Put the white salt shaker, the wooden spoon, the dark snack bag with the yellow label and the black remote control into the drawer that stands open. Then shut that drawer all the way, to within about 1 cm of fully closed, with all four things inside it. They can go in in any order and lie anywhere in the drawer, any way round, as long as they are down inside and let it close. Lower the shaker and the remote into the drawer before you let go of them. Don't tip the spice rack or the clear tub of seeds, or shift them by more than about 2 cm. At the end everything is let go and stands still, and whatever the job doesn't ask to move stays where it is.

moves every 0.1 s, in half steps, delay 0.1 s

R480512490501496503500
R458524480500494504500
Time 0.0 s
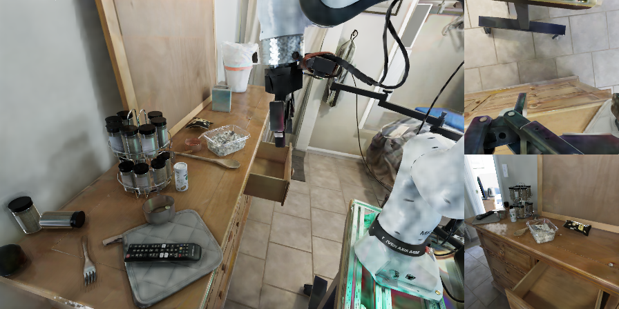C532 R536561367519597485462494408087e638484347

R439536470502490505500
R428544464502490505500
R423546460502490507500
R421544461502490507500
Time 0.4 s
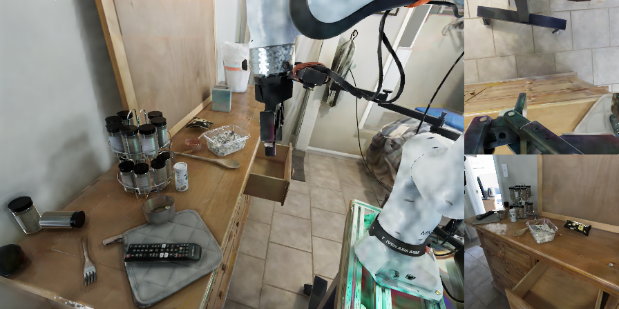C532 R529566364517598488467494406087e634484348

R421542461500492506500
R419538461500492506500
R416536462502492507500
R414536461502492507500
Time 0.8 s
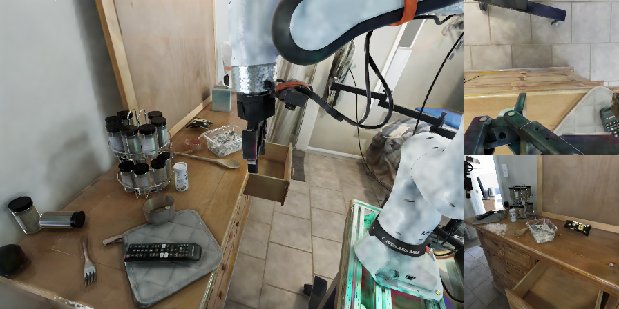C532 R519573358515598490473494404087e627483350

R414536461502492507500
R415538464502492505500
R417538466504492506494
R416538468506492507494
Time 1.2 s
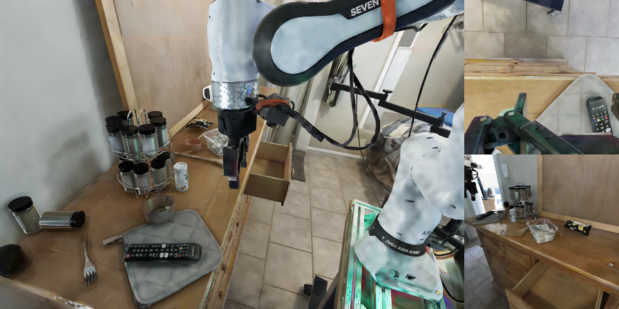C532 R509579352512599491479493403087e618483351

R414540467506490507492
R414540467506490507500
R414540467506490507493
R414540467506492507500
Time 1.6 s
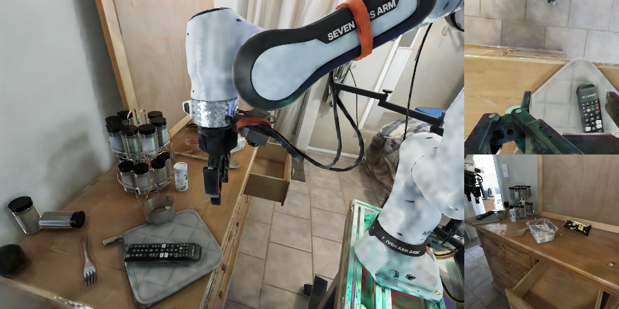C532 R498586346509599493485495401077e608484353

R414540467504492506493
R413542465504490506500
R413542465506490507495
R413542465505490508500
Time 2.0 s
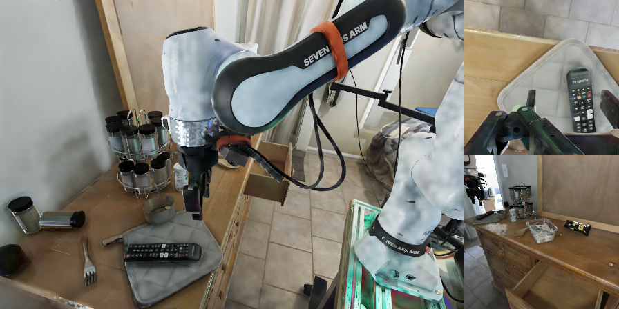C532 R488592341506600495491496400070e598487354

R417540466506492507500
R423534471504494506500
R432528476504494506500
R448518485
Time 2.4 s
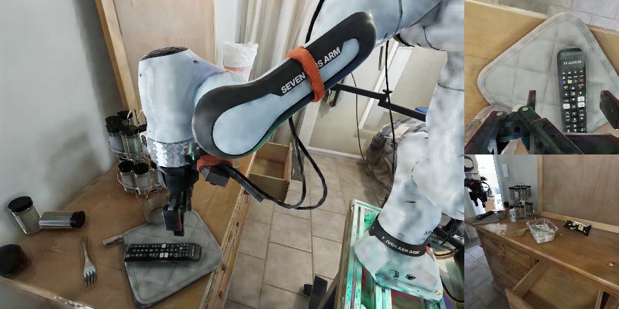C532 R479599336503600498496498400069e589491355

R456514487
R461510490503500503500
R463508490503498503500
R465508491
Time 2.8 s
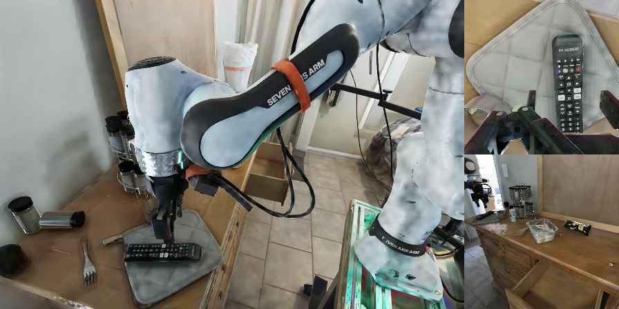C532 R474602334503600498499498400069e584493355

R467508492
R467508492502500505500
R469508492
R471506493
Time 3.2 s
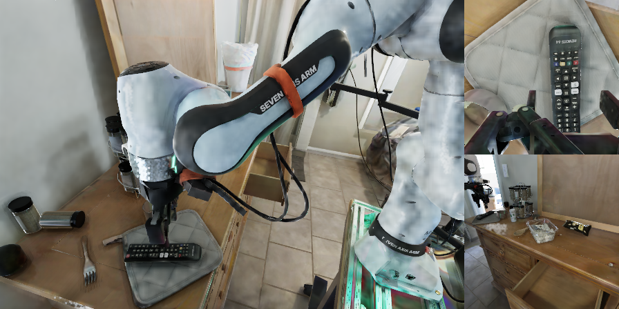C532 R472603332502600498500498400069e581495355

R476504495
R479500499
R483498500
R484498503
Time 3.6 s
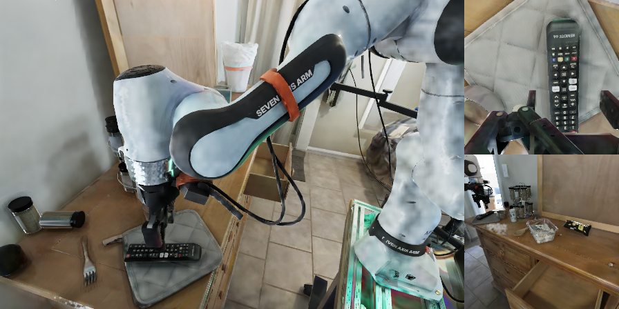C532 R470604331501600498500498400069e580496355

R487498501
R487498501
R487498499
R492498499
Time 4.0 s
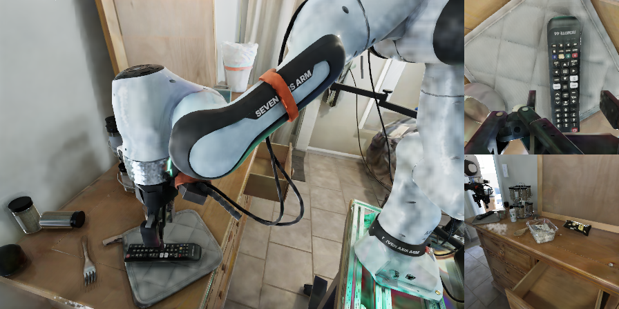C532 R469604332501600499500499400069e580496355

R496500500
hold
hold
hold
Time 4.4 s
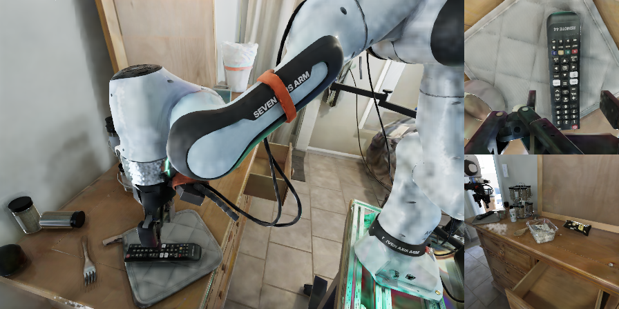C532 R468604331500600499499499400069e579496355

hold
R501524496502492501500
R501548492502488501500
R502572490500486500500
R504586489498486499500
R506582496498488499500
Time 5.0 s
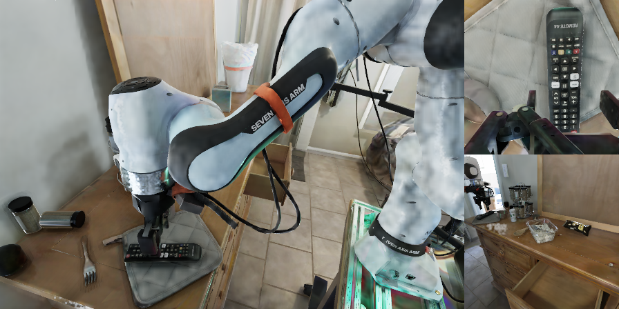C532 R467610330500600500502500400069e576498355

R506572500500490500500
R507548503500492500500
R509530505
R509512505500496500460
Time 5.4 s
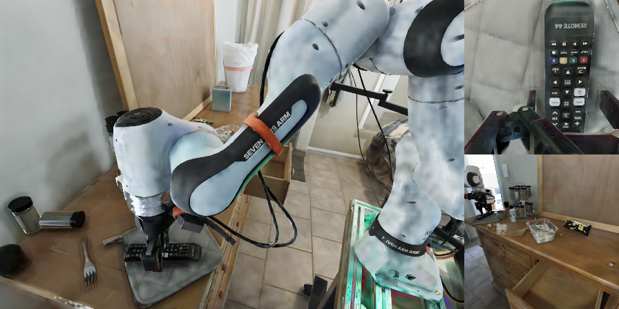C532 R467621329500600500505500400069e572501356

R509504505500496500460
R508500507500496500460
R508500507500496500460
R508500507500496500460
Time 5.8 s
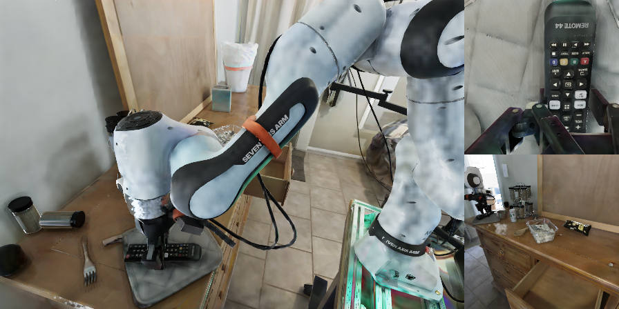C532 R467621329500600500505500400045e571502356

R511502506500496500460
R511502506500496500460
R511502506500496500460
R511500506
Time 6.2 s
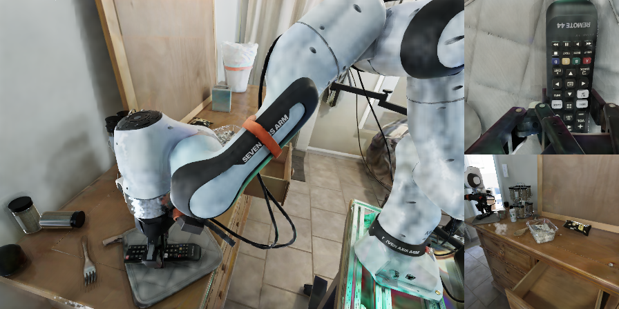C532 R467621329500600500506500400043e571502356

R511500504
R509500504
R508500501
R509478499
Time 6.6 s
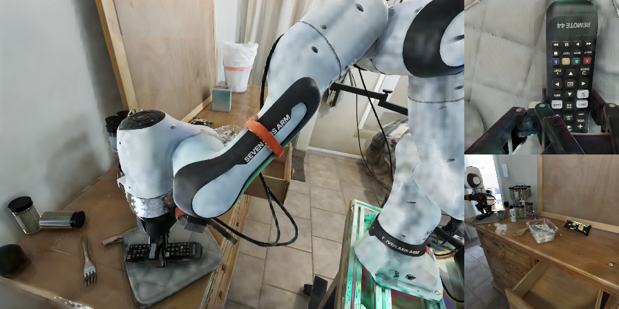C532 R467621330500600500507500400043e572501356

R511454498
R514420497
R516388497
R514402497
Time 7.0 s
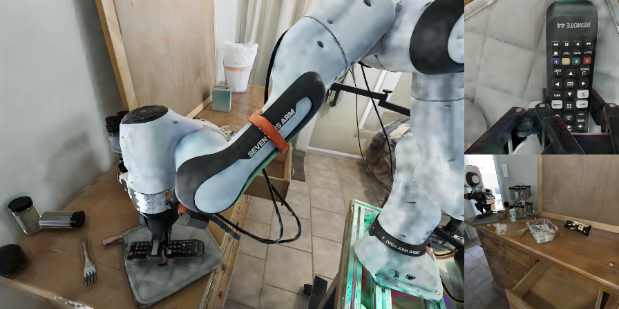C532 R469618330500600499507499400043e574500355

R510428495
R507460494
R505482491
R502488490
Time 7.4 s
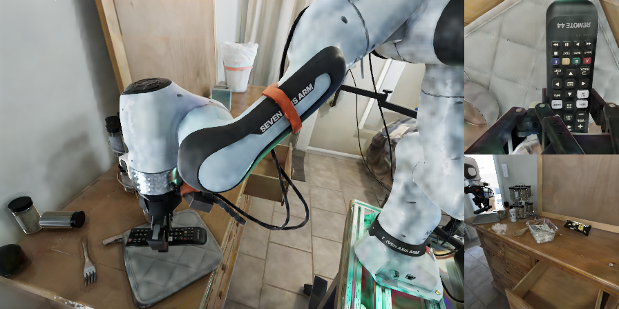C532 R470609331499600500507500400043e579496355

R499486491
R497486492
R495486496
R492488499
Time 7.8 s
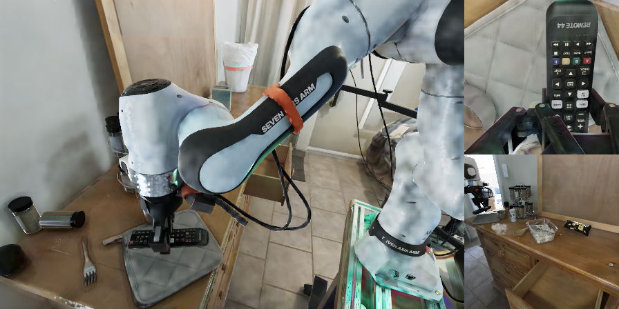C532 R471608330500600500508500400043e580496355

R494492500
R496496500
hold
hold
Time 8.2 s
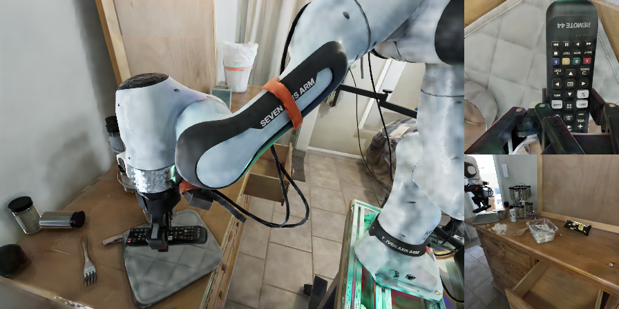C532 R470607330500600500507500400043e580496355

R500504500
R498504499
R498504499
R498504499
R498504499
R498504499
R498504499
R514500525499508502490
R528494549499514504490
R541490567499516504490
R552484582499520508490
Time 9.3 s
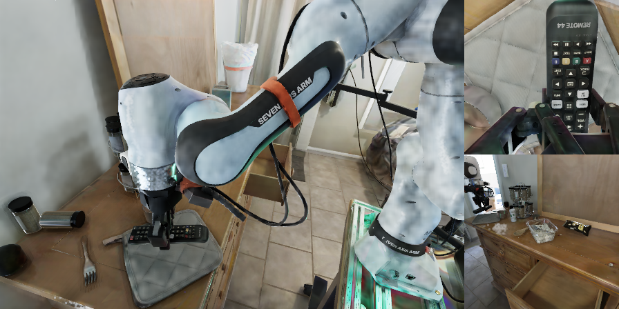C532 R471607333501600499504499400042e580495356

R559480587500520511490
R562480585500520511490
R566484585500520511490
R568488586500520511490
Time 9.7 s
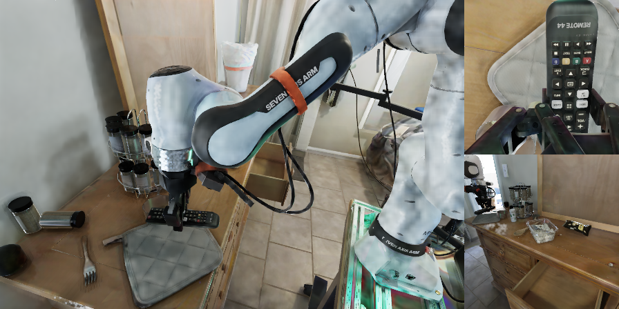C532 R477606345500600497492497400042e587492358

R566492585500518511490
R566494587500518511490
R566496587500518511490
R562498584500518511490
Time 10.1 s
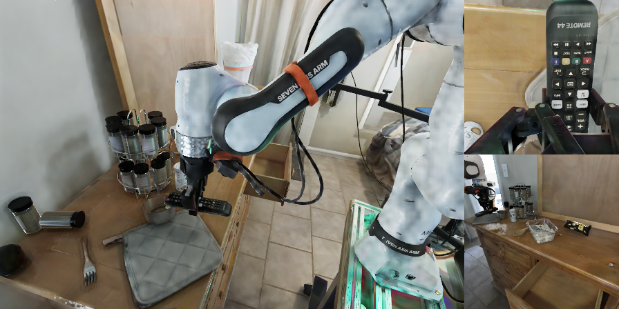C532 R485606357498600496481496402042e595488358

R564500584500518511490
R564502584500520511490
R562502584500518511490
R562504584500520511490
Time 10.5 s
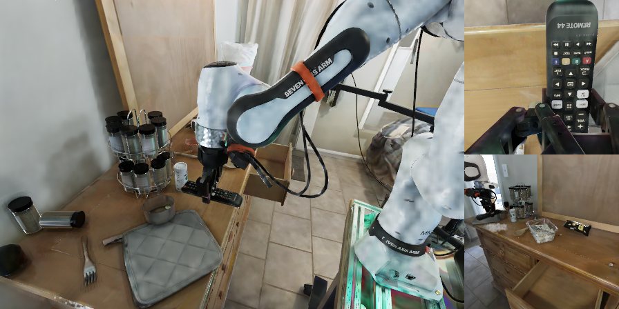C532 R492608369495600496469495405042e600486359

R562504584500520511490
R561504581500518511490
R562504579500518511490
R562506579500520511490
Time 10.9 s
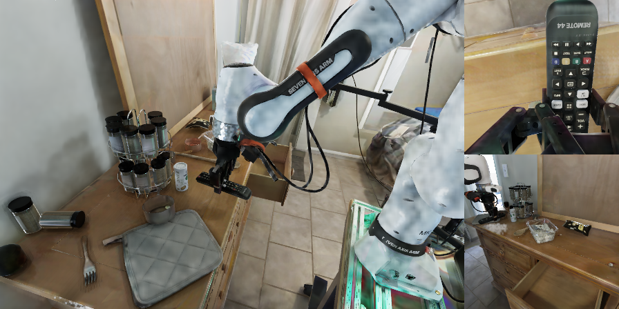C532 R500610382493600495458493410042e605485360

R563506577502520511490
R565506578502520511490
R565506578500520511490
R563504575501520509490
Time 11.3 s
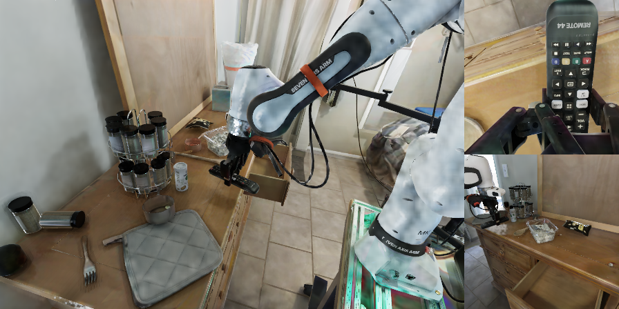C532 R508612394490599495447491416042e608485360

R565504576501520509490
R565504576503520510490
R565504572502520511490
R567502572502520511490
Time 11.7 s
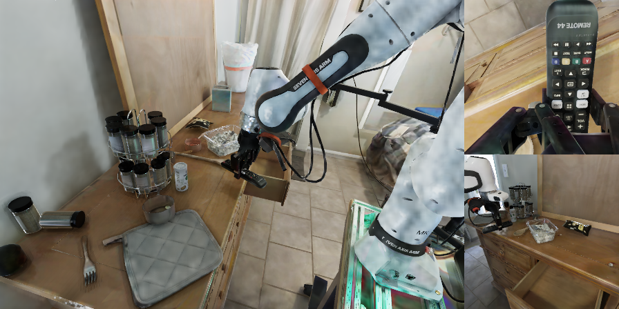C532 R516615405488599495437489423042e611484362

R569502573503522510490
R567500572503520510490
R566500574503522510490
R563500575501522509490
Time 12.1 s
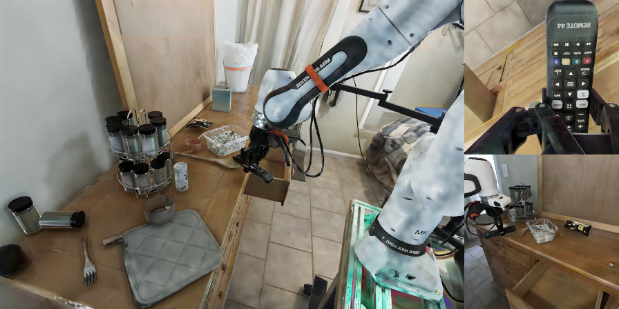C532 R525616416486599496428486432042e613484363

R562500573501520509490
R562500575503520510490
R561502577503522510490
R559504576503522508490
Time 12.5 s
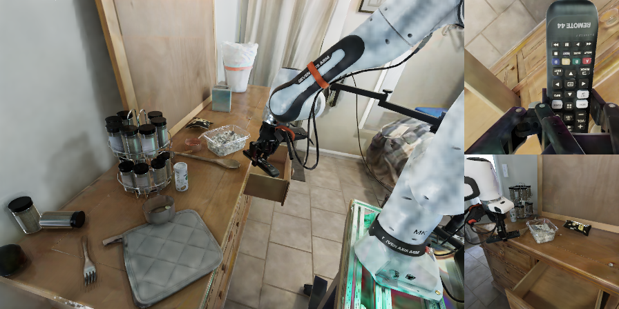C532 R533617428483598496420484442042e614484365

R560506578502522507490
R559510582502522507490
R554514583502520507490
R553518586502520507490
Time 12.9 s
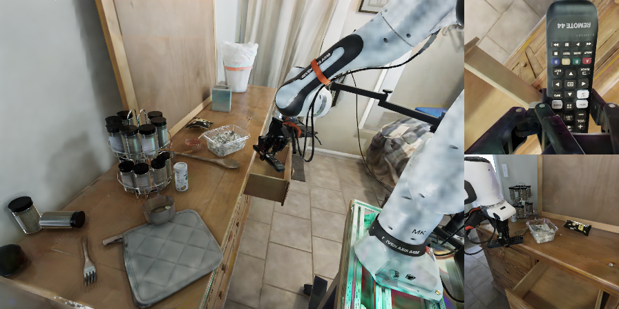C532 R542618438479598497414480454042e615484367

R551522590502520507490
R550524589502520505490
R552530588502520505490
R553536586502520505490
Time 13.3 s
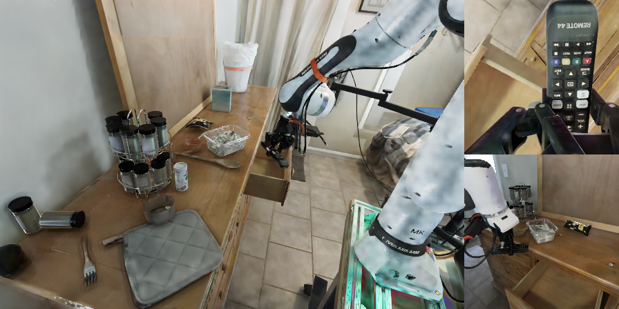C532 R550620449476597497409477465042e614485371

R554544583502520507490
R557550581502520507490
R555556581502518505490
R553560580502518505490
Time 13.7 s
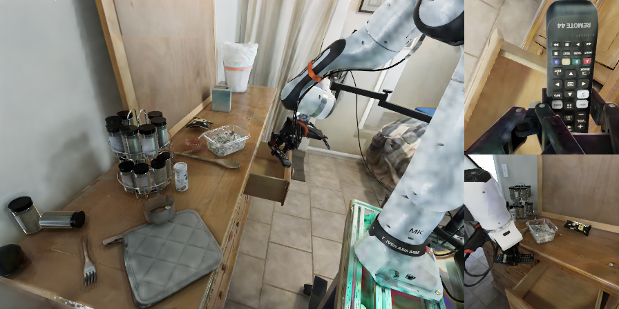C532 R557626458471596498407472477042e610487378

R546564582500516504490
R542568582500516504490
R534570586501514503490
R526570585501512503490
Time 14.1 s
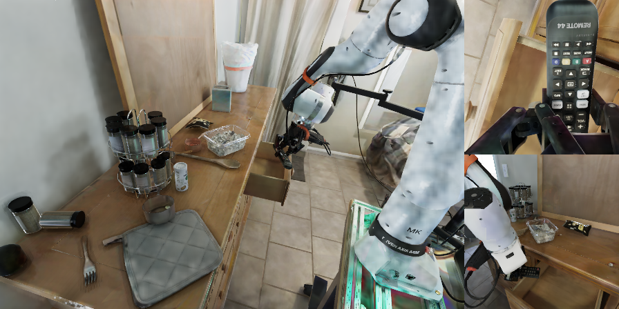C532 R564634468468595499406468487042e605492387

R514568587500510504490
R507568588500508504490
R502564591500508504490
R497564593500508504490
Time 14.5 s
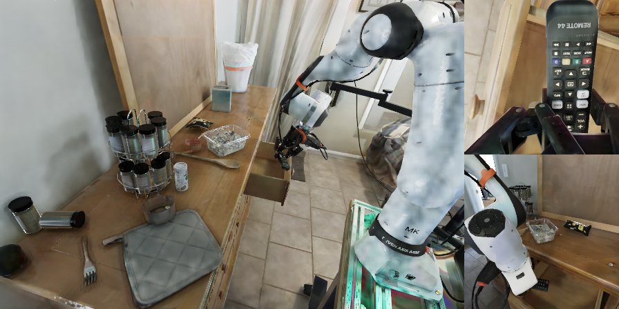C532 R566644479465594501406466495042e600499397

R492562593500506504490
R488560594500506504490
R486560593500506504490
R484560592500506504490
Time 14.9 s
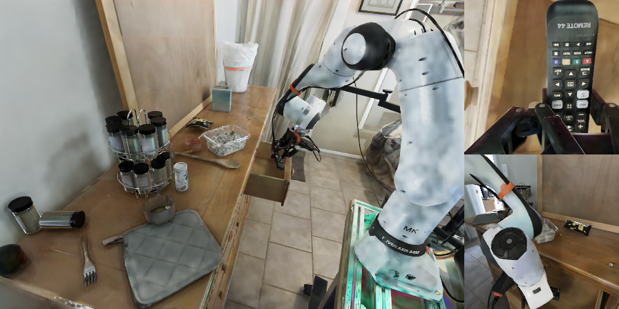C532 R564652490463593501407463499042e596509407

R481560591499506502490
R478562592499508502490
R475564589499508502490
R473566588499508502490
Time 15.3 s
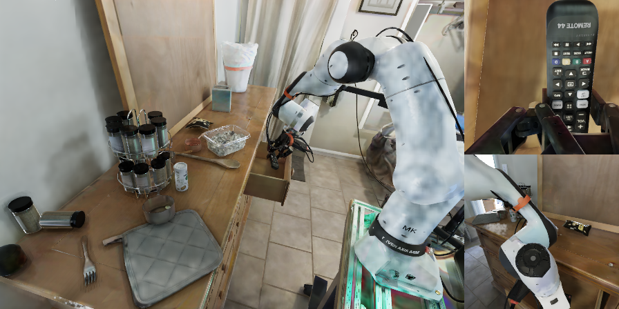C532 R561659501461592501408461502042e594519415

R471570583499506502490
R470570579500506500490
R479554561
R483552551
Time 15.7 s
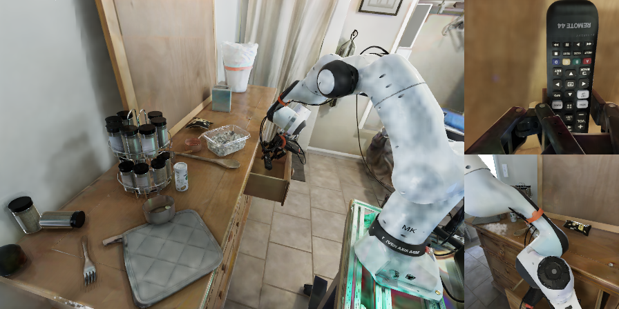C532 R555668511460592502409460505042e591531421

R484546543
R485542539501502498490
R489536534
R493532529
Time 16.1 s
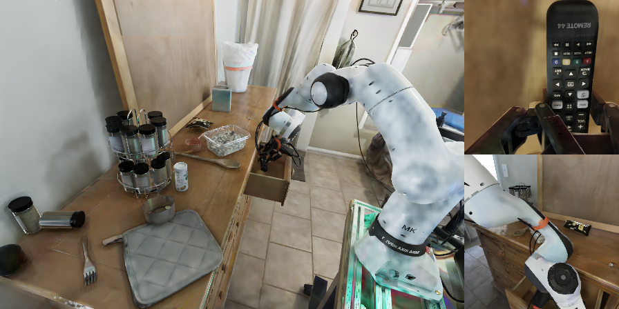C532 R552675515459591502409459506042e590539424

R497528525
R499524521
R499522519
R500522517501502498490
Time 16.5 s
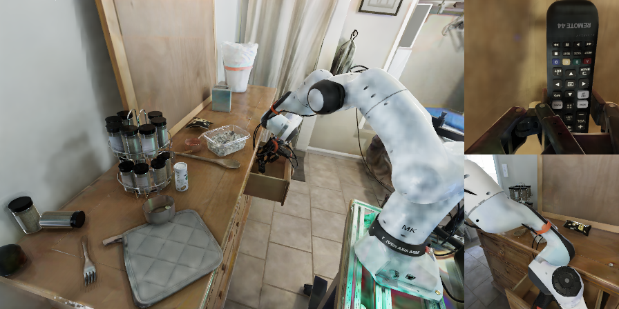C532 R549679517459591502409459506042e589544426

R503516514
R506514513
R505512515
R508508514501500496517
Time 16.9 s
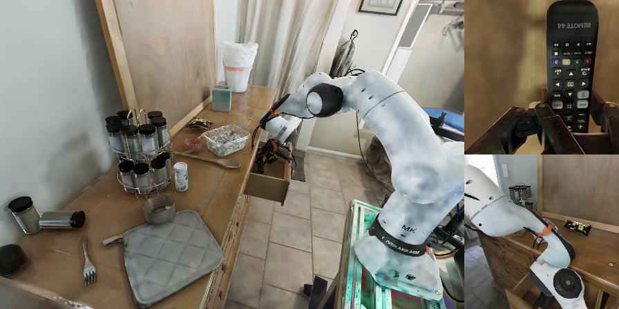C532 R548681518459591502409459507042e589547426

R507508511501500496517
R507510509501500496517
R510510508501500496511
R511510506
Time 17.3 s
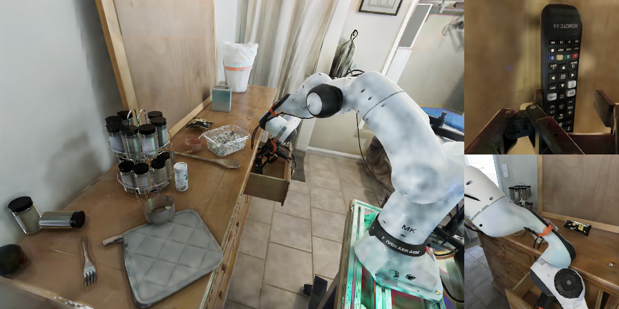C532 R548681519458591503409458507058e589547426

R511510506
R511510506
R509508505
R507508505
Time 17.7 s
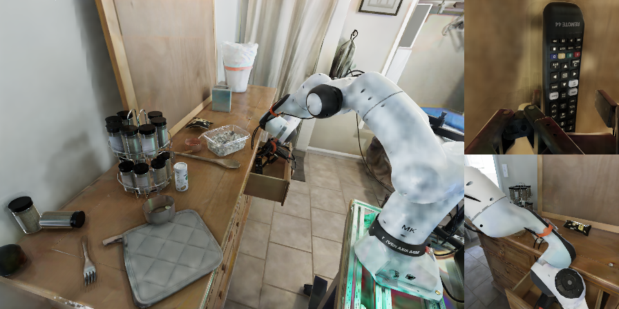C532 R548681519459591503409459507060e589548426

R506506502
R506506502
R504506501
R504506501
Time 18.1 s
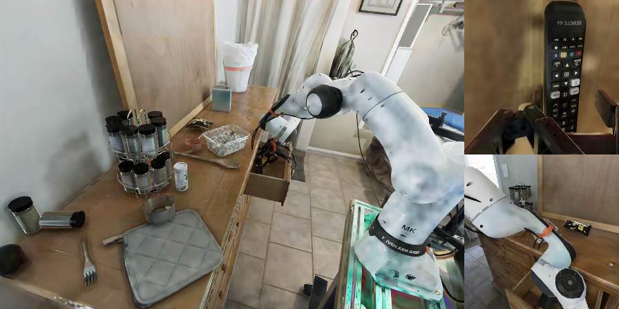C532 R549681519460591503409460507060e589548427

R504506501
R504506501
R504504501
R504506501
R504506501
R504504501
R504504501
R504504501
R504504501
R502504501
R502504501
R502504501
R522476493
R541448488502496501500
R562410472504492501500
R574370457504488501500
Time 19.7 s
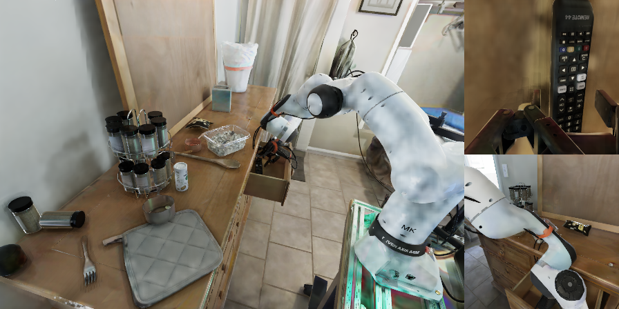C532 R552681520460592504409460506060e590546427

R554376454502490501500
R549358437502486501500
R548350420502482501500
R535380424500484500500
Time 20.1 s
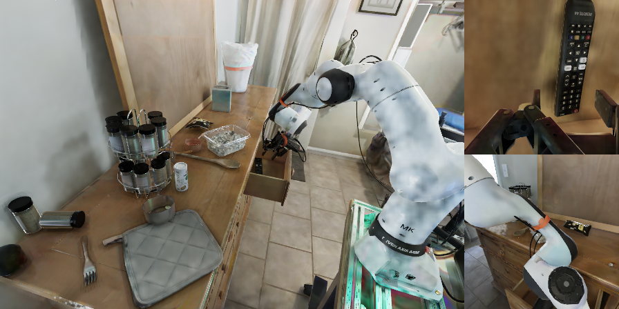C532 R561667520460592506408460500060e595535425

R536368415502482501500
R539356408502478501500
R529382417499482502500
R517366410502478501500
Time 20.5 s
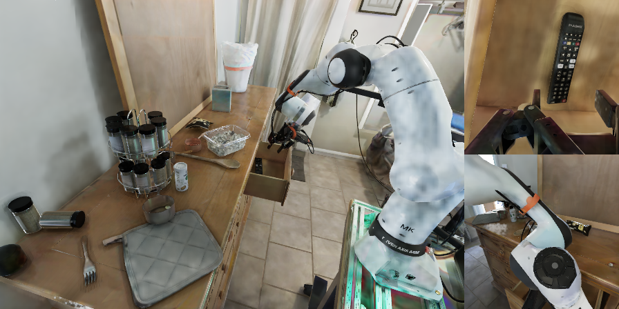C532 R566653516461592507408462491060e598521418

R505356403503474497500
R499384412501480498500
R476386412501480496500
R460392412502478494500
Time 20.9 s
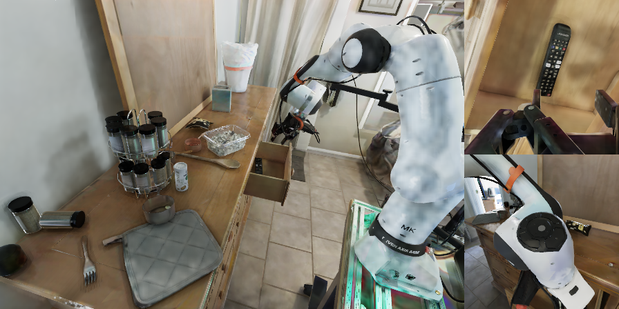C532 R566637510463593506409465479060e600509410

R446402417501478492500
R436408420499482491500
R434416426499484491500
R437424429497486490500
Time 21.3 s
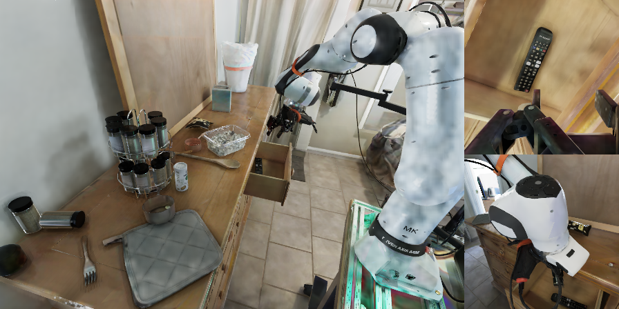C532 R557626505467594506410471466060e600503402

R441426429497486492500
R446424428497486492500
R450422428497484490500
R453418427499484491500
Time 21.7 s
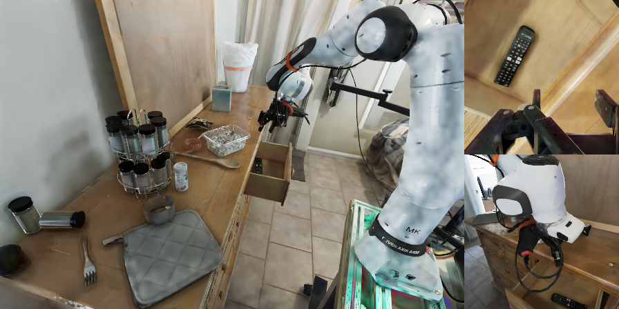C532 R546618500472596506413477457060e598499396

R452418424499482491500
R452418422499482491500
R453426420497480490493
R451432420497480490493
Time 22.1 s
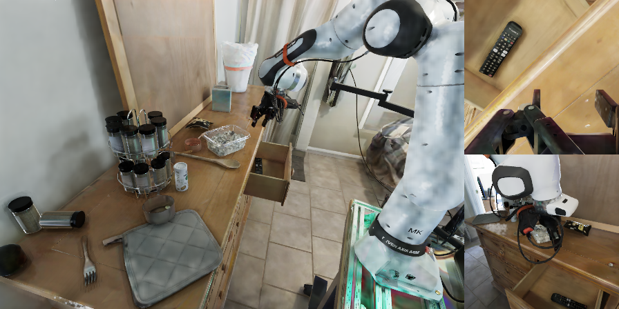C532 R536608493476597507418483446059e597496391

R449442421498482489491
R444450421498482489500
R441460420498482489494
R438468421498482489500
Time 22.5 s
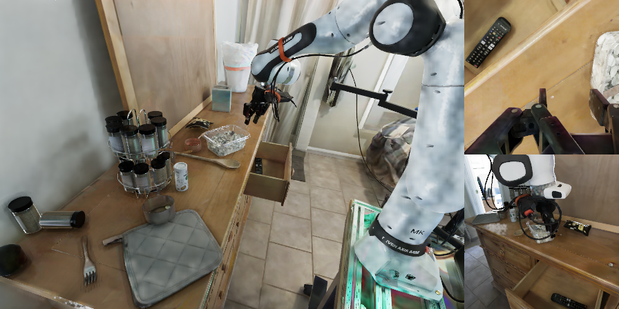C532 R526602486481598507424490436048e596494386

R438474421498482489495
R437478423497484486500
R436482427497484486495
R436486431497484486500
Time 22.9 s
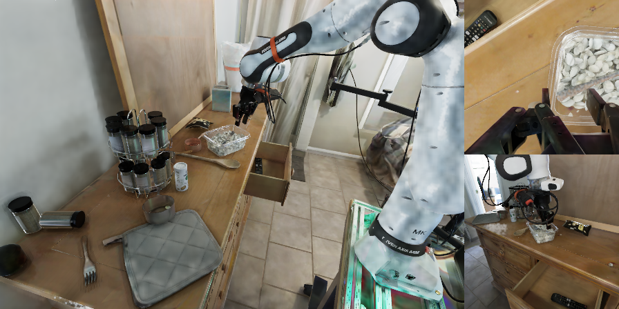C532 R514600477485599507432495427043e593495384

R436490433499484485495
R437492435499484485500
R436492433497484484495
R436490433497484484500
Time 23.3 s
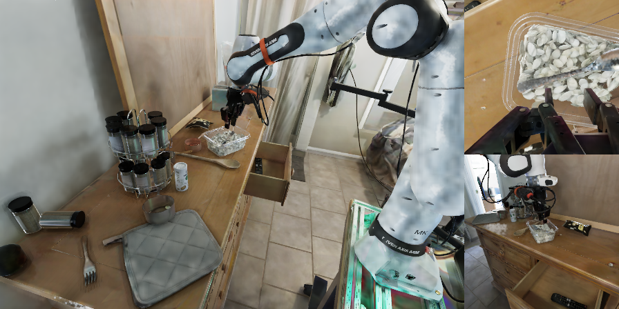C532 R502600468490599508440500420037e589496382

R437490435497484484495
R437490435500484483500
R439490436500484483500
R437490435500484483500
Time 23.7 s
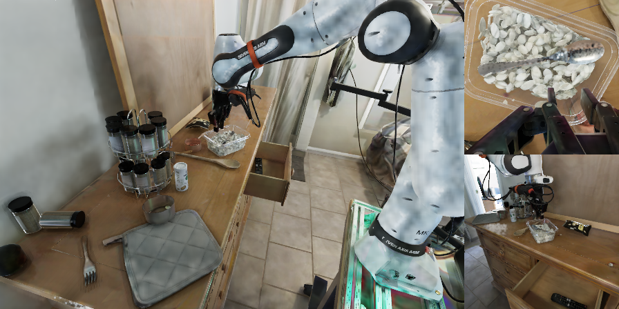C532 R491600459495600508450505413031e583499382

R436492437500482483500
R436496437500482483500
R459494457499490485500
R464500461499490485500
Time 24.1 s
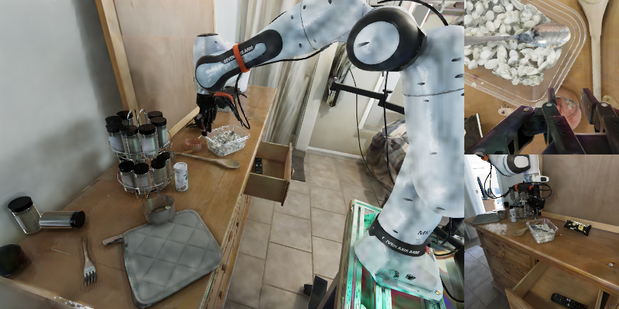C532 R479600451500600510461509408031e577503381

R470502465499492487500
R470504465499490487500
R481500471498494489500
R487500474498494489500
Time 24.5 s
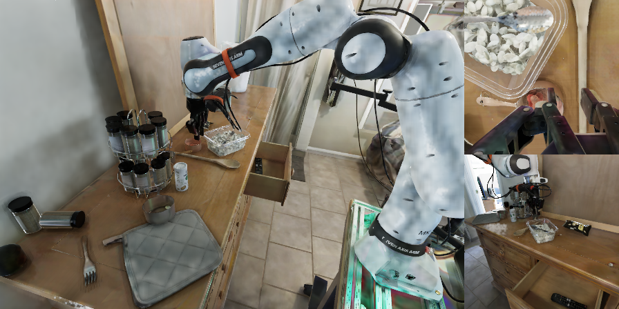C532 R473603447504599510466511406031e572507381

R491500478498494489500
R493500478497494490500
R495500479497494490500
R497500480497494490500
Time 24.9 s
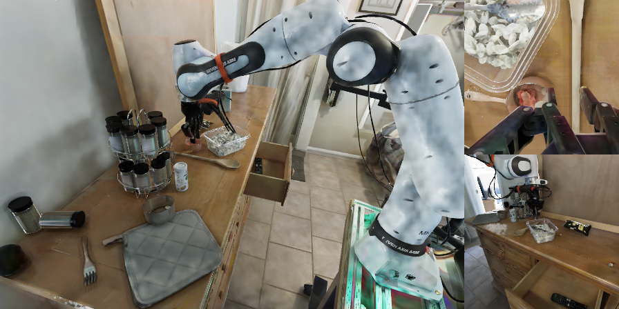C532 R470606445506599510469512406031e569510381

R500498478497494490500
R500496478499494491500
R500494478499494491500
R503490480498494493500
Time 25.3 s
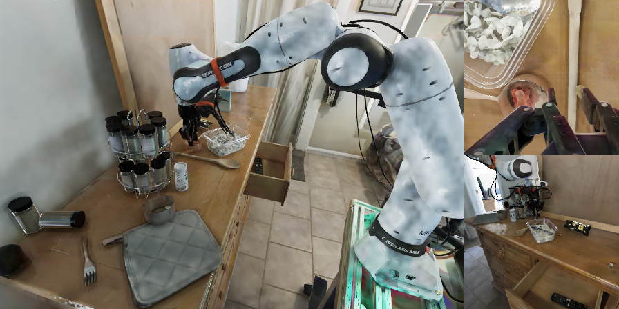C532 R468608444507599511471512405031e567513382

R507486481498496493500
R510484485498498493500
R512482485498498493500
R512482485498498493500
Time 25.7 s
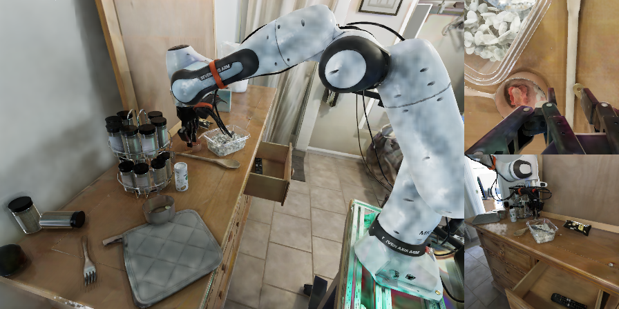C532 R467609444507599511473513405031e566514382

R513482483498498493500
R511484487
R510488491
R510490497
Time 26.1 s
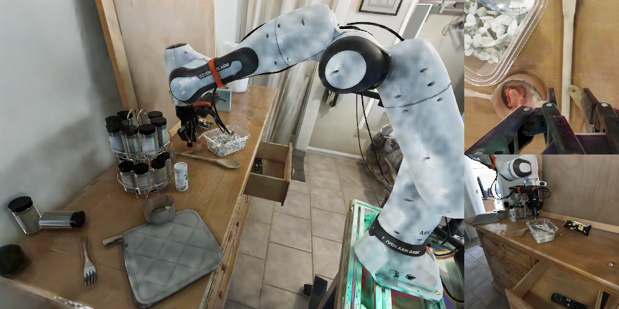C532 R468608442510599510474512404031e566514381

R509494499
R506494500
R505496498
R503498497
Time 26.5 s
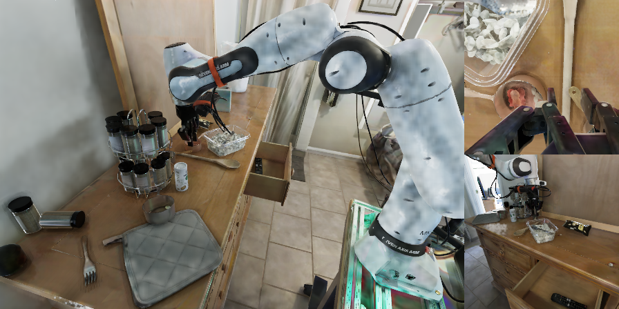C532 R468607442511599511474513404031e565514381

R503500497
R504502495
R504502495
R503502497
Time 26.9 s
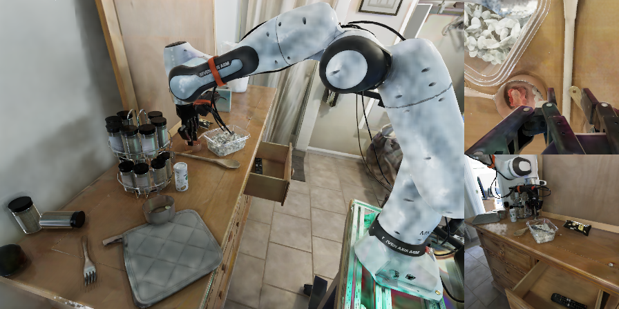C532 R468606442511599511474513404031e566513381

hold
hold
hold
hold
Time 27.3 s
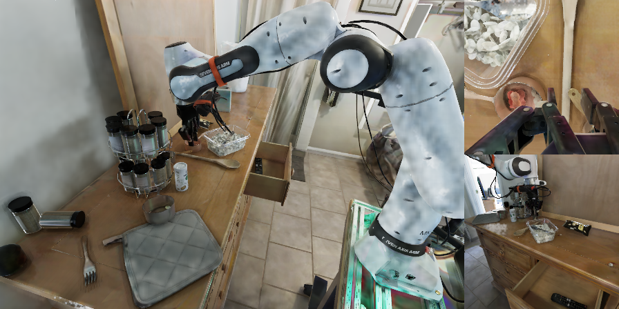C532 R469607442511599510474513404031e566513380

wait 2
R512522492499498504500
R525544484
R529566485500498504495
R528578487500498504495
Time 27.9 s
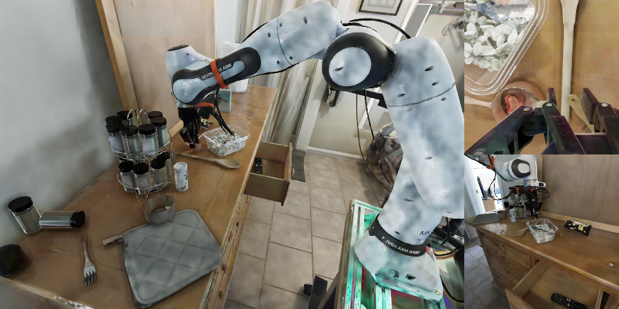C532 R471610441510599510474513404031e567512380

R520576493
R513568499
R506546502
R498530506
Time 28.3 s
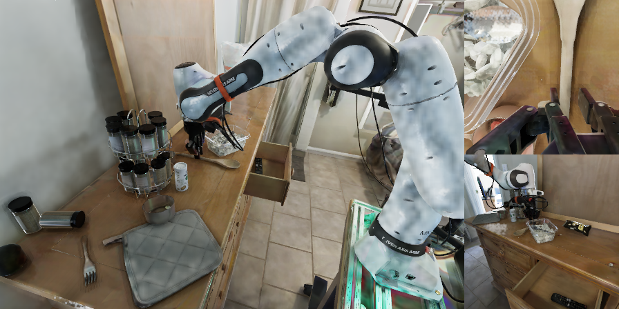C532 R475621439510599510475512404026e567511380

R493518508501500503474
R490512509501500503474
R488508508501500503477
R488508508501500503486
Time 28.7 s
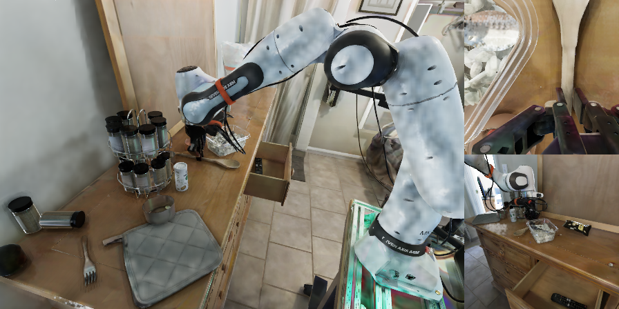C532 R476623439510599510475512404013e567511380

R488508508501500503489
R488508508501500503489
R491508507501500503489
R492508505
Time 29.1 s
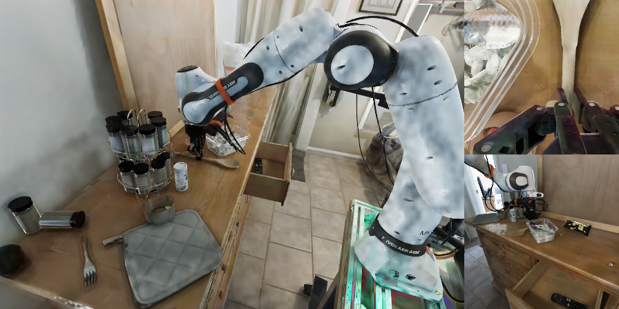C532 R475623440509599510475512404012e567511380

R492508503
R495508502
R495508502
R496502505500514500490
R499498508501530503490
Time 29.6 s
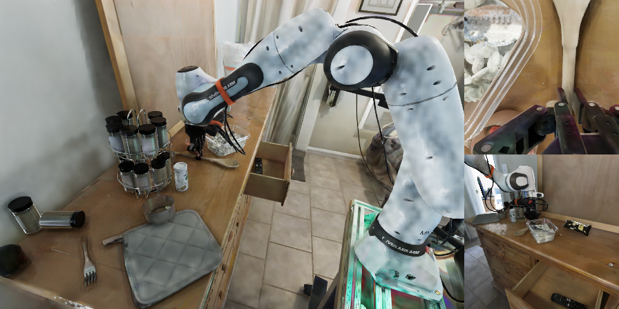C532 R475623440508599511475512404012e567511380

R503484510503542503490
R506470507503548503490
R512432496503544503490
R518394487501538503490
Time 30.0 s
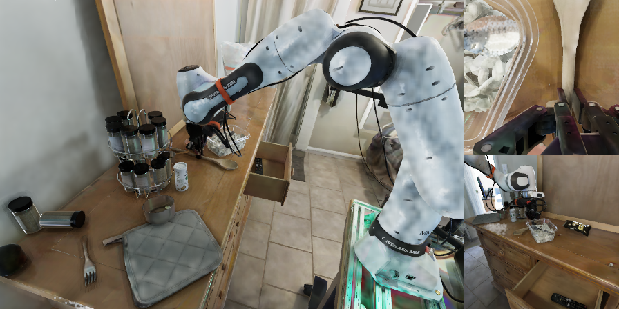C532 R475622443508599511459513410012e567511380

R520400482500526500490
R521418478498518499490
R521448478497512497490
R523470479498510495490
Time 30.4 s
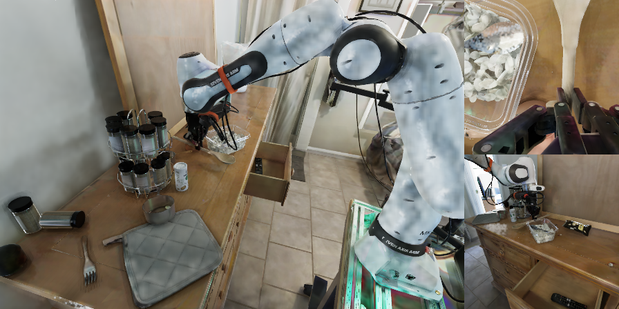C532 R474612443506599512449513415012e570508379

R522480481498508495490
R522480481498506495490
R517480483497504497490
R514482486
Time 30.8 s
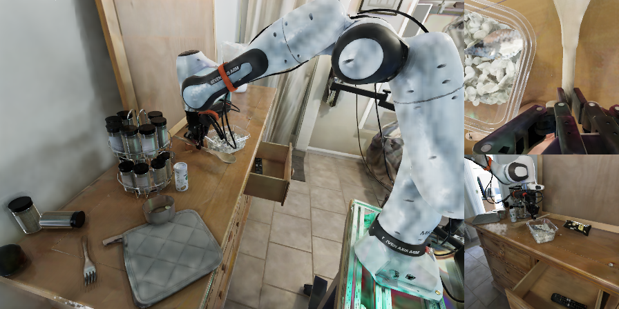C532 R475611442508599511447514416012e570508378

R512488492
R508496497
R504502500
R500504500
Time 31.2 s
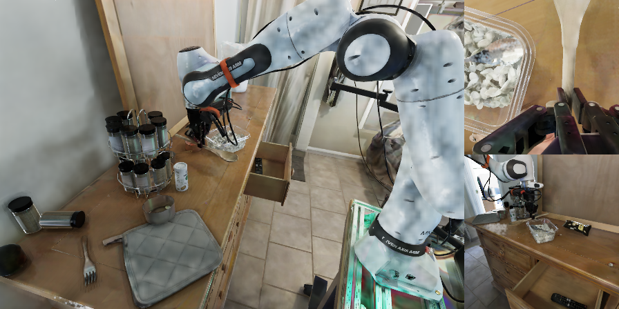C532 R477609441508599510447513416012e571506377

R497504501
R495502502
R495502502
R495502502
R495502502
R495502502
R495500502
R495500502
R511476506499508502490
R526452510498516506490
R549438523498522506490
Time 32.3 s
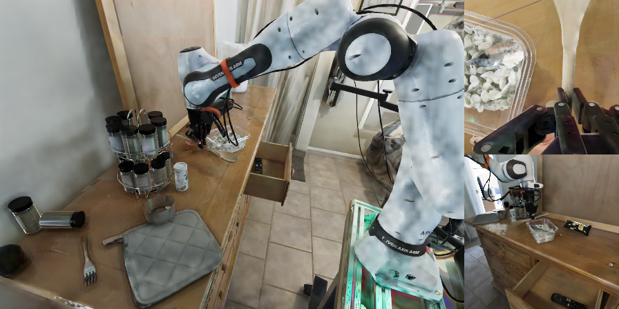C532 R478609441508599510445513417012e572505377

R570434531496526505490
R589448536494526504490
R595462538494526504490
R599478538495526502490
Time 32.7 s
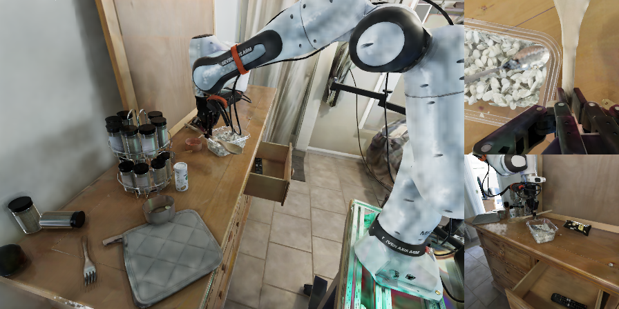C532 R485600447505599509436510424012e578501377

R595486538495526502490
R590492538496526505490
R588496540498524506490
R587498541498524506490
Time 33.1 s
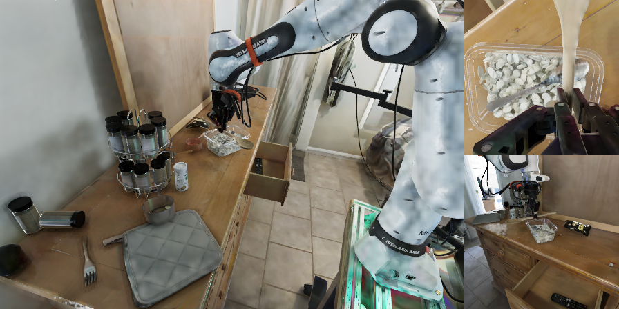C532 R498598455505600506426508433012e584497378

R585498541498524506490
R584500543498526506490
R582502542500526506490
R582506542500526506490
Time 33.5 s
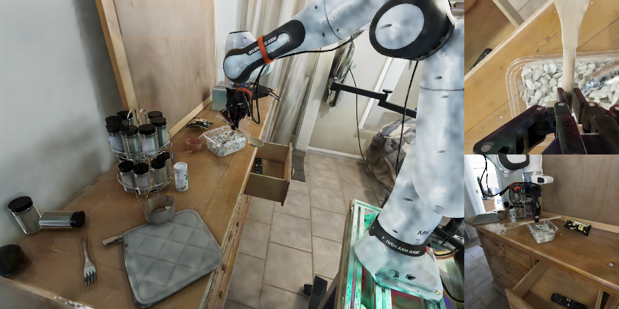C532 R510598463504600504419506442012e589495379

R582508542500524506490
R581510541499524508490
R581512541499526508490
R581518539498526506490
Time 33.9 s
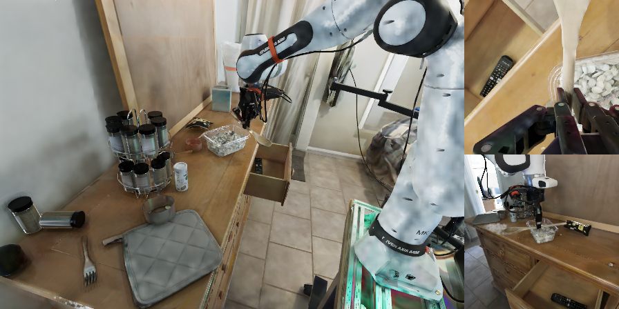C532 R522600471502600504412504453012e593493381

R579522539498526506490
R578526538498526506490
R576532537500524506490
R572538536500524506490
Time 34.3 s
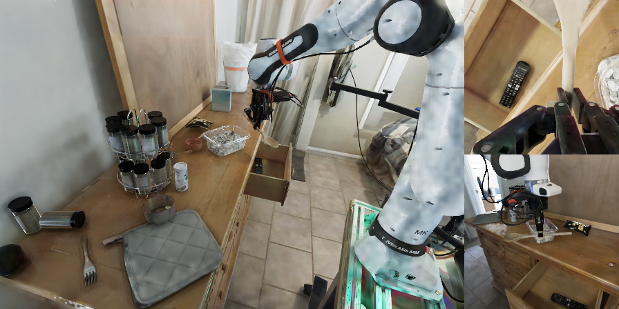C532 R535604478500600502407501464012e596493383

R571544533499524504490
R568550534499522504490
R565556537499522504490
R562564540499520504490
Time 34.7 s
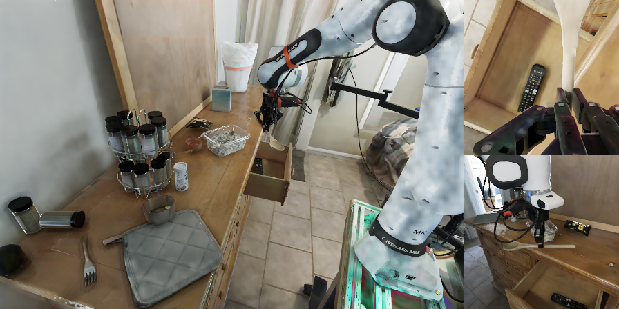C532 R546610482498600501403498476012e597493385

R558570543499518504490
R555574547497516503490
R552576550496514505490
R546578554496512505490
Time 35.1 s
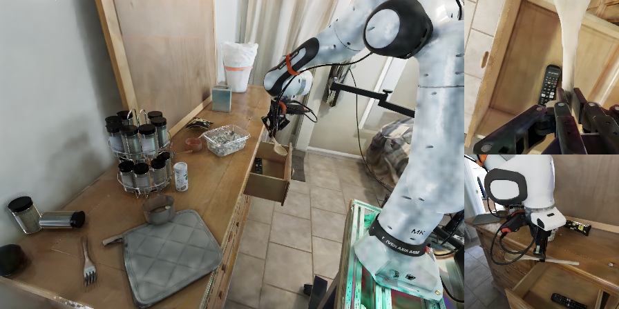C532 R555619487495600500401495488012e597496390

R542578559496510505490
R532580561496506505490
R525582563496504505490
R517588562496504505490
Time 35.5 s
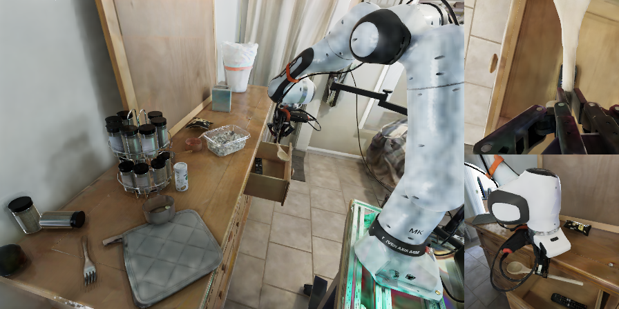C532 R563630493493600497400492496012e594501397

R513592561494502504490
R508596559494500504490
R503600555494498504490
R496604550495496502490
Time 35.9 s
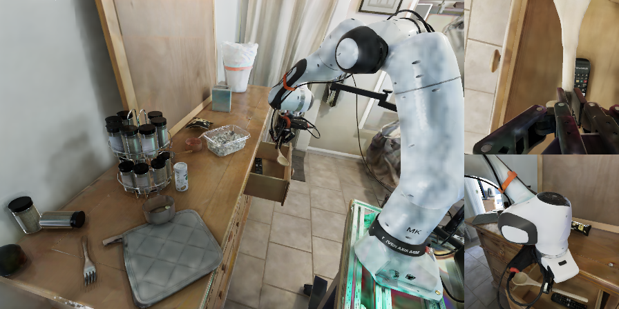C532 R567642499491599495400491500012e592509406

R492606544493494502490
R485608539493492502490
R481608533495490502490
R479608528495490502490
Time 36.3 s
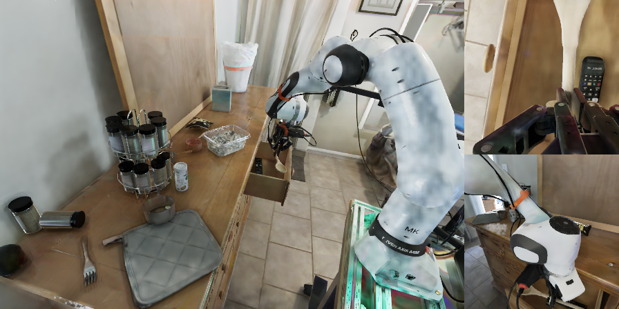C532 R567656502491599491400491500012e590520414

R479604526496490500490
R482578525497492501490
R483570523499492502490
R483562521499492502490
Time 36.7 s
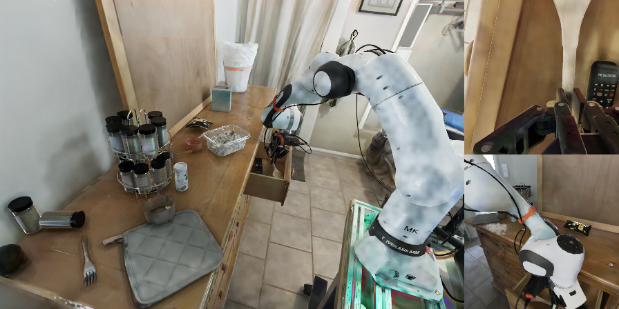C532 R565668503493599488400492497012e588530419

R484558520499494504490
R487554518499494504490
R489542517500496504490
R490536515500496504490
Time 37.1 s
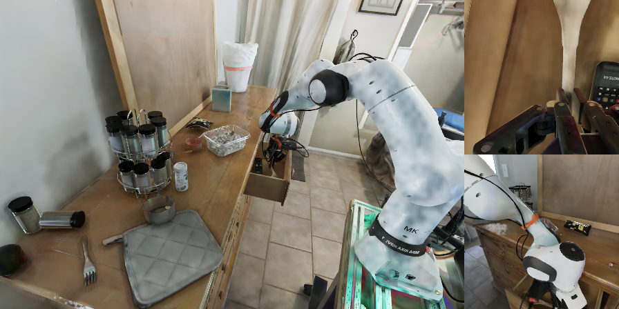C532 R564675504493599488400493496012e587535421

R490532515500496504490
R489532513500496504490
R489532513
R491534512
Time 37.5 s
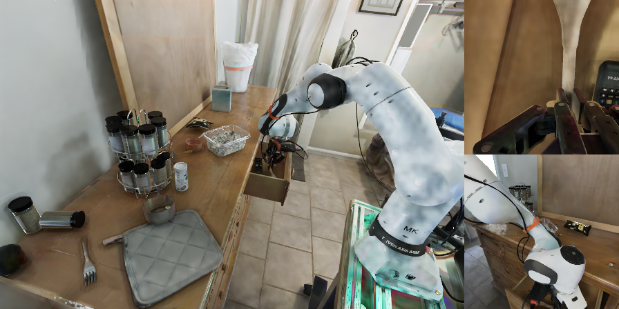C532 R563678505493599488400493496012e586538422

R491532512
R491530512
R491524512500496504514
R494518511500496504513
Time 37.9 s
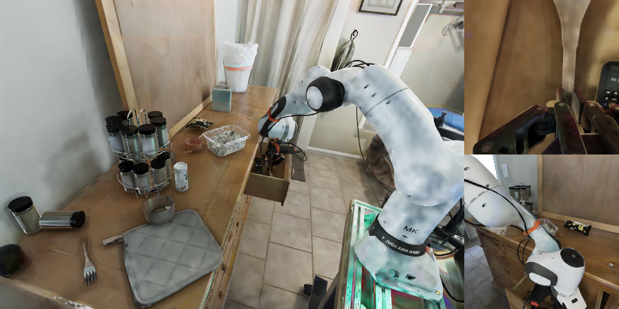C532 R563681505493599488400493495012e586540423

R494516511500496504513
R494514511
R495514509
R495514507
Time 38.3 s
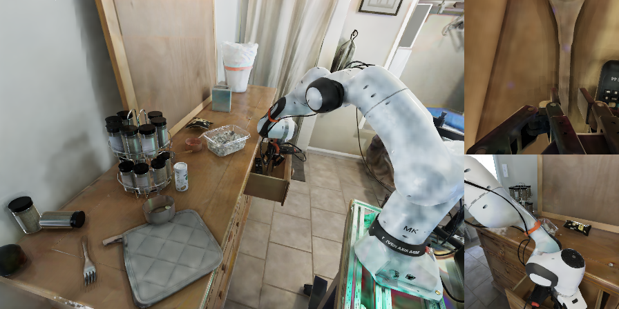C532 R563681506493599488400492495025e586541423

R498510506
R499506504
hold
hold
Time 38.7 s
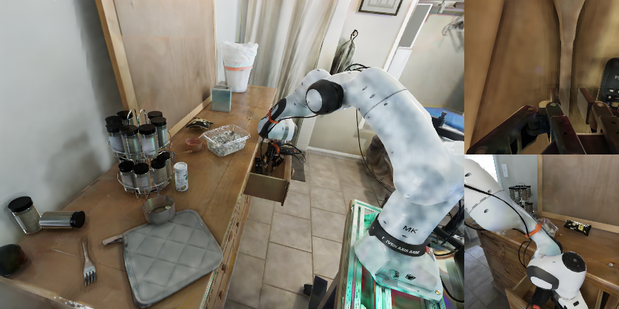C532 R562683506492599488401491494025e587543424

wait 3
R501498496
R501498496
R501498496
R501498496
R501498496
R501498496
R501498496
hold
hold
R501498496
hold
R508464497
R513430499
R526388495501500503500
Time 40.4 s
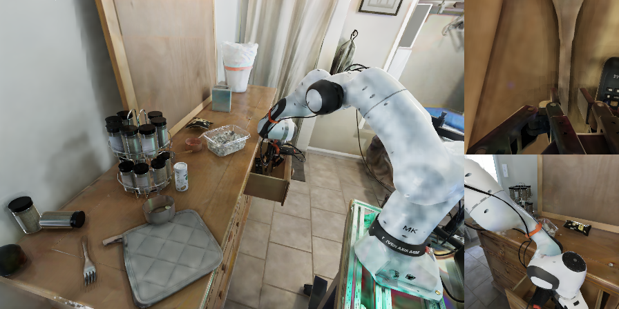C532 R562682507491599488401491494025e587542424

R537354488
R546336475498500506500
R550330463497498507500
R547332456498498510500
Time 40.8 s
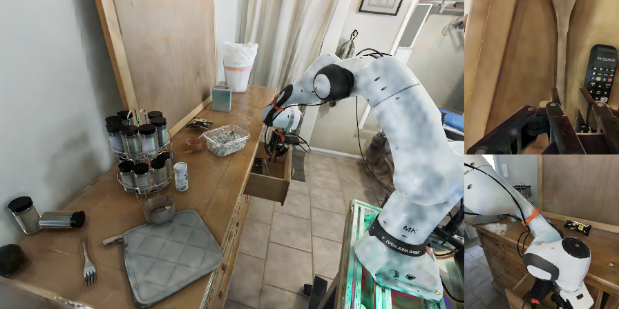C532 R566664509489599491401488495025e590529420

R542334452498500510500
R517342455499502513500
R494348459499504515500
R467376468499504515500
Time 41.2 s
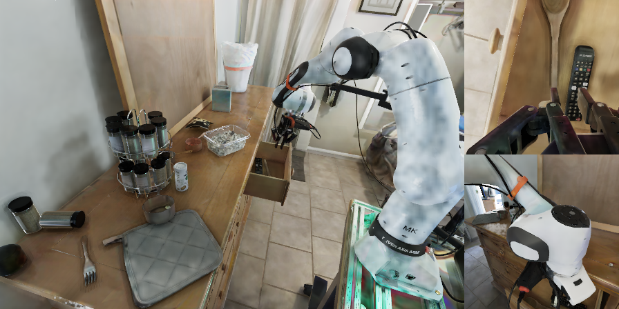C532 R569641506483598493402483496025e596513411

R449402476499506513500
R434428483498508510500
R425444489498508510500
R422450492499508508505
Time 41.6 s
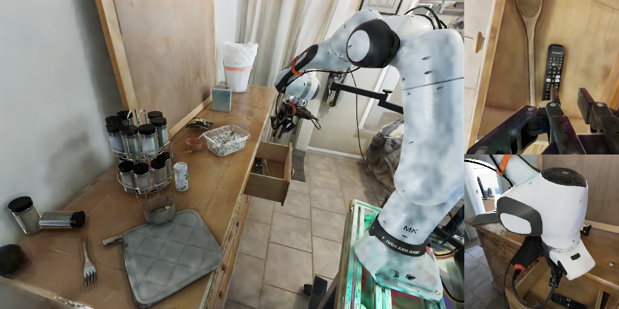C532 R562626504476597495403476497025e599505405

R420450497499508508505
R419450506499510508513
R415450511499510508509
R413456514499510508515
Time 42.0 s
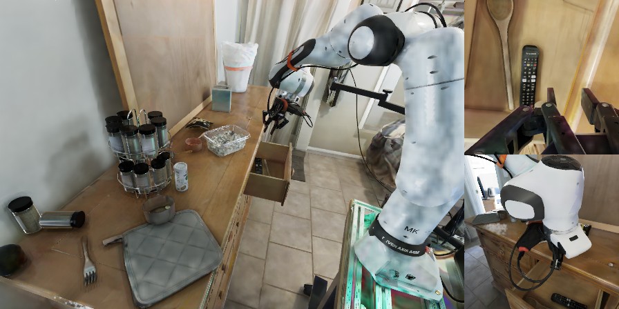C532 R550620503472596496404471499036e598503402

R411462515499508508508
R408468517499508508514
R407476518499508508507
R406484522500510506513
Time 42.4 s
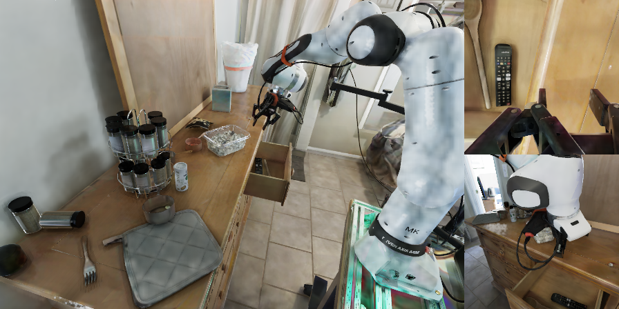C532 R537614503467594498406467501052e596504401

R405490526500510506508
R401494529502510507516
R400494533502510507511
R400492533502510507515
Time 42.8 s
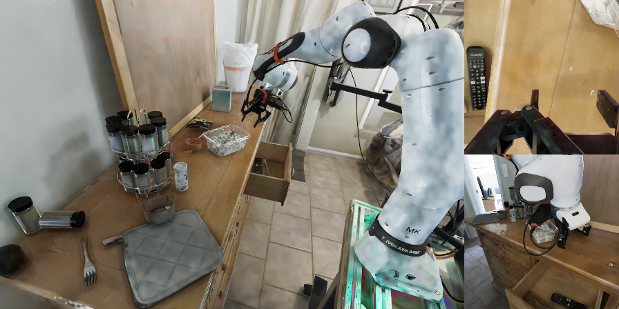C532 R524611503463593499407463504066e592506401

R400490533502510507510
R399488535503510508516
R399488535503510508509
R398488532503510510509
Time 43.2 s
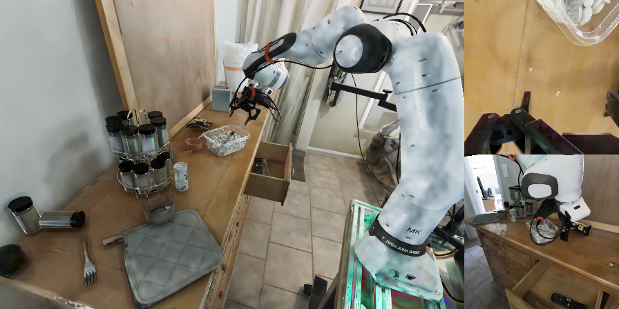C532 R510609504459591501409459506083e588509403

R398488532503510510500
R398488532503510510500
R398488532501510509500
R401490531501510509500
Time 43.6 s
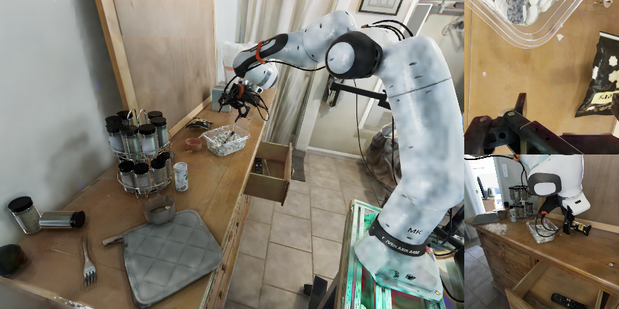C532 R497606505455589503411455508088e584513404

R411492531502510507500
R423496529502508507500
R445500526502508505500
R454500525500506504500
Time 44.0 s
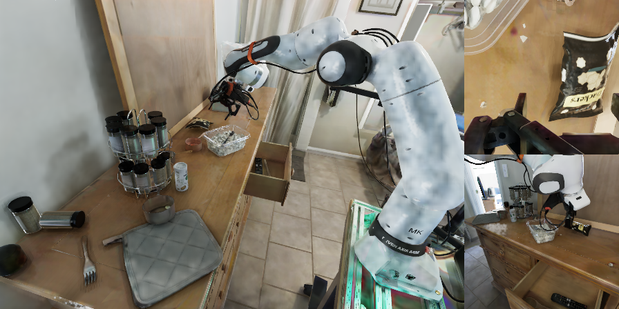C532 R485604506452588505413452509088e580517405

R458500525500506504500
R459498523500506504500
R462498520501506503500
R463500518499506502500
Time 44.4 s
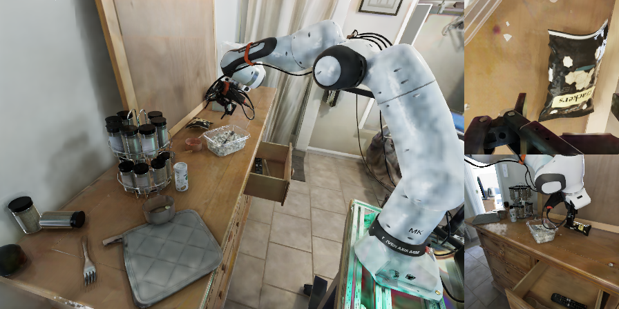C532 R481603507450587506414450510088e578520406

R466500517499506502500
R468502518
R470502518
R477504517
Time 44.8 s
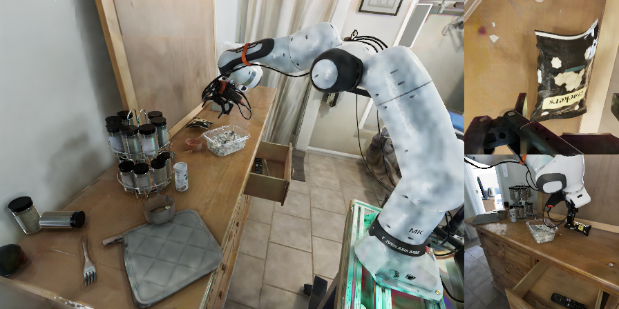C532 R477602507449586507415449511088e577522406

R484504515
R489506513
R491504512
R493504512
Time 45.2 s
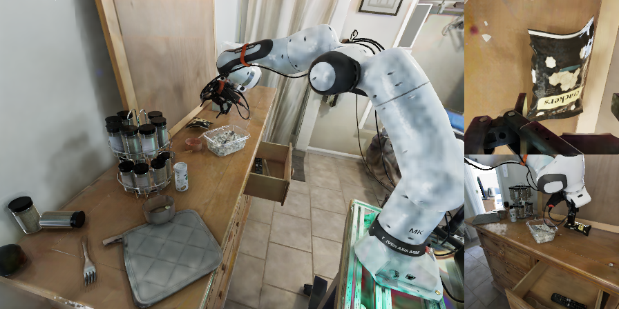C532 R476602508449586507415449511088e576523407

R493504512
R494506511
R499504508
R502502507
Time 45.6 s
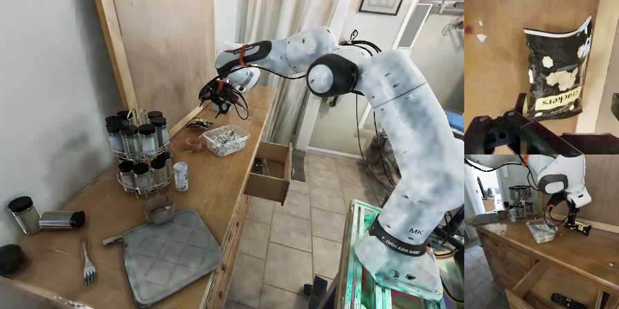C532 R475603508449586507415449512088e576525407

R504498506
R505498504
R504498500
hold
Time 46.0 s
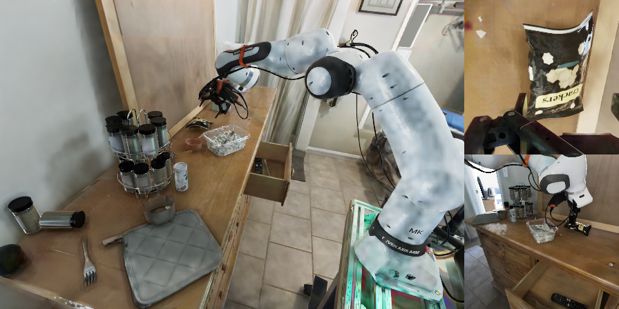C532 R475603510450586507415449513088e575526408

hold
R501500496
R501500496
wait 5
R487522495
R470546495
R456566496501498503500
R445580505
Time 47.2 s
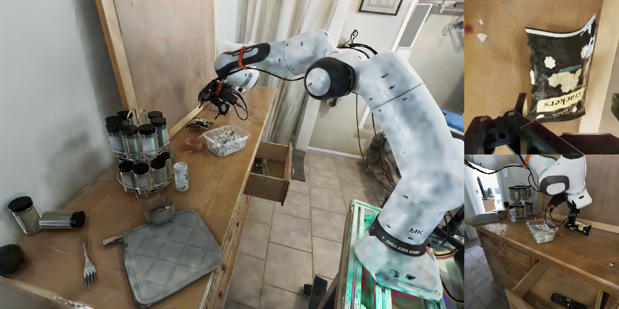C532 R474606508450587506414450512088e574528408

R443574515
R444566524504502506500
R454544525504504506500
R462524526504504506500
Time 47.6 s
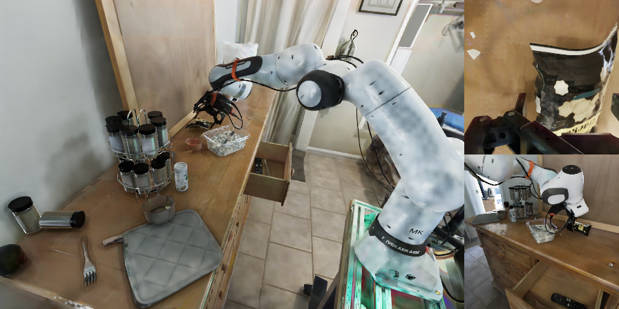C532 R469617506451587504413451511088e571535410

R471508525504504506460
R477498521504504506460
R482496519504502506460
R487498517502502505460
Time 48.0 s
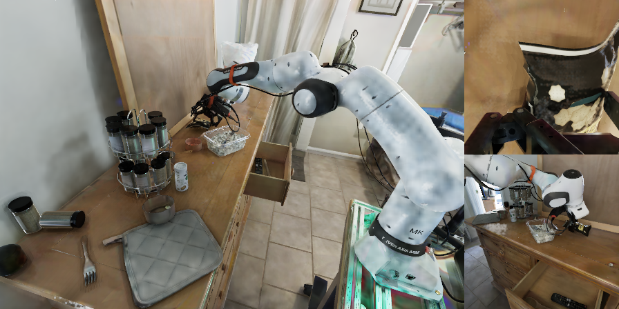C532 R466620508451587505414450511071e570540411

R488500515503502503460
R491500514503502503460
R491500512503502503460
R494500511501502503460
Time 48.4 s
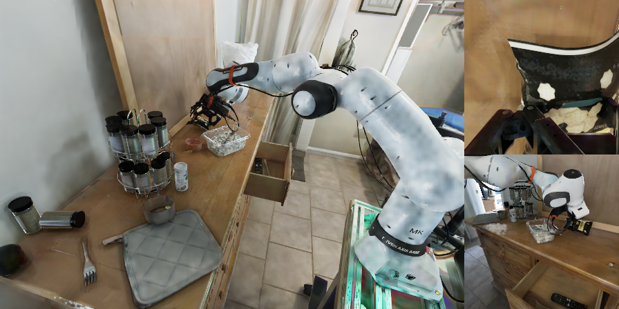C532 R465619509450587506414450511061e570542411

R497500507
R499500504
hold
hold
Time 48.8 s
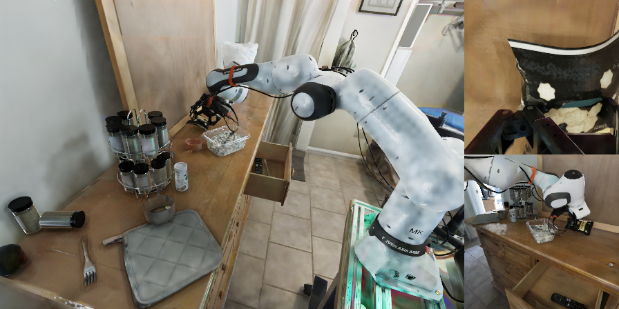C532 R465619510449586507415449512061e570543412

R510478497
R519456496
R534424496
R546398492
R544416485
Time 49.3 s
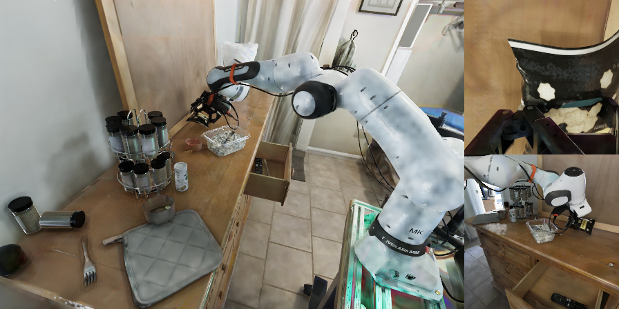C532 R465615512448585509416448511061e570541412

R540446474495498496490
R534476468493498495490
R527496468493496495490
R524502471493496495490
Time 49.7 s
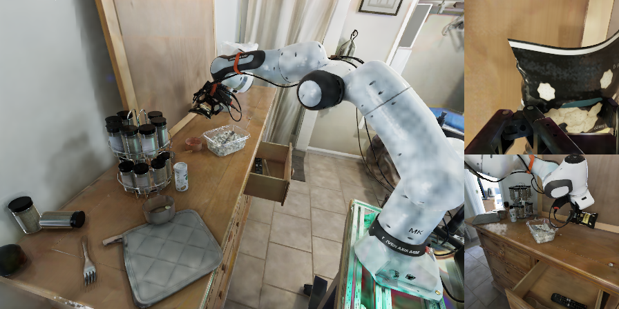C532 R468606513447584510416447512061e573535411

R520498471495496496490
R518496475495496496490
R516500476495496496490
R515510482497496497490
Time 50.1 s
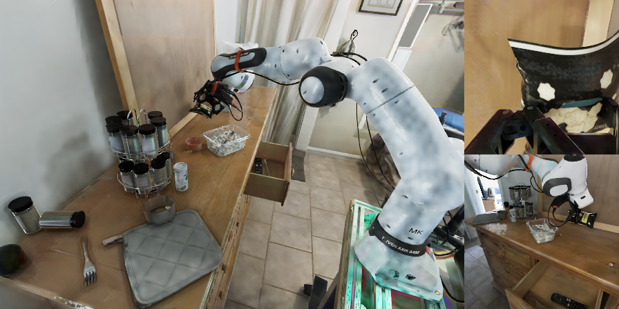C532 R469604511448585509416447512061e573532410

R512516492
R507518498
R501512503
R498504506
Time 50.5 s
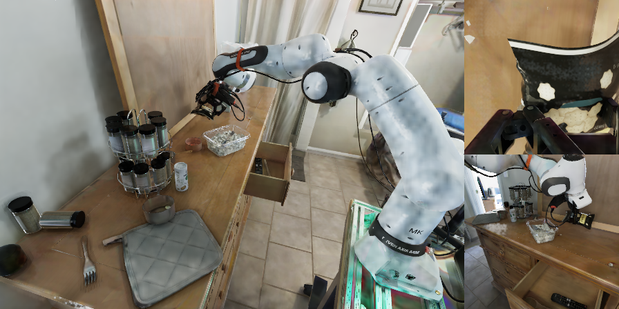C532 R471606508449586506415449511061e574530409

R495498507
R493496508
R493496508
R493496506
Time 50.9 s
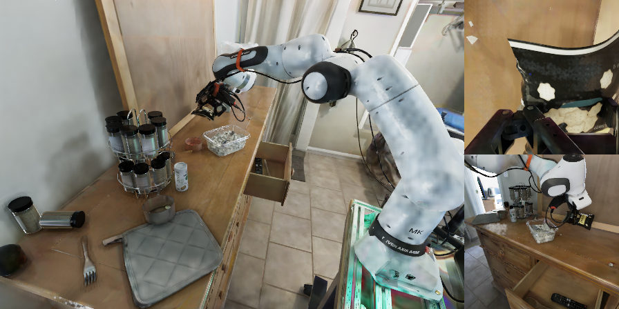C532 R471606508449586506415449511061e574530409

R493498506
R493498506
R496498505
R496500505
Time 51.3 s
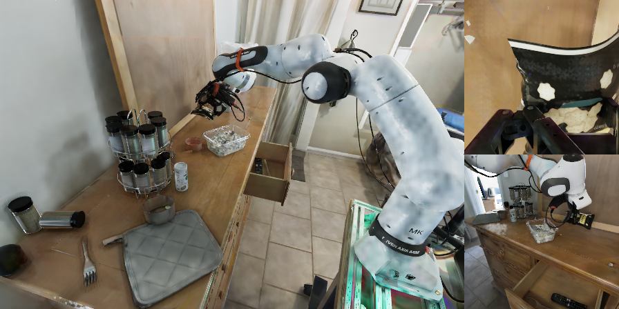C532 R471606509449586507415449511061e574530409

R498502506
R499504504
R499504504
R499506504
R497504503
R497504501
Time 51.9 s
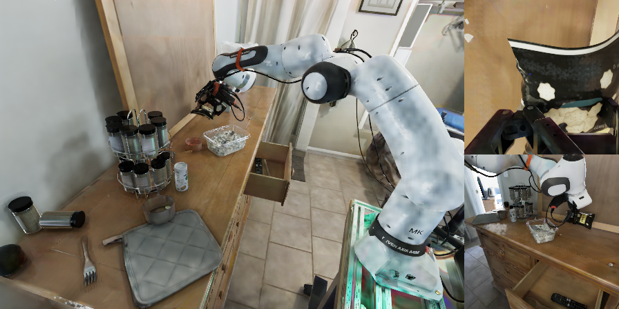C532 R470605509449586507415448511061e574530409

hold
hold
hold
hold
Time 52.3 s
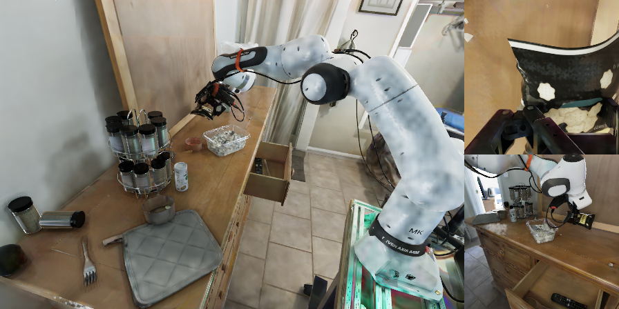C532 R470606509449586507415448511061e574530409

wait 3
R522486508498502499490
R546474515496504499490
R569462520494506498490
R586454515494506498490
R599454505491504496490
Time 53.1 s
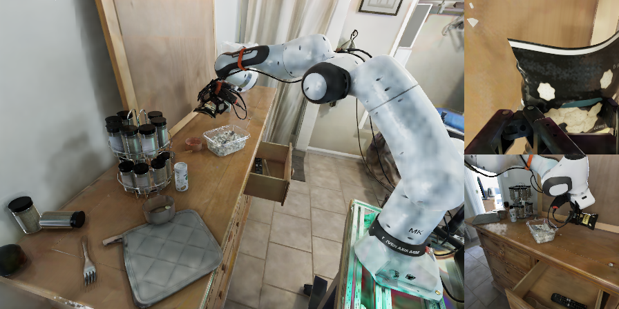C532 R475603514449586509415448513061e575529410

R604460490491502496490
R608468479489500496490
R612474470489498496490
R613482461489498496490
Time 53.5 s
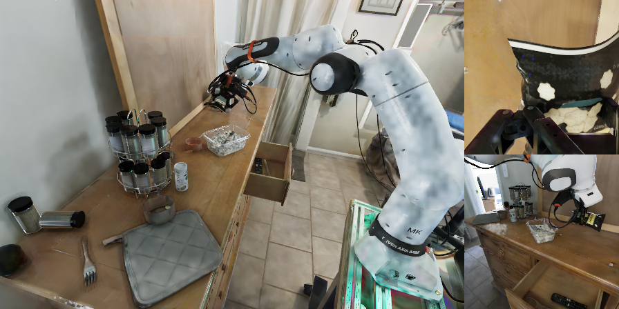C532 R487598519450586511416449517061e580523410

R614488458491498496490
R613494449491498496490
R612500446493498497490
R610506441493498497490
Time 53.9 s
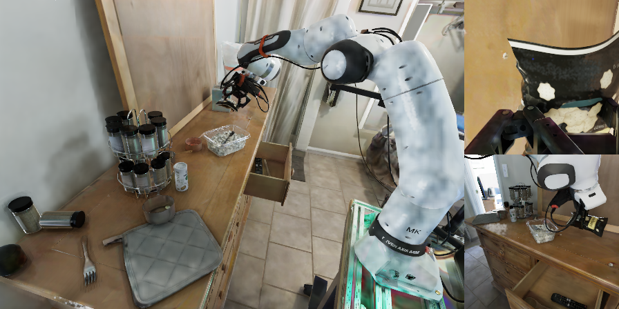C532 R502597519451587509415450519061e586516408

R608508440494498498490
R607514438
R603518436496500499490
R602522434
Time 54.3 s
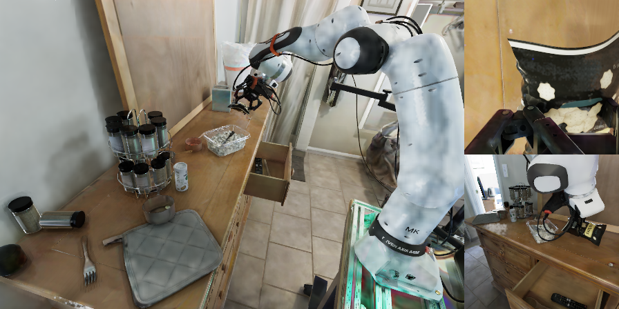C532 R516600517452588508415452521061e591509405

R599524431
R595524429498500499490
R593526428
R594526427499500497490
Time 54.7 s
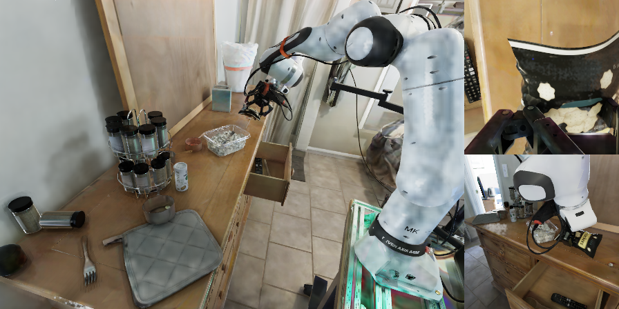C532 R529605512453588508415453523061e596504402

R592526426
R592524426
R590524427498500499490
R590524427
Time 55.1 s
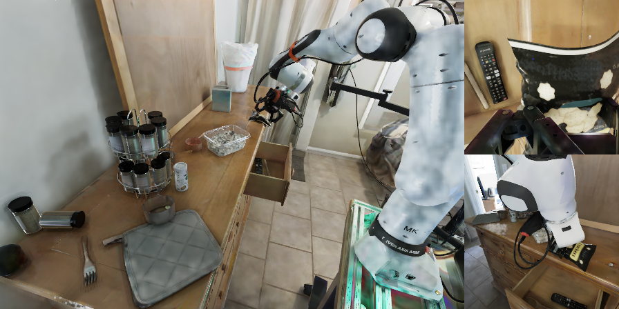C532 R542611507454589508415454524061e600500399

R589524429
R584530429501498498490
R582534431
R570544433
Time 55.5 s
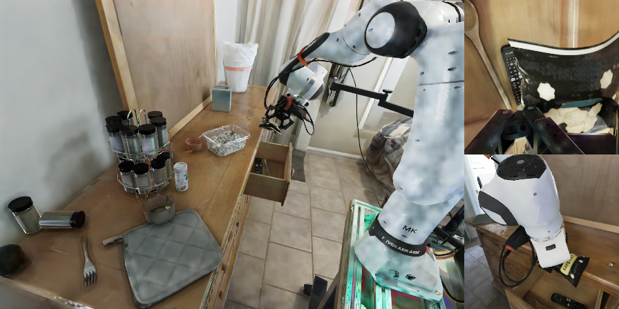C532 R554617502455589509415455525061e604498397

R560554433499496497490
R540566438
R525574445500494496490
R504582455500492496490
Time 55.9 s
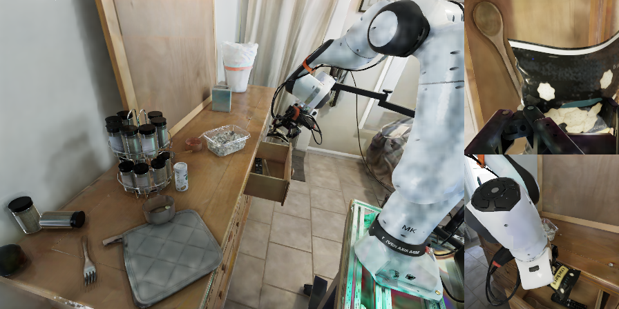C532 R563626496456590508414456526061e605498397

R491590462500492496490
R480594467500492496490
R476596472501490496490
R472594477501490498490
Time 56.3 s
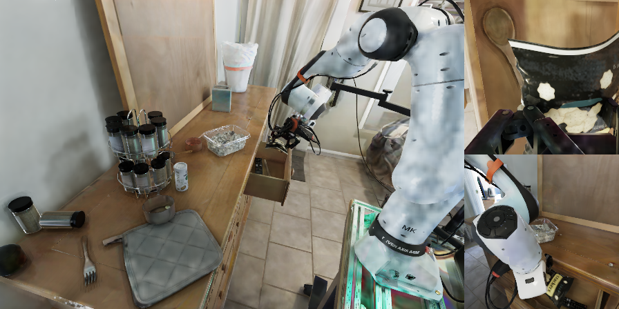C532 R562638492458591507413458524061e602501401

R468590482503490499490
R464588487503490499490
R462588488503490499490
R459588491503490499490
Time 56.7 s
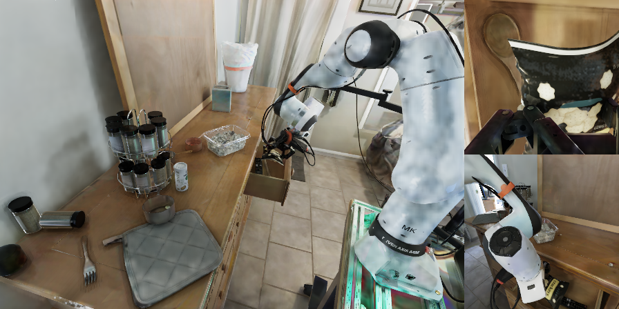C532 R558652489460591506411459521061e598508407

R460586493502490501490
R469562497504492501490
R475554499504494501490
R477546500504494501490
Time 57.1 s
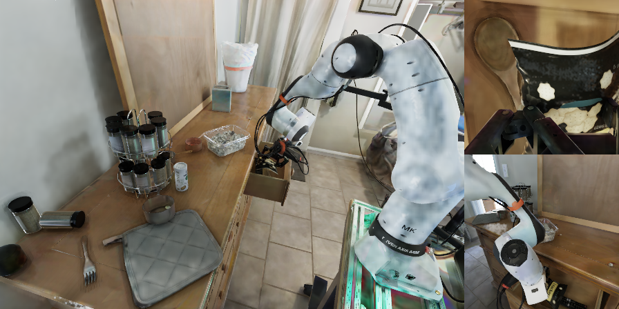C532 R553664487461592505410460518061e594516413

R477540500501494503490
R477536500
R480532501
R483526500
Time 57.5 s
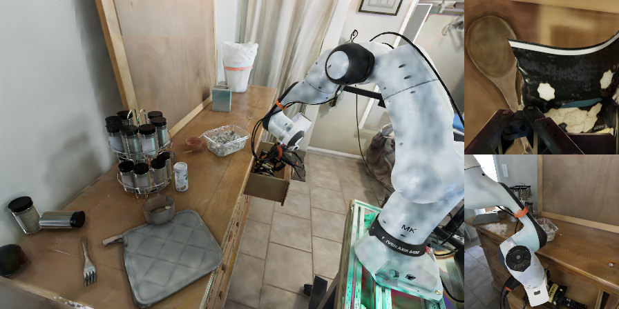C532 R551670488460592505410460516061e592521416

R485522499
R485518499
R486516497
R486514497
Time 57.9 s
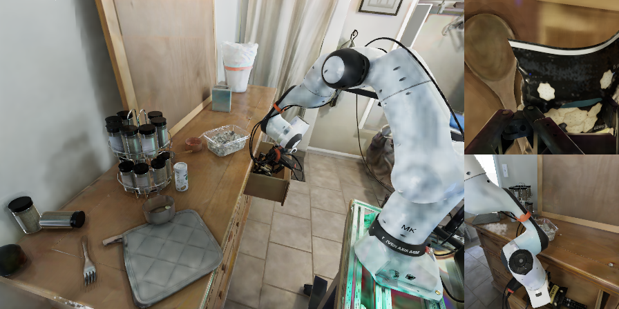C532 R549674488460592505410460516061e591524418

R487512495
R489508496502496501516
R491502495502496501516
R493500495502496501516
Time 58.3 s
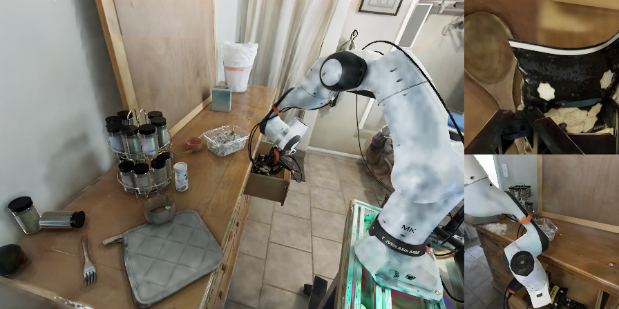C532 R548676488460592505410460516064e590526418

R494498493502496501510
R494498493
R494498493
R498498493
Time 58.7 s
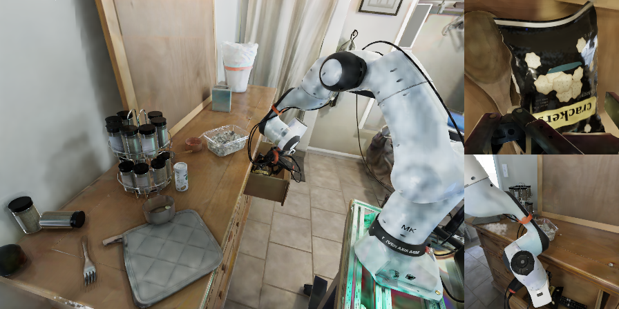C532 R547676488460592505410460515077e590526418

R502498494
R504498495
R504498495
R502498494
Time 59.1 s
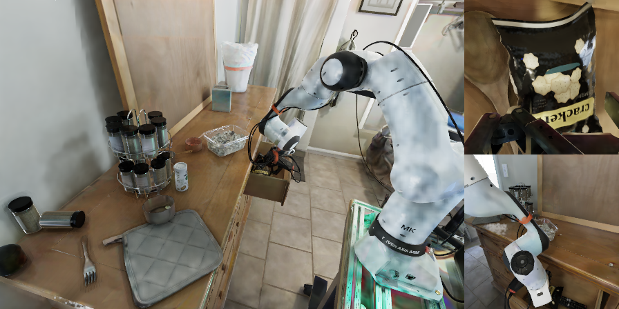C532 R547676488460591505410459514077e591526419

R502498494
R501498496
R501498496
hold
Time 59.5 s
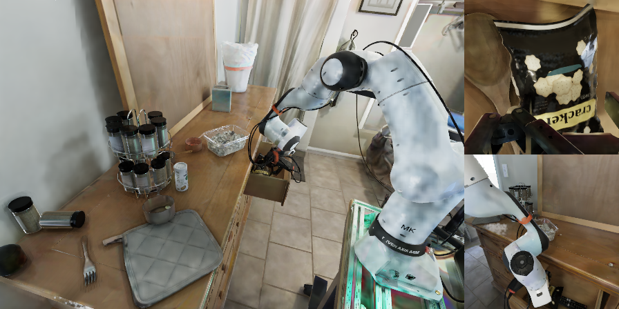C532 R547676488460591505410460514077e591526419

hold
R500496500
R500496500
R500496500
R500496500
R500496500
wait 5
R514470492499500502500
R526440487
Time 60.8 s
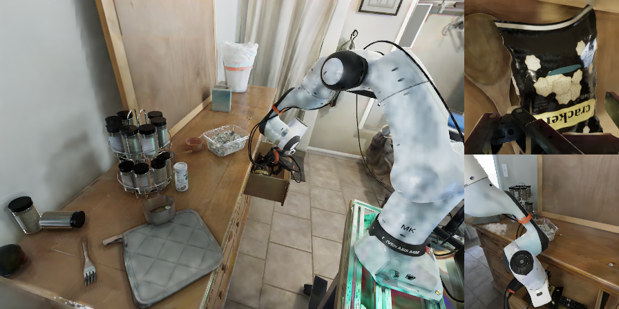C532 R548676488460592505410460514077e592525418

R539400476502498505500
R548368465503496508500
R546350447505492510500
R541342432504488512500
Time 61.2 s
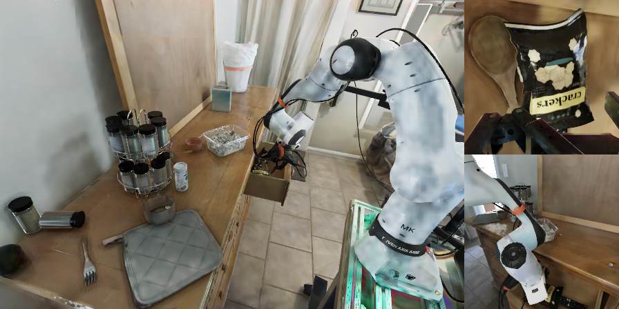C532 R552664486460591507410459513077e595516413

R530344420506484513500
R525346411506482513500
R511360408507478509500
R501370406508474507500
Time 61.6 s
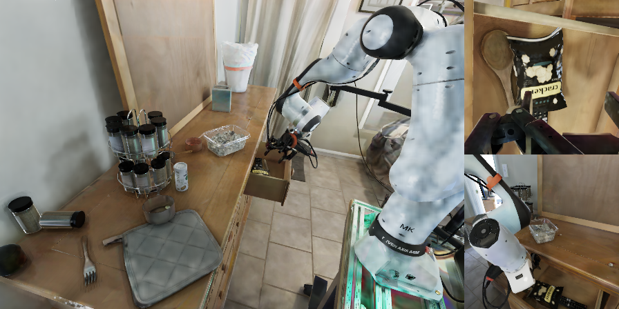C532 R556643477455589508411455505077e603499399

R483396410510470502500
R468416415511468498500
R451440421512466496500
R440454428513466494500
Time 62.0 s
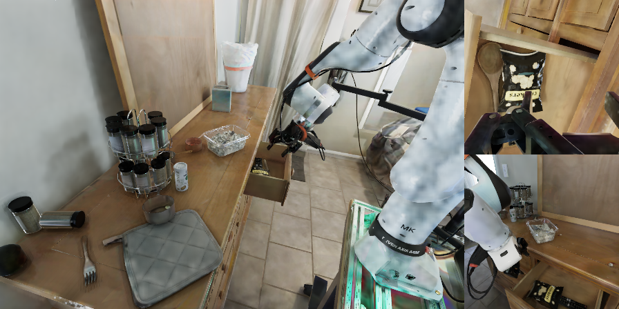C532 R555628465454589507411455489077e609490384

R434464437514468492500
R431468446514470490500
R429466450514474492500
R428464453513476494500
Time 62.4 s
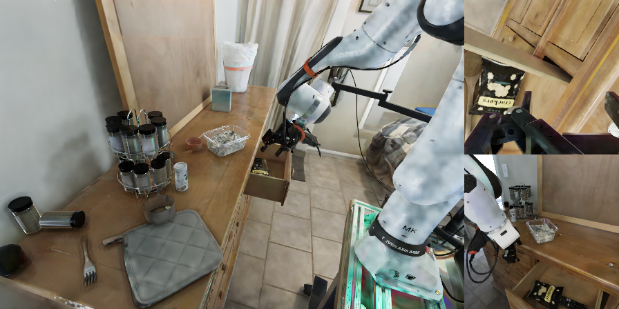C532 R545623455457590504413460470077e610487376

R429460456512478496500
R428460458512478496500
R428458458511478498500
R427460455510478497500
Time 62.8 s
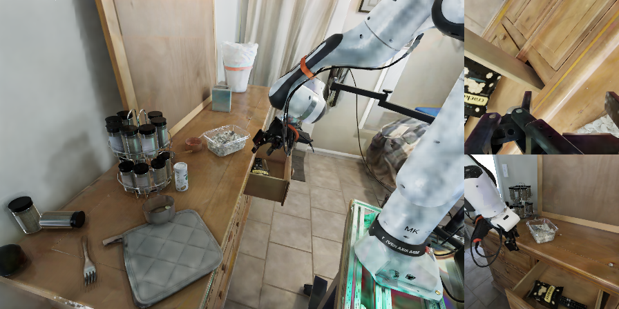C532 R535619447460591504418465455077e610486371

R427462455510478497500
R425464455512478496500
R423466454512478496500
R421466453511478498500
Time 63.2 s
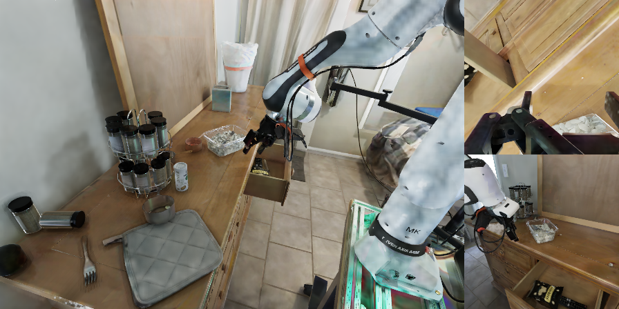C532 R525614439462592504424471442077e610485367

R421468455510476497500
R420468457510476497500
R418466458510476497500
R414466457510476497500
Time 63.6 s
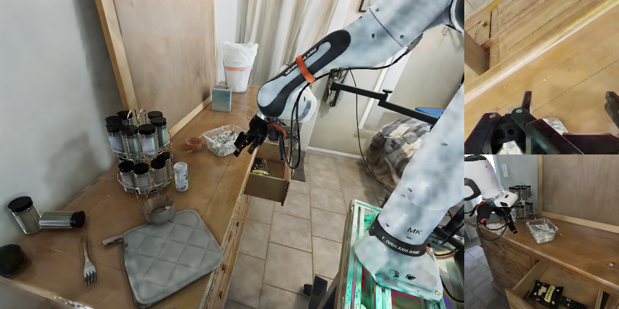C532 R515611430464593504433477429077e610485364

R413466454508476497500
R413466454508476497500
R413468452506476496500
R413470452504476495500
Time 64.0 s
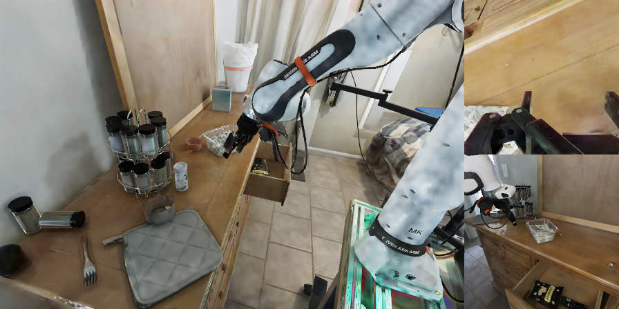C532 R505606422465593506444484419077e609485363

R413472452504476495495
R411472453502476494495
R411476453502476494500
R409478453503476493500
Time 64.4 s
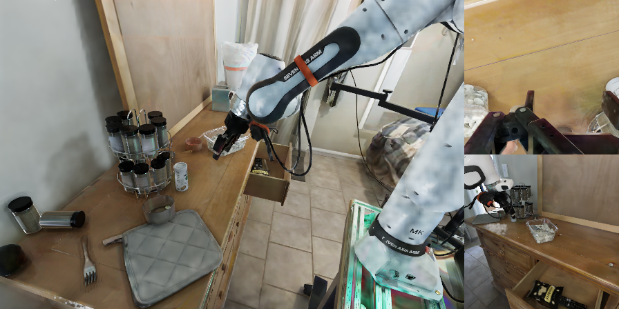C532 R495601413466594506456490411072e608485362

R407480452503476493500
R407480452503476493500
R427486468500484496500
R431488474500486496500
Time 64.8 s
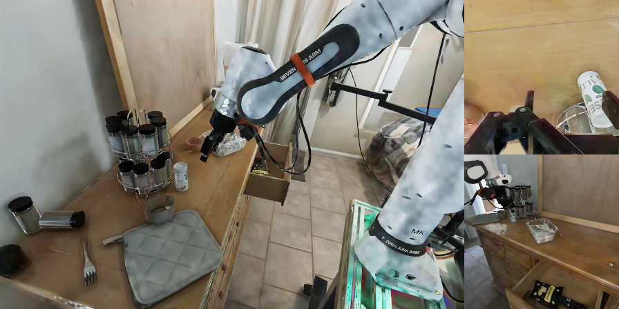C532 R485598405468594506469496405072e605485362

R436490478500486494500
R436490476500486494500
R447494482498492495500
R451494483498494495500
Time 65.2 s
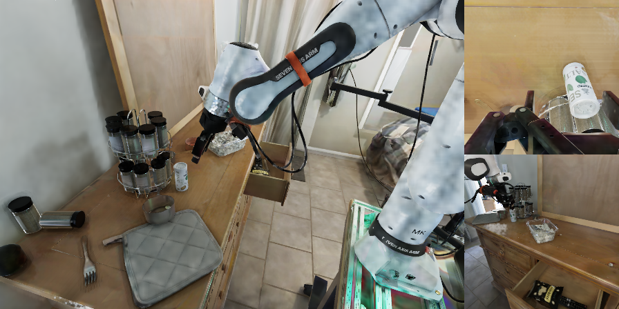C532 R479596400469595506477499403072e602486363

R456496487498496495500
R457496490498496495500
R457496490497496497500
R459496491495496496500
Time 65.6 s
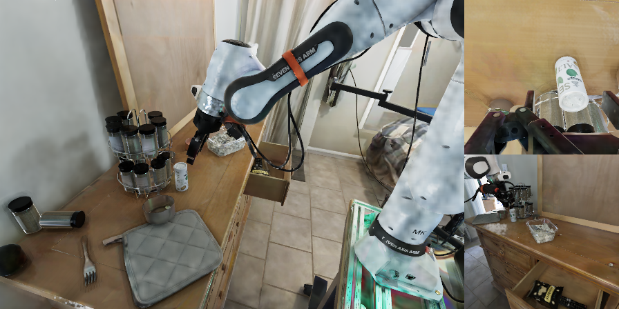C532 R475594397469595507482501402072e600487364

R460498491495496496500
R462498492498496495500
R464498493498496495500
R467498496
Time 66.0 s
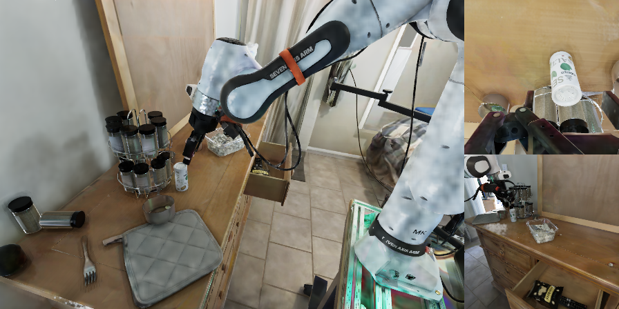C532 R473594396470595506484501401072e599487365

R473500498
R476502502
R478502502
R478502502
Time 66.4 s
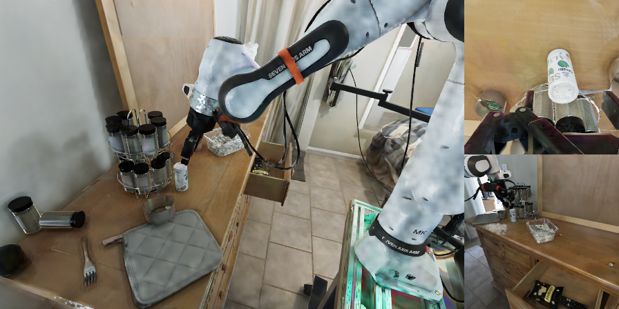C532 R472593395470595506486502401072e598488365

R478502502
R479500505
R483500504
R489500502
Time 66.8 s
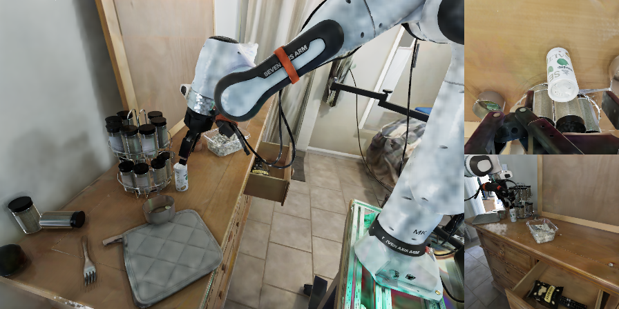C532 R470594395471596505485501401072e596488366

R496498500
hold
R504498500
R504498500
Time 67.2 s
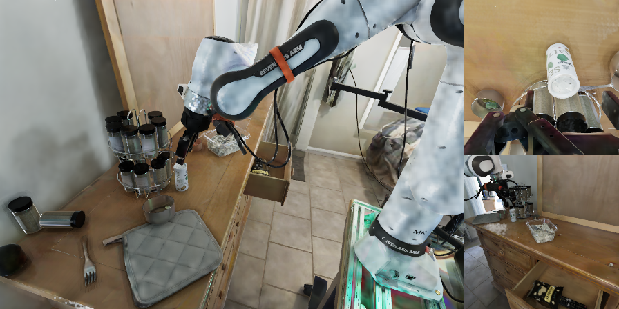C532 R469594395472596504485500401072e595489367

R506498500
R506498500
R506498500
R506498500
R506498500
R506498500
R500522500
R494546500501500503500
R485568501
R472584500500500506500
R467584502500500506500
R464578504500500506500
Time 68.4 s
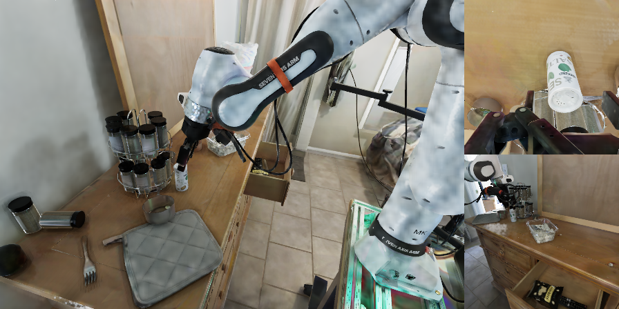C532 R469601395472596505485501401072e592490369

R469556503
R471538504
R475520503498500506460
R475510503498500506460
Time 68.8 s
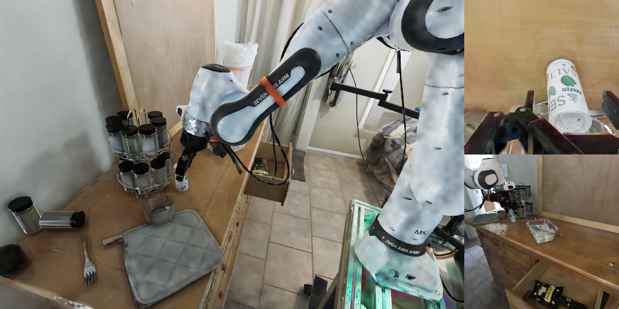C532 R467610395472596505485501401071e588493371

R477506504498500506460
R477504504498500506460
R477506504498500506460
R480506503499500504460
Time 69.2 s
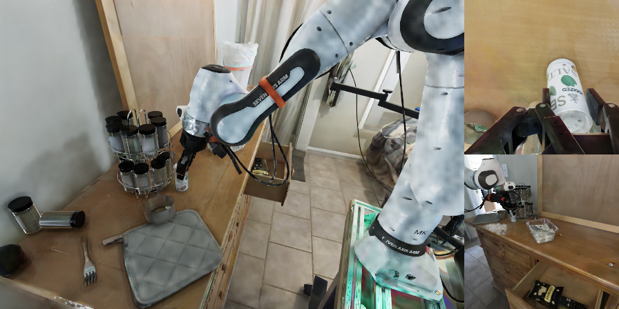C532 R467610395471596505485501401041e587493372

R481506504499500504461
R486506503499500504461
R491506501499500502461
R496506499
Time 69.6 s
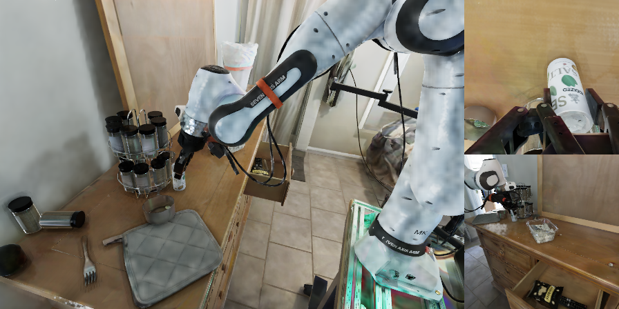C532 R464610396469595505485500401040e586494372

R501506498
R503506497
R503506497
R518490498
R531474497
R551450496
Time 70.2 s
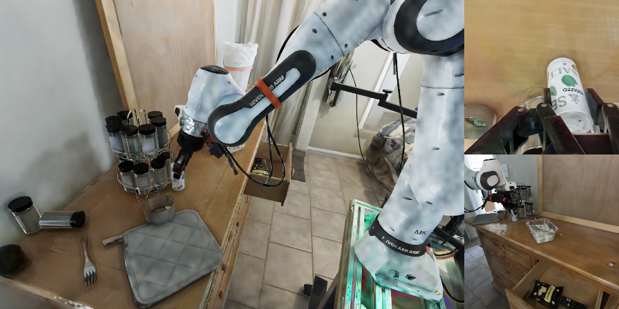C532 R464610396469595505484500401040e586494372

R572426495
R568428496
R560438495
R548456492
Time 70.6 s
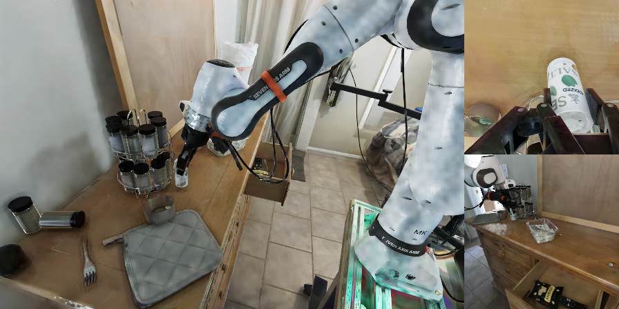C532 R467605396469595504484499401040e590492370

R540470491
R533476493
R529476496
R524474498
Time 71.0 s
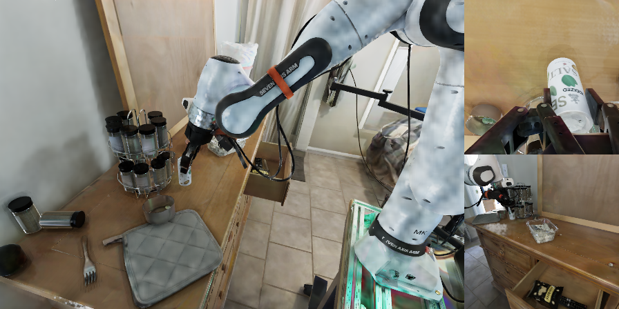C532 R470603395469595504484499401040e593490368

R518478498
R509484499
R503494499
hold
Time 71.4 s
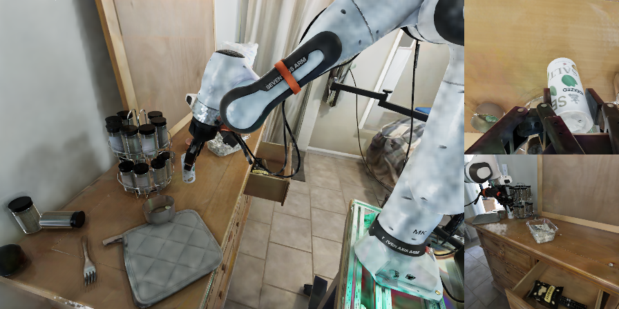C532 R473600395470595505485500401040e596489367

R496504500
R495504502
R493504502
R493504502
R493504502
R493504502
R493504502
R493504502
R493502502
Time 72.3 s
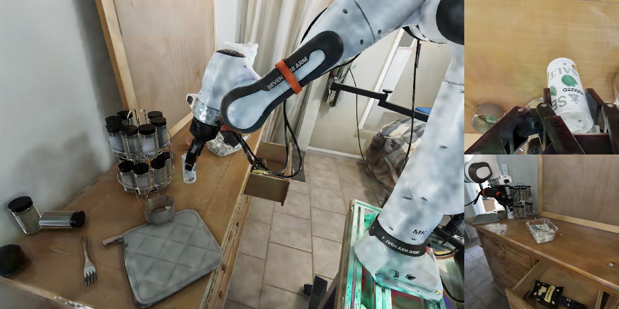C532 R474600395470595505485500401040e597488366

R493500502
R493498502
R493498502
R496498500
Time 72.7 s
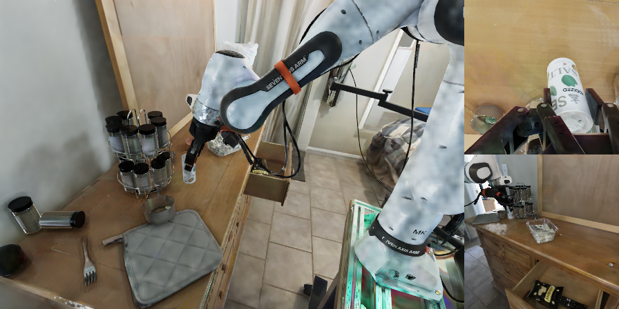C532 R473601395470595505485500401040e596489367

hold
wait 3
R519500518500506500490
R540500536499512497490
R561502553499518497490
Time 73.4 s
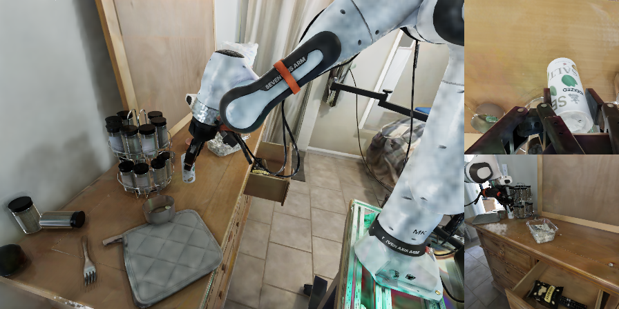C532 R473600396470595505484500401040e596489367

R579502562500522496490
R592498563500524496490
R596492558500524494490
R597490554500524494490
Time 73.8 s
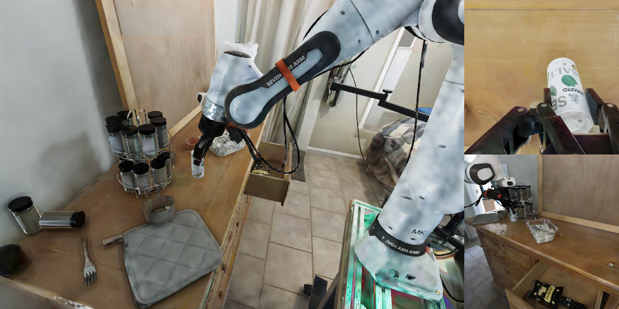C532 R480602406472596506474498403040e598488368

R600490553500524494490
R600492551498526493490
R603492550498526493490
R601492549498528493490
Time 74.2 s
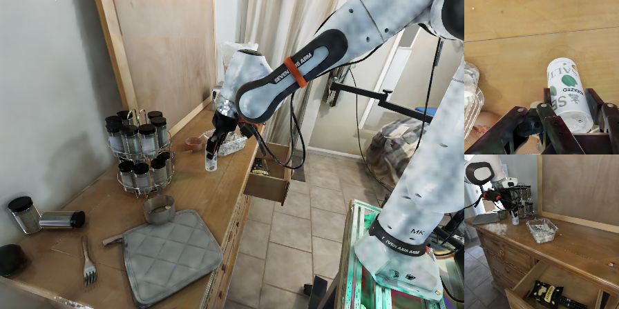C532 R491602416474596509465499406040e603486366

R602490547498528493490
R600490546498528493490
R601490545498528493490
R601490545498528495490
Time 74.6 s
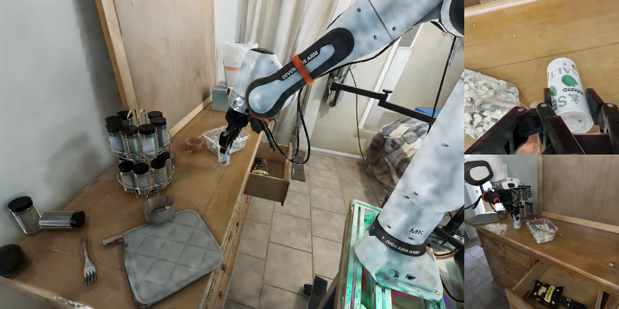C532 R502602426477597511454499411040e607485365

R599492544498528495490
R599492544498528495490
R598494541498530495490
R598494541498530495490
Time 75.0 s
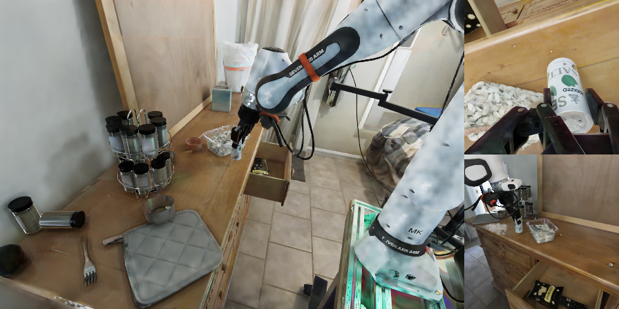C532 R513602436479597513445500417040e610485365

R598496541498528493490
R598496541498528493490
R597498543500528494490
R595502542500528494490
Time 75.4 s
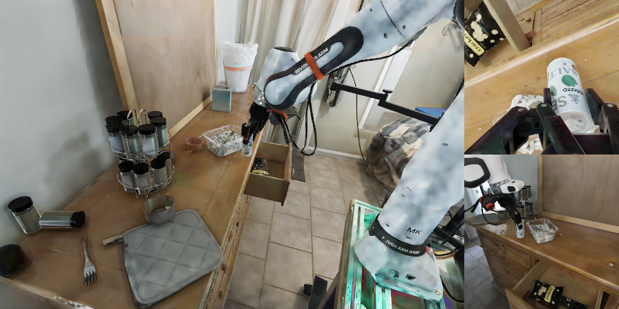C532 R524603445482597515435499424040e612484365

R594506544500528494490
R589512547500528494490
R586516550502528494490
R578524553501528496490
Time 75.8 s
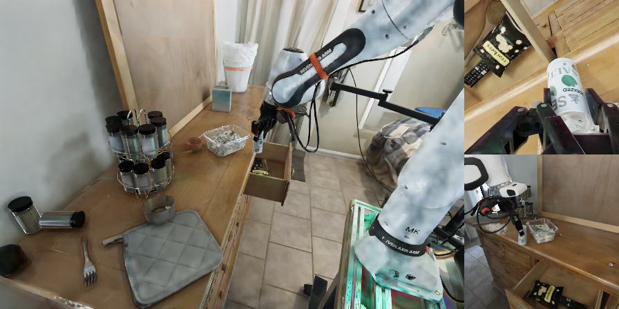C532 R535604454485597517426500432040e614484366

R569532556501528496490
R559544559503526497490
R553550563503526497490
R545556566503526499490
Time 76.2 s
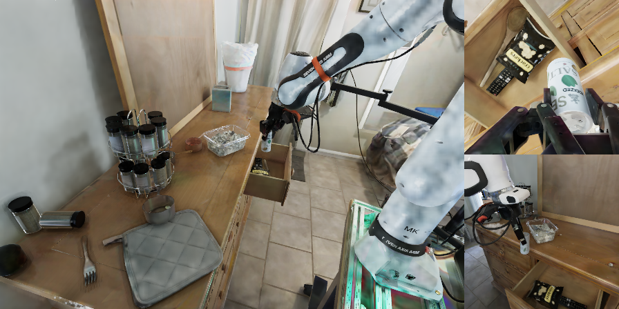C532 R545608462488598519419501441040e614485370

R540558569503526499490
R535560571503526499490
R533562572503526499490
R531564571503526499490
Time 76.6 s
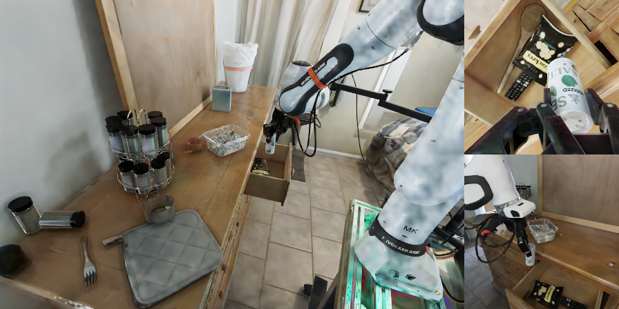C532 R552616472490597521413501451040e610487378

R533564570503524499490
R534566568503524499490
R537566567503524499490
R537566567503524499490
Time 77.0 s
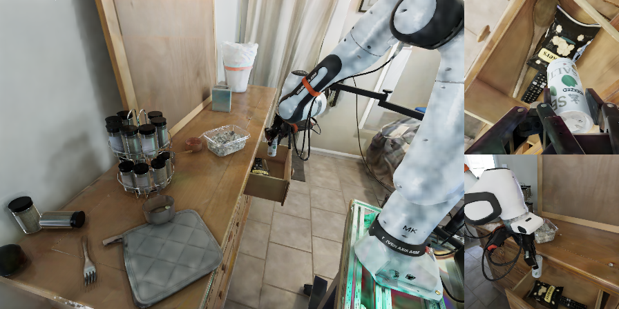C532 R557625481492597522408501460040e606492387

R539566566503524499490
R539564566504524500490
R539564566504524501490
R537564567504524501490
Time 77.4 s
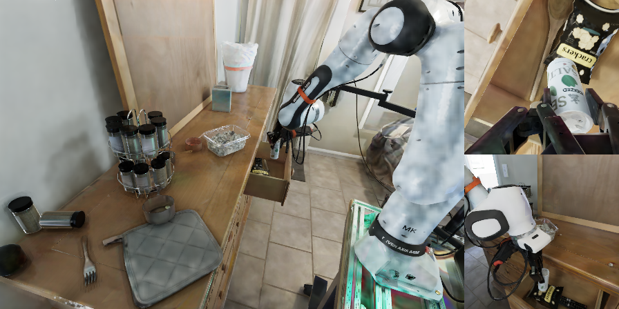C532 R563635490494597524405502470040e603497396

R536562569504524501490
R530560573504526501490
R524560578504526501490
R518558582503528503490
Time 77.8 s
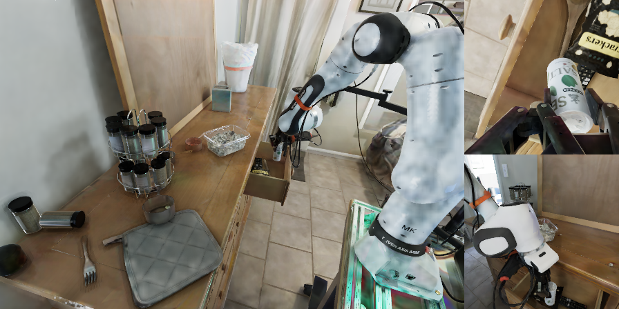C532 R569644500497596526402502480040e600504404

R512556586505528504490
R507556588506528502490
R503558587506528502490
R496564584506528502490
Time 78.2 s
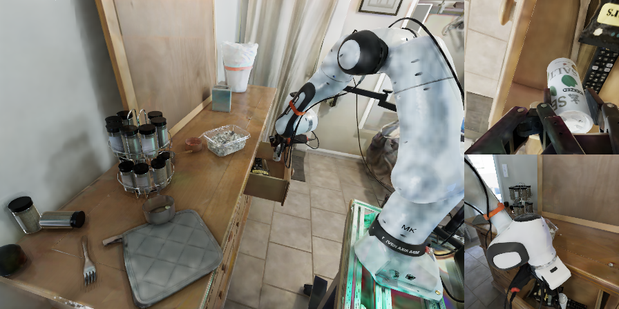C532 R571651511499596528400501491040e597513412

R491566576504526501490
R490552556502520501490
R488552543502516501490
R490546533501512498490
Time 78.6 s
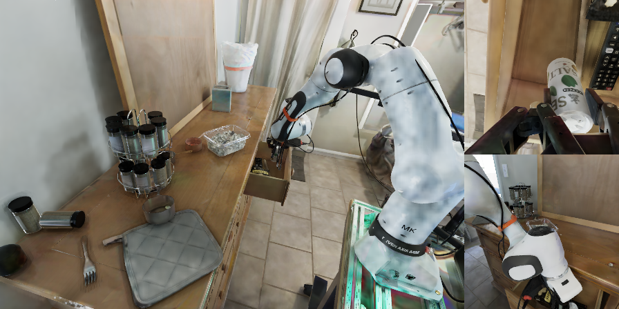C532 R571660521500595530400500501040e594523418

R492544527501512498490
R492538521501510498490
R494528515501510498490
R496522511500508500490
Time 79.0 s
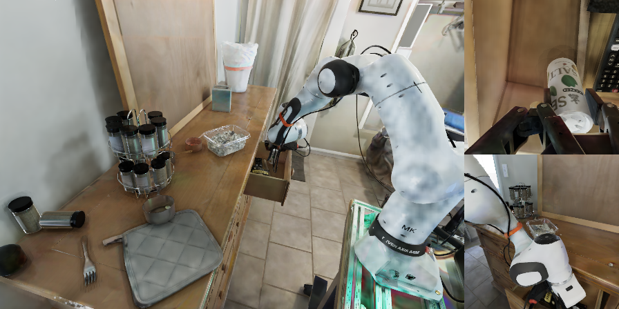C532 R570666524501595531400500503040e592530421

R497518507500508500490
R498518506500508500490
R498518506500506500490
R498518506500506500490
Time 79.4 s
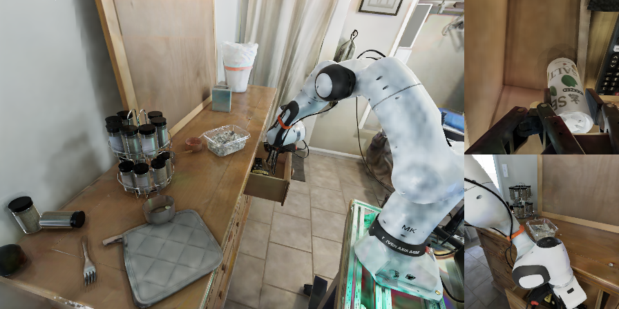C532 R569669525501595531400500504040e591533422

R498516506500506500490
R499516504500506500490
R499510504500506500523
R499506502500506500523
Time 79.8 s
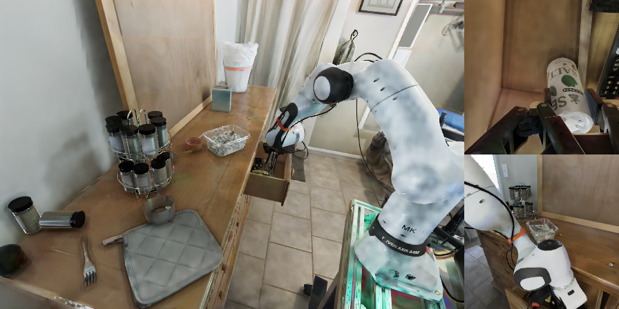C532 R569671525501595530400500504040e591535423

R499502502500506500523
R500502500500506500516
R501504498500508500507
R501504496500508500500
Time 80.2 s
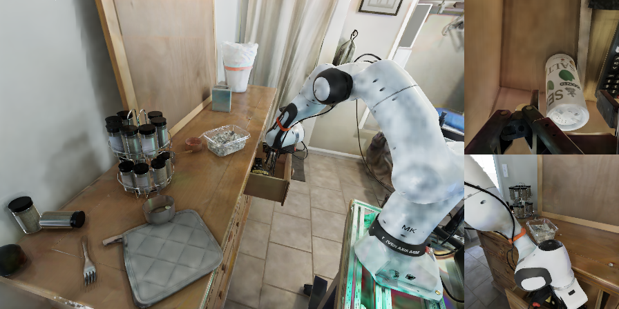C532 R569671526501595531400500504063e591535423

R501504496
R501504496
hold
hold
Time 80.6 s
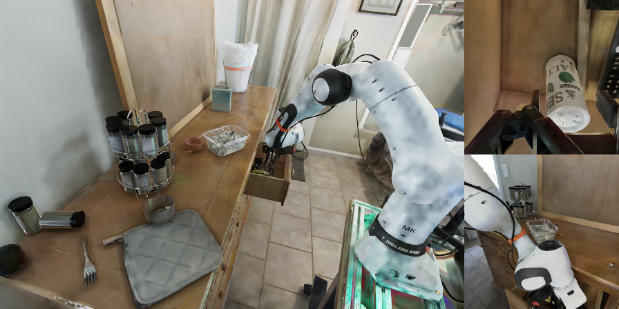C532 R569672526502595531400500507062e590536423

hold
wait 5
R498462493497500501500
R499426485495502502500
R502382473491504507500
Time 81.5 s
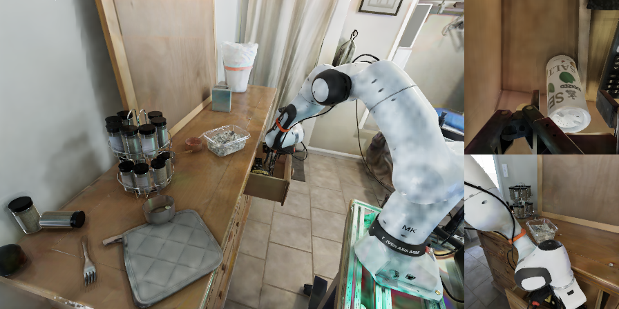C532 R569671526502595531400500508062e590534422

R506348455483506511500
R524344436478508517500
R539354421475506521500
R556384414474504522500
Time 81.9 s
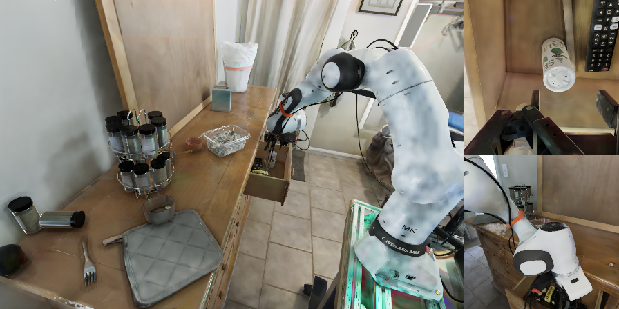C532 R569654525499596527401495514062e595523418

R566410411477502521500
R569434408478502524500
R569450408479502526500
R567464408480500529483
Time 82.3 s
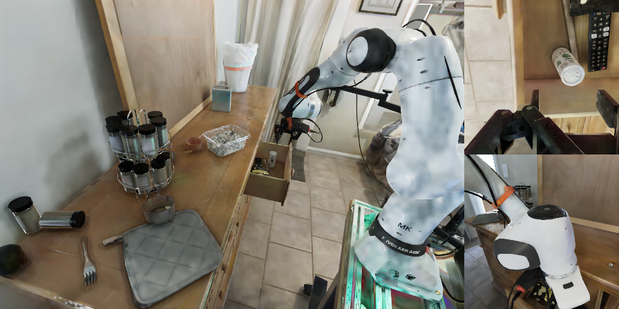C532 R579642517489598517403485521062e607511413

R569472408482500532483
R567488412485498533471
R564500415489498534480
R560516420492496533474
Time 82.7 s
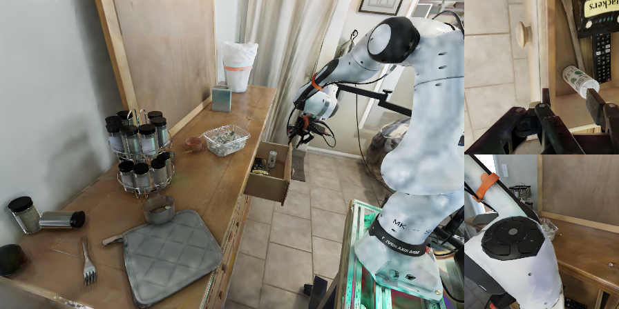C532 R590641508474596509408472527038e618506411

R555526427494494532483
R546538434499492532473
R538548444501492532480
R523564455503492531486
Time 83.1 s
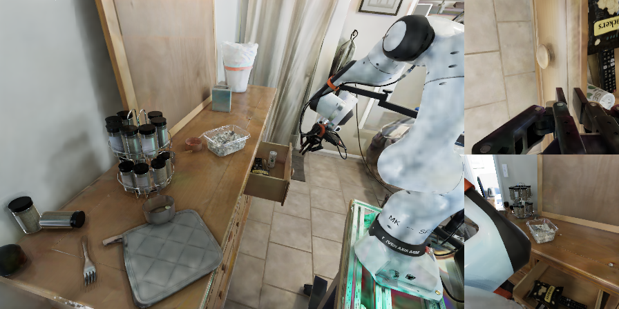C532 R599646498459591506414459529009e628506411

R513576464505492532500
R501582475508490531500
R492586482508490529500
R488586498509492522500
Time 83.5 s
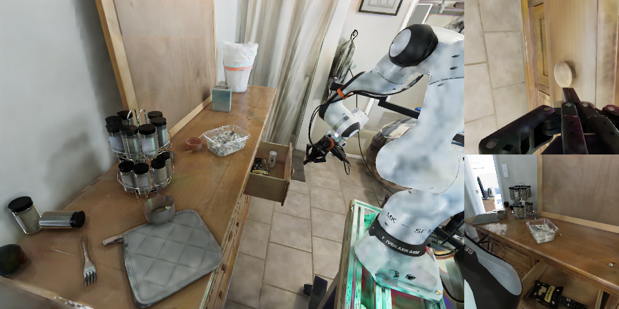C532 R603658491446584506420447527000e637512415

R485586507508494518500
R470572518508494512500
R458558527508496507500
R451532533509498504500
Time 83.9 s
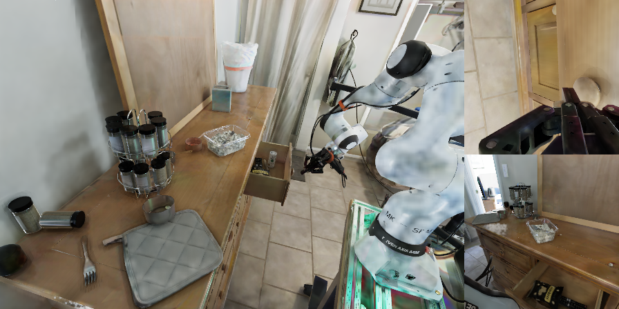C532 R601671489439579505424440525000e643522421

R449514532508498501500
R440500533508498501500
R432494534507498498500
R423492535507498498500
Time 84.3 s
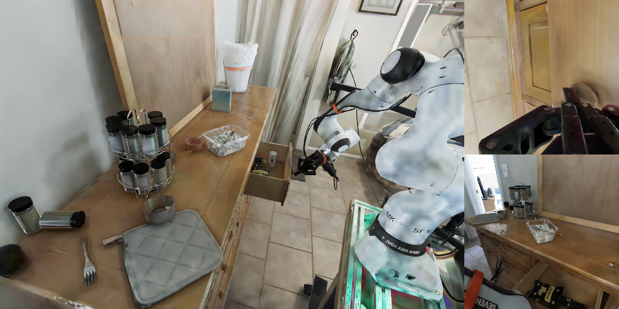C532 R594675491438578505425439524000e642527425

R407492537
R396492542
R390492542
R389492544
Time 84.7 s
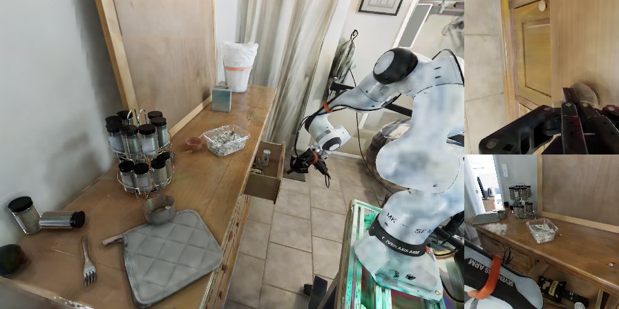C532 R583675494439579505424439522000e637528426

R392492542
R394492543
R395492541
R396492542
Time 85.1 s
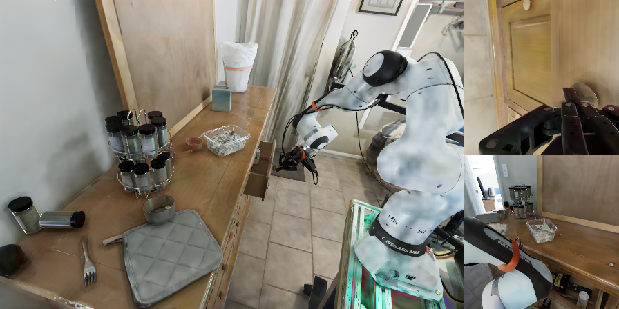C532 R569674497439579505423439521000e629531428

R396492544
R401492542
R408492540
R422494537
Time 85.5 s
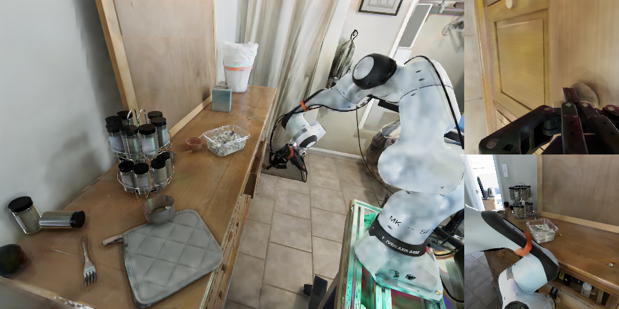C532 R556674501439579505424439522000e622533430

R446494531
R457494529
R464494527
R467494526
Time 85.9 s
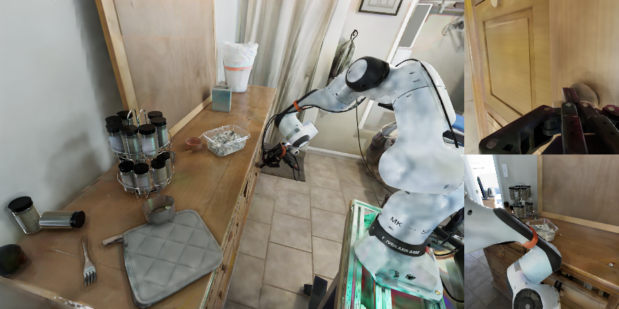C532 R549674503438578506424439522000e618536431

R467494526
R469494527
R469494525
R471494525
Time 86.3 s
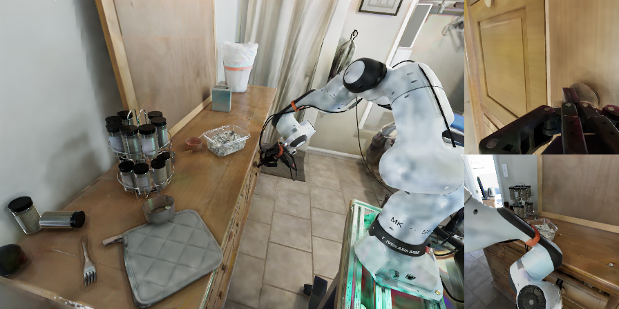C532 R545674503438578506425438522000e616536431

R472494524
R478496524
R483496521
R488496521
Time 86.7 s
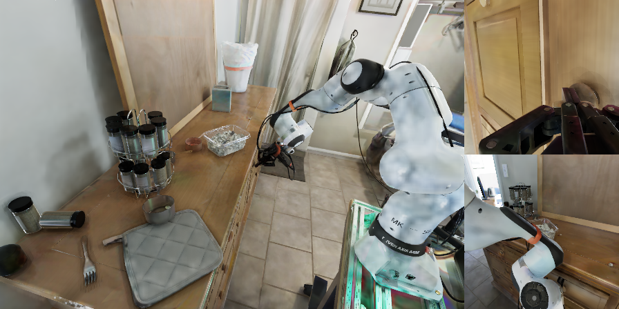C532 R543674504438578506425438522000e615537431

R492496521
R493496519
R493494519
R492494516
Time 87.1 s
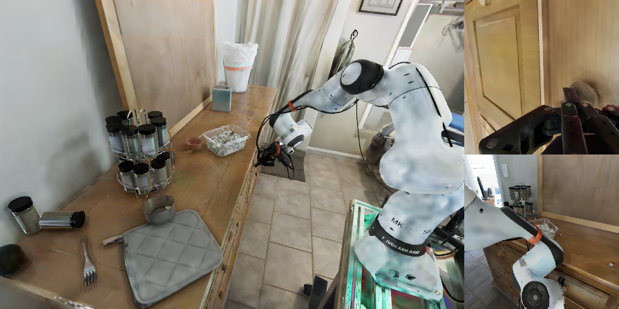C532 R542674505438578506424438522000e614538431

R491496512
R493498506
R496498500
hold
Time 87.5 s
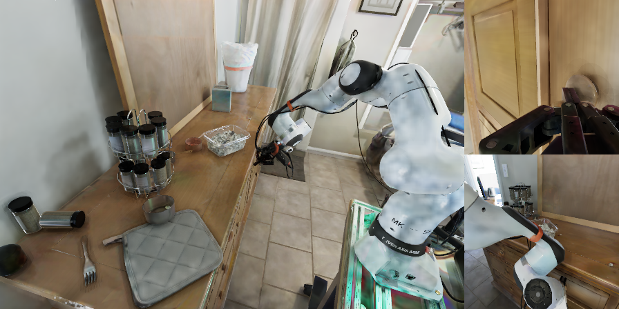C532 R541673507439579507424439521000e614538431

hold
R520488493
R541478488
R555462484500500500520
R566448478497500501520
R563440470497498501540
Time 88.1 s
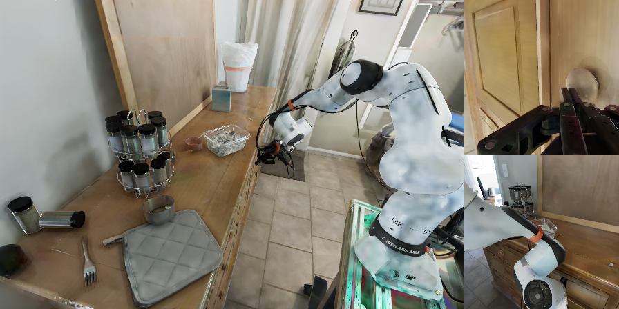C532 R544672508439579509424439522008e615537431

R553436460497496501531
R545436455497496501540
R540438451496494500537
R538438450495494502540
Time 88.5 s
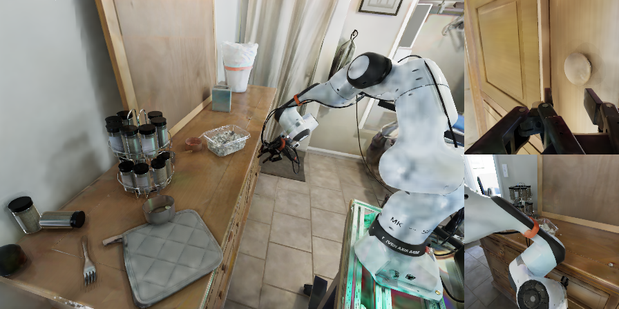C532 R549665509439579510424439522042e618531429

R539438453495496502540
R539452455495496502533
R533466457495498502525
R526478459495498502516
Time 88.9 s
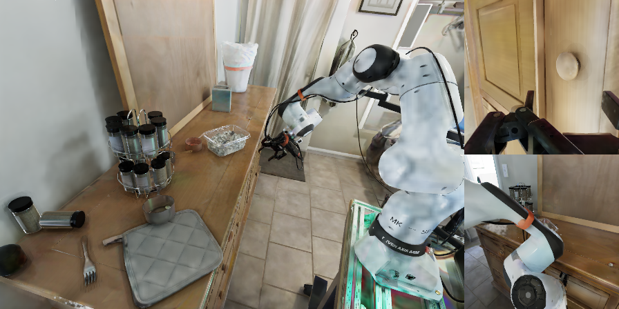C532 R552659508439579510424438521076e619526426

R522486459495498502507
R519488462495498502500
R518486464
R516486468
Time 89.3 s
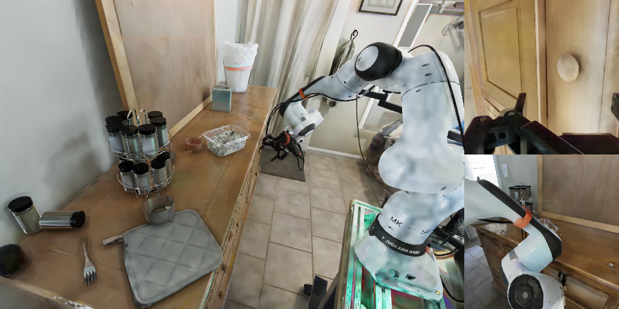C532 R553658507439579509424439522087e620524425

R514490475
R507496481
R502500490
R497504497
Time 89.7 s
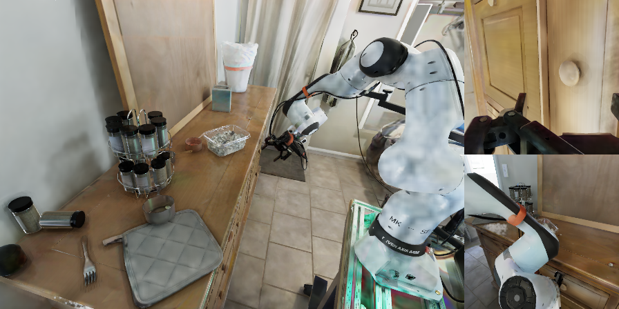C532 R555656503438578507424438522087e621521424

R495504502
R496504505
R497504507
R499504508
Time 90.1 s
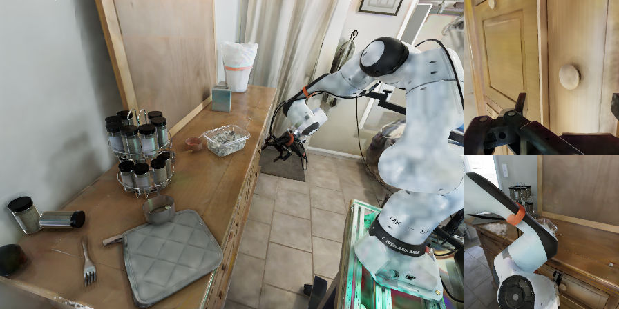C532 R555656503438578507424438522087e621521424

R499504508
R499504508
R499504508
R499504508
R498504506
R498506506
R499506504
R499506502
R499504502
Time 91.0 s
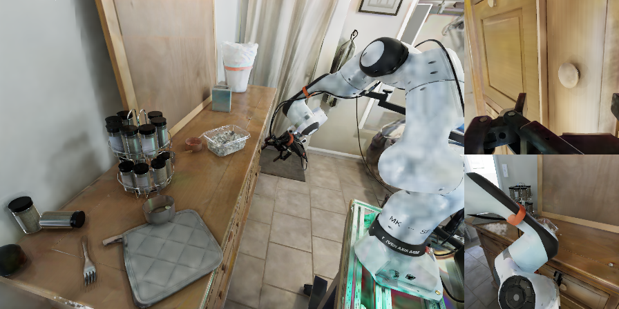C532 R555656503438578507424438522087e621521424

hold
hold
hold
hold
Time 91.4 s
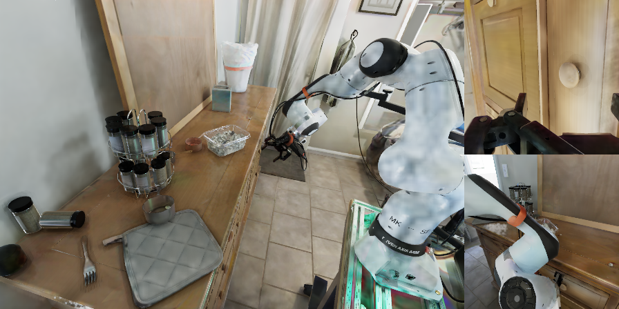C532 R555657503438578507425438522087e621522424

hold
hold
hold
hold
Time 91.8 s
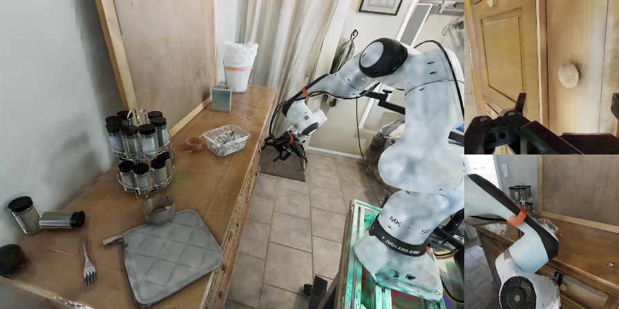C532 R554657503438578507425438522087e621522424

hold
hold
hold
hold
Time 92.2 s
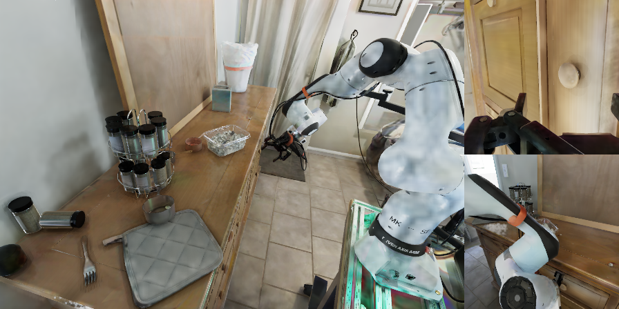C532 R554657503438578507425438522087e621522424

hold
hold
hold
hold
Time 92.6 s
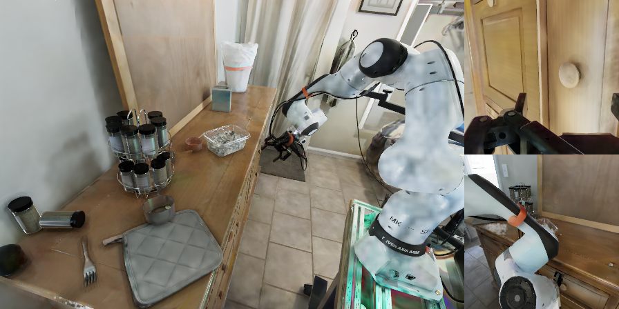C532 R555657503438578507425438522087e621522424

done
